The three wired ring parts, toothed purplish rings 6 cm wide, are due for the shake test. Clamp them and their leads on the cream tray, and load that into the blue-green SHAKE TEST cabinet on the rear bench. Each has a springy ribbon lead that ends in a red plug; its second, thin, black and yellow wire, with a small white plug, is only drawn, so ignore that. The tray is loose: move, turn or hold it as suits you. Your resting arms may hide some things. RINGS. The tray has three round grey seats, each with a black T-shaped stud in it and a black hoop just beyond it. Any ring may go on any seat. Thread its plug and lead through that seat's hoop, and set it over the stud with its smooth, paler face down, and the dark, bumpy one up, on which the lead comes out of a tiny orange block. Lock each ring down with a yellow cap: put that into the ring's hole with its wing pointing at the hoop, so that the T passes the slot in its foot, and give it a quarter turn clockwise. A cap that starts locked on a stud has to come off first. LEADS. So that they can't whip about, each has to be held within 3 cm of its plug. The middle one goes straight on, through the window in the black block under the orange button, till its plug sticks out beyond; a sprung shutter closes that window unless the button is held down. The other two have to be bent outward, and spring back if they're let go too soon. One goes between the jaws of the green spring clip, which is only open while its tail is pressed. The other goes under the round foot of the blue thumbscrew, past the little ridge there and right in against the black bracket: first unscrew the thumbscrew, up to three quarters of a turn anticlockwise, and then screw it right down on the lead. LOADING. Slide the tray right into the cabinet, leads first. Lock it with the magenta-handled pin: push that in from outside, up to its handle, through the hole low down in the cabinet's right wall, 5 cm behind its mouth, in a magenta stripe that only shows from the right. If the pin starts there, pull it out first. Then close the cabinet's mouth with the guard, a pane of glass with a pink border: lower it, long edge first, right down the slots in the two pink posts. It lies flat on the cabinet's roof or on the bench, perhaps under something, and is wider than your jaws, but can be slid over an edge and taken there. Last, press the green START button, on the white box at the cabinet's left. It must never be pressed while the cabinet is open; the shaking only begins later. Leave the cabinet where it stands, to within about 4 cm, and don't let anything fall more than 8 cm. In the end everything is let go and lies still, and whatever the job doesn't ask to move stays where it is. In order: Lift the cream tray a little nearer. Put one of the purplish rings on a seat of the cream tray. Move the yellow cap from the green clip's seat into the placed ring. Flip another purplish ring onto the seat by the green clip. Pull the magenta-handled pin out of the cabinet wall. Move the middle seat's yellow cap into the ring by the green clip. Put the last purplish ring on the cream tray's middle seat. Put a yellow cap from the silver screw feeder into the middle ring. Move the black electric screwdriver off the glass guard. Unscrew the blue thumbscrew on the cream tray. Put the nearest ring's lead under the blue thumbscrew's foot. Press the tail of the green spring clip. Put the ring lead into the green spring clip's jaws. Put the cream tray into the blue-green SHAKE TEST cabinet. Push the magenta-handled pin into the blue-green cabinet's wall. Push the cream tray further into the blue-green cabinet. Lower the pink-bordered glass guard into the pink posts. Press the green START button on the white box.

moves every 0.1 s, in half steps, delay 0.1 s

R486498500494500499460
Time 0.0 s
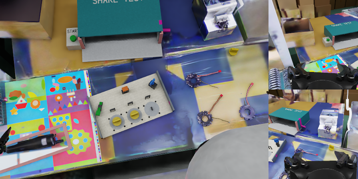C573 R615711320455557569584501554090e602689188 L394707283517553583597503478089e441687163

R471498501488502500460
R465496502486502500460e538466480 Le487478479
R465496500486500498473e547458478 Le483472473
R463502493484498497485 L511504508499496496460
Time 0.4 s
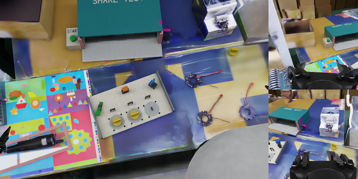C573 R609711320456563565585506552040e610681186 L394707283517554583597503478089e441686162

R462498499486500498494 L521500520502490490460
R464512485481498495500 L528498525504490489460
R461516479479494494500 L528496525504490487473e515502497
R460510487480496497500e593366527 L528498525504490487485e511498494
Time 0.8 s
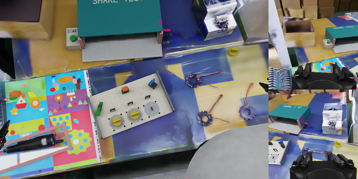C573 R602710321457567560587511549035e630657182 L398707288515551585599496485040e443687163

R461508491483498495500e582376541 L529502521502490488494
R461510491485498495500 L529508517498490489500
R461510493485498495500 L530510515497492491500
R464510498487498496500e550422560 L530514512497492493500e507490483
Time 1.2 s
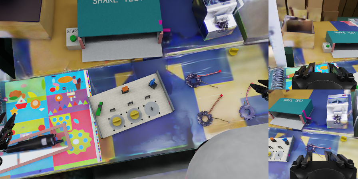C573 R596711320460574554588515546035e643638189 L403708291513550586599489492034e446687162

R462512495487496496500e545430565 L531516510495492495500e484464463
R463516493487498494500 L534520504491496496500
R462516495489498494500 L534522502491496496500
R460514499491498496500e527468564 L533526500491496496500
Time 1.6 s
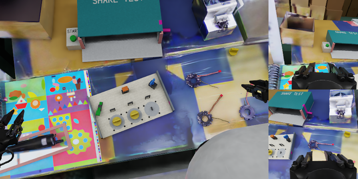C573 R589714320462580547588516544035e651628201 L409711294509553584599486498034e442681157

R464516498489498496500e525468567 L533528498489496496500e451440465
R464518498489498494500 L531528497489496496500e446440470
R466518498491498494500 L533530496488498498500
R462518497493498495500e516478570 L533530496488496498500
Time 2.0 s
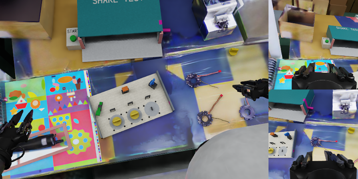C573 R583718320466584542589516542035e655623213 L414715294508558581599485501034e434672152

R464518500493498495500e515474576 L533528496488496498500e455456490
R464522496491496494500 L534530494488496498500
R466522498491496494500 L532530493488496498500
R465520500492498497500 L534530492489496496500e455464502
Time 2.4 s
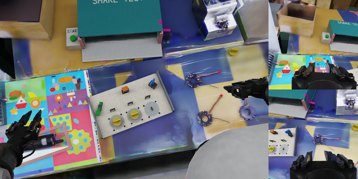C573 R577722320469588537590514541035e657621227 L419720295505563578599484506034e427667152

R467522500492498497500 L532530491488498498500
R469524501493498495500e499496575 L532534491486498500500
R469524501493498495500 L532532493486496498500e455476514
R468526496493498495500 L532530491488496498500
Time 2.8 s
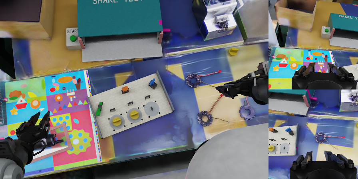C573 R572726320472590532591513540035e657622240 L425725295504568573598485509034e420664154

R469524501493498495500 L530532489488496500500
R468524498493498495500 L532532489486496498500e460484521
R469524501495498495500 L532532489486496498500e457484525
R470526499493498495500 L530532489488496500500
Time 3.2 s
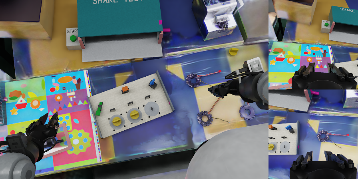C573 R567731321476593529591512540035e655623253 L429730295501573569598486514034e414663158

R470526499493498495500 L533532488486496500500
R469526501495498495500 L531532485486496500500e466496531
R470526499493498495500 L531532487486496500500e466496533
R472526497493498493500 L531534485486496500500
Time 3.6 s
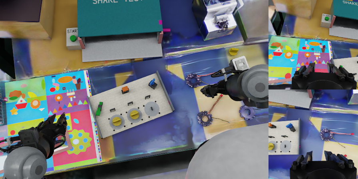C573 R562736321480595524592510539035e651625265 L435734294499577563598487517034e409665164

R471526501495498493500 L529534485486496500500
R470526499493498495500 L529536483486496500500e476504534
R470526499493498495500e464500563 L527536483486494500500e471500539
R469524501495498495500e463498562 L526538482486496501500
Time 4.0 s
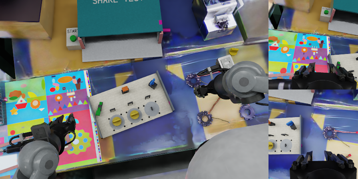C573 R557741320484597519592508539035e645627277 L440739295497581559597489521034e407669171

R471522503495498495500 L527538483484496499500
R473524503495498495500 L528538481484494499500e489516537
R473524503495498493500 L526536480486494501500e480506541
R472526499493500493500 L522538478483496503500
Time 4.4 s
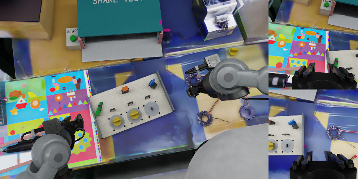C573 R552745321488598516592505539035e638628287 L446744295494585553597491525034e406674179

R470526499493498495500 L524538478484496501500
R471524501495498495500 L526536480486494500500e496516536
R471524501495500495500e451500546 L526538478484494501500e486508542
R469524501493500495500e449500548 L521538475483496503500
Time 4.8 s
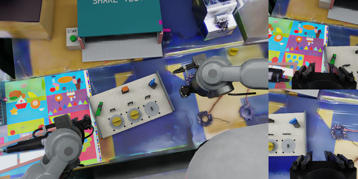C573 R547750321491599512592504538035e631630295 L450748294492588548596493528034e407678185

R471522505495498493500 L525538476486496501500
R473522505495498493500 L525538474484494501500e504516535
R472526499493498495500 L525538476484494501500e494512544
R482516501 L508526477487498504500
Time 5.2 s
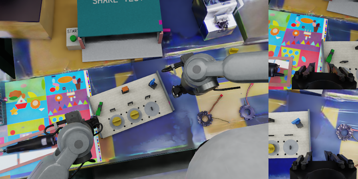C573 R542755321496600507592501538035e621632303 L456753294490591541595496532034e408683194

R484514499498498498500 L509528473487498502500
R484514499496500497500 L513528474487496502500e491498529
R482514499496500497500e466500522 L515530472486496501500e483494538
R487508502e475494516 L501522474489498504500
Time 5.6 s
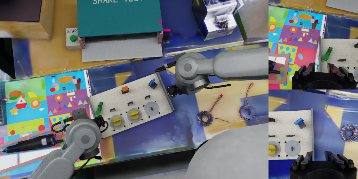C573 R539758321497600504592501538035e616633306 L459756294489592538594498534034e407684200

R489506502498498498500 L499520473489498502500
R491508503 L501522472489498502500e482488521
R492508501498500498500 L505522474489498502500e477484528
R492508497 L499522471489498502500
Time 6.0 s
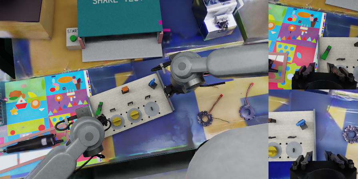C573 R537759322499600504592500539035e612633309 L461757294488593536594499534034e406684205

R492508499498500498500 L499520471489496502500
R492508499 L499522469489496502500
R492506501498500498500 L503520472489498502500e486488520
R494504499 L497518471489498502500e480484519
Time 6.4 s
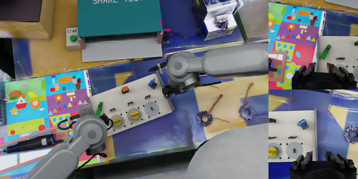C573 R536761321500600503592499539035e610634310 L463759294488593534593499536034e405684208

L488514474491500503500
L491514470491498503500
L491514470491498503500
L493514470492498501500
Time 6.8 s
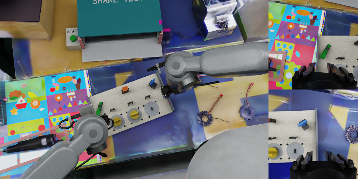C573 R536761321500600503592499539035e609634310 L462759294487593534594500535034e403683210

L496510479
L496504489
L497502493
L499502496
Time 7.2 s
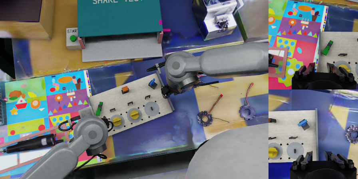C573 R536761321500600502592499539035e609634310 L461760291487594531593501536034e403682210

hold
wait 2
R500520500 L498520498
R498538500 L496536497
R498542498 L497540493
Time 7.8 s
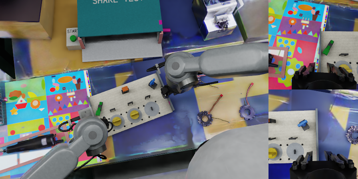C573 R535764322500600503592499539035e608635310 L461764291486594531593502536034e403682209

R498534498498498502500 L501532496
R500520498 L504518499e498498512
R504516501 L504516499e496498513
R502516500 L500516502
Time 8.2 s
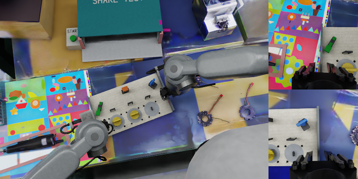C573 R535769322499600502592500539035e607638311 L461768290487594531593501536034e403682209

R502518498 L498516500
R500516498e487498506 L500512500
R500514498e487496506 L502512500
R500508502 L504512501
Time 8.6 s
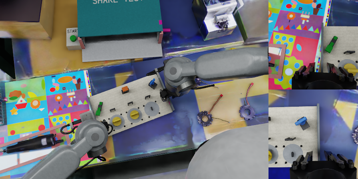C573 R535772321499600501592500540035e606639311 L460771290486594531593502536034e403682210

R499508504 L506512501
R500510502 L506510501
R502510500 L504508501
R502506500 L504504501e496498509
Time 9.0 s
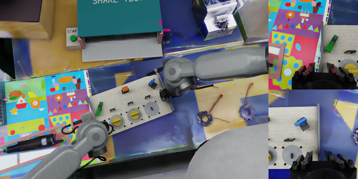C573 R535774321499600501592500540035e604639311 L460773290486594531593502536034e404683210

L504502499e496498509
R500500500502500500465 L502500500500500502466
R500500500502500500465 L502500502500500502466
R500500498500500500477 L504498503500500500477
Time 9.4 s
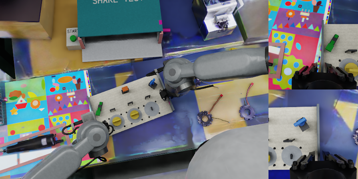C573 R535774321499600502592500540005e604639311 L461773290486594530593502536006e403682211

R500500500500502500495 L500500502500500500494
R500500500500500500495 L500500502500500500494
R500500500500500500494 L500500502500500500494
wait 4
R502484498500502500494 L501482506500504500494
R504466499500504500494 L502466511
R516470491500516500494 L508468536502516500494
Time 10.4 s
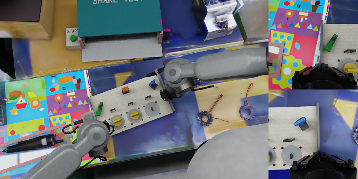C573 R536771320500600501592499538006e606639311 L461771290487595529594502535006e403682213

R528482481502528500494 L517480556502528500494
R534492471500532500494 L522492559500530500494
R534496469498530500494 L527498556500530498494e492488566
R519498483500518502494 L518498536502518498494e484478556
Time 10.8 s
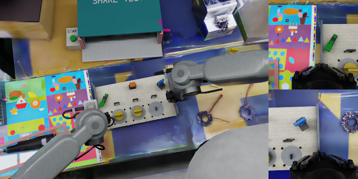C573 R543769316501600502598498518006e612638308 L464769301493595532599502515006e402681220

R513498484500514502494 L513498531502516500494
R515500482500516502494 L515502531500518500494
R517500485500516502494e530516477 L514500533500516500494
R512500488500512500494e526518478 L510500524502512500494e490476547
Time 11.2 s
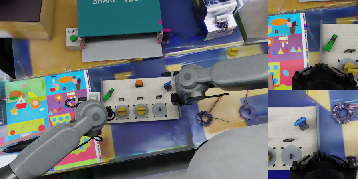C573 R547770313500600502600499507006e617639305 L466769307497595533600502504006e401678228

R508506491500508500494 L507506516502506500494e484470546
R503512494 L500510510502504502494
R503512496500502500495 L501512508
R502508498 L501508506500502500494
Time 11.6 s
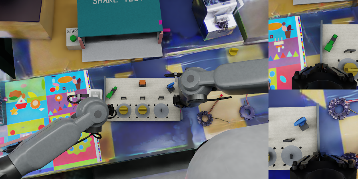C573 R548771311501600502600499503006e619642303 L468771308498594533600502500006e399675234

R500508498 L499506506e491478529
R498508500e503514492 L497506506e490474533
R498510500e506516491 L495508503
R500510498 L500508502
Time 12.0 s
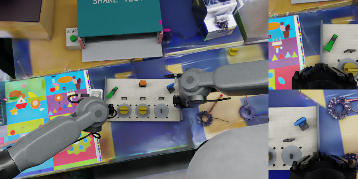C573 R548773311501600502600499503006e619643302 L468773309499594533600501499006e398673237

R500506500 L499504504
L499502504e497488518
L499502504e497488518
R502502500500502500525 L499502504502500502524
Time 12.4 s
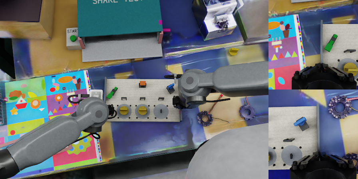C573 R548774311501600502600499503006e619644302 L467773309499594533600502499006e398672239

R502502500500502500525 L499500504502500502524
R502500500500500500520 L500500502500500500520
R500498502500500500506 L502500502500500500506
hold
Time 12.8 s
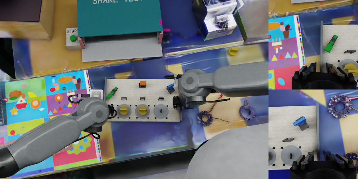C573 R548774311501600502600499503029e619644301 L467773309498594533600502500029e398671239

hold
hold
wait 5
L500480500
L500462500
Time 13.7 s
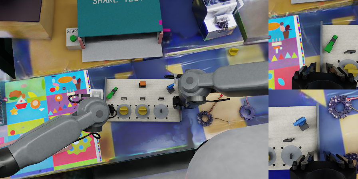C573 R548774311501600502600499503029e619644302 L467772309498594533600502500029e398671240

L502448502500506500500
L504448501500512500500
L510456502498524502507e483458527
L516464499495534503507e485452540
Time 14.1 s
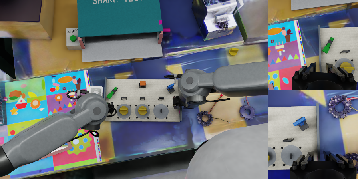C573 R548774311501600502600499503029e619644301 L469763309501595532599503490031e395666242

R500482500 L514474500495538503505
R500464500e518494489 L515482497496536501500
R499452504502502502500e523490486 L513488496496536501500
R499452504500504502500 L513492498496538501500e496404581
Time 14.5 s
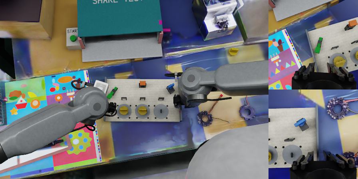C573 R548768311501600502600499502029e622642300 L473759308508596527593502464035e394656251

R512452522500518500540 L508494499498536502500e505408576
R518450546502530500540 L506496501498534502500
R517466540502522500538 L502498498498522502500
R521470542502524500520e524500478 L506498499498524502500e513454539
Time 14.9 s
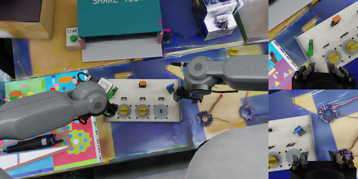C573 R551759316501600501599499488070e626639298 L475758308513596523583502444035e395641263

R528468548500534500509e527504476 L513498494498534500500e520444548
R531480556502540500500 L512498500500538500500
R531492556502538500500 L511500498500536500500
R529506544500532500500 L513500496498536498500
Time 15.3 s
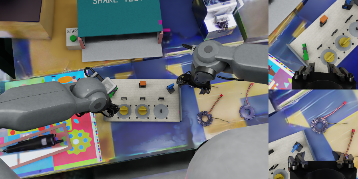C573 R557755325501600502593500464078e629640294 L478758308520596518565501424035e398633271

R526516539500528500500e507526485 L515500497498538498500e527450541
R519522530500522500500e502536486 L512500500501536496500e535442545
R516524523500520500500 L510500500503538496500
R515524519498518500500 L507502497503536496500
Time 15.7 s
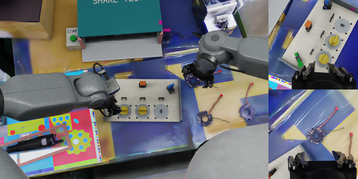C573 R561758332501600502586500448078e630643292 L482757307527596512541499409035e404625277

R511524520498518500500 L513502496503536496500
R509522520500516500500e496536489 L513500498503532496500e535464531
R505518517500512500500e499540484 L513500498503526496500e534466528
R505518507500510502500 L504500499503522496500
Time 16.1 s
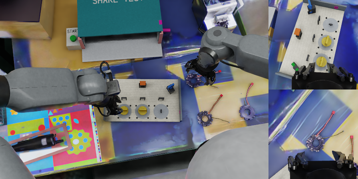C573 R564761336502600501579499439078e630647291 L485757307532594507518501402035e408620282

R500514502 L501502496500512498500
R501510504500504500500 L502500498500510498500
R503510507500506500500e495526491 L507500497500512498500
R501508506500506500500e496532487 L504500499500512498500
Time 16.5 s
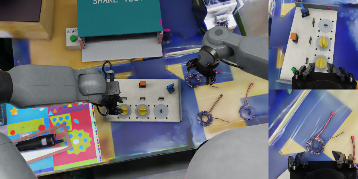C573 R565762338502600502577500436078e629650290 L486758307535594504509501400035e411617284

R500512500 L504500499500512498500
R500512502498504500500 L504500501502510498500
R501510504500506500500 L504500499502510498500
R497506504 L503500496500508498500
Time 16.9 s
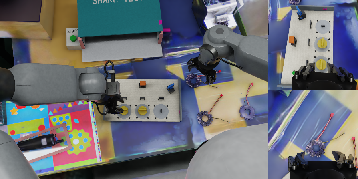C573 R566764339502600501575500433078e629654289 L487758307536593503501503400035e412617285

R498504500e497520491
R496504499e497518491
R495506495
R497504495
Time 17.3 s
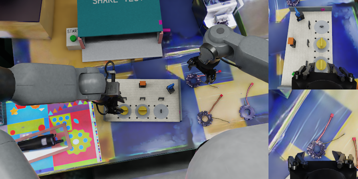C573 R566764339502600501574500433078e629655288 L487758307537593502500502400035e412617285

R496502497
R496502497
hold
hold
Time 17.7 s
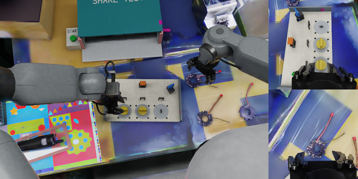C573 R565765339502600501574500433078e629656288 L487758307537593502500502400035e412617285

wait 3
R500518502500502500500 L500518500
R497534504500504500500 L502534498
R500538500 L501538496
R500532498498504500500 L500530498
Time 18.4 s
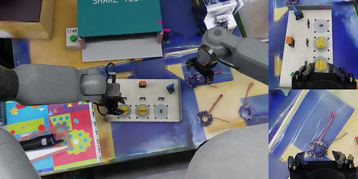C573 R564769340501600502573500432078e627658288 L488762306537593502499502400035e413620286

R500518498e492526490 L500518500
R500516498e492528488 L500514500
R499518496 L500516500
R501518496 L500516500e496520497
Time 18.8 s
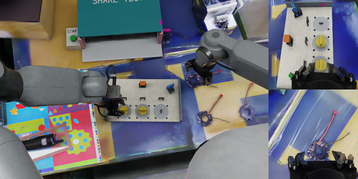C573 R565773339501600501572500431078e626662287 L488766306537593502500502400035e414623286

R500512500 L500512500e495518495
R500510500 L500510502
R502512498e495518491 L498510502
R502512498e496520489 L500510500
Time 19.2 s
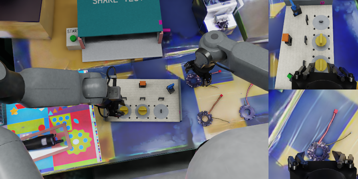C573 R565775340501600502572500431078e625663286 L487768306536593502500502400035e414625286

R501512496 L502510500
R500506498 L502506500
hold
R500502500500500500471 L502500502500500500464
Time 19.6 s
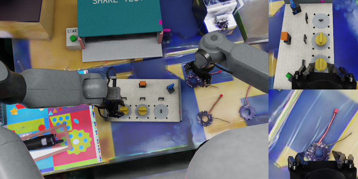C573 R564776339501600501572500431078e625665285 L487769306536593502500502400035e414626286

R502502500500500500471 L502500502500500500464
R502500500500500500480 L502500500500500500475
R502500500500500500490 L502500498500500500493
R502500500500500500490 L502500498500500500493
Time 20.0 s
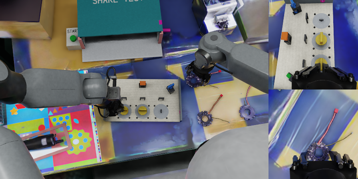C573 R564776339501600501572500431061e625665285 L487769306536593502500502400008e413627286

R500500500500500500490 L502500500500500500493
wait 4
L500500500500484500493
L500500500500468500493
L500500500500462500493
L500500500500462500493
L500500500500462498493
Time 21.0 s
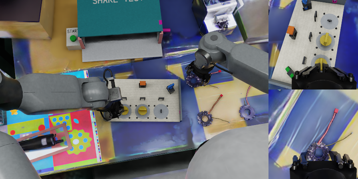C573 R564776339501600501572500431061e625665285 L487769306534593511525502403008e410631282

L500500500500462498493
L500498500500462500493
L500498498500462500493
L500500498500462500493
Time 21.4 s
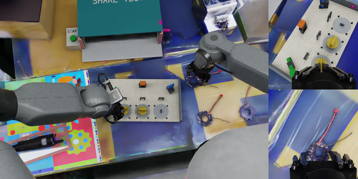C573 R564776339501600501572500431061e625665285 L487769307530593520552502415008e406636278

L500500498500462500493e495514491
L500500500500462500493e501512496
L500500498500464500493
L500500500500464498493
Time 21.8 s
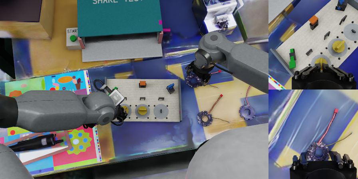C573 R564776339501600501572500431061e625665285 L487769306523593527571502430008e404640275

L500500500500462498493
L498498500500460500493
L498498500500462500493
L500500500500462500492
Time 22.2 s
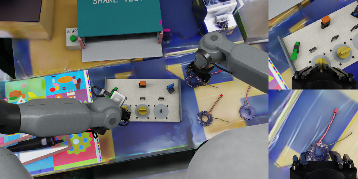C573 R564776339501600501572500431061e625665285 L487769306514593533590502456008e404647272

L500500500500462500493
L502500500502462498493
L500500500502462498493
L500500500500462500493
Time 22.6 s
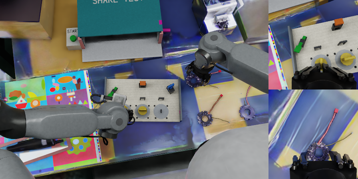C573 R564776339501600501572500431061e625665285 L487769306504593536599502484008e406653270

L502498500502464500493e509542483
L502500502502480500493e503530484
L500502500500494498493
hold
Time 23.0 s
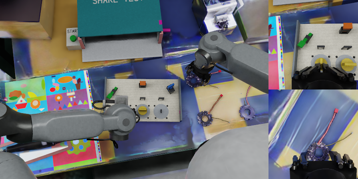C573 R564776339501600501572500431061e625665285 L487769306498593537600503499008e407659269

hold
hold
hold
R499470496500498500490 L500492502
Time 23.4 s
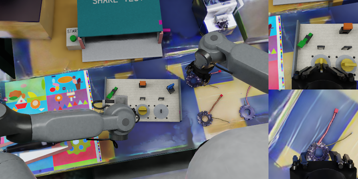C573 R564776339501600501572500431061e625665285 L487769306498593537600502500008e407658268

R497440491 L500484500
R498438500502496500490 L500484500
R495456485502488500490 L500472500
R488468463502482502490 L496460499
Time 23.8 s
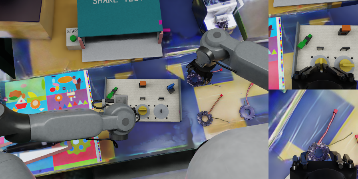C573 R563767337501600501575500434061e628662284 L487766306498593537600502500008e406657268

R486476453502478502490 L498470502
R488482451500476502490 L498490500
R487486447500476502490 L496502497
R489486449500478502490 L496502497
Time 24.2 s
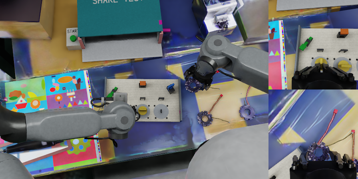C573 R560762328499600502585502447061e631659282 L488762306499593537600501500008e405656268

R487486449500478502490 L496502497
R486484451502478502490
R485486449502478502490
R485486449502478502490
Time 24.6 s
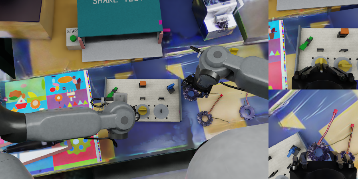C573 R557759319497600502592504461061e634657280 L487762306498593537600502500008e405656268

R483488448500476502490e510480502
R483490448500474502490e505480507
R479490456502474500490
R477490455502474500490
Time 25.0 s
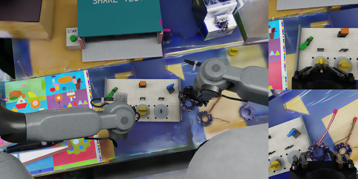C573 R553758310495600502597505477061e635655280 L487762306498593537600502500008e405656268

R474494453502474500490
R470496452502474500490
R466500451500472500490e481500525
R464504453500472498490e474500532
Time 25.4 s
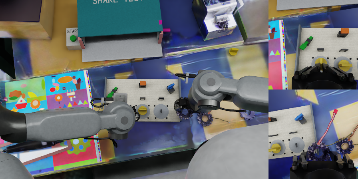C573 R547757301495600502600505496061e633656282 L487762306498593537600502500008e405656268

R462504463500472498490
R458506460500470498490
R460510462500470498490
R456512460500472498490e452510540
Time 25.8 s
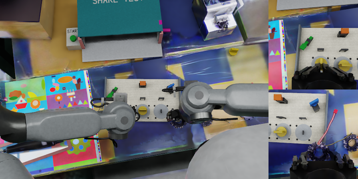C573 R540759294497600502599503516061e627658288 L487762306498593537600502500008e405656268

R458512464500472498490e447504547
R457512468500470498490
R459516470501472496490
R463520469501476496490
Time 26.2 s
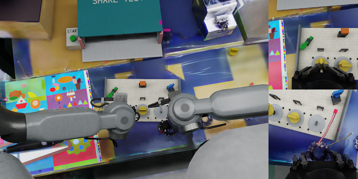C573 R532761288499600502594501534061e618660295 L487762306498593537600502500008e405656268

R473514479500484498490e458496533
R484518485498490500490e466486531
R490522498500492500490
R492522497500494498490
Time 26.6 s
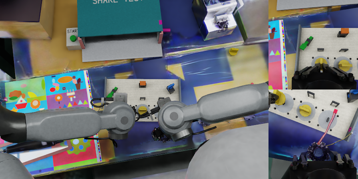C573 R528765285499600501591501542061e611661300 L487762306498593537600502500008e405656268

R495512495
R497512495e485490516
R500514498e487486516
R501512504
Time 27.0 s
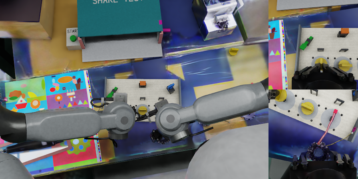C573 R527768284499600501590500544061e608661301 L487762306498593537600502500008e405656268

R499510504
R500510502
R500510500
R500512498e490492510
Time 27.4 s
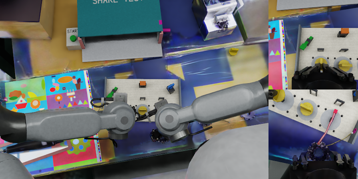C573 R527770284500600501590500543061e607660302 L487762306498593537600502500008e405655269

R500510498e488490512 Le503492509
R499504504 Le503492509
L504498503
L506498501
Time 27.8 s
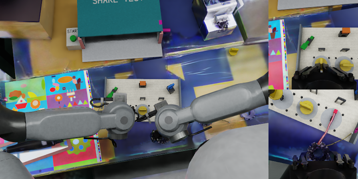C573 R527772284500600501590500544061e606659303 L487762306498593537600502500008e405655269

L504498501
hold
hold
hold
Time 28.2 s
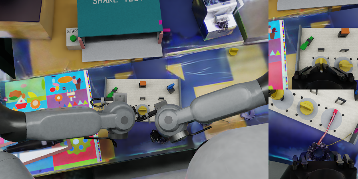C573 R527772284500600501590500544061e606659303 L487762306498593537600502500008e405654269

hold
R500496514
R499492528
R499494538
R501496541
R501498541502502500490
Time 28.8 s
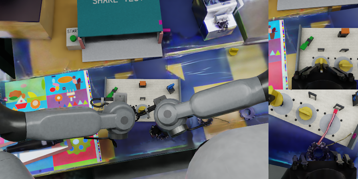C573 R527771290500600501590500544061e606657304 L487762306498593537600502500008e405654269

R499500542502504500490
R499502540500506500490e496484509
R499502540500506500490e496484509
R501500543502506498490
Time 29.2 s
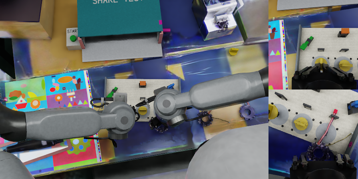C573 R527771297499600501591500541061e606655305 L487762306498593537600502500008e405654269

R499502538502506500490
R498502536500506500490
R501500531
R499500526502504500490
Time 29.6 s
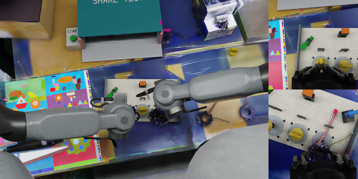C573 R527772304500600501593500537061e605654306 L487762306498593537600502500008e405654269

R500500514
R502500513
R501500514
R503500515500502500490
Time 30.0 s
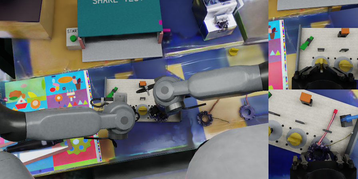C573 R527772306500600502593500536061e605653306 L487762306498593537600502500008e405654269

R502500513
R504500513500502500490
R504498513
R502498511500502500490
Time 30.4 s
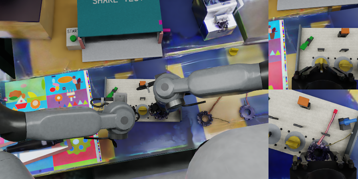C573 R527772308500600501594500535061e605653306 L487762306498593537600502500008e405654269

R501500506
R501500504
hold
hold
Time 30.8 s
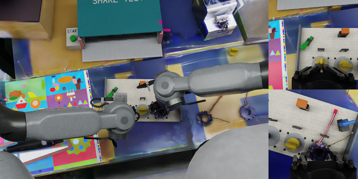C573 R527772309500600501594500534061e606653306 L487762306498593537600502500008e405654269

R502502502
R502506502
R502506500
R502508498
R500512498
R500512498
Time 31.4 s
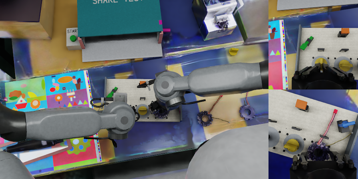C573 R527773310499600502594500534061e606653306 L487762306498593537600502500008e405654269

R501508496
R501504496
R501502496500500500514
R501502496500500500508
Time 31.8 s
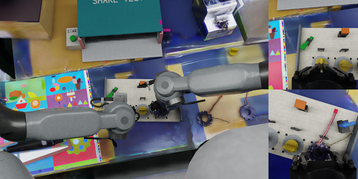C573 R528774310499600502594500534062e605654306 L487762306498593537600502500008e405654269

R501502496500500500505
hold
hold
hold
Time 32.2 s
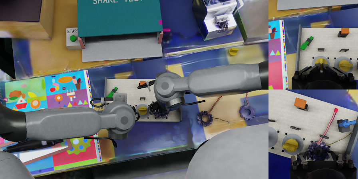C573 R528774309499600502594500534069e606653306 L487762306498593537600502500008e405654269

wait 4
R500480500
R500458500
R503444507500498500500
R505442509502496500500
R533452508502482500510
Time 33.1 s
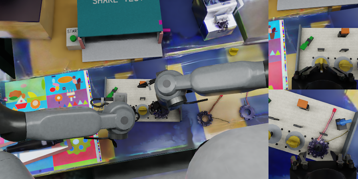C573 R528765309500600501593500536069e609649306 L487762306498593537600502500008e405654269

R558464506500468500510
R551480509502480500507
R552484507502480500500
R563482501500468500500e543442487
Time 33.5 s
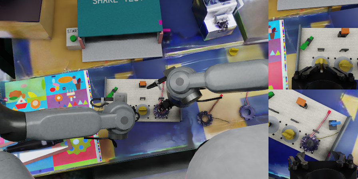C573 R536760309498600501584501554078e616642304 L487762306498593537600502500008e405654269

R550488505500480498500e525444498
R553488509503478496500 L518492501
R562488507502466500500 L536486500
R579494502500466500500e540432479 L548480502
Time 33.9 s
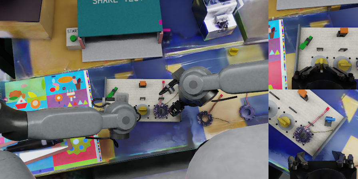C573 R546758309498600501570500571078e622632302 L491761306498593537600502500008e407655271

R582496504500468498500e517400497 L546480502
R586496509503462496500 L547480500
R583498511503462496500 L544482502
R584502505500464498500e515438482 L544482502
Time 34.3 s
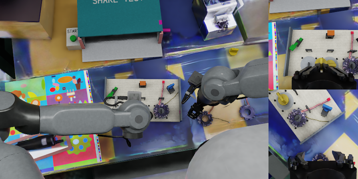C573 R560759309498600501548501588078e627619299 L500757305498593537600502499008e414657276

R582502506502464498500 L544482502
R580504506502466498500 L544484502
R577506503500466498500e500448490 L544488504e543492534
R578506506502464498500e486440501 L544490504e546488537
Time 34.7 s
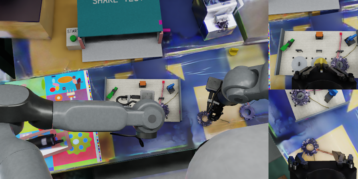C573 R574761308497600500523501597078e630609295 L510754305499593536600501500008e422658281

R583504511503462496500 L543492508
R584504507501464496500 L542502503
R582504508502464498500 L542510503
R580506506502464498500e497472491 L538522503e546506518
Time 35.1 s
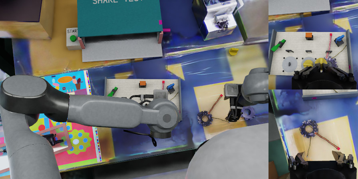C573 R588762308496600500494500600078e629601294 L520753305499593537600502499008e431658286

R582506504501464496500e504480489 L534530504e544506516
R552502507501480496500 L515520505
R543502508502484498500 L504520503
R544504506502476500500 L502524502
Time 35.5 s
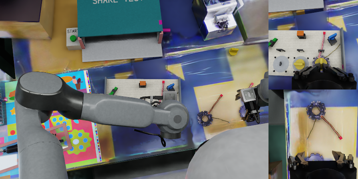C573 R599763308497600500474499596078e630598292 L524757306499593537600502499008e437660288

R554504504500478498500e527502472 L504526501
R531500508500488498500e537510466 L502516500
R519502507502494500500 L500512502
R519502509504490501500 L500514502
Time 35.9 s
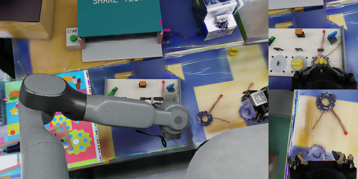C573 R606764307498600499462500592078e634598288 L525761306499593537600502500008e439662288

R525502507502490500500e523506474 L498514502
R521500506500492500500e530510467 L498512500e506498503
R513500508502496502500 L498510502e506496503
R508500510504496501500 L497508504
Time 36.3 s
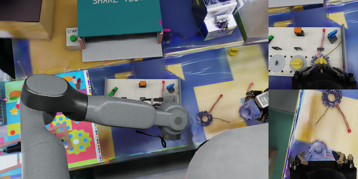C573 R610764307498600499455500589078e637599285 L526763305499593537600502499008e439662288

R511500506502496500500 L497506504
R511500504500496500500e526512470 L498506502
R513500508502496498500e531516463 L498506502
R506500511504498501500 L498508502
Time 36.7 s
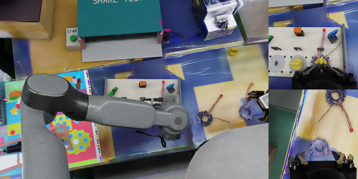C573 R612765306499600499451500587078e639600282 L525764306499593537600502500008e440662288

R503498509 L498506502
R503498507e508504489
R501500504e508504489
R499500506
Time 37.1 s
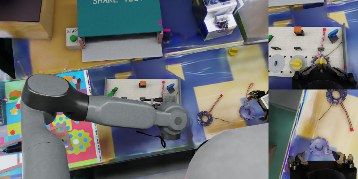C573 R612765306498600499451500587078e641601279 L525765306498593537600502500008e440662288

R501498508
R501498506
R501498506
hold
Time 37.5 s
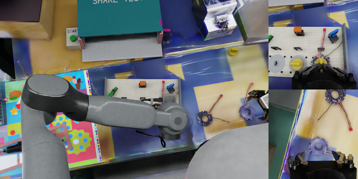C573 R612765307498600499451500587078e642602279 L525765306498593537600502500008e440662288

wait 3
L500502498
L500506498
L500510498
L500510500
L500510500
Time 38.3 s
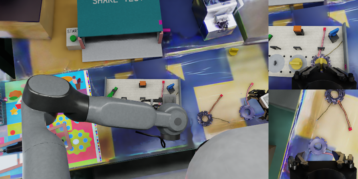C573 R612765308498600500451499587078e642602279 L525766306498593537600502500008e440663288

L500510500
L498510500
L500510500
L500510500
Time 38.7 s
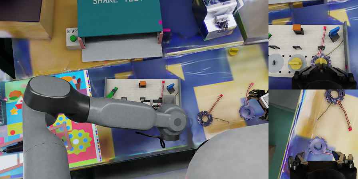C573 R612765308498600500451499587078e642602279 L525768306498593537600502500008e440664287

L500510500e500516490
L500510500e498516489
L498506500
L500500500
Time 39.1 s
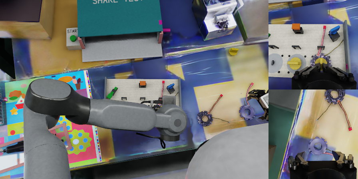C573 R612765308498600500451499587078e642602279 L525769306498593537600502500008e440665286

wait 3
L500500500500516500493
L500500500498532500493
L500500500498538500493
L500500500500536500493e475492493
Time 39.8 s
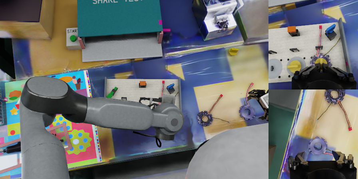C573 R612765308498600500451499587078e642602279 L525769306505593536598502481008e438663287

L500500500500536500493e473500489
L500500500500536500493
L500500500500536500493
L498500500500536500493
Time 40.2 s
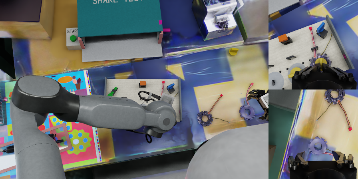C573 R612765308498600500451499587078e642602279 L525769306514593534590503456008e433660287

L498500500500536500493e480484498
L498500500500536500493e484484501
L498502500498536500493
L498502500500536500493
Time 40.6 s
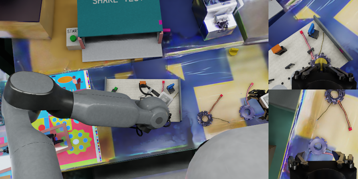C573 R612765308498600500451499587078e642602279 L525769306523593528574502433008e431655288

L498500502500536500493
L498500502500536500493
L498500502500536500493
L498502502500536502493e523448529
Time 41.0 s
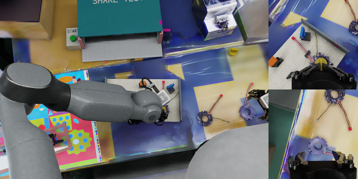C573 R612765308498600500451499587078e642602279 L525769306531593521553502415008e432647292

L498502502500536502493e531446530
L498500502502536500493
L498500502502536500493
L498502502500536502493
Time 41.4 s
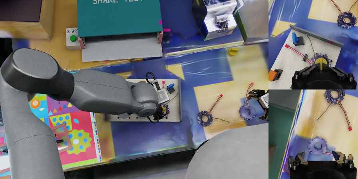C573 R612765308498600500451499587078e642602279 L525769306535593512528502404008e437638296

L498502502500536502493
L497502504500536500493
L500502502500536498493e511490504
L500502502502536498493e504500501
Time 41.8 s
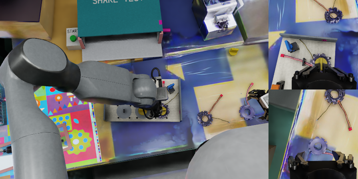C573 R612765308498600500451499587078e642602279 L525769306537593502500502400008e441633299

L502502502500518500493
L501500504
hold
hold
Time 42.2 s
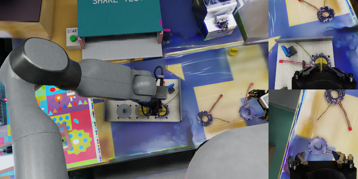C573 R612765308498600500451499587078e642602279 L525769306537593498493501400008e441633299

hold
L502502502502500498517
L502502502502500498517
L500500502500500500514
hold
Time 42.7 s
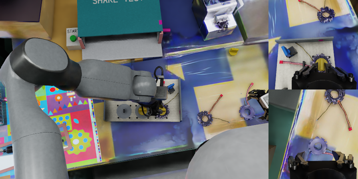C573 R612765308498600500451499587078e642602279 L526770306537593499492502400023e441633299

hold
hold
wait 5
R496520497 L500486500
R493534495500502502500 L500476500
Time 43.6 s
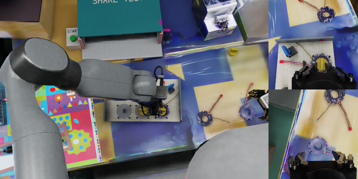C573 R612766308498600500451499587078e642603279 L525769307537593499492502400023e441632299

R492538488e514544492 L502472498
R494532489e514540490 L503478496e477502492
R495528491 L503480496e475506492
R499522494 L505482495
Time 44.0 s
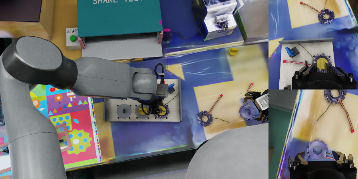C573 R611772307497600500452499588078e643609279 L525764307537593499493502400023e439630298

R501518496 L505484495
R498514498 L500486498
R500512498 L500488498
R500510498e500510502 L502488498
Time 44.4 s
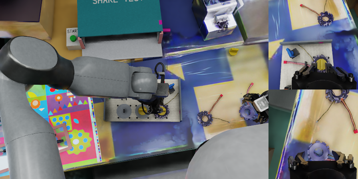C573 R611775307497600500452499588078e643612280 L525762307537593499492502400023e437629298

R500510498 L502488498
R500512498 L500488498
R500510498 L500492498
R498504498 L502496498
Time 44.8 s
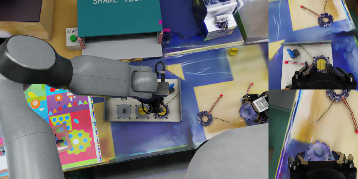C573 R611777307498600500452499588078e643613281 L525760307537593499492502400023e437628298

hold
R498500500500500500472
R498500500500500500472
R498500500500500500480
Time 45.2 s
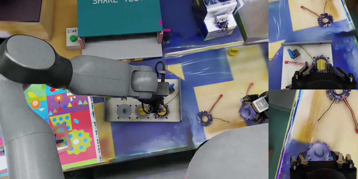C573 R611777307498600500452499588060e642613281 L525760307537593499492502400023e437628298

R498500500500500500490
R498500500500500500490
R498500500500500500490
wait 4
R496470501500498502490 L487490506500494488540
R494440501 L476482512500486478540
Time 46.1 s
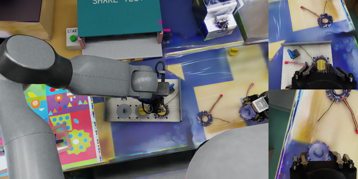C573 R611775306498600499451500587060e643612279 L526758306541591499493502400034e433628296

R490442508501500504490 L471486515501486482540
R465458516501492514490e530496444 L476484510500488480527
R442466516500484522490e527508452 L474478510499486471515
R455478514501492518490 L472488511499488482506
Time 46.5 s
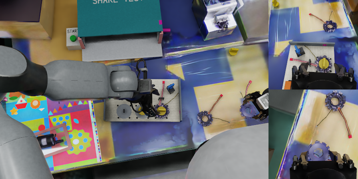C573 R604765307489599497446496584060e647609272 L520754310556583505505502400078e420629289

R454482516501490518490 L475488506497490481500e444516460
R441480514498486524490 L478476508497488471500e434522448
R463486514500490514490e508514487 L471488513497488481500
R463488512501490514490e506514491 L475486514497490481500
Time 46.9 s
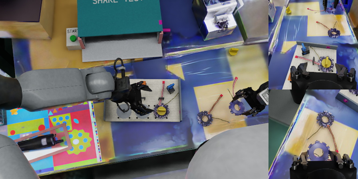C573 R594761309477597495440489579060e648610270 L514752312566574508513498401079e408632280

R441484510500486524490 L477474516497488471500
R462490509501490516490 L469492517497488483500
R463490512501490514490 L473490514495490481500
R444484508502484523490 L475474516495490471500
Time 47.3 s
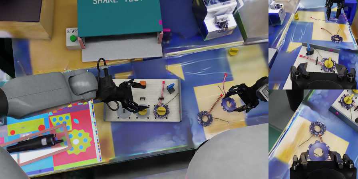C573 R583758310463593493436480574060e648611271 L512746313578561510518493402079e401634273

R461488511501488516490 L466492518497490483500
R464490508501490516490 L471490517495492481500e479524468
R443484510504486523490e491512519 L475474516493490470500e478532462
R462490507503490515490 L466494518495490483500
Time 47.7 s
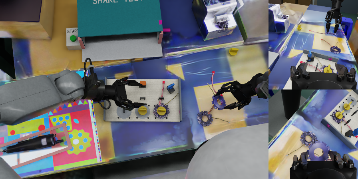C573 R571753312449586491433467567060e646612275 L506742316587547513523484404079e397638267

R462490507501490514490 L473490517495492481500
R444484508504486523490 L472476519493492470500
R462490509503490517490 L467494516495492483500
R463494504503490517490 L469494517495494483500
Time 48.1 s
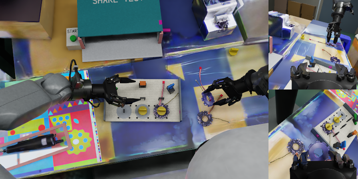C573 R562750314439579489434457561060e644614279 L501740319592535516525476406079e395643263

R446486509506486523490 L473476517493494470500
R460492505503490515490 L473494517495494483500
R460492507503490515490 L471494515495496483500e503534482
R444484508508488524490 L470476519493496470500e507548481
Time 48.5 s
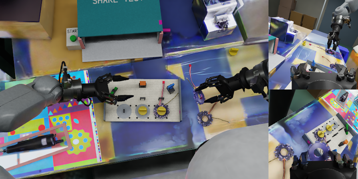C573 R552746315429570487436446555060e641616284 L497734321597518516522467408079e395648260

R460492507505492515490 L471492517495494481500
R461494503503492517490 L473494517493496482500
R444484508508488526490 L472476519491498472500
R460492505505492515490 L475494514495496483500
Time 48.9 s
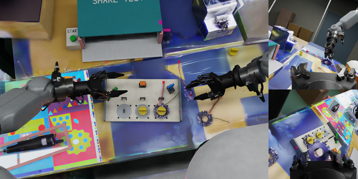C573 R541741317420558486443432547060e638621288 L491729324598500518516458411079e397655258

R459494503505494515490 L486508508
R443484510510492524490
R459492505505492517490e470518531
R459494503505492517490e465518534 Le501510492
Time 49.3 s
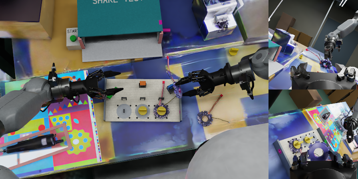C573 R532738319413547485451423541060e633626293 L490730324598499520517457412079e398658258

R444488506510490522490 Le501510492
R459494503507494516490
R457492504507494518490
R445486511510494524490e453532534
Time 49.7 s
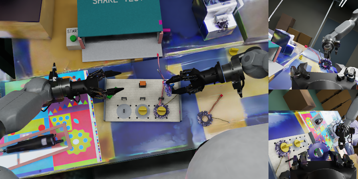C573 R524735320409537483459415535060e628630298 L490730324598498520517457411079e398659257

R456492506507496516490e455518535
R456498498507494516490
R444486508510494524490
R457494504507494516490
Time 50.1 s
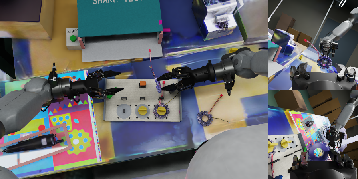C573 R514731322404523483473408528060e621635303 L490730324598499520517457411079e398659257

R459496503507496516490
R458490509509498520490e451526524
R454492506509498518490e447524525
R472502497505496507490
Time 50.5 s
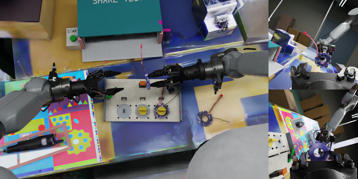C573 R505727324402509482487403520060e612642306 L490730324598499520517457411079e398659257

R480502498503498507490
R481498503505500509490
R477496502505498507490
R481496503503498507490
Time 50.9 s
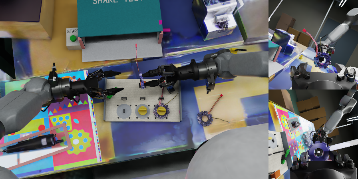C573 R501726324402505482492402518060e608646308 L490730324598499520517457411079e398659257

R485496503503500507490 Le499508492
R490502500503500505490 Le499508492
R490500500
R491500503504500503490
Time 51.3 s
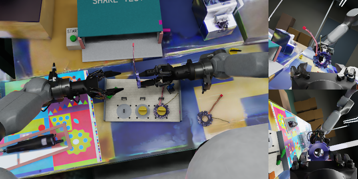C573 R498726324402501482496401516060e605648308 L490730325598499520517457412079e398660256

R491498503
R491500503501498504490
R493500503
R496502499
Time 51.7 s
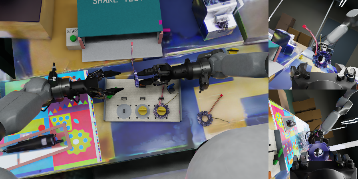C573 R496725325402498481499401515060e604649308 L490730325598499520517457411079e398660256

hold
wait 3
L520498502496500499500
L536498504494500499500
L545494500494502499500
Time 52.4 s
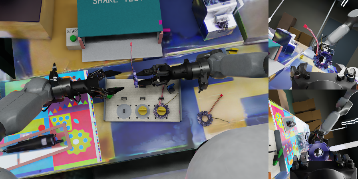C573 R496725324402498481499401515060e603650309 L492730325598499521518455413079e399660257

L539496499
L523496498
L519498497498502500500
L518498499
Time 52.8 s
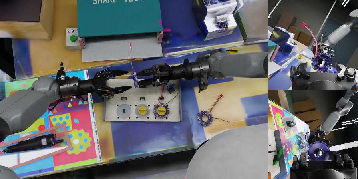C573 R496725324402499481499401515060e603650309 L497730326598500521518453414079e400660258

L520498500
L518498499e506510499
L516498499e505510497
L516496501
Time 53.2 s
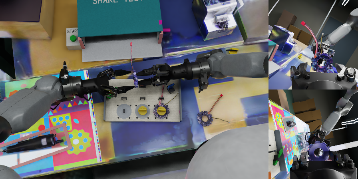C573 R496725324402499481499401515060e603650309 L500730326598500520518453414079e400661258

L516496501
L516498499
L511498498
L507498497
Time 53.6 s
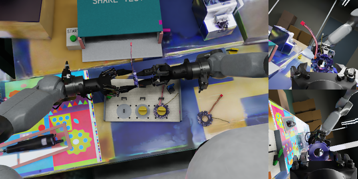C573 R496725324402499481499401515060e603650309 L501730326598500520518453414079e401662258

L506498499500500498470
L506498499500500498470
L504498499500500498479
L502498500500500500490
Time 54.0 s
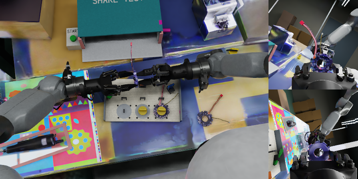C573 R496725324402499481498401515060e604650309 L502730326598500520517453414061e401662258

L502498500500500500490
L502498500500500500490
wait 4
R500502500500500500518
R500502500500500500518
R500500500500500500514
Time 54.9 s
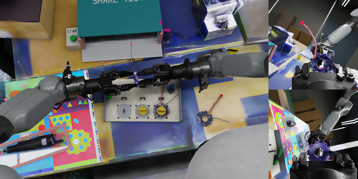C573 R496725325402499481499401515068e604650308 L502729326598500520517453414061e401662258

R500500500500500500505
hold
hold
hold
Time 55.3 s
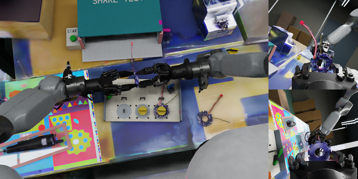C573 R496725324402499481499401515077e604650308 L502730326598500520517453414061e401662258

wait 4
R518500503
R533500506
R545504512499502496500
R546504514497502493500
R544496526491506482460
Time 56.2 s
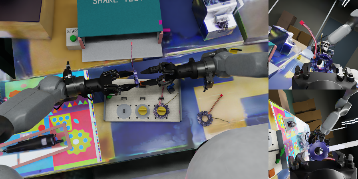C573 R503725326402500481497401516077e607647308 L502730326598500520518453414061e401662258

R540492536486508473460
R539482543485512473463 L481500495
R537482545483514471482 L463502489499500504490
R535480543481516470493 L461514479495498519490
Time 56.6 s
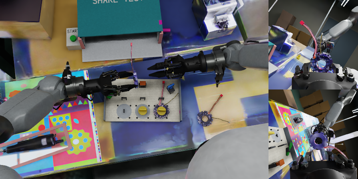C573 R509726334403519487478407529032e613634307 L499730325598501520518453414061e399659257

R535478545483516471500e509404504 L475522467488500530490
R535480543485518471500e499404504 L491516460488502532490
R531482540485518469500 L495516459490500533490
R529482540485520473500 L493514458490500533490e466462463
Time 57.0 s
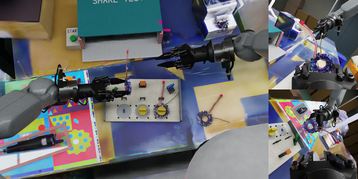C573 R516724343408539497464419546031e615617307 L494737319594527520531452418061e392651252

R529484542486522473500 L496514457488500532490e472468465
R528492539489522472500 L496510463490498531490
R524494539488522474500 L497512461490498531490
R523500543488524474500e500456488 L494516456490498533490
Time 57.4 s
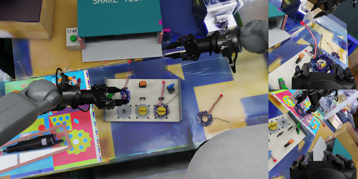C573 R522724353418556508459432561031e614604306 L491742311584552518545455423061e387644247

R523506545490526474500e506468487 L493516458490498533490
R516504546494528479500 L495516459490498533490
R515512541494528479500 L495518459490498533490
R510520536496524479500 L495516459490498533490e500498500
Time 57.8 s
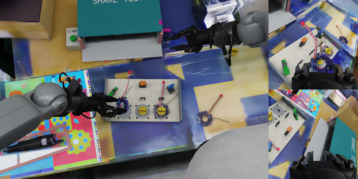C573 R527728364432571520462443573031e611597306 L487747303567573515558462428061e385640246

R510526536498524479500 L495516459490498533490e503500509
R506530536497522481500 L499514461492496531490
R502530533499520484500e473510515 L499516459492498533490
R502536533501520484500e473518517 L498518457490498533490
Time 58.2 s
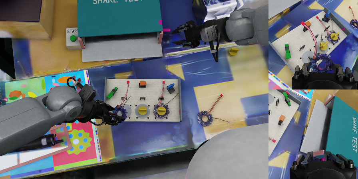C573 R530734373448580530468449580031e605596309 L483752295544589512569475432061e387639250

R501538531499522484500 L499518461492498533490e530478572
R500538533501520484500 L493520460492498535490
R496538532502518486500 L489522459492498535490
R500540533502520486500 L489526457494496535490
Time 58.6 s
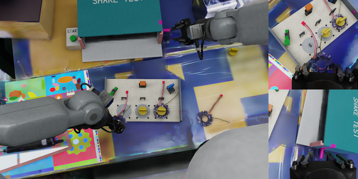C573 R532742381463585538476452584031e598599313 L481757287520598507576489436061e394638263

R499542530502520486500 L489530459494496535490
R495524517503510492500 L499518471495500517490e548488559
R494522513503508494500e484526509 L500520488499500508490e540474552
R504524521504514491500 L489524496500498512490
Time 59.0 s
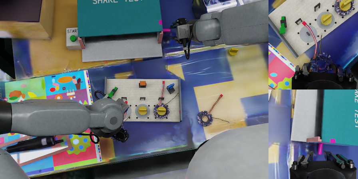C573 R533748387474586544482451585031e592604316 L480761282504600505578500438061e403638275

R499526518503514492500 L492526488498498510490
R494516509501506496500 L497516495e529484532
R497514508501504496500 L496514497e531472534
R502512513503506496500 L495512503
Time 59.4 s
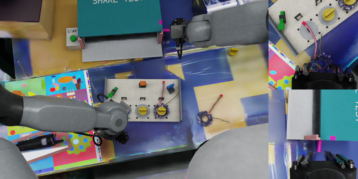C573 R534751390480586547486451586031e588608318 L480765281500600504579502438061e409636281

R498514510503506496500 L494514501
R501512508501506496500 L500512502e528480525
R499508506 L500510500e533472530
R499508506502504498500 L495508503
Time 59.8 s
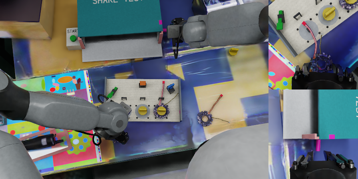C573 R534753392484586548488450586031e586611318 L480767281500600504578502438061e413633285

R501510506503506496500 L494510501
R497510504 L498508500e521488518
R497506504 L500506498e527482521
hold
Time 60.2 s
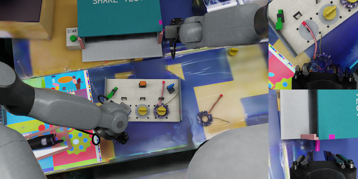C573 R534755393486586550489449585031e585612319 L479769280500600504579502438061e416631287

hold
hold
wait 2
R496518509500502500500 L499502516
R495536517 L499504530
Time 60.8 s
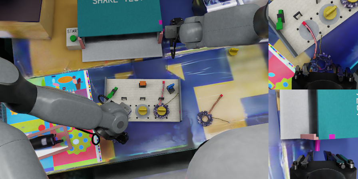C573 R534755394487586550490449585031e584613319 L479769281500600504579502438061e418630288

R493542515 L497502540
R494538513 L499500542e529476519
R493530515 L503500541500496502490e533476522
R494526513 L503500541502490502490
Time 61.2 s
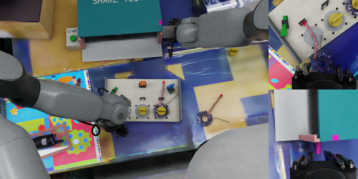C573 R533763397487586550490449585031e581620320 L479769289500600503580502439061e421628291

R497516508e504524499 L509504538500484500490
R498506502e511514498 L516504537500480500490
R502502500500502500469 L516504537502478500490
R506500501500502500469 L518504538502480500490e517504509
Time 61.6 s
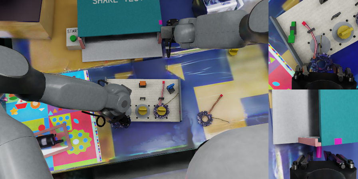C573 R532765398487586550490449585020e580624320 L482770296499600503587502451061e424627292

R504500501500500500480 L510502522500488500490e517498509
R504500501500500500485 L508500522502490500490
R502500500500500500485 L508502522500488500490
R502500500500500500485 L512502522500490500490
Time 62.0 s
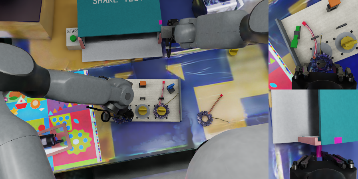C573 R532765398487586550490449585015e581624320 L484770300499600503592502460061e426628293

L508502514502494500490
L505502509500494500490
L506502509
L506500513500496500490
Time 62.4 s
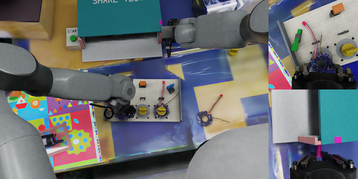C573 R532765398487586550490449585015e581624320 L485771303499600503593502464061e427629294

Re511506498 L509500508500494500490
Re511506498 L507500507
L506500509500496500490
L505500509500496500490
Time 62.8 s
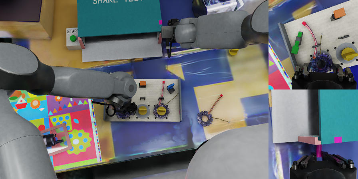C573 R532765398487586550490449585015e582624320 L486771304499600503594502467061e427630294

L503502505
Le496510497
Le494508497
hold
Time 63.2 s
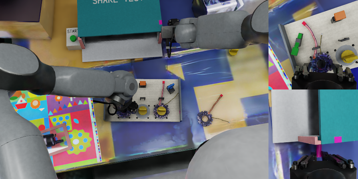C573 R532765398487586550490449585015e582625320 L487771305499600503595502468061e428630294

hold
hold
L500504500
L500508500
L500508500
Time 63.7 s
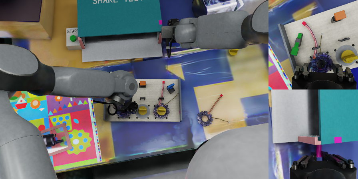C573 R532765398487586550490449585015e582625320 L486771305498600503595502469061e427631294

L502508500
L502508498
L502508498
L502506498
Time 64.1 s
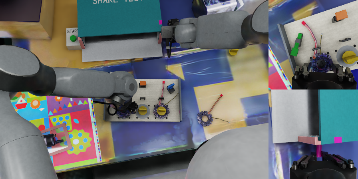C573 R532765398487586550490449585015e582625320 L486773305498600503595502469061e428632294

L502502498
L502502498500500500514
L502502498500500500508
L502500498500500500505
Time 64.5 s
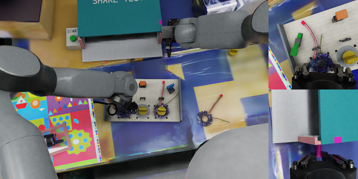C573 R532765398487586550490449585015e582625320 L487773305498600503595502469069e428632294

hold
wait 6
R510500502 L500478500
R520500502 L500456500
R526498503 L504446503500508498500
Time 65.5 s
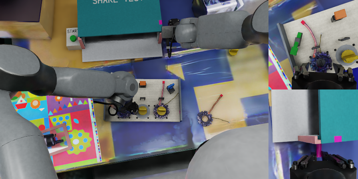C573 R534765398487586550490449585015e583624319 L487769305498600503595503469068e427630294

R528498501 L508448501500514498500
R528498501 L516462501501524496467
R528498501498500500490 L520476502501534494467
R525498484484500499490 L521486498501536494477
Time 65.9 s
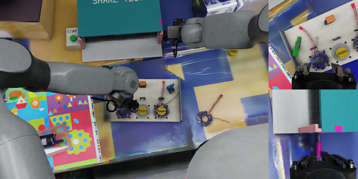C573 R539766398487586549490450586015e585623319 L489762306501600504588501453042e427624294

R519498471470500497490 L519492497501534494493
R515490474468500496490 L519494497499534496500
R510490475470500499490e496490501 L519492497501536496500e532470514
R509494471468500498490e492500501 L520492502503536494500e536464515
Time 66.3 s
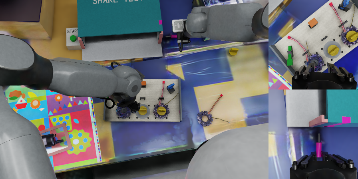C573 R543767389489596526489473596015e585621319 L494760305506600503573498432036e430621295

R510496469468500498490 L514492502503536496500
R503502480478500498490 L514494500503534496500
R498510489484500499490 L518494499503534496500
R497510493492500501490 L517494497503536496500e531474510
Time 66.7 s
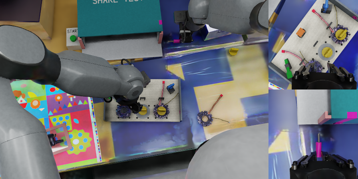C573 R545768383490599507489492599015e583622319 L497759306511599504552497415036e436615297

R498504502 L517494497503536496500e533472510
L516494501503536494500
L516494499503534494500
L508496499502518498500
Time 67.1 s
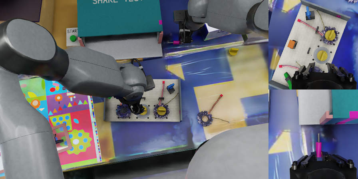C573 R545768383490599507489492599015e582623320 L501758306515599503528498404036e441612299

L508498499502516498500
L510500500503522496500
L512498500503522496500
L506498501502512498500e492508499
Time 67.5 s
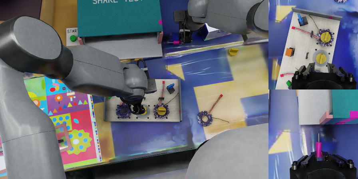C573 R545769383490599507489492599015e582623320 L504758306518598502514500401036e443611299

L504500501502510500500e486512498
L509500497500514498500
L513498498503516496500
L510500502505518497500
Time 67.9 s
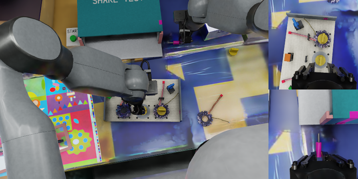C573 R545769383490599507489492599015e582623320 L505757307519598502505502400036e442611299

L502500498502510500500
Le486512498
Le482512497
hold
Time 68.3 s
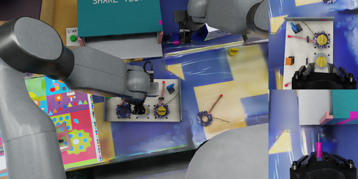C573 R545769383490599507489492599015e582623320 L506758307519598503500503400036e443612299

hold
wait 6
R500506500 L500520500
R500512500498500500490 L500534498498498500500
R502514500 L500536500
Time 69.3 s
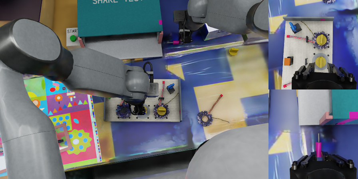C573 R545769384490599507489492599015e582624320 L506761306520598502501502400036e442615299

R502514498496500499490 L501530504502498498500e488538498
R501508496 L501518504e484528497
R500504498 L500514502
L503512507
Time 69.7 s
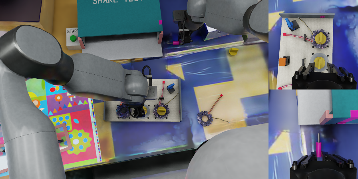C573 R545770384490599505489493599015e581626320 L506765306520598502501502400036e441620299

L501514504
L502512502
L499512504
L499512504
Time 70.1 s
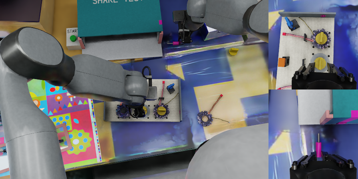C573 R545771383490599505489494599015e581626320 L506767306520598502502502400036e441622299

L501512504e494518497
L502510502e492518497
R500500500500500500514 L502504502
R500500500500500500511e508506499 L499502504
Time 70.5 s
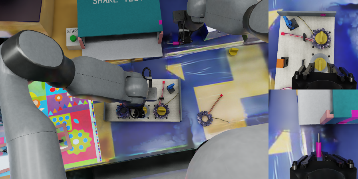C573 R545771383490599505489494599016e581626320 L506769306520598502501502400036e440625299

R500500500500500500509e508506499 L499500504
hold
hold
hold
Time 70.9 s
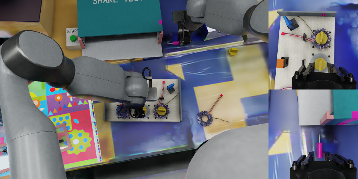C573 R544771383490599505489494599025e581626320 L506769306520598503501502400036e440625299

hold
L499500504500500500464
L500500502500500500464
L500500500500500500475
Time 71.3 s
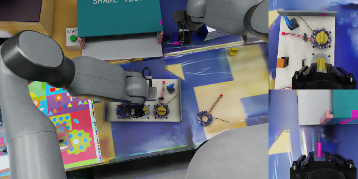C573 R545771383490599505489494599025e582626320 L506769306520598503502502400016e440625299

L500500500500500500493
L500500500500500500493
L500500500500500500493
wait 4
L500500500500484500493
L500500500500468502493
L500500498498462500493
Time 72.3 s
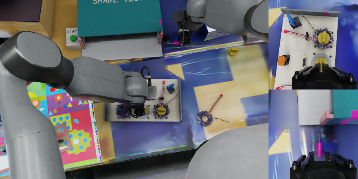C573 R545771383490599505489494599025e582626319 L506769306519598505514503401008e438627298

L502500498498462500493
L502500498500462500493e487516494
L502500498500464500493e494510497
L500500498500464500493
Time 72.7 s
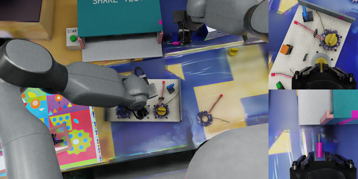C573 R545771383490599505489494599025e582626319 L505769306517598510541502409008e433632296

L502500498500462498493
L504500499500464498493e495512495
L504500499500464500493e500506500
L502500498500464500493
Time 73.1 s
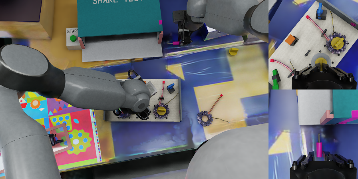C573 R545771383490599505489494599025e582626319 L505769306514598514562502422008e431634295

L502500498500464500493
L500500498500462500493
L502500498500462498493
L502500498500464498492
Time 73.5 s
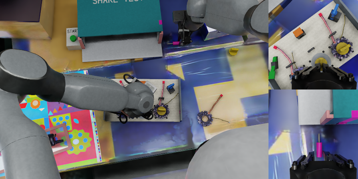C573 R545771383490599505489494599025e582626319 L506769306509598518583502445008e430639293

L502500498500464500493
L502500498500462500493
L502500498500462498493e482546476
L502500498500462498493e480550474
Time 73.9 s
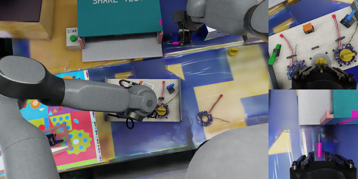C573 R545771383490599505489494599025e582626319 L506769306504598520595503469008e428645291

L502500498498462500493
L502500498500462500492
L502500500502462498493
L502500498500480498492e495526485
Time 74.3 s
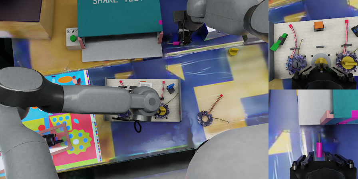C573 R545771383490599505489494599025e582626319 L506769305498598521600502498008e426651288

Le496516489
hold
hold
hold
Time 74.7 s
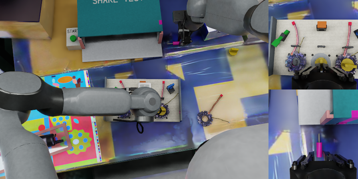C573 R545771383490599505489494599025e582625319 L506769305498598520600502500008e426653286

R500486500 L500492500
R500470500 L500482500
R500458500500502500500 L498468500
R502456498500504500500 L498460500
R508468477500516500540 L469472501
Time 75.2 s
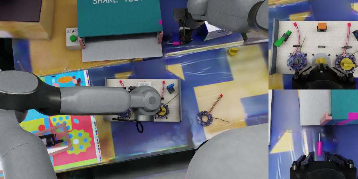C573 R545765382491599505490495599025e585621319 L505764305498598520600502500008e423651285

R513482462498528500540 L441488500e445492468
R509490461498524502540 L439498499e451498467
R507494461498524502524 L448500497
R510496455498528502512 L443500498
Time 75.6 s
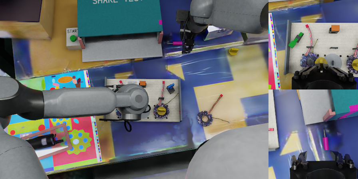C573 R548763375493600505509495599074e591617318 L495762305499598520600501499008e414649281

R507496463498522502500 L443502500
R510496457498526502500 L474508497
R513496450498534502500 L494512497
R515500436496538501500e528478489 L496510497e499514494
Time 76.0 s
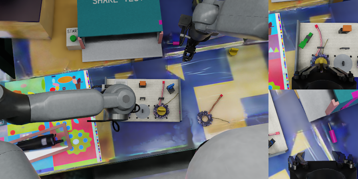C573 R552763366493600505530497595077e598615316 L487764306499598521600502500008e409647277

R515500438496538501500e520474489 L496506497e499512494
R519498440498536500500
R521498439498538500500
R519500436496538501500e524484488
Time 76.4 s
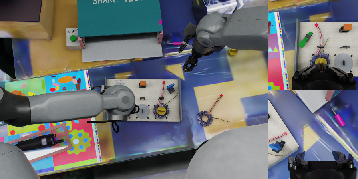C573 R556763354495600505556498583077e604613313 L487764305499598520600502499008e409648276

R515500436496538501500e512478492
R521498441498536498500
R517500438498536500500
R519502436496538499500e518490489
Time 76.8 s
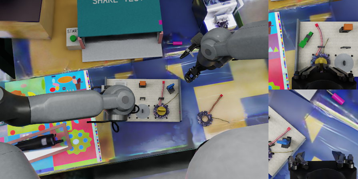C573 R561764341496600505577500564077e609611310 L487764305498598520600502499008e409648276

R517500438496538499500e516488491
R521500441498536498500
R519500438498538500500
R520502434498538500500
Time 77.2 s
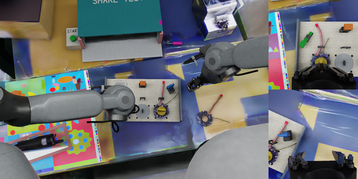C573 R565764328498600504592501540077e615611307 L487764305498598520600502499008e409648276

R520502434498538500500
R520504431496538499500
R520504432496538499500
R517504438496536499500
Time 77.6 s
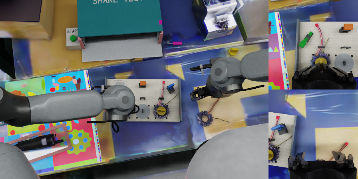C573 R569764316499600504599500513077e622613303 L487764305498598520600502499008e409648276

R516502446496530499500e542528469
R512502457498524498500e540528469
R505502472498514500500
R504502476498510502500
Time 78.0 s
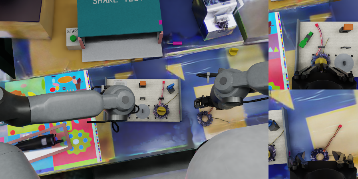C573 R572765307501600502600500496077e628617298 L487764305498598520600502499008e409648276

R505500481500512500500
R506500477500514500500
R506500479498510500500e524522478
R507502485498508498500e525524476
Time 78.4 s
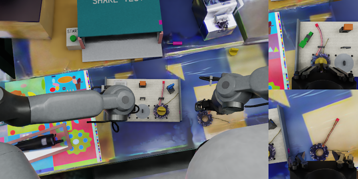C573 R573764303501600502599499489077e631619296 L487764305498598520600502499008e409648276

R502502486500508500500
R502500486500508500500
R504500489498506500500
R504500491498506500500
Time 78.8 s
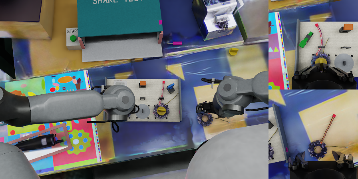C573 R573765301501600502599499484077e634622293 L487764305498598520600502499008e409648276

R503500492e515516484
R501500494e513514486
R499502496
hold
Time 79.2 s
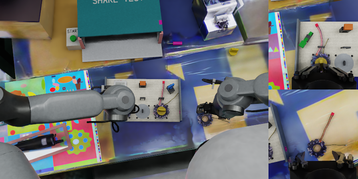C573 R574765300501600501598499482077e636623291 L487764305498598520600502499008e409648276

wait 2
L500504500
L500508502
L502510500
L502510498
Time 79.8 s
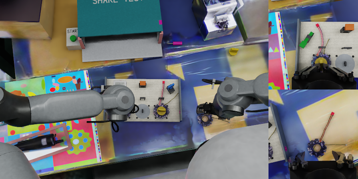C573 R574765300501600501598499482077e636624291 L486765306498598520600502500008e409649276

L505510497
L504512499
L504512499
L502510498
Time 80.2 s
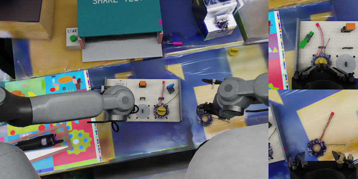C573 R574765300501600501598499482077e636624291 L486767306498598520600502500008e409650276

L503510496
L504512499
L502514498
L500508498
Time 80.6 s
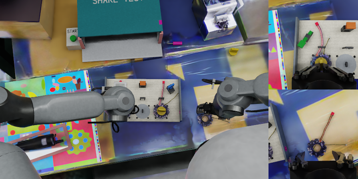C573 R574765300501600501598499482077e635624291 L487769306498598520600502500008e410650276

hold
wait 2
L500502498500516502492
L500502498500532502492
L500502498500536500492
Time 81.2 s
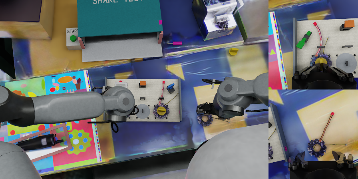C573 R574765300501600501598499482077e635624291 L487769306500598520600502492008e410650277

L500502498500536500492
L498502498500536500492
L498502500500536502492
L498502500500536502492
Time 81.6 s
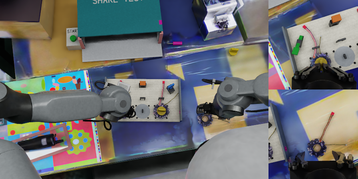C573 R574765300501600501598499482077e635624291 L487769306506598520592502462008e410645279

L498502500500538502492
L496502499500536500492
L496502499500536500492e519454530
L496502499500536502492e530448538
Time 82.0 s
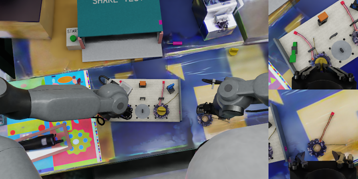C573 R574765300501600501598499482078e635624291 L487769306511598518579502439008e412640282

L496502499500538502492
L496502499500536502492
L496502499500536502492e535456531
L496502499500538502493e544448536
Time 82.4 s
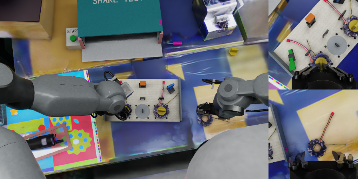C573 R574765300501600501598499482078e635624291 L487769306515598514559502419008e417631287

L494502499500538502493
L494502499500536502493
L494502499500536502493
L496502499500536500493e541466521
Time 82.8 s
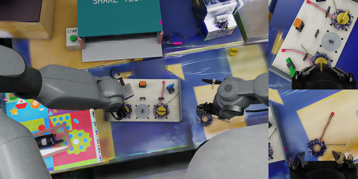C573 R574765300501600501598499482078e635624291 L487769306518598509534503406008e424624292

L496502499500536500493e539470521
L496502501500536502493
L496502501500536502493
L496502501500538500493
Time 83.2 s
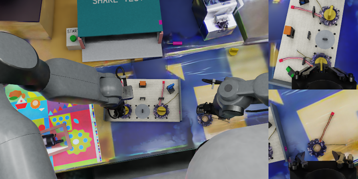C573 R574765300501600501598499482078e635624291 L487769306520598504508502400008e430619295

L496502501500536500493e506500503
L498502502500520500493e492508497
hold
hold
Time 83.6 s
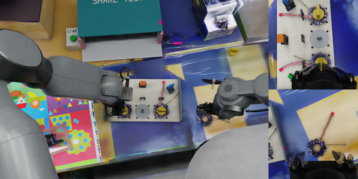C573 R574765300501600501598499482078e635624291 L487769307521598500492502400008e431618296

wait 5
L498502502502500500516
L498502502502500500516
L500502500500500500514
L500502498498500502505
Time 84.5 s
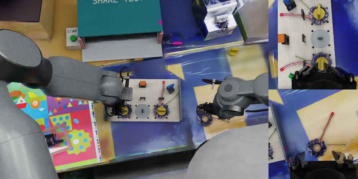C573 R574765300501600501598499482078e635624291 L487770307521598501492503400022e431618296

L500500498
hold
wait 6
R498518502500504500500 L500486500
R497534504500508500500 L500476500
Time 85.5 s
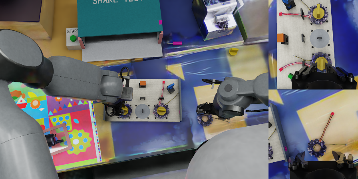C573 R574766300501600502598499481078e635625291 L487769307520598500492502400023e431618296

R496536501500508500500 L500474500e477488490
R496530499e496530501 L498480500e473494489
R496524499e503530494 L500482498
R501520496 L500482498
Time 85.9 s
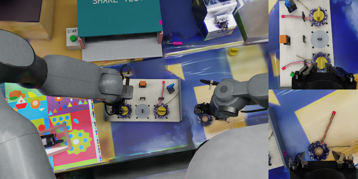C573 R573771301501600502597499477078e633628293 L487765307520598500492502400023e429616295

R503516496 L498484500
R500512498 L498488500
R498510500 L498490500
R498510502e506518491 L498490500
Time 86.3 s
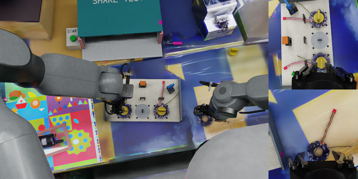C573 R573775300501600501597499477078e633631293 L487762307520598500492502400023e428613294

R500510502e506520489 L498490500
R502512498 L498490500
R502508498 L498494500
hold
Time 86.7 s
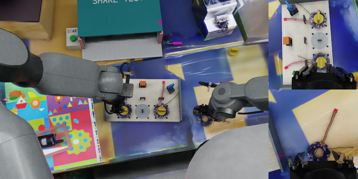C573 R573776300502600501597499477078e633634292 L487760307520598500491502400023e427612294

hold
R498500500500502500472
R498500500500502500472
R500500500500500500480
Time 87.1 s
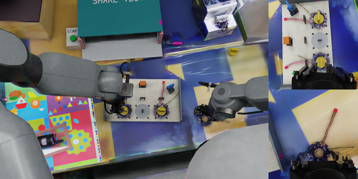C573 R573776300501600501597499476065e633634292 L487760307520598500492502400023e427612294

R502500500500500500490
R502500500500500500490
R500500500500500500490
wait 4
R498470500 L510492512499500492476
R494440497 L520484526499500484476
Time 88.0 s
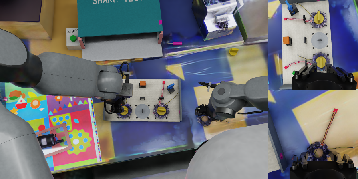C573 R573775300502600501597498477060e634633291 L488759306522597499492501400014e427612293

R492438501502498502490 L516484535500500486486
R470446499502492502490 L514486533502500488500
R455450492502486500490 L519486532500500486500e476512488
R439448489502482502490e485504518 L518486534501500484500e474516487
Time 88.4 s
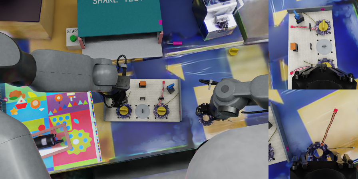C573 R569764299502600501598499482061e635630291 L492756312532595499491502400000e424612292

R431462486500480500490e473514528 L522490534501498484500
R426476481500478502490 L523492532499500484500
R421482476500476502490 L522492534499500484500
R452488485500486500490 L508496524499498492500
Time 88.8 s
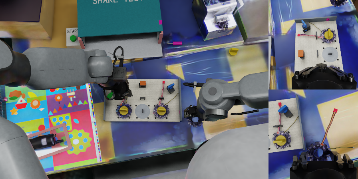C573 R556758296501600502600499496061e629631297 L497754319544590498492502400000e421615291

R448494485500484502490 L510502522500500490500
R440498481500480500490 L520504526499500486500
R425496478500476500490e436534541 L518506536500498486500
R450498487500486500490e464532520 L512502524502500490500e494524497
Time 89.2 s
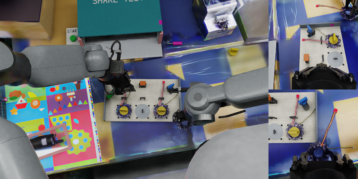C573 R546757294501600502600499506061e621633303 L499754322550587497492502400000e420618290

R448500483500486502490 L511508520500500490500e494530497
R440502481500480500490 L518510526499500486500
R423500476500476500490 L518514534499500486500
R450500485500484500490 L512508524499500492500
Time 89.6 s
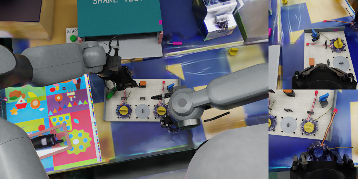C573 R533757291501600503598498520061e610639309 L503756328559581496492501400000e420625290

R450504483498484502490e455526514 L514510523501500492500
R440508481498482500490e440532516 L520510526500500486500
R423510476500478500490 L521514528499500484500
R448506483500484502490 L511510520499500492500
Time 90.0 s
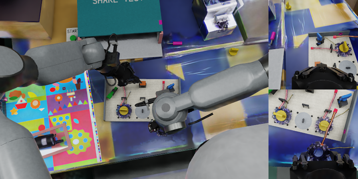C573 R522758288501600502595498532061e598644312 L506758332566575496492501400000e422630291

R454516486500486502490 L504506511
R451526487500486500490 L504500503e496508497
R447526480500484500490 Le495508495
R460518483500488500490
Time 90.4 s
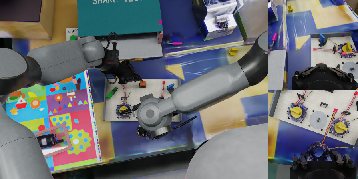C573 R513762286500600502591499541061e588647314 L507758333566575496492502400000e422633291

R475522490500492500490
R487528494
R493526495498496500490
R495516493
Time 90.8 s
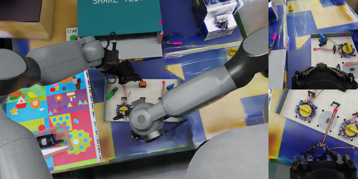C573 R509767285500600502590499545061e582651314 L507758333566575496492502400000e422633290

R496514497e499518494
R498514498e501520492
R501514496
R502510500
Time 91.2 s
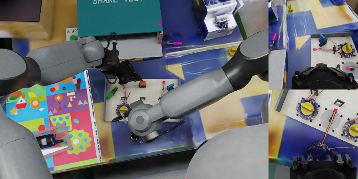C573 R509769285500600502589499545061e582653314 L507758333566575496492502400000e422633290

R500510500
R500512498
R500512498
R501508496
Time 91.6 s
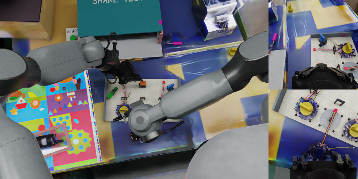C573 R509771285500600502589499545061e582654313 L507758333566575496492502400000e422633290

R500504498
hold
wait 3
R498500514500502500490 L500516500
R495500530500506500490 L500532498
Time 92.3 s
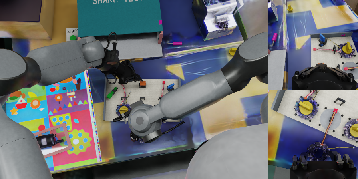C573 R509772285500600502589499545061e582654313 L507759333566575496492502400000e422634290

R495500542502506500490 L500534498
R498498546 L500526502
R501498531 L499512506
R499498528e511504496 L499510504e497514495
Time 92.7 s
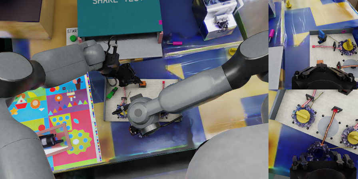C573 R508772292500600502590499543061e583653313 L507764333566575496492501400000e424638290

R499498528502502500490e511506496 L499512504e497516493
R501500529 L500512502
R501500516 L498506502
R500498514502502500490 L498502502
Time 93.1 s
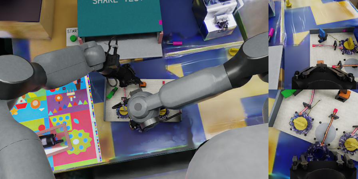C573 R508772296500600503590499543061e584654313 L507766333566575496492501400000e424640290

R499498516
R499498518504502501490
R501496518
R501496514
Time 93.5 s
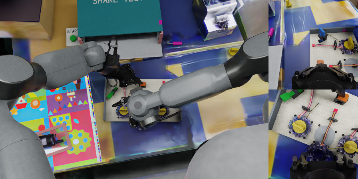C573 R508772298500600504591498542061e584653313 L507766333566575496492501400000e424640290

R501498514
R499498516
R500498512
R499498508
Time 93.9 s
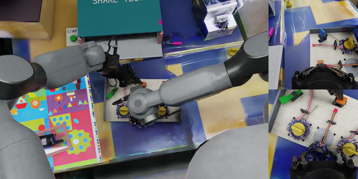C573 R508772300500600505591498542061e584653313 L507766333566575496492502400000e424640290

R499498504
R499498504
R500496502
R500496502
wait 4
R500500510
R500500520502500498490
R501500529
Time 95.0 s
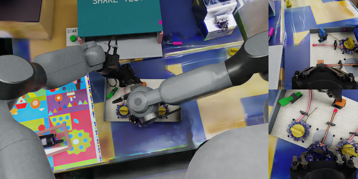C573 R508772301500600505591498542061e584652313 L507766333566575496492502400000e424640290

R499498526
R498498522
R498500514
R500502512
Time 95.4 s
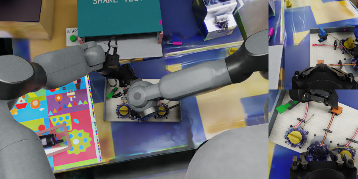C573 R508771306501600506591497542061e584651314 L507766333566575496492502400000e424640290

R500500512
R500500514e507506495
R500500512e507508495
R502502511
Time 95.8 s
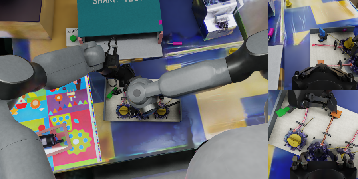C573 R508771309500600506591497542061e585652314 L507766333566575496492502400000e424640290

R503502509
R501502508
R499502504
hold
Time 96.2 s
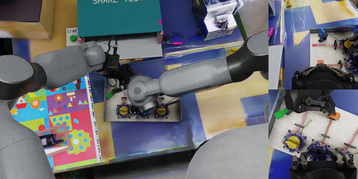C573 R508771310501600506591497542061e585652313 L507766333566575496492502400000e424640290

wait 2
R500506500496500501490
R500510500492500501490
R502508502494502499490
R500508502
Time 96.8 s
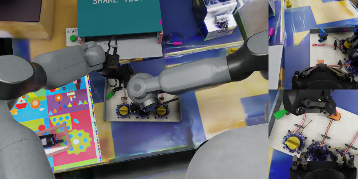C573 R508773310500600503591499541061e585652313 L507766333566575496492502400000e424640290

R498510498
R499510496
R501506496
R501504496e505510495
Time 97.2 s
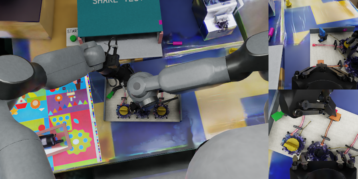C573 R508774310500600502591499541061e585653313 L507766333566575496492502400000e424640290

R501502496500498500514e505510495
R503502496500500500508
R504502499500500500505
hold
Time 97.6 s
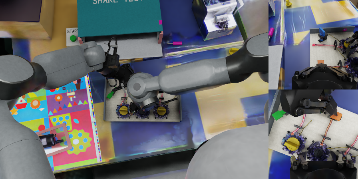C573 R508774310500600502591499542069e585654313 L507766333566575496492502400000e424640290

hold
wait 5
R498478500
R498456500
R499444506
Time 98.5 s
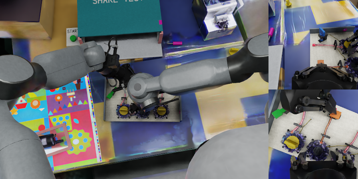C573 R508770309500600502591499542069e587652313 L507766333566575496492502400000e424640290

R504444511
R522454522502494502467 L500486500
R539464531502490502467 L500472500
R554472540502492500477 L496456497
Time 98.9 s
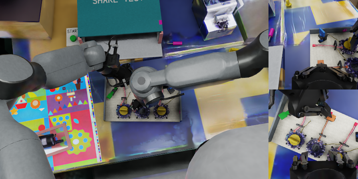C573 R512761312499600502589500546042e592646313 L507764333566575496492502400000e422638289

R556474540502490502493 L493446495
R556476540502490502500 L473460483499498506540e455472478
R558480541502490500500 L453480469498496510540e448480471
R558484541504490503500 L448492460497496508540
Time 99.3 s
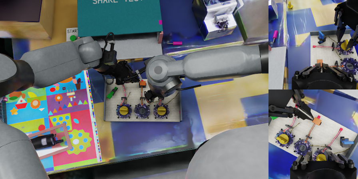C573 R522757319498600502584501554036e603640312 L501757330563578497494501400026e416632287

R558486539504490503500 L450494463496496509540
R562488537502490500500e538444491 L449496465496496509538
R560490539502490502500e529436495 L449496465498496510526
R563492546504490501500 L445500464498496510512e460490464
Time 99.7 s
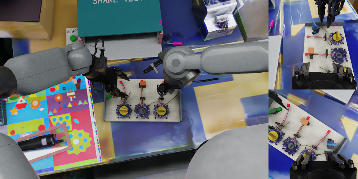C573 R532755326494600503579503561036e612633309 L489757324557582498497499400074e408628281

R563494544504490501500 L448498462498498510500e458494462
R562496541502490500500e527456486 L450496463496496509500
R562498541502490500500e511434496 L454494463497496508500
R565496546504490501500 L447496464498496510500
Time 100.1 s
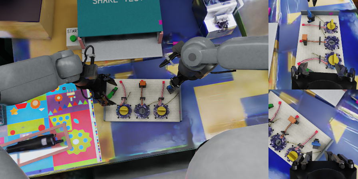C573 R542755333492600503573503568036e618624306 L478756317551586498499498400077e401626275

R565496546504490501500 L445498464498496510500
R563498544504490501500e505450493 L449496465498496510500e467494460
R561496543504490501500e503454494 L447498466498496510500e465498455
R563496546504488499500 L453496465499496508500
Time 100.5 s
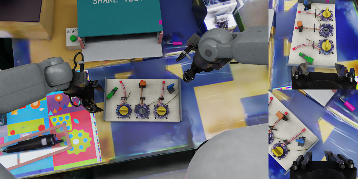C573 R554754340490599504567504575036e620615304 L466757310543590499503497400077e395623268

R561496543504490501500 L451498465498496510500
R562498541502490500500 L447498464498494510500
R562498541502490500500e492462499 L447498466498494510500
R562498541504490501500e483456505 L447498466500496510500
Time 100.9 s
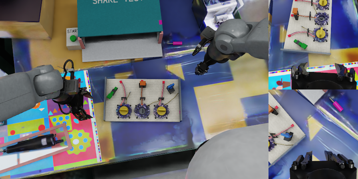C573 R564755347488599504560504580036e622611303 L454757304536593499506497400077e390621260

R563496544504488499500 L449498467500496510500e472500450
R559498543504488501500 L449498465498494510500e473504446
R559500545504488501500e487478504 L453496465499494508500
R562502541504490501500e482478507 L451496465499496508500
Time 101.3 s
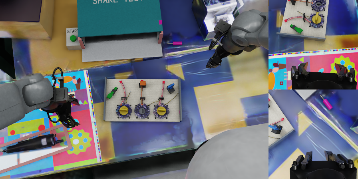C573 R575755355486599505552503585036e620606303 L443757297529596501510498401077e385620251

R563500544504488499500 L447498464499496508500
R560502541504488499500 L447498464498496510500
R560504541504490501500 L449498465498494510500
R558510537504490501500 L451498465500494510500e483504444
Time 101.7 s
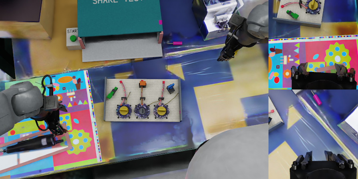C573 R586755363484599506544501590036e619605304 L431756291522598501513498401077e382618242

R562514537504490501500 L447498464500494510500e484506440
R561518535502488500500 L453498465499494508500
R563518536502490500500 L451498467501496508500
R561518535502490500500 L449498467501496508500
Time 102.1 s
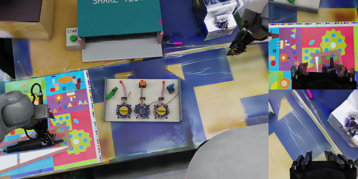C573 R597757370482598507536500593036e619609304 L419756284514599502516500401077e379619232

R559518535504488499500 L449498465498494510500
R537514523502494498500 L471498479499496506500
R513506506 L477498482499496504500e496508465
L471498479501498504500
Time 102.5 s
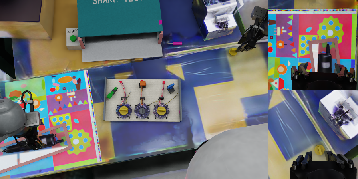C573 R604760374482598507532499595036e618613305 L411756279508600502519500402077e378619224

R495498503 L469498478501496504500
R495498503 L488498486
R495498503 L489498492500498502500
R497498504 L486498489
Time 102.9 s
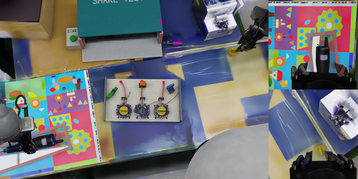C573 R604760374482598507532499595036e618613306 L406756277506600503520502402077e378620218

L484500487499498504500
L488500490
L493498493
L495498493500498500500
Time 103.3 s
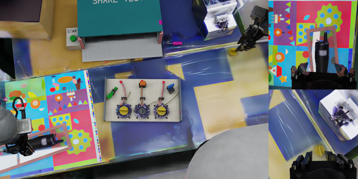C573 R604760374482598507531499595036e618613306 L403756275503600503521502402077e378620216

L495500493
L493500493500498502500
L493498493
L497498493
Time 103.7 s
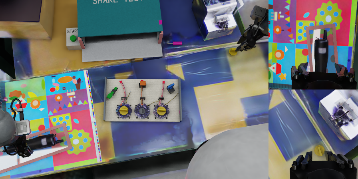C573 R604760374482598507531499595036e618613306 L401756274502600503522502402077e378620214

L501500496
L503500496
hold
hold
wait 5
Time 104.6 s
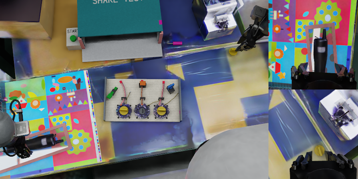C573 R604760375482598507531499595036e617614306 L401756273502600503522502402077e378620215

R502508502500484500500 L496526501
R501516504500472500500 L491548503
R508516501500478498500 L488544498
R508526499498478498500 L491536496
R508532501498476498500 L494534499
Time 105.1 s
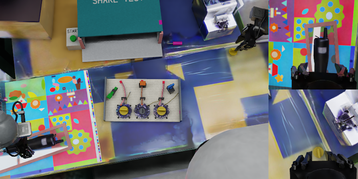C573 R603762376480598504514498599036e615617308 L401764273503600503522502403077e378621221

R508532501500480498500 L496528499
R504526499500490498500 L496522501
R505522497 L497518504
R500520498 L497514504
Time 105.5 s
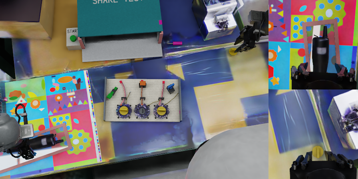C573 R603767376481598503505498600036e612621310 L400768273503600502522502402077e378622225

R500516498 L497510504
R500514498 L497510504
R502512500 L499510504
R502512500 L499508504
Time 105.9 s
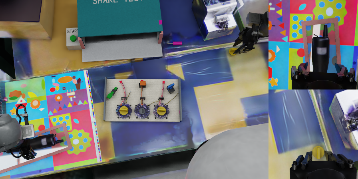C573 R603770376481598503505498600036e611624310 L400771273503600502522502403077e378623227

R500512500 L499508504
R500510498 L497506506
R500506498 L497504504
L497502504
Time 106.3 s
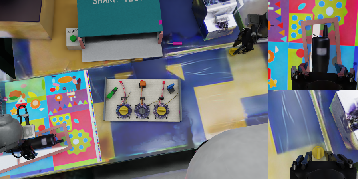C573 R603771375481598502505498600036e611625310 L400772273502600502522502402077e379623229

R502502500500500500464 L499500504500498500460
R502502500500500500464 L499500504500498500460
R500500500500500500475 L499500506502500502460
R498500500500500500493 L500500502500500502471
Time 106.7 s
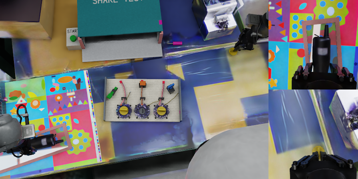C573 R604772376481598503505498600007e611625310 L400772273503600503523502403048e379623229

R500500500500500500493 L500500502500500500472
R500500500500500500493 L500500502500500500472
L500500502500500500472
L500500502
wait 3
R496470497500498500493 L500488502
R493440495500496500493 L500476502
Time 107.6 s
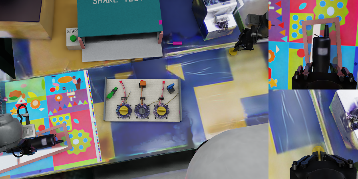C573 R602770375481598502504499600008e611623310 L400771273502600502522502403048e379623228

R498440502 L500476500
R480458486502488498493 L502478500
R459474466501478496493 L503474505
R449478465500478498493 L505474507
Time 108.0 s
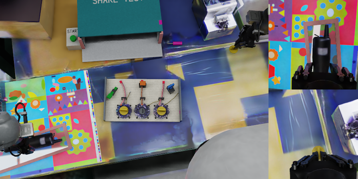C573 R598762371482598501495498600008e613614309 L400766274502600502522502403048e378622226

R447480466500476498493e501466496 L512482522
R444482462500474498493e499468496 L520490538
R443484467500476500493 L521492544
R447484468500476498493 L517496544
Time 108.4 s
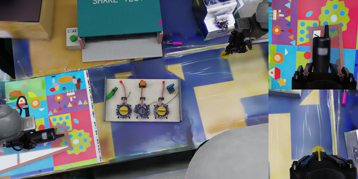C573 R586758364483599498478498597008e611607309 L403763280502600503522502403048e379621230

R445484466502474498493 L517502544
R449486467500476498493 L516500546
R449486465500476498493 L514500547e508510534
R445484464500474498493e490480500 L518502548e510512536
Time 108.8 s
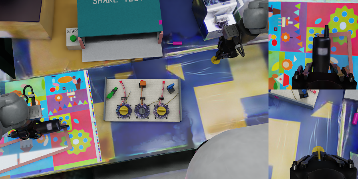C573 R575756357485599496461497592008e608602309 L407764289502600502522502403048e381622238

R449486465500476498493e492484499 L519500544
R445486468500476500493 L517500544
R442484463500474498493 L516502546
R445484468500476498493 L517500544
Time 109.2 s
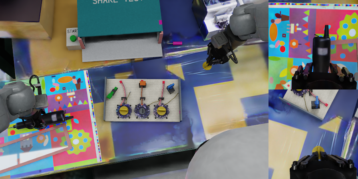C573 R564753348487599494445498584008e605598310 L411764298502600502522502403048e383624246

R445484468500474500493 L515502541
R443486466500472500493e481488505 L515506539
R445486466500476500493e483492503 L514506537
R445486466500476500493 L506512523
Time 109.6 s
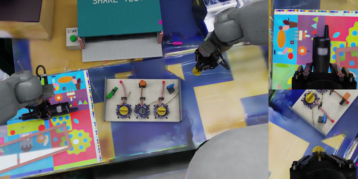C573 R553751341489599491431499572008e600595311 L415765306502600503522502402048e386625253

R444486464500474500493 L502518513
R447486466500476500493 L501518506
R447488466498474500493 L503514507
R441488465498472500493 L501514504
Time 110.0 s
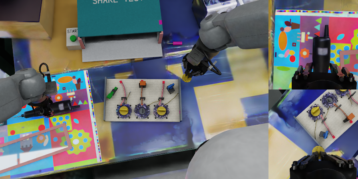C573 R543749333491599489420499559008e594593312 L415769307502600502522502403048e388627256

R445488468500476500493e474498508 L502514502
R447494464500474500493e474504508 L500514502e507500516
R442498461498472500493 L501516504e509500516
R448502462498476500493 L498514502
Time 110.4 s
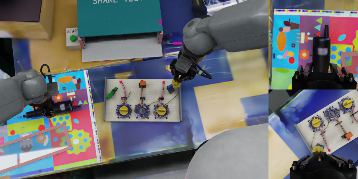C573 R532747325493599487410499543008e587593314 L416772307502600502522502403048e389628258

R447506464498476500493 L498508502
R444512460498474500493
R446514462498474502493e473530514
R448520462498474502493e479540515
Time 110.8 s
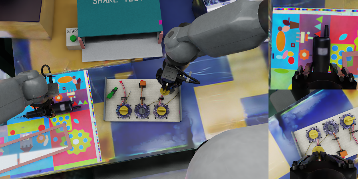C573 R521748318496599485403500526008e578595316 L415773307502600502522502403048e390629259

R446526462496476501493
R446526462496476501493 Le504488511
R447530464498476502493e471550513 Le506486511
R453530467498478502493e484558511
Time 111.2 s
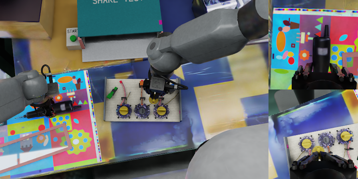C573 R511753310498598483400499509008e572602318 L415773308502600502522502403048e390628260

R457528468496484501493
R469520478498488500493
R480522486500490500493e501544504
R489524492500494500493e517552505
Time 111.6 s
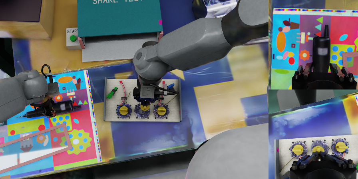C573 R504758305499598482400499498008e569611320 L415773307502600502523502403048e390628261

R491526492
R496516497498500502493 Le506488511
R500512502 Le508486514
R499514504e520532502
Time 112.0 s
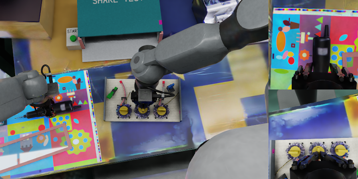C573 R503761304498598480400498498008e571617320 L415773308502600502523502403048e391627261

R502514502e524538500
R502514498
R502512502
R501512504
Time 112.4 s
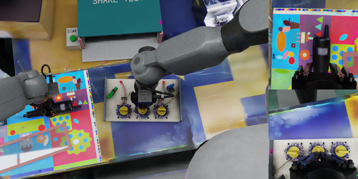C573 R503763304498598480400498497008e573622320 L415773308502600502523502403048e391626262

R501510504e516528499
R502506502e516524499 Le505490509
R502504500 Le505490509
R504502503
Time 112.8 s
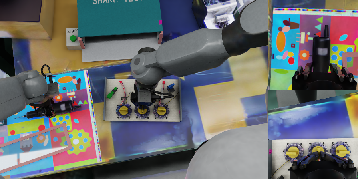C573 R503765304498598480400498497008e574625320 L415773308502600502523502403048e392625263

R503502505
R503502505
hold
hold
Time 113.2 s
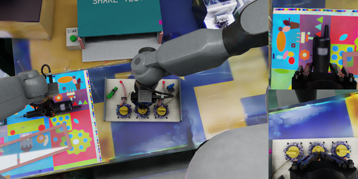C573 R503765304498598480400498498008e575625320 L415773307502600502523502403048e392625263

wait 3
R500502500
R500506498
R500508498
R498510500
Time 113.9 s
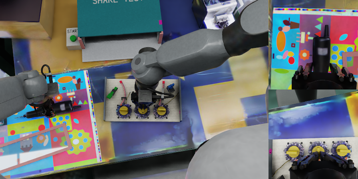C573 R503766304498598480400498498008e575626320 L415773308502600502523502403048e392625263

R498512500e511526498
R498512498e513530496
R499510496
R500510498
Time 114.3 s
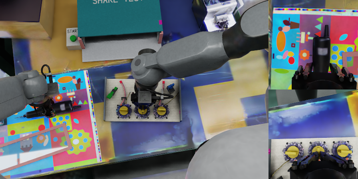C573 R503768304499598480400498498008e576629320 L415773308502600502523502403048e392625263

R498510500
R498510500
R498510500e507522497
R498508498e509520497
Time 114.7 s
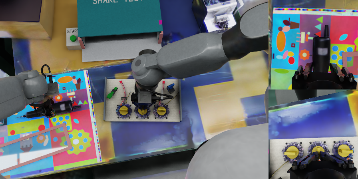C573 R503769304499598481400498497008e576631320 L415773308502600502523502403048e392625263

R498504498
hold
R500500500
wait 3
R500500500500516500493
R500500500500534500493
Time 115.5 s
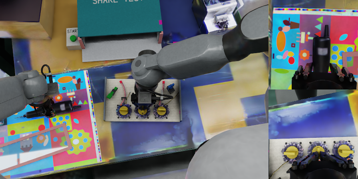C573 R503770304498598481400498502008e578633319 L415773308502600502523502403048e392625263

R500500500500540500493
R500500500500540500493
R500500500500538500493
R500500500500538500493
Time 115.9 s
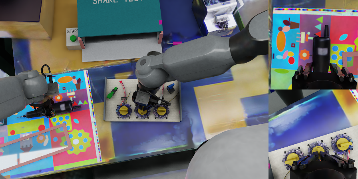C573 R503770305493598482405499531008e584636318 L415773308502600502523502403048e392625263

R500500500500540500493e537526488
R500500500500540502493e537528486
R498500500500540502493
R500500500500540500493
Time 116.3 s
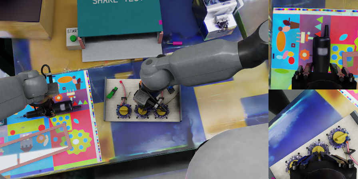C573 R502770306488598485418499557008e590640316 L415773308502600502523502403048e392625263

R500500500500540500493
R500500500500540502493
R498500500500540502493
R500500500500540500493
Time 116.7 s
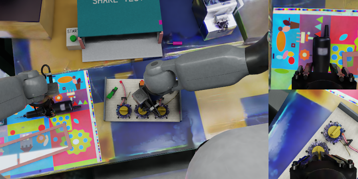C573 R503770308484598489438499579008e594643314 L415773308502600502523502403048e392625263

R498500500502538500493e485464514
R498500500502538502493e458424533
R502500502502534498493
R502500502502534498493
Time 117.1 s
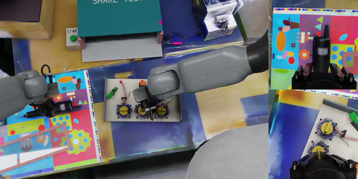C573 R503770309481598494465499594008e593638316 L415773308502600502523502403048e392625263

R502500502502536498493e474472512
R502500500500536498493e480480509
R502500500500536498493
R502500500500536500493
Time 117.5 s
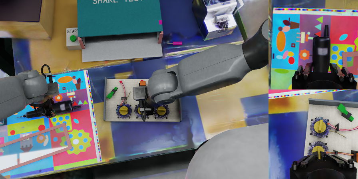C573 R504770310481598500492498600008e589635317 L415773308502600502523502403048e392625263

R500500500500520500493e504506499
Re496494501
hold
hold
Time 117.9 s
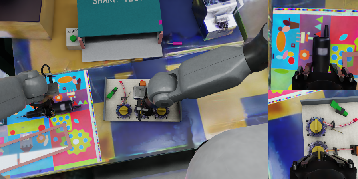C573 R504770310481598502501498600008e590636317 L415773308502600502523502403048e392625263

hold
R500500500500500500517
R500500500500500500517
R500500500500500500514
hold
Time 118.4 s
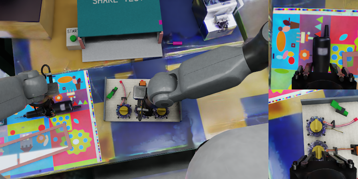C573 R504770310481598502501498600023e590636317 L415773308502600502523502403048e392625263

hold
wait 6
R500482500
R500464500 L500502500
R503452505500504500500e497444508 L500502500500500500522
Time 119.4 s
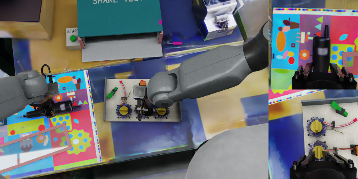C573 R504767309481598501501499600023e590633317 L415773308502600502523502403048e392625263

R506450509500506500500e495436507 L500502498500500500522
R520458522499518496522 L498502498500500500519
R533468530497532493522 L500500498500500500506
R540476536495536495515e517460497
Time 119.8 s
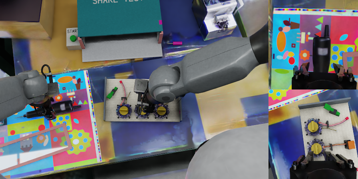C573 R508759313484599502515500599041e591624318 L415773308502600503522502403069e392625264

R539480533495538495500e506450499 Le506490509
R543482542497536491500 L498478500e500476502
R540484538497536493500 L500454500
R542488538497538493500e505462497 L504440503502502500500
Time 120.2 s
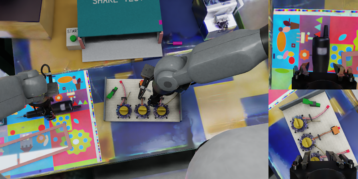C573 R517756319489599502541503591044e593617317 L415769308502600503522502403069e392621263

R540490538497538495500e492454499 L507440497
R541492542499536492500 L530450501506518499460
R542494538499538492500 L552462507511534498460
R539498533499538494500e496474497 L566474504511538498463
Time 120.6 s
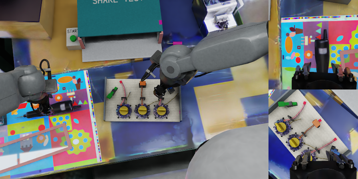C573 R526754326494600502565502576044e594612317 L420758309503600507509507401040e391614261

R542500536499538494500e492472499 L564478505510538500482
R542498538499536492500 L564482503510538500493
R540498538501536492500 L562486505512536500500
R524500523501522496500 L562492503512536502500
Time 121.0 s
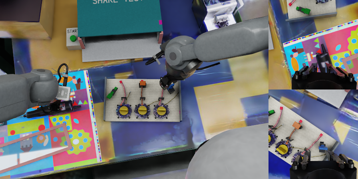C573 R535754332500600502584499555044e594609316 L433754313505599516482516403023e393611264

R509500508500506500500 L562494503509538504500
L562496505511538504500
L560496507511536504500e519504528
L559500500511536506500e523506529
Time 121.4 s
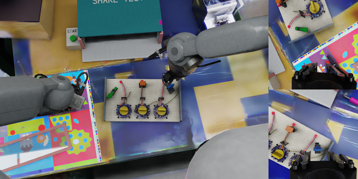C573 R536754333500600503585499552044e594609316 L445753315507597523455524414023e398610270

Re492492501 L562500503511536506500
Re492492501 L562500503511536508500
L556502504513534508500
L559504502513536508500
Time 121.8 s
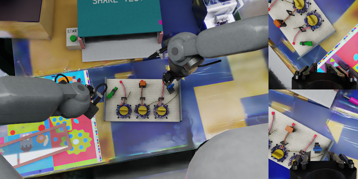C573 R536754333500600503585499552044e594608316 L458752318509595531433528431023e405610278

L557504500510536510500
L557502502512534512500e546512539
L556502504512534512500e546516537
L559504500512534512500
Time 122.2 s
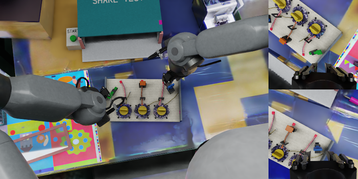C573 R536754333500600502585499552044e594608316 L471753320510592537416528454023e416612287

L558502506514534513500
L555508502512534514500
L552510505513532517500e552526528
L551510509513532519500e545536522
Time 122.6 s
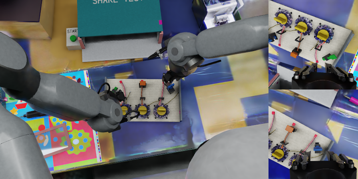C573 R536754333500600502585499552044e594608316 L484753322511589545404522480023e430614295

L554512507513530517500
L553514509514528515500
L538518505510524514500e544530516
L527516507508520514500e517534505
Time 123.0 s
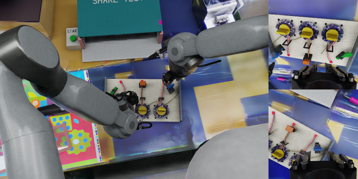C573 R536754333500600502585499552044e594608316 L495755324512585551401512503023e440619299

Re492492501 L514510502503508507500
Re492492501 L514506502503506505500
L513508504505510507500e500524498
L514508502505510507500e489532496
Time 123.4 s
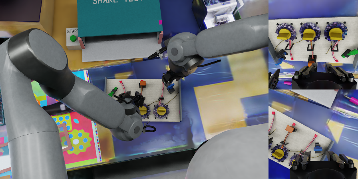C573 R536754333500600502585499552044e593607316 L500756324512584553401507512023e442624300

L506510501503504505500
L508506503503504505500
L506506503501504504500e485524493
L504506503501504504500e470530488
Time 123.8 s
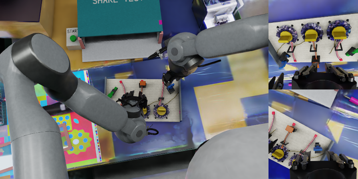C573 R536754333500600502585499552044e593607316 L503757325512583555401504516023e442629299

L502506500501502504500
L508504501502504502500
L504504501e476524488
L498504500e472524487
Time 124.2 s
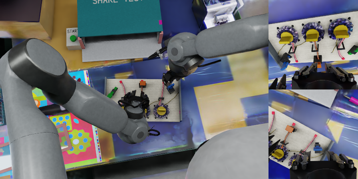C573 R536754333500600502585499552044e593607316 L504758325512582556402502519023e439633298

L492504499
hold
L496502499
L496502499
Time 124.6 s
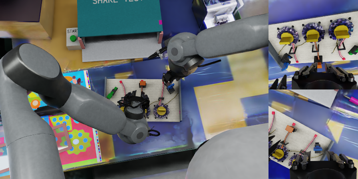C573 R536754333500600502585499552044e593607316 L504758325512582555402502518023e436635297

L496502499
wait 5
R500516500
R500530500
R503534496
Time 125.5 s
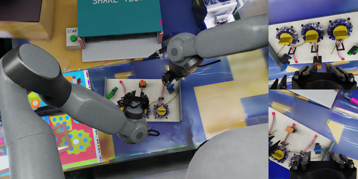C573 R536756333499600503585499552044e592608317 L503758325512582555402502517023e436635297

R503528496
R502518498
R502514500
R502514500
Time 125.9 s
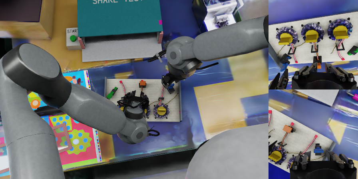C573 R536760333499600502585499552044e591611317 L503758325512583555402502517023e436635297

R502514498
R502514498
R500514500
R500512500
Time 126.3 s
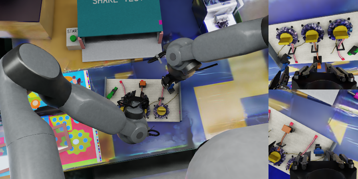C573 R536762333499600502585499552044e590613318 L503758325512583555402502518023e436635297

R502512500
R502510500
R502506498
hold
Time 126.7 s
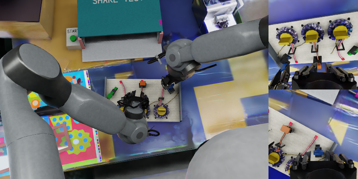C573 R536764333499600502585499552044e590614318 L503758325512583555402502518023e436635297

R502502500500500500476
R502502500500500500476
R502502500500500500484
R500502498500500500493
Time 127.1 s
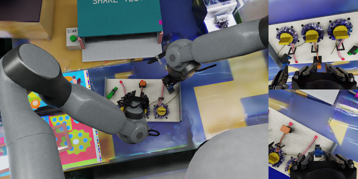C573 R536764333499600503585499552028e590613318 L503758325512583555402502518023e436635297

R500502498500500500493
R500500500500500500493
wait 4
R500500498500456500490
R500500498500410500490
R500500500500398498504
R502498500500398498500e434452505
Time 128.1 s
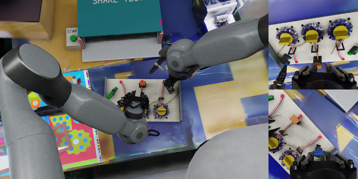C573 R534764333498600502548499588028e586610318 L503758325512583555402502518023e436635297

R502498500500396498490e422448502
R502498502502392498490
R502498502502394498504
R502498502502396498500
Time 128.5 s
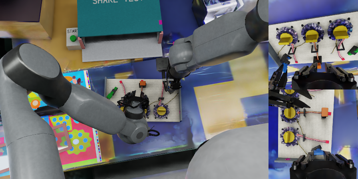C573 R532764332497600500472499596028e575603318 L503758325512583555402502518023e436635297

R502498502502396498500e482490499
R502498502502396498490e502500500
R500498502500398500490
R501498504500398500504
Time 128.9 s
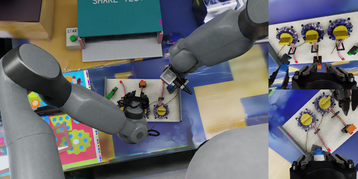C573 R531763329497600498412499547028e570600318 L503758325512583555402502518023e436635297

R501498504502396498500e504502501
R501498504502396498500e528510503
R497498504500400502490
R499498504500400502490
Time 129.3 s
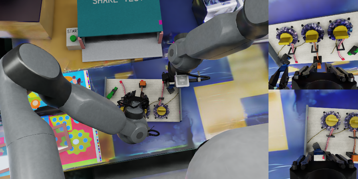C573 R532763327500600497404499471028e569599318 L503758325512583555402502518023e436635297

R499498504500398500504e518508501
R499498504502396498500e536514504
R497498504500398502490
R497498504500398502490
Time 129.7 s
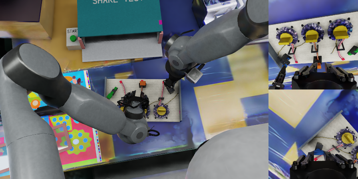C573 R535763326502600498453499412028e570600318 L503758325512583555402502518023e436635297

R497498504500398500504e498500500
R498498502500396500500e504502501
R496498501500398502490
R496498501500398502490
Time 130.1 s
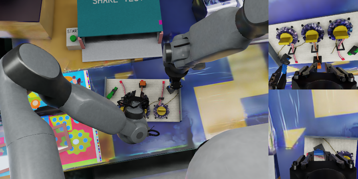C573 R537762328502600499528499404028e568599318 L503758325512583555402502518023e436635297

R498498502500440500504e484494497
R498498502500486498500e508502501
R496498499500502502490
hold
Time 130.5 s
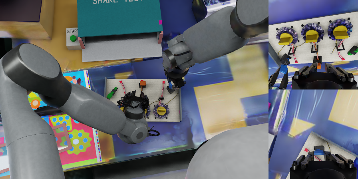C573 R538762328503600500552499415028e565598317 L503758325512583555402502518023e436635297

R498498502500500500504
hold
hold
R498500500500500500490
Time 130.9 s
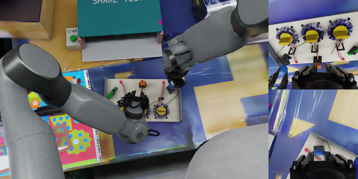C573 R538762328503600500552499414028e565598317 L503758325512583555402502518023e436635297

hold
R498500500500500500504 L522488504
L545476508500502502500
L563472511e507528497
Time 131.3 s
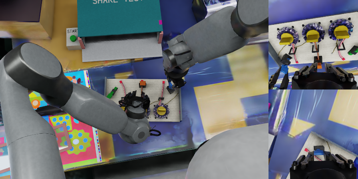C573 R538762328503600500552499414028e565598317 L507756325511583555402501518023e438636297

R498500500500500500490 L561478511e496546489
L558498506
R498500500500500500504 L561506511
L537506507e502550486
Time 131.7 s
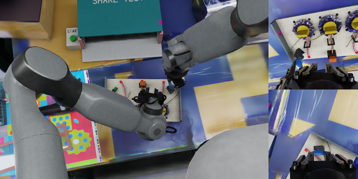C573 R538762328503600500552498414028e565598317 L520755327511583555402501519023e440643296

R498500500500500502490 L525512507e490560478
L522522504
R498500500500500500504 L530518503
L522510504e503542484
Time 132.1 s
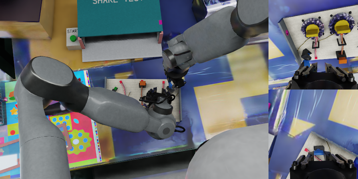C573 R538762328503600500552498414028e565598317 L525757328512583555402501519023e442651294

R498500500500500500490 L512514502e490550476
L502518500
R500500500500500500504 L500516502
L501512504e493532482
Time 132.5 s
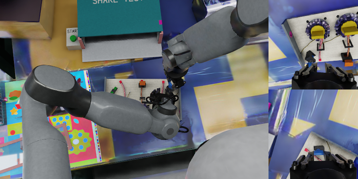C573 R538762329503600500552499414028e565598317 L527760328511583555402501518023e442658291

R500500498500500500490 L504510501e490538478
L498512498
R500500498500500500504 L500510502
L501510504
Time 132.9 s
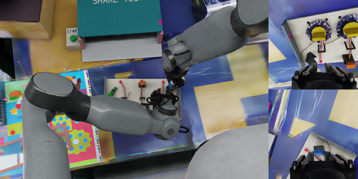C573 R538762329503600500552499414028e565598317 L527762328511583555402501518023e441662288

R500500498500500500490 L504506503e492530478
L502502498e491528480
R500500498500500500504 L494504497
hold
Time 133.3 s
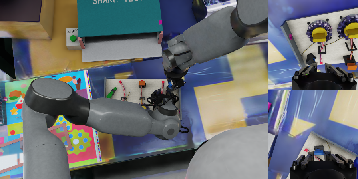C573 R538762329503600501552499414028e565598317 L528763328512583555402501519023e440665286

R500500498500500500490
L499516506502498500491
R502500502500500500504 L500528510502498500491
R501500504 L501530508500498500494
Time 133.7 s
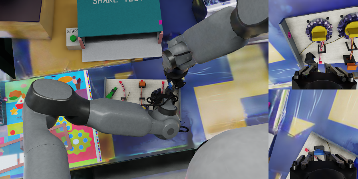C573 R538762328503600500552499414028e565598317 L528766329511582556402501518015e440667285

R501500504 L501524506e500532478
R501500504 L501518504e497534473
R501500504500500500490 L498518502
L499512506
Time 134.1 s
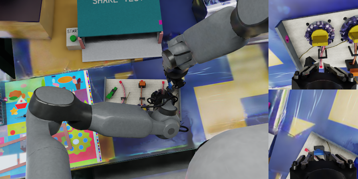C573 R538762328503600500552499414028e565598317 L528770330511582556402501517014e441672282

R502500502500500500504 L501510504
L504510503e499522482
R500500500500500500490 L504510503e498526479
L498514502
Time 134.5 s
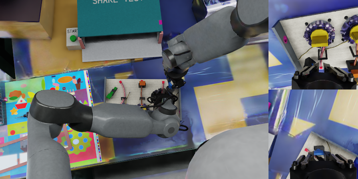C573 R538762328503600500552499415028e565598317 L529772331511582556402501518014e441674280

R500500500500500500504 L497508504
hold
R500500500500500500490 Le499508492
L502500500500500500485e499508492
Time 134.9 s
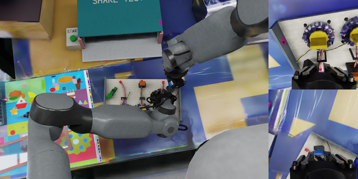C573 R538762328503600500552499415028e565598317 L528772332511582556402501518014e441675279

R500500500500500500504 L498502500500498500485
L498500502500500500493
R500500500500500500490
hold
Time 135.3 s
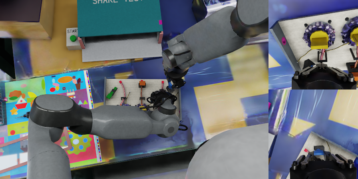C573 R538762328503600500552499415028e565598317 L528773332510582556401501517001e440676278

R500500500500500500504
hold
R500500500500500500490
hold
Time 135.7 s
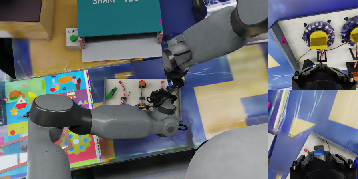C573 R538762328503600500552499415028e565598317 L528773332510582556401501517002e440676278

R500500500500500500504
L500498498
R500500500500500500490 L502498498500504500499
L502496498500516502499
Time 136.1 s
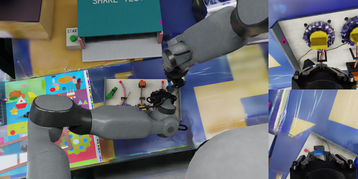C573 R538762328503600500552499415028e565598317 L528772331511582556402501518002e439675278

R500500500500500500504 L502496498500524502499
L500498500500526500499e467490494
R500500500500500500490 L503498496500526500499e467494490
L503500494498526500499
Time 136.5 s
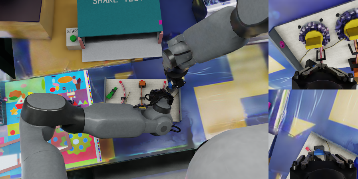C573 R538762328503600500552499415028e565598317 L529772331521583552407500536002e434672279

R500500500500500500504 L509498495498532500499
L502498498500534502499
R500500500500500500490 L500500498500534502499
L504500499500534502499
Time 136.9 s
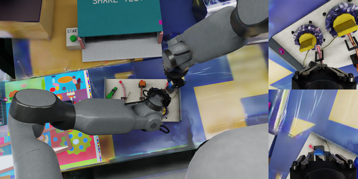C573 R538762328503600500552499415028e565598317 L532772330532583546416501555002e430668280

R500500500500500500504 L502502500500534502499e483476505
L498502500500534502499e483478505
R500500500500500500490 L496502501500532502499
L497502504502534502499
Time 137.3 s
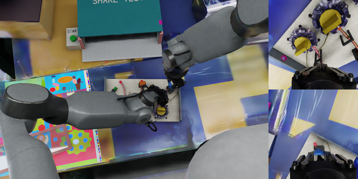C573 R538762328503600500552499415028e565598317 L534772328542583536433502574002e427662282

R500500500500500500504 L496504501502534502499
L498502502500532502499
R500500500500500500490 L502500502500532500499
L501500504502534498499e503484509
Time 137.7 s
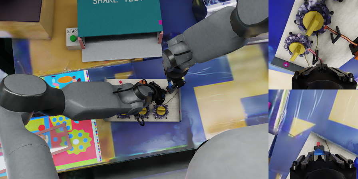C573 R538762328503600500552499415028e565598317 L534772327550583524454502589002e427656286

R500500500500500500504 L497504504504534499499e503490507
L497502504502518498499
R500500500500500500490 L497502504
hold
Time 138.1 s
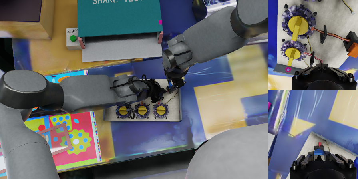C573 R538762329503600500552499415028e565598317 L534772326554583516470501595002e427653287

R500500498500500500504
hold
R500500500500544500490
R500502500500590500490
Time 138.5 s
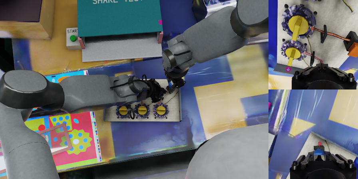C573 R538762328503600500540499408028e569600317 L534772327554583516470501596002e427653287

R500502498500604502504e594542507
R501502496500604502500e589544504
R501504496500606502500
R501504496498604502500
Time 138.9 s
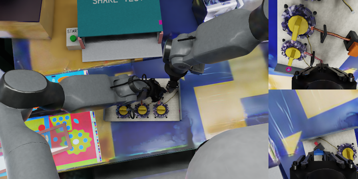C573 R535762327502600499464500407028e582606318 L534772327554583516470500596002e427654287

R501502496498604502490e535522496 Le493510493
R500502498500604500490e527518497 Le494512491
R500502498500602500504
R500502498500604500500
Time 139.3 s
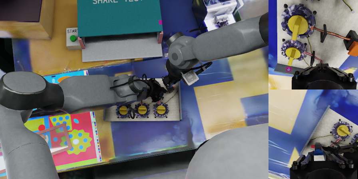C573 R533763328500600498408500460028e590612318 L534772327554582516471500596002e427654286

R503502496500604500490
R503502496498602500490
R503502496498602502504
R502504498500602502500e549552484
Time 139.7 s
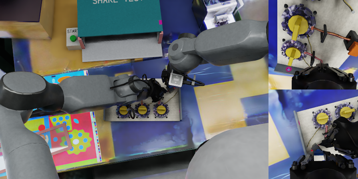C573 R531763330499600499407499536028e597619316 L535772327554582516471500596002e427655286

R502504498500604500490e550558482
R501504496498604502490
R501504496498558502514
R500502498500514502514 Le495508493
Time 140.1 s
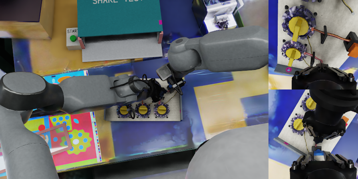C573 R532763332498600500447499585029e604627313 L535772326554582516471501596002e427655286

R500500500500502500511 Le495508493
hold
hold
R501502496
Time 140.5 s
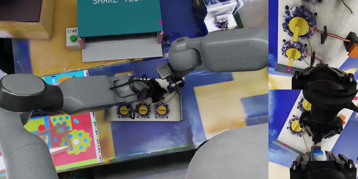C573 R532763332498600500448499585040e604627313 L535772326554582516471501596002e426656285

hold
R500502498500454500500
R500500498500408500500
R505496505502392498500
R503496507502392498500
R505498505502394498500
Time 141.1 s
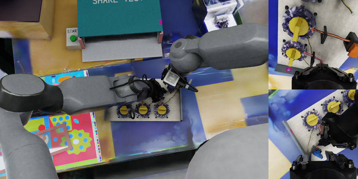C573 R531764328498600497404498527040e599620315 L535772326554582516471501596002e426656285

R503498507502396498500
R505496507502396498500
R501496506502394498500
R503498507500440498500e487492502
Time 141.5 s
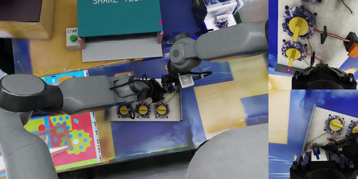C573 R533764326499600498413498450040e593614317 L535772326554582516471501596002e426656285

R501498504500486498500e500502500
hold
hold
hold
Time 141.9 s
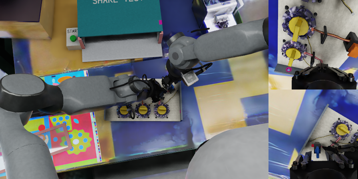C573 R533763327501600498416499445040e592614317 L535772326554582516471501596002e426656285

hold
R500500500500500500460
R500500500500500500460
R500500500500500500471
R498500500500500500491
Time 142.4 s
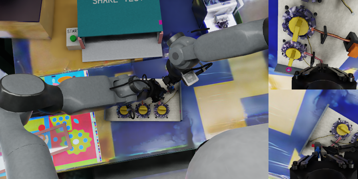C573 R534763327501600498416500445007e592614317 L534772327554583516471501596002e426656285

R496500497500500502494
R498500498500500502494
R498500498500500500494
R498500498500546500494
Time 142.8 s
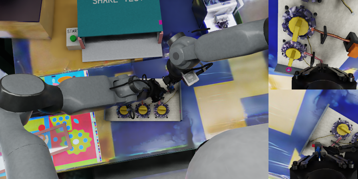C573 R534763327500600498416499445007e593615317 L534772327554583516471501596002e426656285

R498502498500592500494 L502502500
R499502496498606502494
R499502496498606502494 L502502498
R499502496500606500494 L502504498
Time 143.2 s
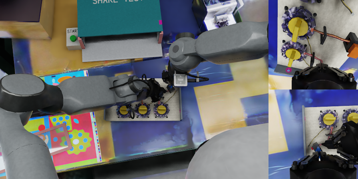C573 R532764330499600499401499517007e598619316 L534773327554583516470501596002e426656285

R499502494500608500494 L502504498
R499502494498576502494e537546484
R499502494498546502494e529536487
R499502496498540502494
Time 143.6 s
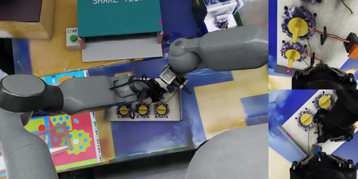C573 R532764331499600500427499569007e604627313 L534773327554583516470501596002e426656285

R498502498500538502494 Le495510493
R498502498500538502494 Le495510493
R499500496498538502494
R499502496498538502494e505508497
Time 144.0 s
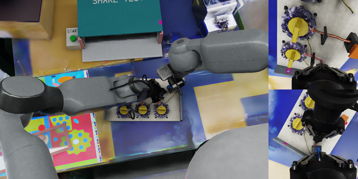C573 R532764332498600500450499587007e605629313 L534773326554583516471501596002e426657284

R498502498500538500494e462448522
R498500498500520500494
hold
hold
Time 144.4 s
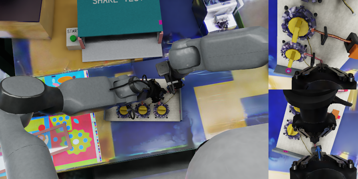C573 R532764333498600501466499594007e603626314 L534773326554583516471501596002e426657284

hold
hold
R498500498500500500516 L500500500500500500514
R498500498500500500516 L500500500500500500509
R500500498498500500513 L500500500500500500506
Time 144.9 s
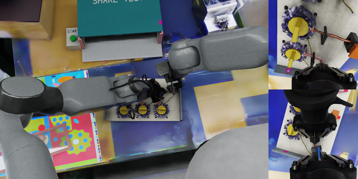C573 R532764332498600500465499594018e602625314 L535773327554582516470501596010e426657284

R504500503 L498504498
R503500507 L498504498
R503500505
hold
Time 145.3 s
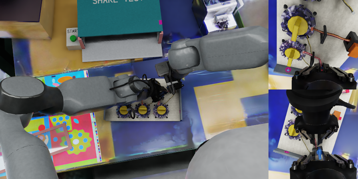C573 R532764332498600500465500594021e602624314 L534773327554582516471501596010e425656284

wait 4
R500482500 L491484496
R500464500 L483468493
R496454501502502500500 L473440493
R494452501502504500500e483434505 L471418491
R483466503506512501500 L459428493499502504489
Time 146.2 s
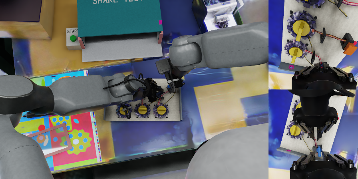C573 R532757332498600499468500595021e601618315 L529764325553583516470501595010e419651283

R471482505508520503500 L450446493499504506489
R472492497506520503500 L449462491499504506495
R468496496506524503500e452470510 L441476491498506510500
R462498495507528505500e452478510 L437484489496506509500
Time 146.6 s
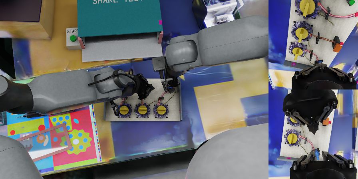C573 R526754333495600505486495599021e594611316 L518756324549586514473500596000e410642280

R472498497506516503500 L454488496499504506500e475482483
R472500495504518503500 L454494494499504508500
R462500497507530507500e481512507 L451494491497504508500
R451504489506532509500e474514508 L440496495499504508500
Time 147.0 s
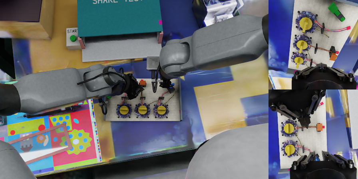C573 R520754334493599511505489599021e589610318 L507754323545589511476500597000e405637277

R453504488505532509500 L438498495499504508500
R449504489504532511500 L443498492497504508500
R449506489504532511500e462510507 L442498494499504508500
R451508487502532511500e452500508 L442502496499504508500
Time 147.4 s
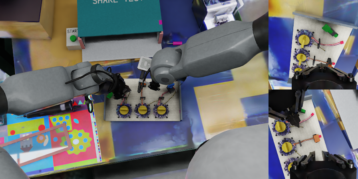C573 R512754333489598517531487594021e585614319 L494755322540591508479500598000e401632274

R457506492505530509500 L442506494497504508500
R456508496506532511500 L444512496499504508500
R451512489504532513500 L441516498499504508500
R451514487502532513500e481542503 L444522496497504508500
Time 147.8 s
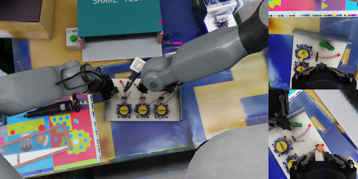C573 R504755334487596525554486583021e579618320 L482757320535594505483501599000e399629272

R451514489502532513500 L445526498499504508500
R453514490501532514500 L467516500e494508491
R453514488501532514500 L490506500e495508493
R457516488500530514500
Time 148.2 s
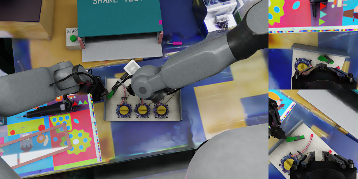C573 R496757334484594531573490567021e576627320 L475761320532595504485501599000e398629271

R460516487500526512500e499562494
R471514491500520510500e503558492
R480520488499512508500
R492520497499508504500
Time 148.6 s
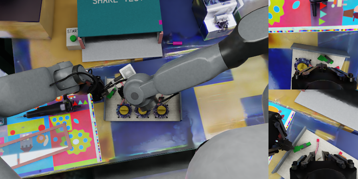C573 R490760332481592534583496556021e575635319 L475761320532595504485501599000e398630271

R494516497
R492512497500504502500
R492510497e507530493
R495510495e510532492
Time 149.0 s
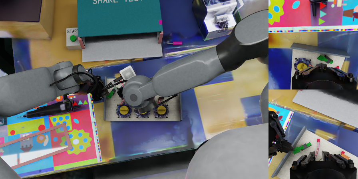C573 R489762332481592535584496554021e575639318 L475761320532595504485501599000e398630271

R499514494498504502500
R498512498
R498508500
R498504500
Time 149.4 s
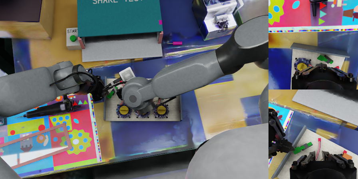C573 R489764332482592535585497553021e576643318 L475761320532595504485501599000e398630271

R496500497e505512497
R496500497e505512497
hold
hold
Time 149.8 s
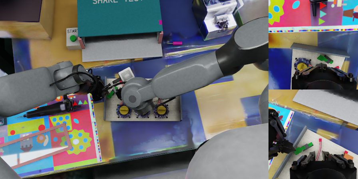C573 R488764332481592535585498553021e576645317 L475761320532595504485501599000e398630271

hold
R501518506500510500493 L498512500
R500532512500516500493 L498522502498498500500
R497536508500514500494 L498526502
R495524503500510500500 L497518504
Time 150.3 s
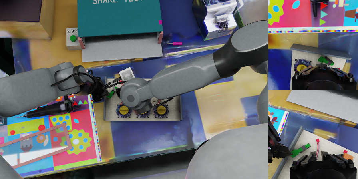C573 R489769334484592536589497545015e575648316 L475764320532595503484502599000e399631271

R495520503e502530488 L497514504
R495516505e508530489 L497514504
R500518502 L500514502
R501514504 L500512502
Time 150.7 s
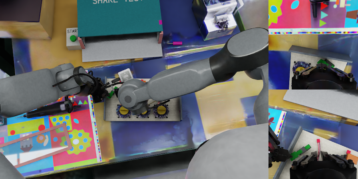C573 R489772334485592536590497544014e574652315 L475767320532595503484502599000e400633272

R500508502 L500506502
L497508504
L497510504
Re509514494 L498512502
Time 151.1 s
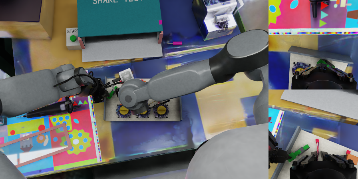C573 R489774335485592536590497543014e575654314 L475768320532595503484502599000e400634272

Re512518492 L498512502
L498510502
R502500502500500500486 L498504502
R500498502500500500486 L499502504
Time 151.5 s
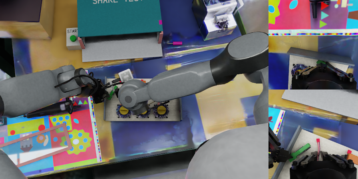C573 R489774335485592536590498544008e575655313 L475770320532595503484502599000e401635273

R500498502500500500493
hold
hold
hold
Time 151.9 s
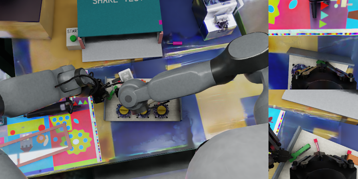C573 R489774335485592536590498544002e576655313 L475770320532595503484502599000e401635273

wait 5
R500498500500498500499
R492496499500482500499
R487496496500466500499
R488496498500462500499
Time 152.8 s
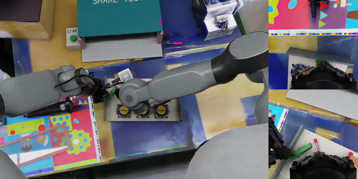C573 R486773334480592534584498555002e577654314 L475770320532595504484502599000e401635273

R488498498500462500499e515484505
R490498498500462500499e514488502
R492500497500468500499
R496498501500478500499
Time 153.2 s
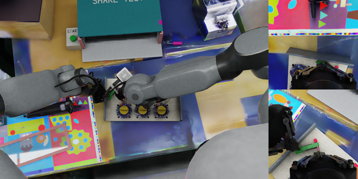C573 R483773333472592527566498575002e578650315 L475770320532595504484502599000e401635273

R496500499500474500499
R494500499500466500499
R500500502500480498499
R498500502502478498499
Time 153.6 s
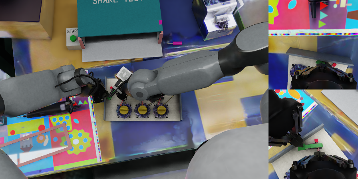C573 R481773333467592521552498586002e579646316 L475770320532595504484502599000e401635273

R493502495502466500499
R498500498500478500499
hold
hold
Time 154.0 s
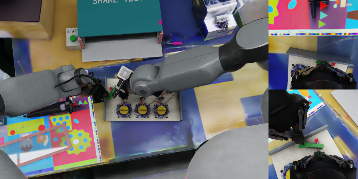C573 R480774332465592517539498592002e578644317 L475770320532595504484502599000e401635273

hold
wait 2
L500492498
R498500500 L500486498
R498502500 L500484500
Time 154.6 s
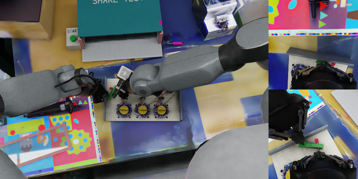C573 R480774332465592517539498592002e578644317 L475769320532595504484502599000e401635273

L500490500
L500492498
L501490496
Re491492503 L500488498
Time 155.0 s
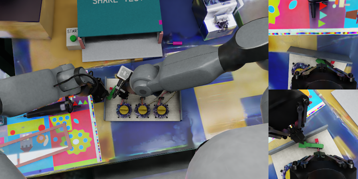C573 R480774332465592517538498592002e577643317 L475768320532595504484501599000e400633272

R498502500e491492503 L500488498
L500488498
L502492498
L502496498
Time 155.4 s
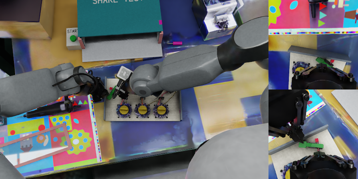C573 R480774332465592517538498592002e577643317 L475766321532595504484501599000e400633272

R500500500500500500514
R500500500500500500511
R500500500500500500508
hold
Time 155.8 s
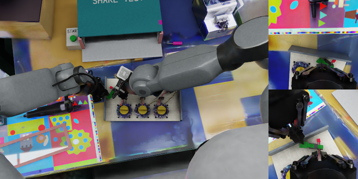C573 R480774332464592517538498592011e577642318 L475766320532595504484502599000e399632272

hold
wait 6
R507478497 L498478498500496500500
R511456496 L497456493498492500500
R517438497 L498462489496486499534
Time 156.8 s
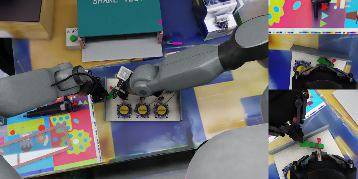C573 R481771331465592516538498592011e579640318 L474762320531595504481503598000e398631270

R518428499502504500500 L497480483494482499534
R516436499 L495492481494482499527
R530456493498514500522e524458502 L494494479492478499509
R550472491494526497522e529466499 L493496472490474498500
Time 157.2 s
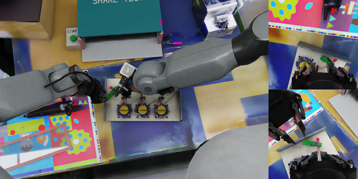C573 R485759330466592518544499590018e585633318 L473758316531595503466508594033e394630265

R561482487495528495515 L495498483479442494500
R561486487495530495500 L501500494467410492500
R560486484494530497500 L504500501465402494500
R558486484496530499500 L504500499467402494500
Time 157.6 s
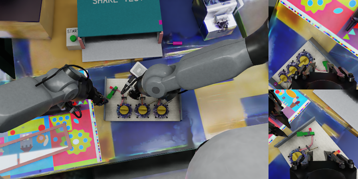C573 R498756327473594521562500579032e592630317 L472758315534594502422527556033e391636259

R560490484496530497500 L502500498467402494500
R560492482496530497500 L500502498465402494500e501520492
R558496480496532497500 L502502502465400494500e503518496
R561498478496532497500 L498502502464400496500
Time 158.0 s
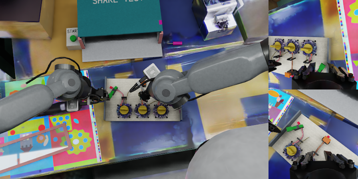C573 R511754324481595525578500562032e600631315 L471758316536593504409536480033e390642255

R560502480498530500500 L500502500464402496500
R560504480498532500500 L500504502464402496500
R563508479498532498500 L500504502464402496500e505546481
R561510478498530498500 L500504500465402494500e507552473
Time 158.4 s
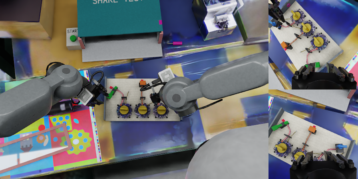C573 R524754321487595528590499543032e607633311 L470759315536593506451524416033e391647253

R561514478498530498500 L502502500465400492500
R563516479500532498500 L496502499462400495500
R563518477500532500500 L496502501464400496500
R561518476500528500500 L502504502467406494500e498438546
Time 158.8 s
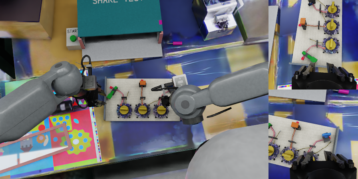C573 R536757317494595531598499521032e613635308 L469759315535593508525499403033e392651251

R541512485500516498500 L502504498480446497500e495410564
R533510486500514498500 L480506500477442504500e501390575
R533508488502518500500 L474508497475438504500e506412558
R535510486500516500500 L482508497477442502500e507444538
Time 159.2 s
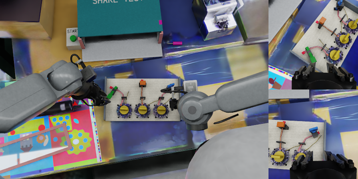C573 R544759315499594533600498508032e617637305 L471758314536593509562483423033e392642258

R528508489500512500500 L486506498484458501500
R515504495500506500500 L492506499476440498500
R507502495 L496504497466410496500e497508493
R503502496 L489506494484432507500
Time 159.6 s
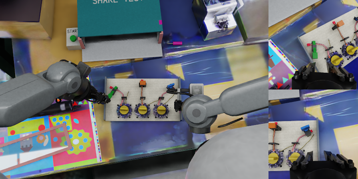C573 R547759314501594533600498503032e620638303 L471759313534594509589472464033e392637260

R503502496 L490506490503462519500
L504502478509480518500e503488509
L507500483511484516500e507488516
L503502484506492511500
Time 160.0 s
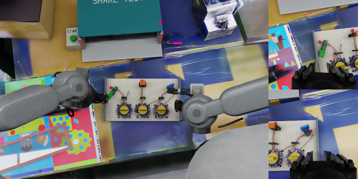C573 R548760313501594533600498503032e620638303 L468759313517596521598486485033e392638260

L507504485505492509500
L498506489510486514500
L507504485506492509500
L507504481506492509500
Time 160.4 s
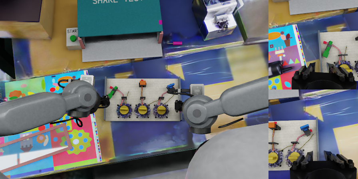C573 R548760313501594533600498503032e620638303 L468760311508596527600494492033e393639261

L500504488512486514500
L507504483508490510500
L508504487
L503502494
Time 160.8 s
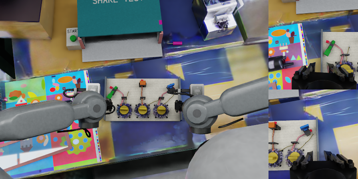C573 R548760313501594533600498503032e620638303 L467760310499594534600501500033e394641262

L503502496
L503502496
L502502498
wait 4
R500520500 L500522498
R500538500 L502538498
R502542498 L499542496
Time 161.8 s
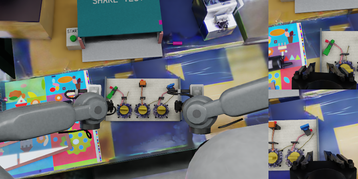C573 R548763313500594533600499503032e619640303 L468764309499594534600501499033e395643263

R500534498 L498532502
R500520500 L498518502
R498516500 L500514502
R498516502 L500516502
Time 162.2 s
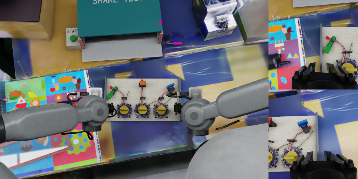C573 R548768313501594533600498503032e618643303 L468768309499594534600502499033e397646264

R498516502 L498518502
R500514502 L498514502e503516494
R498512502 L498510502e501514494
R500512502 L498508502
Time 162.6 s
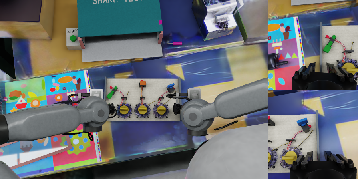C573 R548771313501595533600498503032e617644303 L468771309499594534600501499033e397648264

R498510502 L495508503
R500510502 L497510504
R498508502 L499508504
R500504502 L499502504
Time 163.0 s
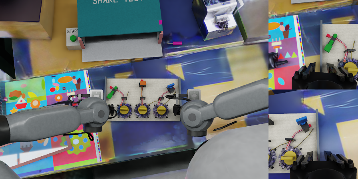C573 R548773313501595533600498503032e616645303 L468773309499594533600502499033e398649263

hold
R498500502500500500467 L500500502500498500466
R498500502500500500467 L500500502500498500466
R497500504500502500478 L500500502500498500478
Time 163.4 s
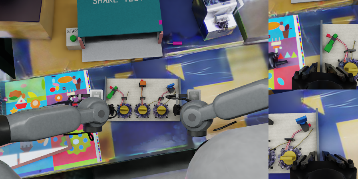C573 R548773313500595533600498503006e616645303 L468773309499594533600502500006e398649263

R500500502500502500495 L500498502500498500494
R500500502500500500495 L500498502500498500494
R500500502502500500495 L500498502500500500494
hold
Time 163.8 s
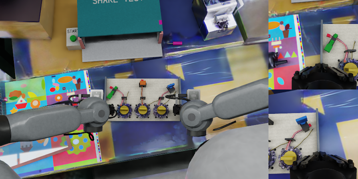C573 R548773313501595533600498503006e616645303 L468773309498594533600502500006e398649264

hold
hold
hold
R500482502 L500484502
R500466502 L499466504
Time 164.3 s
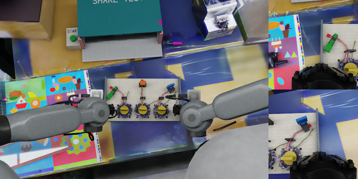C573 R548772313501594533600498503006e616645303 L468772309498594533600502500006e397648263

R494458509 L496458509
R491458515 L491460515
R477470537 L478472535
R464482555 L466482553
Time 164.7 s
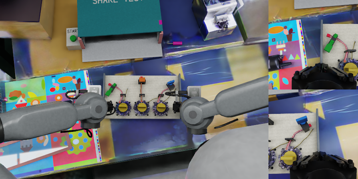C573 R546765315501595532600498503006e616642304 L466766312499595532600502499006e395645262

R469488551 L469490547e492500488
R467492551 L467494547502496500494e494504489
R464498556500498498495 L463500548
R466496553 L467498549
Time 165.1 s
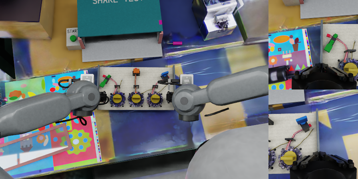C573 R540764324501595532600498503006e612641307 L460765320498595533600502500006e394644261

R466496553 L467496549
R467498551 L467500547
R466496553500498500494 L467498549
R482496531 L481498529
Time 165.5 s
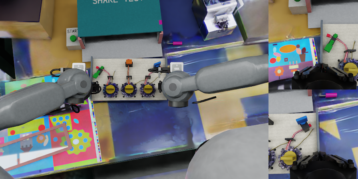C573 R533764335501595533600498504006e606641310 L452765330498595533600502501006e395642262

R486496524 L486498524502498500494
R486498524 L486498522
R483498527 L483498525
R488498522 L488498522
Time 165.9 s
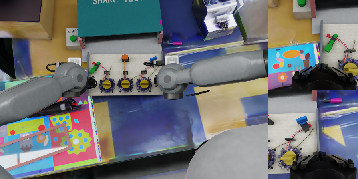C573 R530764340500595533600498505006e603641311 L449764334498594533600502502006e395642263

R491498517 L491498519
R491498515 L493498515
R494498513 L494498513
R496498511 L496498511
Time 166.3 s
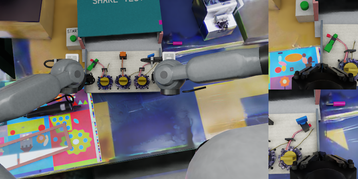C573 R528764342500595533600498505006e601641312 L448765337498594533600502502006e395641264

R496496511 L496498511e506486513
R494496511 L496498511e505484515
R494498511 L494498511
R497498508 L497498506
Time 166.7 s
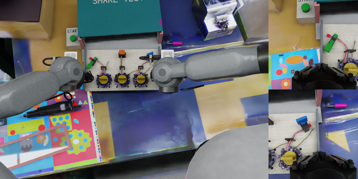C573 R527764344500594533600498505006e600641313 L447764338498594533600502502006e396640265

hold
hold
hold
R505498505 L506500503
R507500507 L507500505500498500494
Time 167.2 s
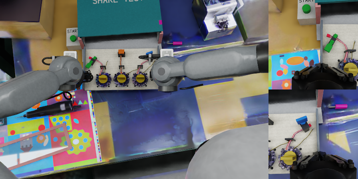C573 R527764344500595533600498505006e600641313 L446764339497594533600502502006e396639266

R508500510500498500494 L509500506
R505500507 L507500505
R503498509 L505500509
R500498510 L502500511e508490514
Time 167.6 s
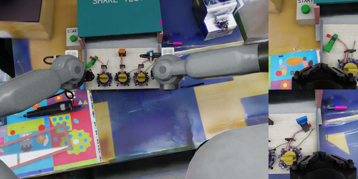C573 R528764346500595532600498505006e600641313 L447764340497594533600502503006e397639267

R500498510 L500500512e507488516
R499498508 L498500510
R498498510 L498500510
R498500510 L498500510
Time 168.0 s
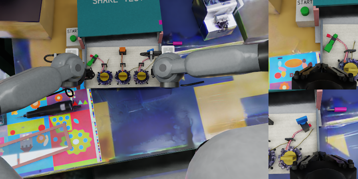C573 R528764347500595533600498506006e600641313 L448764341497594533600502503006e398638269

R498500512 L498500512
R499498508 L498500510
R495498505 L495500507
R491498505 L491500505e503486507
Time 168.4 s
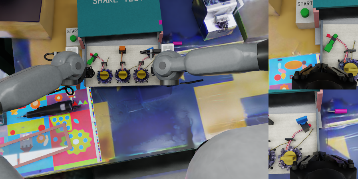C573 R528764349500595533600498505006e600641313 L447764343497594533600502503006e399638270

R491498503 L491500505e503484509
R497500506 L497500504
R501500508 L501500504500498500494
R502500511500498500494 L501500504
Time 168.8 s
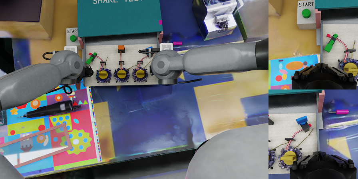C573 R527764350500595532600498506006e599641313 L446764343497594533600502503006e399636271

R502500511 L503500505500496500494
R502498513502496500494 L503500505
R502498513 L503500505
R502498513 L503500505502496500494
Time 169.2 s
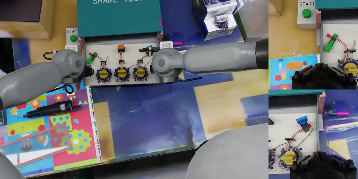C573 R527764351500595533600498508006e599640313 L447765344497594533600502505006e400636272

R502498513500498500494 L505500505e506492509
R502498513 L505500505e508492512
R502498513500496500494 L503498507500498500494
R502498513 L503500505
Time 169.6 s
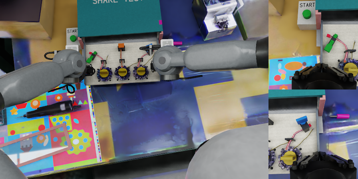C573 R527764354499595532600498509006e599640313 L447765344496594533600502507006e401636273

R502498511 L503500505
R502498511 L503500507
R502500513 L502500511
R502500513 L502500511
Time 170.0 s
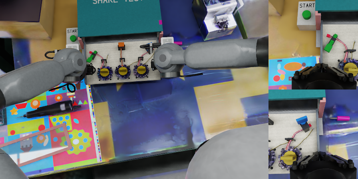C573 R528764355499595532599498510006e599640313 L448765346496594533600502507006e402636274

R502498513 L503500509
R500498512 L503500509
R500498512 L502500511
R501500508 L501502506
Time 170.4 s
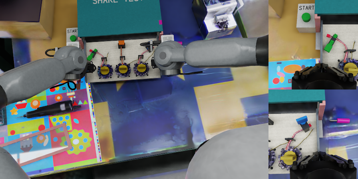C573 R528764357499595532599498510006e599639313 L448764348496594533600502507006e402636274

hold
hold
hold
R499500518 L499502516500498500494
R498500534 L498502532
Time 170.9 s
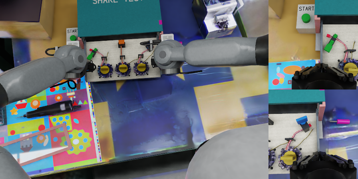C573 R528765359499595532599498510006e598639314 L448765349496594533600502508006e404636275

R496500544 L496500544
R494498544 L494500544
R497498528 L497500528
R496500522 L496500522
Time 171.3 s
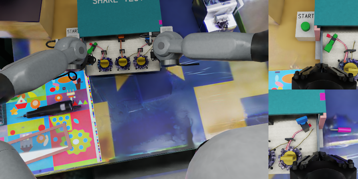C573 R527765366499595533599498510006e596640315 L447765356495594533600502508006e407637279

R496502522 L497502520
R496500524 L496502524
R497500516 L497502516
R498502514 L498502512e514490515
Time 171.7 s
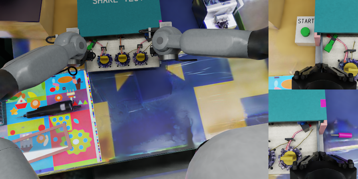C573 R527765370499595533599497510006e594640315 L447765360495594533600502508006e409638280

R498502512 L498502510e514488515
R498502512 L498502512
R498502512 L498502512
R498502510 L498504510
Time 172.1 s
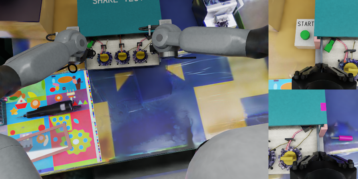C573 R527765372499595533599498510006e593640315 L447766362495594533600502508006e411637282

R496504509 L499504508
R497504508 L499504506
R499502508 Le508490510
R499500504 Le507488507
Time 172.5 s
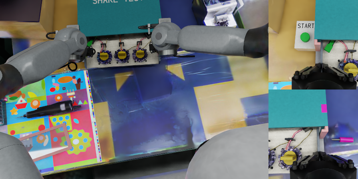C573 R526766373499595532599497510006e592640315 L447766363495594533600502509006e412637283

R498500502502498502518 L498500500500500500518
R498500502502498502518 L500500500500500500518
R500500498500500500515 L500500500500500500515
R502500498500500500505 L498502498500500500505
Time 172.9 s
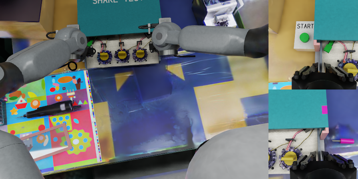C573 R526766374499594533599498511022e592640315 L447766364496594533600502508022e413636284

hold
hold
hold
hold
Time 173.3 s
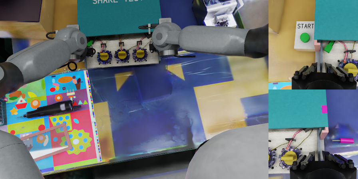C573 R526766374498594533599498511023e593640315 L447766364496594533600502508023e412635284

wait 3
R501484494 L499484494
R500468488 L500468486
R504456491498496498500 L503458484502500500500
R505454495498490498500 L509458481504500501500
R511462504497478495511 L536464480520500502522
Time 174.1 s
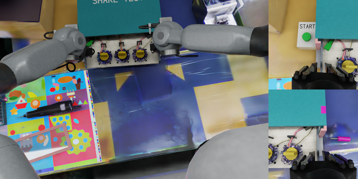C573 R527759371498595532599497515023e596636315 L447759361495594535600502509023e409632281

R521472510495468493511 L556470480534502502522
R526480515495466491507 L575482465535504500516
R525484517495468491500 L571486466534502502500
R525486519495468493500 L568492469534502502500
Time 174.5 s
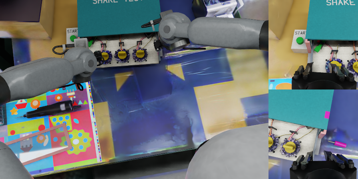C573 R529755373496596527592493539033e598630315 L458753359492580560599502510045e405633278

R525486519495466493500 L568498473534504502500e511552498
R527488519495466493500e484446507 L567506477534504502500e522564504
R525490519495466493500e476438510 L568510482534502502500
R528488523497464491500 L567514488536502502500
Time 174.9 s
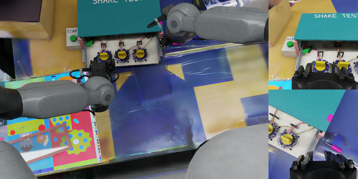C573 R533754375493598521578492562033e597623316 L470751357492560580600502509045e410644278

R525490521497466493500 L563520489536500502500
R525496517497466495500e473458505 L554526493534500504500e556598494
R523496518497464495500 L555526498536500504500e555608477
R525498521497464493500 L527534509522496502500
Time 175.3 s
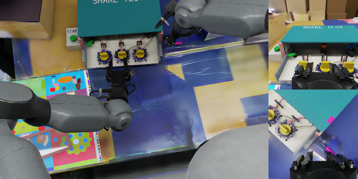C573 R537753378491598515559493581033e592616317 L483753357492535593600501508045e420658280

R523500518497466495500 L513538519508498501500
R522506516497464495500e452472508 L494514523e499538471
R523508518496464497500e446474509 L497504508e486534465
R527506521499464494500 L492506499
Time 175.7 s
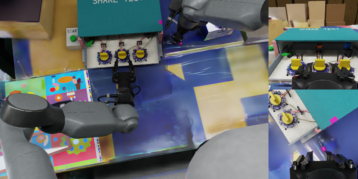C573 R539755379488599509535496593033e587612318 L485758359491532594600501509045e424668276

R527508521499466496500 L498502502
R520510516498468500500
R520512514498472498500 Le490518478
R515510509498478498500 Le488522474
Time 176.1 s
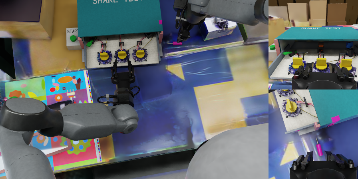C573 R543757382488599505512497599033e582612319 L486758360492531595600501508045e423670274

R505506505498488500500 L492504499
R505506505498490500500
R505506505500488500500
R507506505500488500500 Le492516478
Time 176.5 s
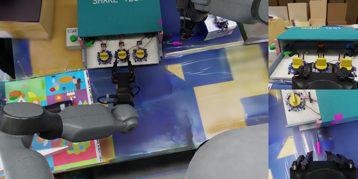C573 R545758383488599503503498600033e581614320 L485758360491532594600501509045e422672271

R508506503498488500500 Le490518476
R507506507498488500500
R503506507500490500500
R501504504e508508499
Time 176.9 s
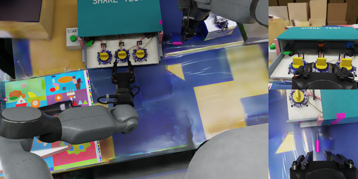C573 R546759384487599500495499600033e580616320 L485758359491532594600501509045e421674269

Re508506499
hold
hold
hold
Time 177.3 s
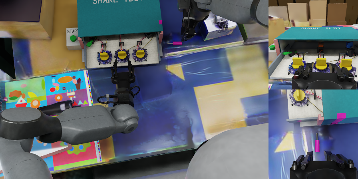C573 R546759384487599501494499600033e581617320 L485758360491532594600501509045e421674269

hold
R498518500 L500504510
R498534500 L501508518
R498538498 L503508519
R496530499500502500500 L505506515e510516492
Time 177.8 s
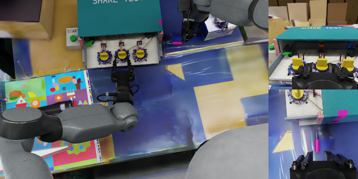C573 R546764384488599500494499600033e580620320 L485759362491532594600501509045e422675269

R496518501 L503504509500498500500e506516487
R496514499 L499504508
R496514501 L500504510
R496514501e506520499 L504502511
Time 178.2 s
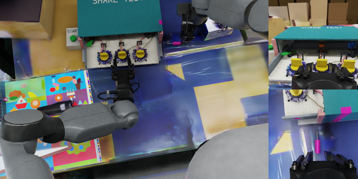C573 R547767384488599501496499600033e579624320 L484760364490532594599502510045e423677268

R494512499e508518499 L505502509
R498512498 L503500509
R502512500 L503500509e501510492
R502510502 L505500509e502510490
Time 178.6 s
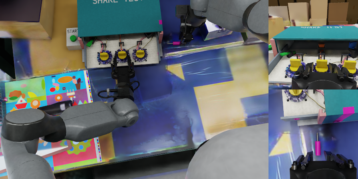C573 R546770384488599501496499600033e580626320 L485760366490531594600502510045e424677268

R498508500 L501502506
R496504499
R496502499
R496500501500498500467 L504500501500500500472
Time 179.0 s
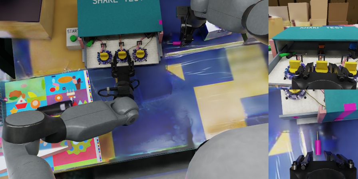C573 R546771384488599501496499600033e580628320 L484761367490532594599502510045e424678267

R496500501500498500467 L504500501500500500472
R496500501500498500478 L502500498500500500480
R498500500500500500486 L500500500500500500489
R498500500500500500486 L500500500500500500489
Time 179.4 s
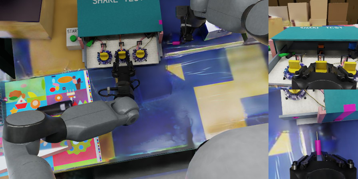C573 R546771384488599500495499600014e579628320 L485761367490532594599502510030e424678267

R498500500500500500486 L500500500500500500489
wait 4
L500494500
L500490500
L500486500
L500484500
L501486508
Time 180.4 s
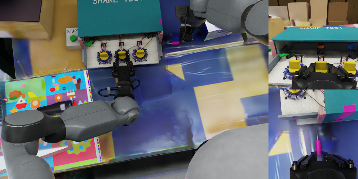C573 R546771384488599501495499600014e579628320 L485760366490532594599502510030e424678267

L499492516
L498492522
L497488526
L498488534
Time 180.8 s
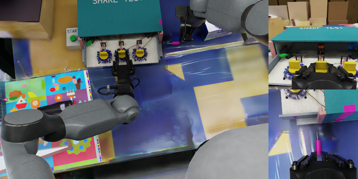C573 R546771384488599501495499600014e579628320 L484760368490533594599502510030e424677268

L499490542e510506502
L496490546e510508500
L494492544
L495494542
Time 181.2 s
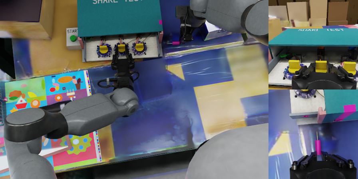C573 R546771384488599501495499600014e579628320 L484759375490533594600502510030e426678268

L496492544
L496488546
L496488544
L494490544
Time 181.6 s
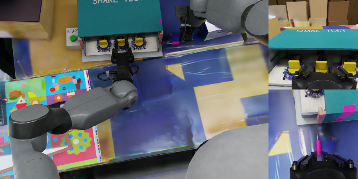C573 R546771384488599501495499600014e579628320 L484760383490533594600502510030e429678270

L494490546e516506503
L494490544e516508503
L494492535
L495494528
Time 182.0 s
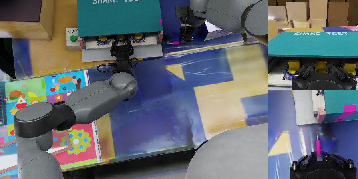C573 R546771384488599501495499600014e579628320 L483760389490532594600502510029e432679272

L495492526
L496490524
L497492520
L497492516
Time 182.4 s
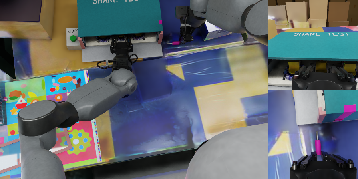C573 R546771384488599501495499600014e579628320 L483760393490533594600502510029e434679273

L496496511
L496498509
L497502508
L497502506
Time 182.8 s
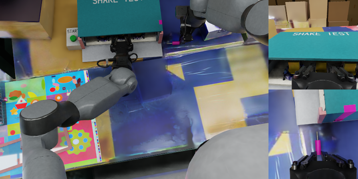C573 R546771384488599501495499600014e579628320 L483761394490532594600502510029e435679273

L497500506
L497500504
L497500504
L497500504
L497500504
L497500504
L497500504
L497500504
L497498508
L494494511
L494494509
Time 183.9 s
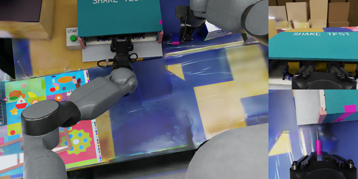C573 R546771384488599501495499600014e579628320 L483761394490532594599501510030e436680273

L495494507
L495494507
L495494507
L495494507
L495494507
L495494507
L495494507
R499470504504498501490 L495494507500500500514
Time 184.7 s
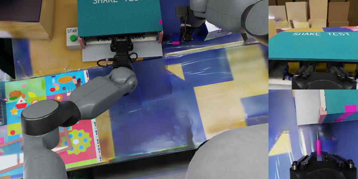C573 R546771384488599501495499600014e580626320 L483761394490532594600501510030e436679273

R498440510510498502490 L495494507500500500513
R501442514510500502490 L495496505502500498510
R502468525520498502490 L497502493
R498490532530496501490 L498504487
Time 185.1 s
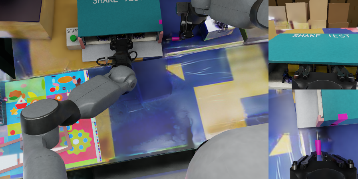C573 R544762388486599511494488599014e584619319 L482760395490532594600501510041e435679273

R495500526532496502490 L503490470
R497504528534496502490 L509480451
R495508526534496502490e529514495 L512476443
R495510526533498500490e525524494 L516476442
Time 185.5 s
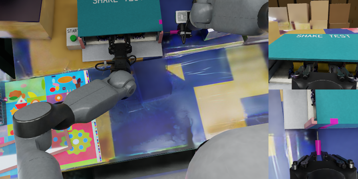C573 R542760396485592536490463592014e588618319 L481756388489531594599501511041e429678270

R491518517526500501490 L512476441498502502500e463504469
R490522512520498502490 L509478439495504505500e461504467
R495516503510498502490 L490482441489508514540
R498508498 L473486444483514525540
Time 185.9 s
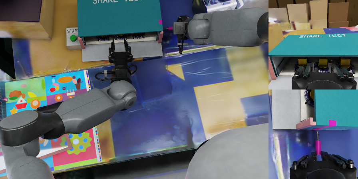C573 R541763399484586549490449586014e590622318 L481753376490535593599508508052e420676266

L464488451483516529532
L465490455483516529514
L467492458483518529500
L465494457483518529500e455468480
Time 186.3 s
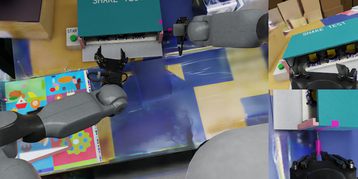C573 R540763399484586549490449586014e590623318 L471751366491545589595531494084e410668263

L463494457483520529500e456468476
L465494457481520525500
L465492459483520525500
L465494457483522527500
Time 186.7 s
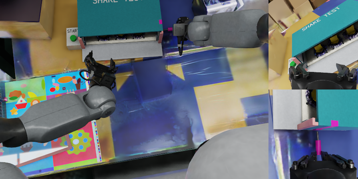C573 R540763399484586549490449585014e590623318 L462750358492554584584549476084e401660260

L463496455481524527500
L461494458483524525500
L461494458483524525500
L463496455481524525500
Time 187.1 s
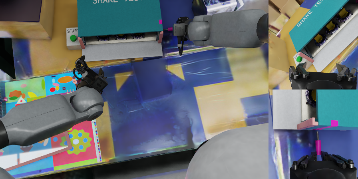C573 R540763399484586549490449585014e590623318 L453750349494564577567560456084e395650258

L461494457482524523500
L461496457482526523500e481430503
L459496456484526524500e484424507
L459496456484528524500
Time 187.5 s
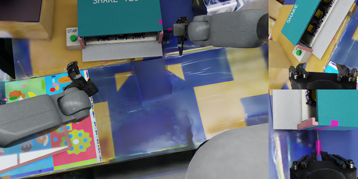C573 R540763399484586549490449585014e590623318 L446749342496571570549563440084e390639257

L455498453482528521500
L455496455482528521500
L455496455482528521500e501424508
L457496456482528519500e505420515
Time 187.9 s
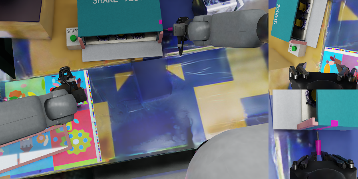C573 R540763399484586549490449585014e590623318 L435748333497580560522559423084e388624256

L459496456482530519500
L457498454482530519500
L459496454483532517500
L459496454481532515500
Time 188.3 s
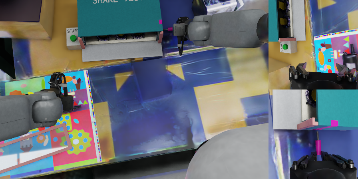C573 R540763399484586549490449585014e590623318 L427747324499586551495550414084e389610258

L457498456481532515500e518438511
L457498456483532515500e522442514
L453502455483532515500
L453506453483532513500
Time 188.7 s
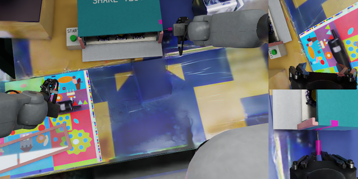C573 R540763399484586549490449585014e590623318 L419747316500592540469538413084e393599259

L453508455483534513500
L451510455482534511500
L451512457482532511500e503486496
L449516456484532511500e495496491
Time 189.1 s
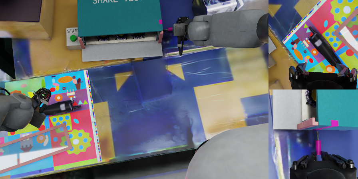C573 R540763399484586549490449585014e590623318 L410749307501596528445524420084e396593261

L453520455484532507500
L451524455482534507500
L450526459482534507500e492512497
L451528457482534507500e482520485
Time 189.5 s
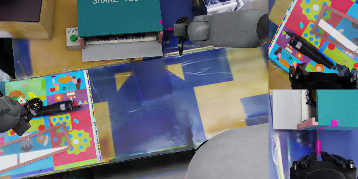C573 R540763399484586549490449585014e590623318 L401754299502599516425512435084e396594262

L451532455485532503500
L453532457485534503500
L453532455483532503500e485528491
L462528465486528501500e476530477
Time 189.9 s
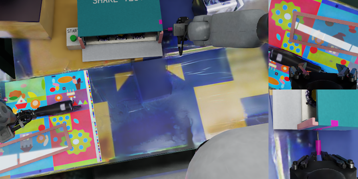C573 R540763399484586549490449585014e590623318 L393760290502600504410504456084e394598261

L468526476492520501500
L482526487494512499500
L490524488496508499500e483528483
L493520493498506500500e478528474
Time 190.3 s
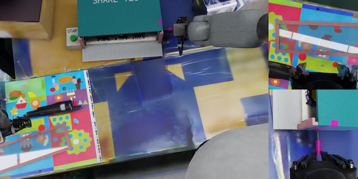C573 R540763399484586549490449585014e590623318 L388766286503600499406502467084e391603259

L497514493
L498512498
L498512500
L498512498e489518484
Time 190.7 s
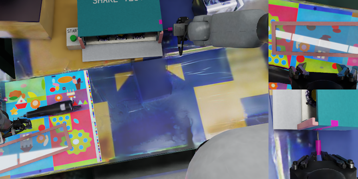C573 R540763399484586549490449585014e590623318 L388768285503600498406502467084e389607256

L502510500e487518479
L502510498
L500510498
L498510498
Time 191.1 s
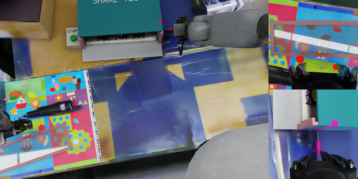C573 R540763399484586549490449585014e590623318 L388770286503600499406502467084e388609254

L500506498
hold
hold
hold
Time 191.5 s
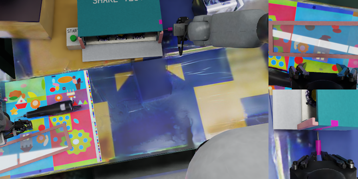C573 R540763399484585549490449585014e590623318 L388771285503600499406502467084e388610255

hold
R498500500
R494500501
R492500501
R490500498
R488500498
R486500498
R488500498
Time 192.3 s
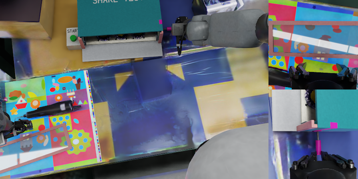C573 R539763399484586549490449585014e589623318 L388771285503600499406502467084e388610255

R486500498
R482500499
R482498499
R486498500
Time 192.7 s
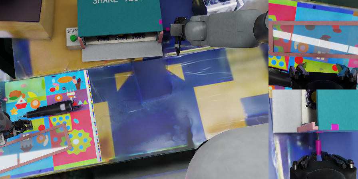C573 R538763399484586549490449586014e588623318 L388771285503600499406502467084e388610255

R488498500
R490498500
R492498499
R492498499
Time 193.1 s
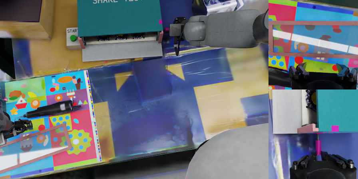C573 R538763399484586549490449586014e588623319 L388771285503600499406502467084e388610255

R492498499
R494498499
R496498499
hold
R492498501
R487500502
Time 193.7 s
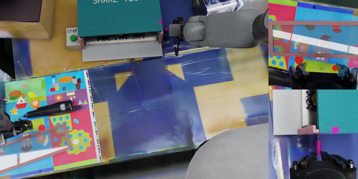C573 R537763399484586549490449586014e587623319 L388771285503600499406502467084e388610255

R486500501
R487500502
R490500500
R492500501
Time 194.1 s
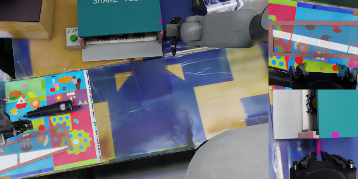C573 R534763399484586549490449586014e586624319 L388771285503600499406502467084e388610255

R487500502
R484500501
R484498501
R492500501
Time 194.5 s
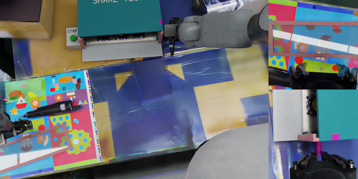C573 R533763399484586549490449586014e585624319 L388771285503600499406502467084e388610255

R494500501
R494498501
R492498501
R494500501
R494500501
R494498501
R492498501
R492500501
R490500500
R490498500500500500514
R490498500500500500514
R492500501500500502512
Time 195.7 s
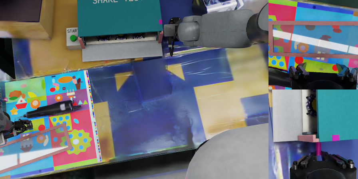C573 R530763399484586549490449586023e585624319 L388771285503600499406502467084e388610255

R508504501
R514504500
R511504498
R507504497
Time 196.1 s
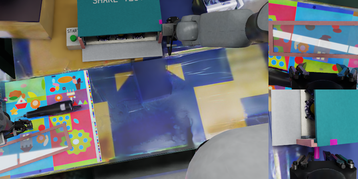C573 R531763399483585549491449585027e585624319 L388771285503600499406502467084e388610255

R504502499
R502502498
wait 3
R508478489 L502512500
R514456476 L504526499
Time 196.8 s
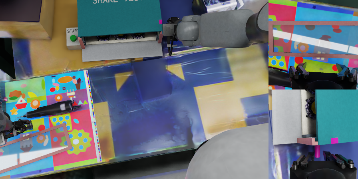C573 R532763397484586548491450586027e586622319 L388772285503600499406502467084e388611255

R513432482 L500526498
R510424490 L498518498
R505432497 L498512502
R509434494497498504500 L498510502
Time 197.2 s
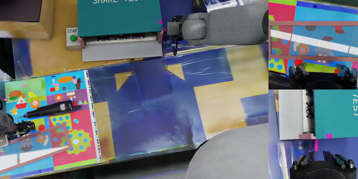C573 R534750394484586549491450586027e592612317 L389776285503600498406502467084e388614257

R514430488491498506500 L496510501
R515438497493498505500 L496506501
R519454495484496509500 L498502502
R526468482473494515500
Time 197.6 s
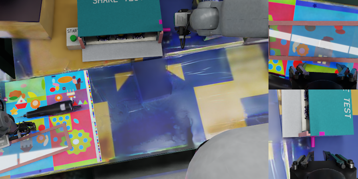C573 R536741390480589541491456590027e598604314 L389777284503600498406502467084e389615258

R540468495473498517500
R539474497471498517500
R526486505484500509500
R523490506488500508500
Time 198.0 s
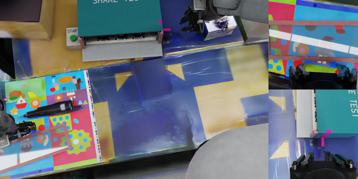C573 R543737387468592521492475597027e604602311 L389777285503600498406502467084e389615258

R517494487480496511500
R523492498482498509500
R511494504493500505500
R508494501493500505500e511516498
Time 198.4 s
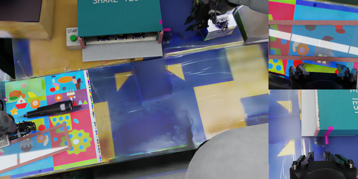C573 R546736384463592509491486599027e606604311 L389777285503600499406502467084e389615258

R505494495491498506500e508518499
R508496501493498507500
R506496499491498506500
R506496499491500505500
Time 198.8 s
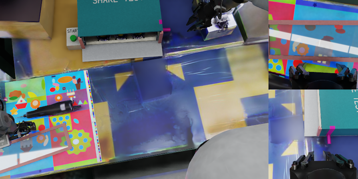C573 R547735382458591502490494599027e607607311 L389777285503600499406502467084e389615258

R506496501493500505500
R502496498493498505500
hold
hold
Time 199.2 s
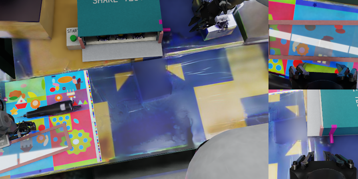C573 R549735382457590497490498600027e607609311 L389777285503600499406502467084e389615258

R494496501
R494496501
R496498501
hold
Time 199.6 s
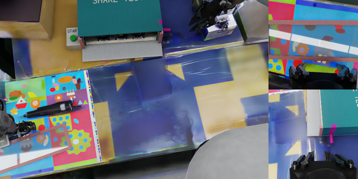C573 R548735382456590497490498599027e606609312 L389777285503600499406502467084e389615258

hold
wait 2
L501502492
L505504485
L511504473498504500500
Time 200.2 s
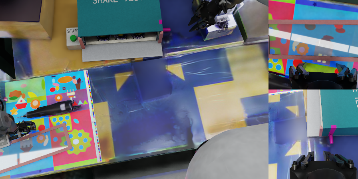C573 R548735382456590497490498599027e606609312 L389778285503600499406502467084e389615257

L512502466498506500500
L515502460496506499500
L516502458496506499500
L515502460496506499500
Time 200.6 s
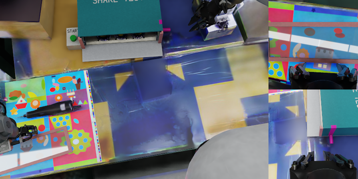C573 R548735382456590497490498599027e606609312 L391778281502600499404502472085e388615256

L516502456496504499500e488502476
L516502456498506500500e486502473
L500500500500500500500
L500500500500500500500
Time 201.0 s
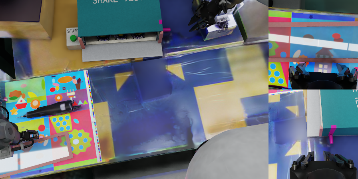C573 R548735382456590497490498599027e606609312 L392777276501600499403501475085e387614255

L495500519
L495500515
hold
L501502496
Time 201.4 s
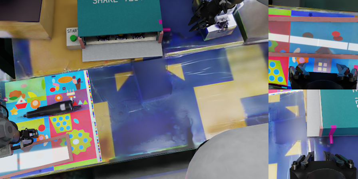C573 R548735382456590497490498599027e606609312 L391777279500600500403500475085e387614255

hold
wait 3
L503500496
L503500492498500498500
L504500491
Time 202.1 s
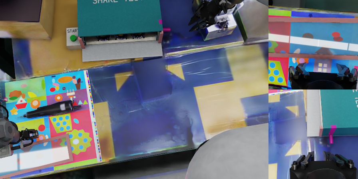C573 R548735382456590497490498599027e606609312 L392777278501600499403501475085e387615255

L502500490498502498500
L502500488
L502500490498500500500
L502500490
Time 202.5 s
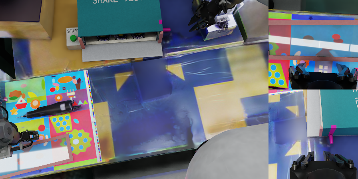C573 R548735382456590497490498599027e606609312 L392777277502600498403502476085e387614254

L502498490e491502482
L502498488e489502480
L504500491
L504500491
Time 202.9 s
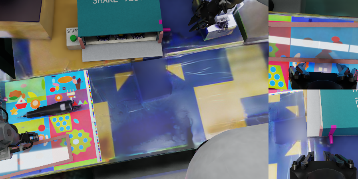C573 R548735382456590497490498599027e606609312 L392777276502600498403502476085e386615252

L504500489
L505500485
L505500483
L505500483498502500500
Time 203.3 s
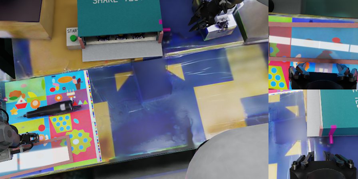C573 R548735382456590497490498599027e606609312 L393777275502600499403502476085e386614251

L505502481
L506502479e491504480
L506502477e490504478
L507504475496502497500
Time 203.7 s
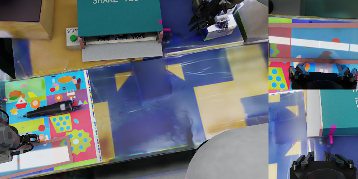C573 R548735382456590497490498599027e606609312 L393777274502600499403502477085e385614250

L500500500500500500500
L500500500500500500500
hold
hold
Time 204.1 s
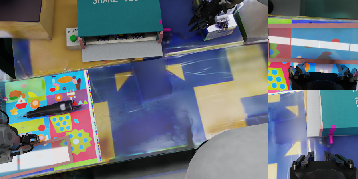C573 R548735382456590497490498599027e606609312 L393777274502600500402502478085e384614248

L500488498
L500476498
L500482498500454500500
L501496496500406498500
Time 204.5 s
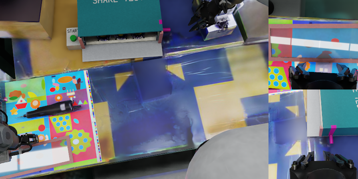C573 R548735382456590497490498599027e606609312 L392774274502600499407501464085e383614244

L504500501503392496500e475536422
L501500504502394498500e478538427
L501500506502394498500
L501498506502394498500
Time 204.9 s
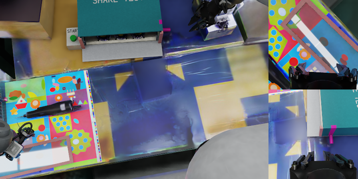C573 R548735382456590497490498599027e606609312 L392774273503600502462503408085e379619233

L499498492496426499500
L502500480490460498500e497516481
L504500476488470498500e498514487
L502500476488470500500
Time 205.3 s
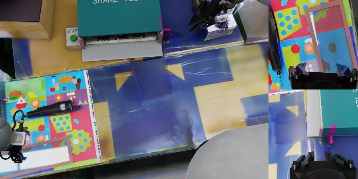C573 R548735382456590497490498599027e606609312 L393774269504600498502498400085e379622229

L500500486494482501500
L500502490494486501500
L502502486492482501500
L500500488494484501500
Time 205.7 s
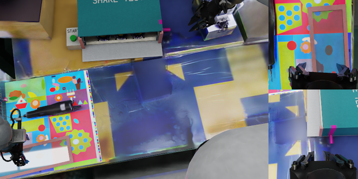C573 R548735382456590497490498599027e606609312 L394774266505600493517492402085e379623229

L499500492496488501500
L497504493498494502500
L497508495
L498510498500498500500
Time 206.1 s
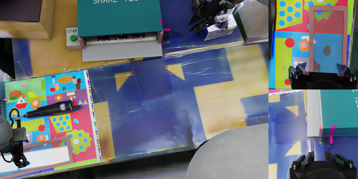C573 R548735382456590497490498599027e606609312 L394775264505599491522490403085e379624229

L500510500
L498506500
hold
hold
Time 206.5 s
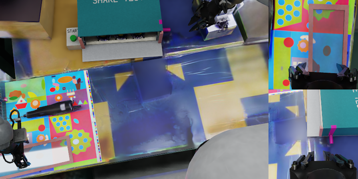C573 R548735382456590497490498599027e606609312 L394776264505599491522490403085e379624230

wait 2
L503500496
L503500492
L504500487498500500500
L503500484
L503500482
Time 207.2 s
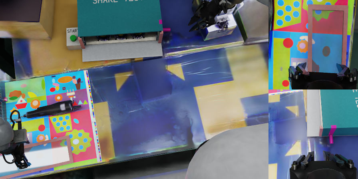C573 R548735382456590497490498599027e606609312 L394776263505599491522490403085e379624229

L503500480
L503500482
L503500480
L502500480
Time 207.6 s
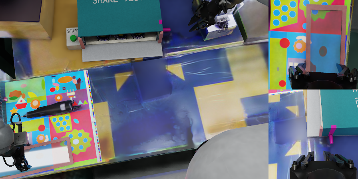C573 R548735382456590497490498599027e606609312 L395776261505599491522490403085e379624228

L502500478
L504500478
L504500478
L504500478
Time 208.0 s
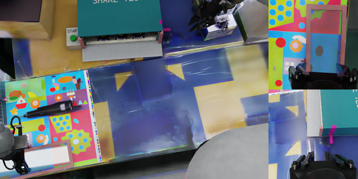C573 R548735382456590497490498599027e606609312 L395776258505599491522490403085e378624226

L504500478
L503500484
L502500486
L502500486
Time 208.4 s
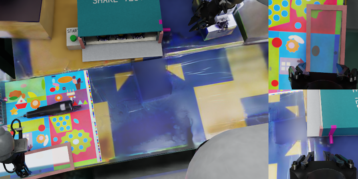C573 R548735382456590497490498599027e606609312 L396776256505599491522490403085e378624224

L503500484
L503500484
L503500482
L503500482
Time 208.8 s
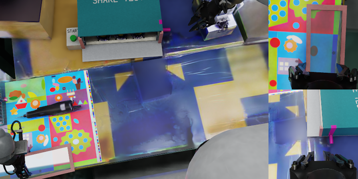C573 R548735382456590497490498599027e606609312 L396776254505599491522490403085e378624223

L502500488
L501500492
L501500494
L501500494
L499500494
L501500494
L501500496
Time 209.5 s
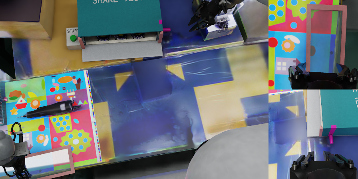C573 R548735382456590497490498599027e606609312 L396776253505599491522490403085e378624222

hold
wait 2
L500498502
L499496508
L499480508
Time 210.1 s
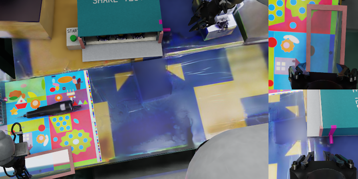C573 R548735382456590497490498599027e606609312 L396776252505599490522489403085e378623220

L499464508
L501458504504500501500
L504458503508500499500
L505466493523502496460
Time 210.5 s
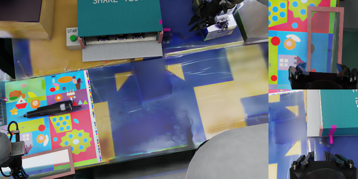C573 R548735382456590497490498599027e606609312 L395768252505600492522491403085e379623207

L507476485536504494460
L510482475538504494460
L508480487539506497477e554496367
L507482485539506497489e553480396
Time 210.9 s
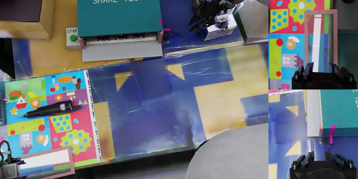C573 R548735382456590497490498599027e606609312 L396764249508598518518517403037e387625177

L502484476537506496500
L501488472537504498500
L496488475537504498500
L499494469535504498500e536484456
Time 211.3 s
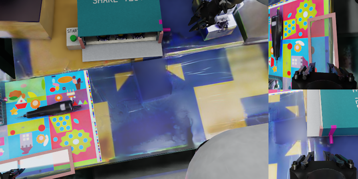C573 R548735382456590497490498599027e606609312 L398760245511589545513543411034e398622160

L493498468536502500500e528490468
L498502465535504500500
L496506463535504500500
L493506468536502500500
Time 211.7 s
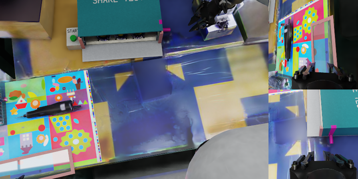C573 R548735382456590497490498599027e606609312 L398759241514573567510567426034e404623152

L492510466534502502500
L494514466534502502500
L493514470536502502500
L492516466534500502500
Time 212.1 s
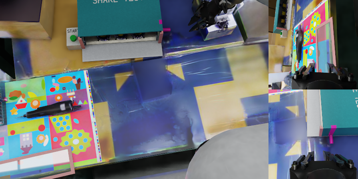C573 R548735382456590497490498599027e606609312 L399759236515551584508585447034e411634148

L489516468534500502500
L491520470536500502500
L491526472536500504500
L491536484522500504500
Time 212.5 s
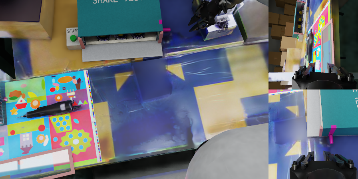C573 R548735382456590497490498599027e606609312 L399761231516526595506596473034e418652149

L490542498510498502500e540576517
L491530506508498501500e541562511
L489520506504496501500
L487514506
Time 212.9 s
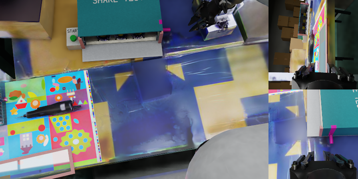C573 R548735382456590497490498599027e606609312 L399768231515521596506597478034e425665152

L492512509
L497510506e517520505
L499508504e520520502
L491506505
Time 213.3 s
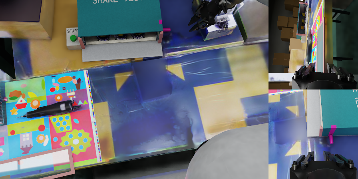C573 R548735382456590497490498599027e606609312 L399770232516521596506597477034e426668153

L491506505
L495508505
L498506502
hold
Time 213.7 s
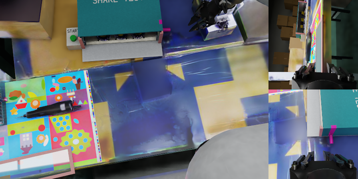C573 R548735382456590497490498599027e606609312 L399772233515521596505597478034e427670154

L496498499
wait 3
L500502514
L501506527
L503504529
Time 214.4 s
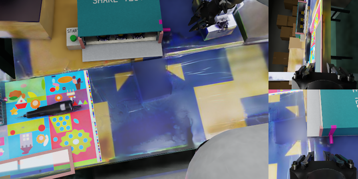C573 R548735382456590497490498599027e606609312 L399773235515522596505597477034e428671155

L502502525
L502504521
L503502519
L502500513
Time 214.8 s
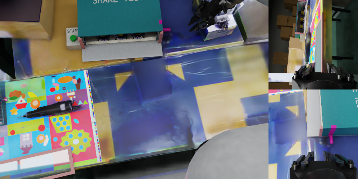C573 R548735382456590497490498599027e606609312 L399773239515521596506597477034e428672155

L500502510e510510502
L500502512e510510502
L500502512
L500500512
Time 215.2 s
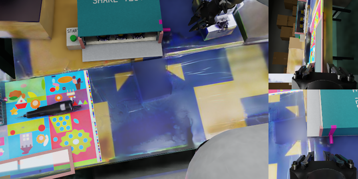C573 R548735382456590497490498599027e606609312 L399774241515521596505597477034e429674156

L500502512
L501500508
L501500504
hold
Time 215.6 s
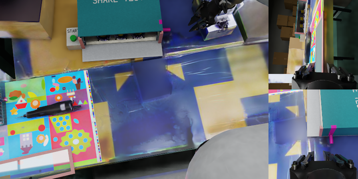C573 R548735382456590497490498599027e606609312 L400774243515521597505597478034e429674156

L500500500500500500466
L500500500500500500466
L500500500500500500477
L500502500500500500493
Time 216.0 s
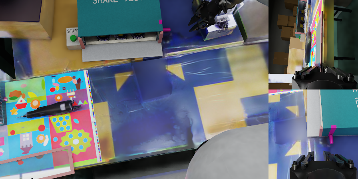C573 R548735382456590497490498599027e606609312 L400774243515521597506597478007e429674156

L500504500500500500493
L500504500500500500493
hold
hold
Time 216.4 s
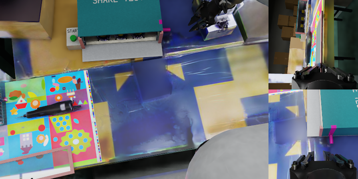C573 R548735382456590497490498599027e606609312 L399774243515520597506598479007e429673155

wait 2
L500482500
L500462502
L501448504
L501446506500502500495
L503438515490502498500
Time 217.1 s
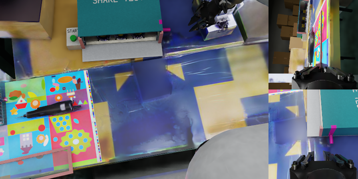C573 R548735382456590497490498599027e606609312 L400767243515522596506597476004e429665150

L505426527480502497500
L511416539475504493500
L517418544471504491496e454378476
L521418553469504490496e443380492
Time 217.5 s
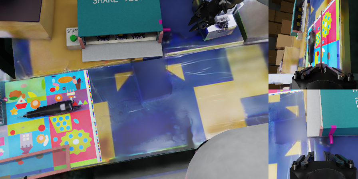C573 R548735382456590497490498599027e606609312 L399755247515542589511589456004e425647143

L529426554467504492496
L534434561469504492496
L535442565471504491496
L534452569475504493496
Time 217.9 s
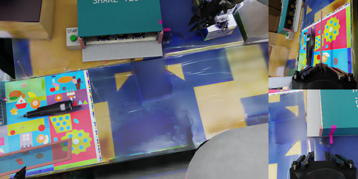C573 R548735382456590497490498599027e606609312 L404745256519563575517573434004e415629144

L535462567477504494496e444472541
L535470567479504494496e438482550
L535474567481504495496
L535476565481502495496
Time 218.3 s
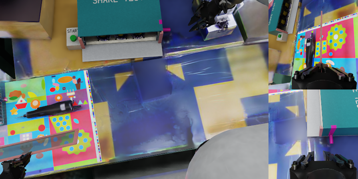C573 R548735382456590497490498599027e606609312 L410740267523575562519559421004e404625153

L533474567480502497496
L532474569481504495496
L533476567481502495496
L527478566480502497496e438496599
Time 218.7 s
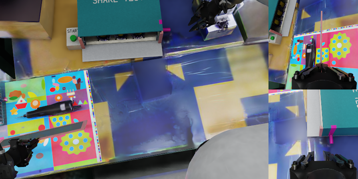C573 R548735382456590497490498599027e606609312 L416737278527584548522543412004e392626168

L531476564482502497496e442490608
L527480564482502499496
L528484560482502497496
L527482564486502498496
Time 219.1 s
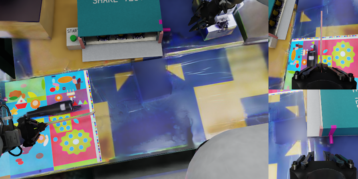C573 R548735382456590497490498599027e606609312 L424734290531589534522528407004e382624190

L525484563486502500496
L528484562488502500496
L528484562490502500496
L530488558492500499496
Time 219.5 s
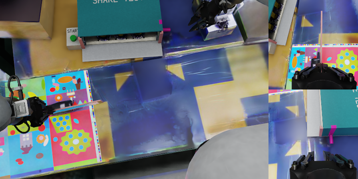C573 R548735382456590497490498599027e606609312 L431731300533591524521518404004e378621211

L532488561494502499496
L532488559494502501496
L535488557
L537490557498502500496e510506569
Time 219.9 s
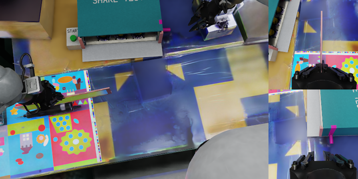C573 R548735382456590497490498599027e606609312 L439729311534592519520513403004e379619229

L539490556e513510565
L539490558498502500496
L540490558
L539490558500502500496
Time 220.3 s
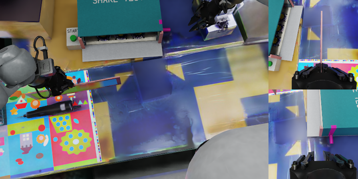C573 R548735382456590497490498599027e606609312 L447727321535592516518510402004e382619242

L539490556500504500496
L539488558498502500496
L539488558498502500496
L537490557
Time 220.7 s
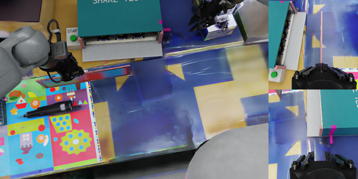C573 R548735382456590497490498599027e606609312 L456725332536592513516508402004e388619255

L539490556500502500496
L541490556
L540488558498502500496
L539490556
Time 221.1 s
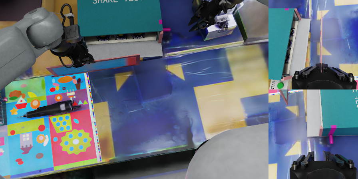C573 R548735382456590497490498599027e606609312 L465723341537592511514506401004e395619267

L538488560500502498496
L541490556
L540488558498502500496
L541488556
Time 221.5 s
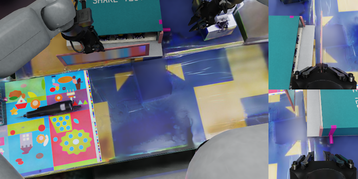C573 R548735382456590497490498599027e606609312 L472722350538592509512504401004e402619276

L540488562500502498496
L540488558
L540490558500502500496
L537490557498502500496
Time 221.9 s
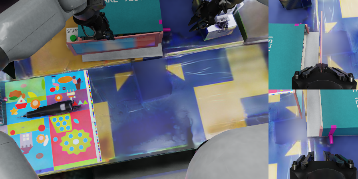C573 R548735382456590497490498599027e606609312 L482719362539592506509502400004e414620286

L531492554
L517494542
L508498536502500498496
L504502535
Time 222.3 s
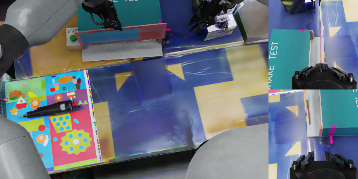C573 R548735382456590497490498599027e606609312 L487719369539592505509501400004e422621292

L500502533500498498496
L500500520
L499500518
L501500516e509516504
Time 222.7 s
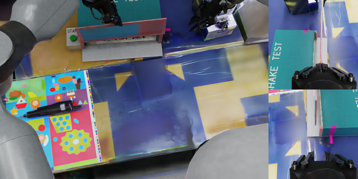C573 R548735382456590497490498599027e606609312 L486719373540592505509501400004e426623294

L503500517e509518504
L503500515
L501500514
L501500514502500498496
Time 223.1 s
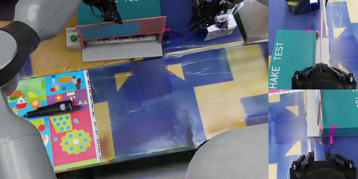C573 R548735382456590497490498599027e606609312 L486720376540591505509501400004e428625294

L501500516
L500500512
L503498507
L503498505
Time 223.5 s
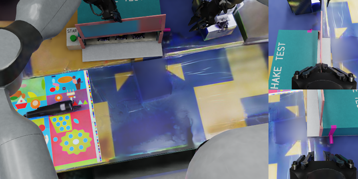C573 R548735382456590497490498599027e606609312 L486720377541591505509501400004e429626295

L503498505
L503498505
L504498503
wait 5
L500510502500502498496
L499518504503502496496
L493526503501500496496
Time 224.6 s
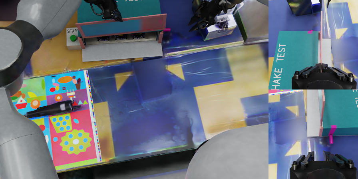C573 R548735382456590497490498599027e606609312 L487721378542591506508502400004e430626295

L492524501499500494496
L490514510
L493504519
L489500514
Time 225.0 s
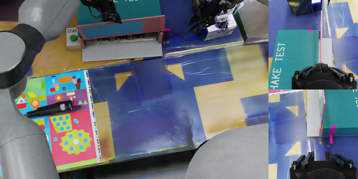C573 R548735382456590497490498599027e606609312 L486724380544589505508502400004e431630295

L483502503
L480502500
L478504500
L480504500
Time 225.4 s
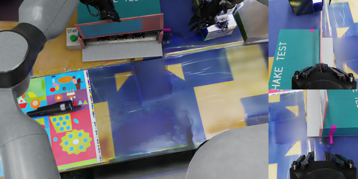C573 R548735382456590497490498599027e606609312 L484725380545589505508502400004e431630296

L486506500501500504496
L494508501501498506496
L500510502499498506496e506510501
L500508502499500506496e508510501
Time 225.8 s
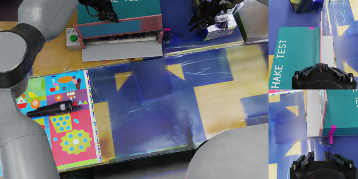C573 R548735382456590497490498599027e606609312 L483726380542591505508502400004e431630295

L500504502
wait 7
L500504500500500502496
L502506500501500504496
L504510501501500506496
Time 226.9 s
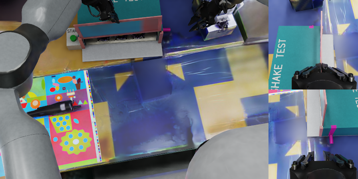C573 R548735382456590497490498599027e606609312 L484727380540592505508502400004e433631296

L504510501501500506496
L504510501
L504510501499500504496
L504508501
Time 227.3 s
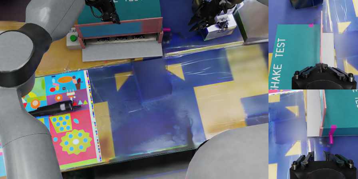C573 R548735382456590497490498599027e606609312 L484728380537593505508502400004e434631296

L504508501
L502510500499500504496
L502510500
L500510498
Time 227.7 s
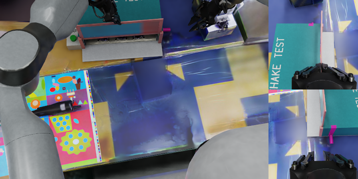C573 R548735382456590497490498599027e606609312 L485730380535594504508502400004e436632297

L498510498
L500512500
L500512500
L500512500e496514497
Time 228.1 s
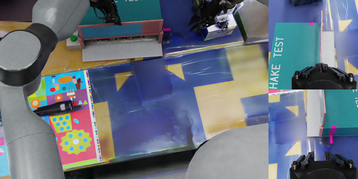C573 R548735382456590497490498599027e606609312 L485731380535594504508502400004e437633297

L500512498e497516495
L500512498
L500508500
L500510500
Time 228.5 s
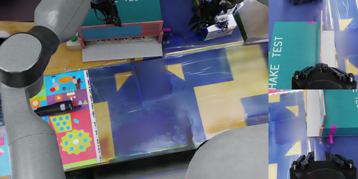C573 R548735382456590497490498599027e606609312 L485733380535594505508502400004e437635297

L500510500
L502512498
L502510498
L502510500
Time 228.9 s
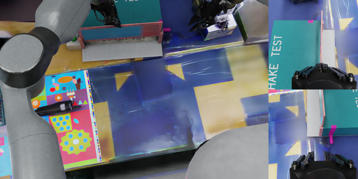C573 R548735382456590497490498599027e606609312 L485735380535594505508502400004e438636297

L502510500
L500512500
L500510498
L500510498
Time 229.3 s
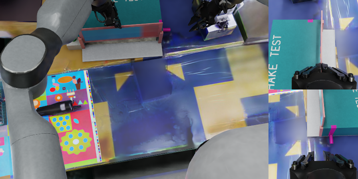C573 R548735382456590497490498599027e606609312 L485737380535594504508502400004e439637297

L500512500
L500514500
L500512500
L500510498
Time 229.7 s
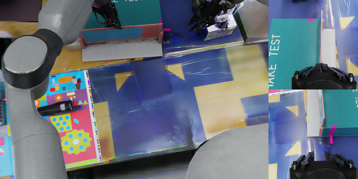C573 R548735382456590497490498599027e606609312 L485739380535594504508502400004e439638297

L500510498e499514496
L500512500
L502510500
L502508498
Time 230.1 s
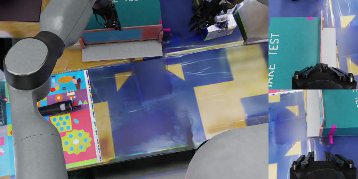C573 R548735382456590497490498599027e606609312 L484740380535594504508502400004e440640297

L502510498
L502512498
L502510500
L502510500
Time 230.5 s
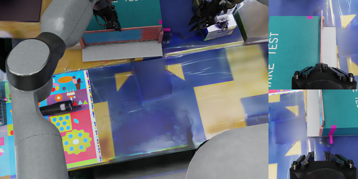C573 R548735382456590497490498599027e606609312 L484742380535594505508502400004e441641297

L502510498
L502512498
L502510500
L502510500
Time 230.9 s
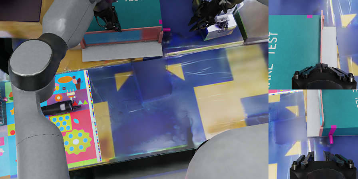C573 R548735382456590497490498599027e606609312 L485744380535594505508502400004e442642297

L500510500
L500512500
L502512500
L502512498
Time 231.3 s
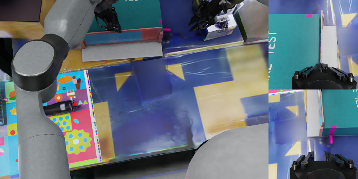C573 R548735382456590497490498599027e606609312 L485746380535594504508502400004e443644297

L502512498e499512496
L502512500
L502510500
L500506500
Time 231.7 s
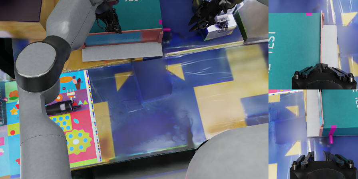C573 R548735382456590497490498599027e606609312 L485747380535594504508502400004e443645297

L500500500
hold
hold
hold
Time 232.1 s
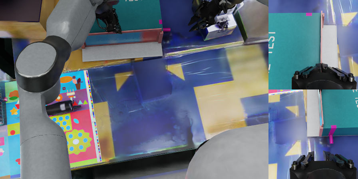C573 R548735382456590497490498599027e606609312 L485747380535594504508502400004e444645297

hold
L500500500500500500514
L500498500500500500509
L500498500500500500507
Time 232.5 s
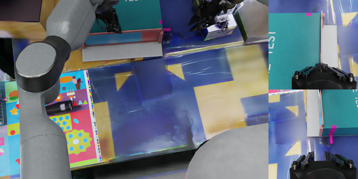C573 R548735382456590497490498599027e606609312 L485747380535594505508502400012e443645296

hold
L494486497
L491472496
L486464498
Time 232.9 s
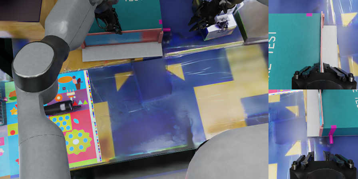C573 R548735382456590497490498599027e606609312 L483744380534594505509502400012e441643296

L489464496
L471468491504510503487
L453472488508518503487
L442476484507520505494
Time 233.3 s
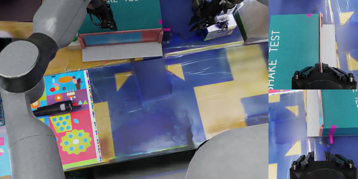C573 R548735382456590497490498599027e606609312 L477738379533594505502505400000e433639294

L444478482507520505500
L448476483509522506500e446488474
L444478482509522506500e446490472
L451476481508520503500
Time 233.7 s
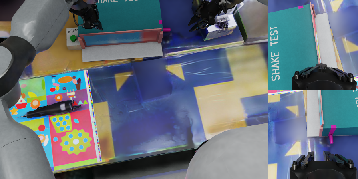C573 R548735382456590497490498599027e606609312 L464733376530595507488511401000e422635290

L448476483507520505500
L444480484507520507500
L442486484507520507500
L439494487506518509500
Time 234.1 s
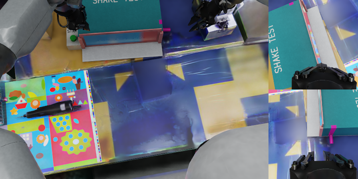C573 R548735382456590497490498599027e606609312 L452729373527596508473515405000e413632285

L438502493508516512500
L445518500506510513500
L448530505503504515500
L463546514503498515500e513528506
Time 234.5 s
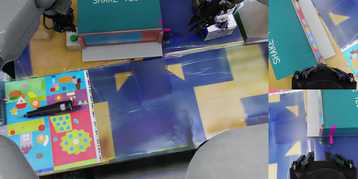C573 R548735382456590497490498599027e606609312 L440732373518598511465517408000e410632283

L474556518502494513500e524538512
L491556519501492508500
L488544520503490509500
L487536516501492508500
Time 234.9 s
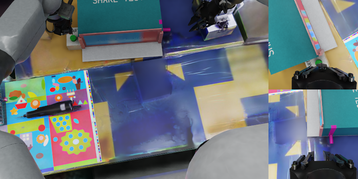C573 R548735382456590497490498599027e606609312 L436742377510599514469516406000e414637285

L493522507499496506500
L495518507501496504500
L492518509501496504500
L495520505499498504500
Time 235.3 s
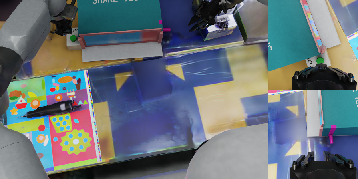C573 R548735382456590497490498599027e606609312 L434746379506599514471515405000e418639287

L497516506499498504500
L495514503
L497512504502498502500
L497510504
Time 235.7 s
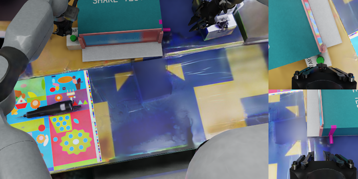C573 R548735382456590497490498599027e606609312 L433749380504599515473515405000e420641288

L500510502500498502500
L499512504
L500508502500498502500
L498504500
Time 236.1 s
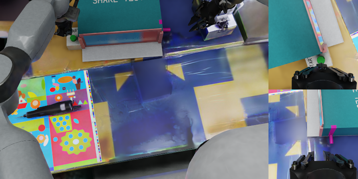C573 R548735382456590497490498599027e606609312 L433750381503599515474515405000e421641288

hold
hold
hold
L504516501
L506528503
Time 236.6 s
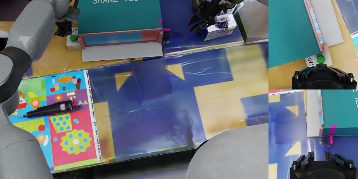C573 R548735382456590497490498599027e606609312 L433751381502599515474515405000e422642289

L506530501500502502500
L500520502
L500516500
L500514500
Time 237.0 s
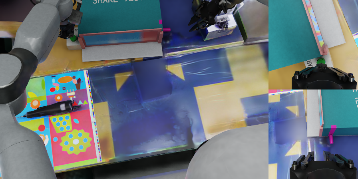C573 R548735382456590497490498599027e606609312 L433756381501599515473515405000e425645289

L502512500
L502510500
L502510500
L500512500
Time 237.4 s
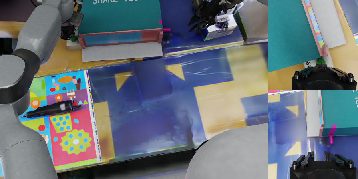C573 R548735382456590497490498599027e606609312 L433758381501599515473515405000e427646290

L500512500
L500508500
L500506498
L501506496
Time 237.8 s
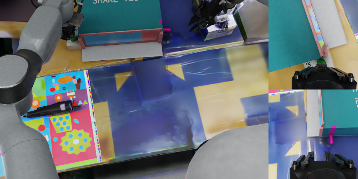C573 R548735382456590497490498599027e606609312 L433759382501599515473515405000e427647290

L501504496
L501504496
L501506496
L501504496
L501504496
L501504496
L501474496
L501444496
L498424498
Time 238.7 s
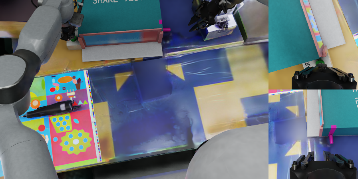C573 R548735382456590497490498599027e606609312 L433755380501599514473514405000e424644289

L499422494
L492428464500500498540
L487432439500500498540
L488452443500502500540e428480447
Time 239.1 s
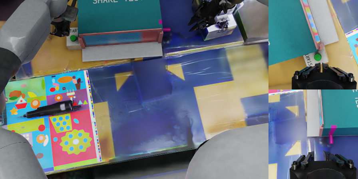C573 R548735382456590497490498599027e606609312 L429741374501599515475515404026e413637284

L500470464500504500523e458494464
L508480475501502496510
L498482479
L493484484
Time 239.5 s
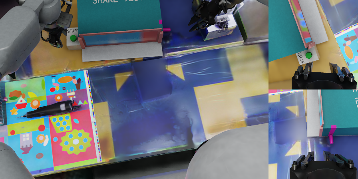C573 R548735382456590497490498599027e606609312 L428737367501599515473515405049e404634277

L498486489
L497488491
L497488493
L497488493
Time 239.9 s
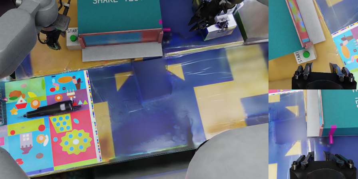C573 R548735382456590497490498599027e606609312 L428736364502599515473515405049e402633274

L495488495
L495488495
L497490495
L498494500
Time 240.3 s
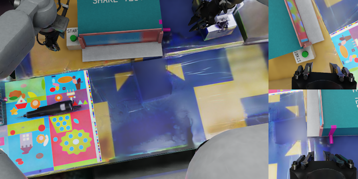C573 R548735382456590497490498599027e606609312 L428735363502599515473515405049e401633273

L498494502
L498494502
L498494502
L498494502
L498496502
hold
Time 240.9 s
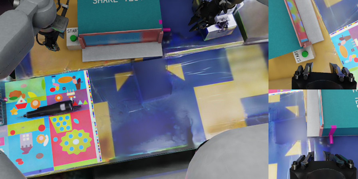C573 R548735382456590497490498599027e606609312 L428735363502599515473515405049e400632273

hold
hold
hold
hold
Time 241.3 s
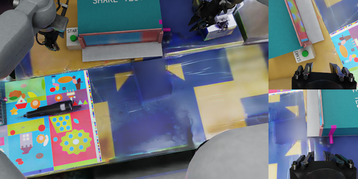C573 R548735382456590497490498599027e606609312 L428734363502599515473515405049e400632273

hold
hold
hold
hold
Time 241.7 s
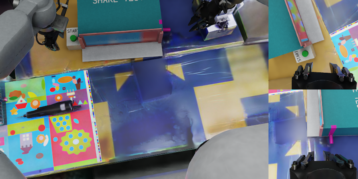C573 R548735382456590497490498599027e606609312 L428734363502599515473515405049e400632273

hold
hold
hold
hold
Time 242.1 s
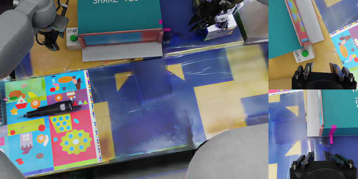C573 R548735382456590497490498599027e606609312 L428734363502599515473515405049e400632273

done
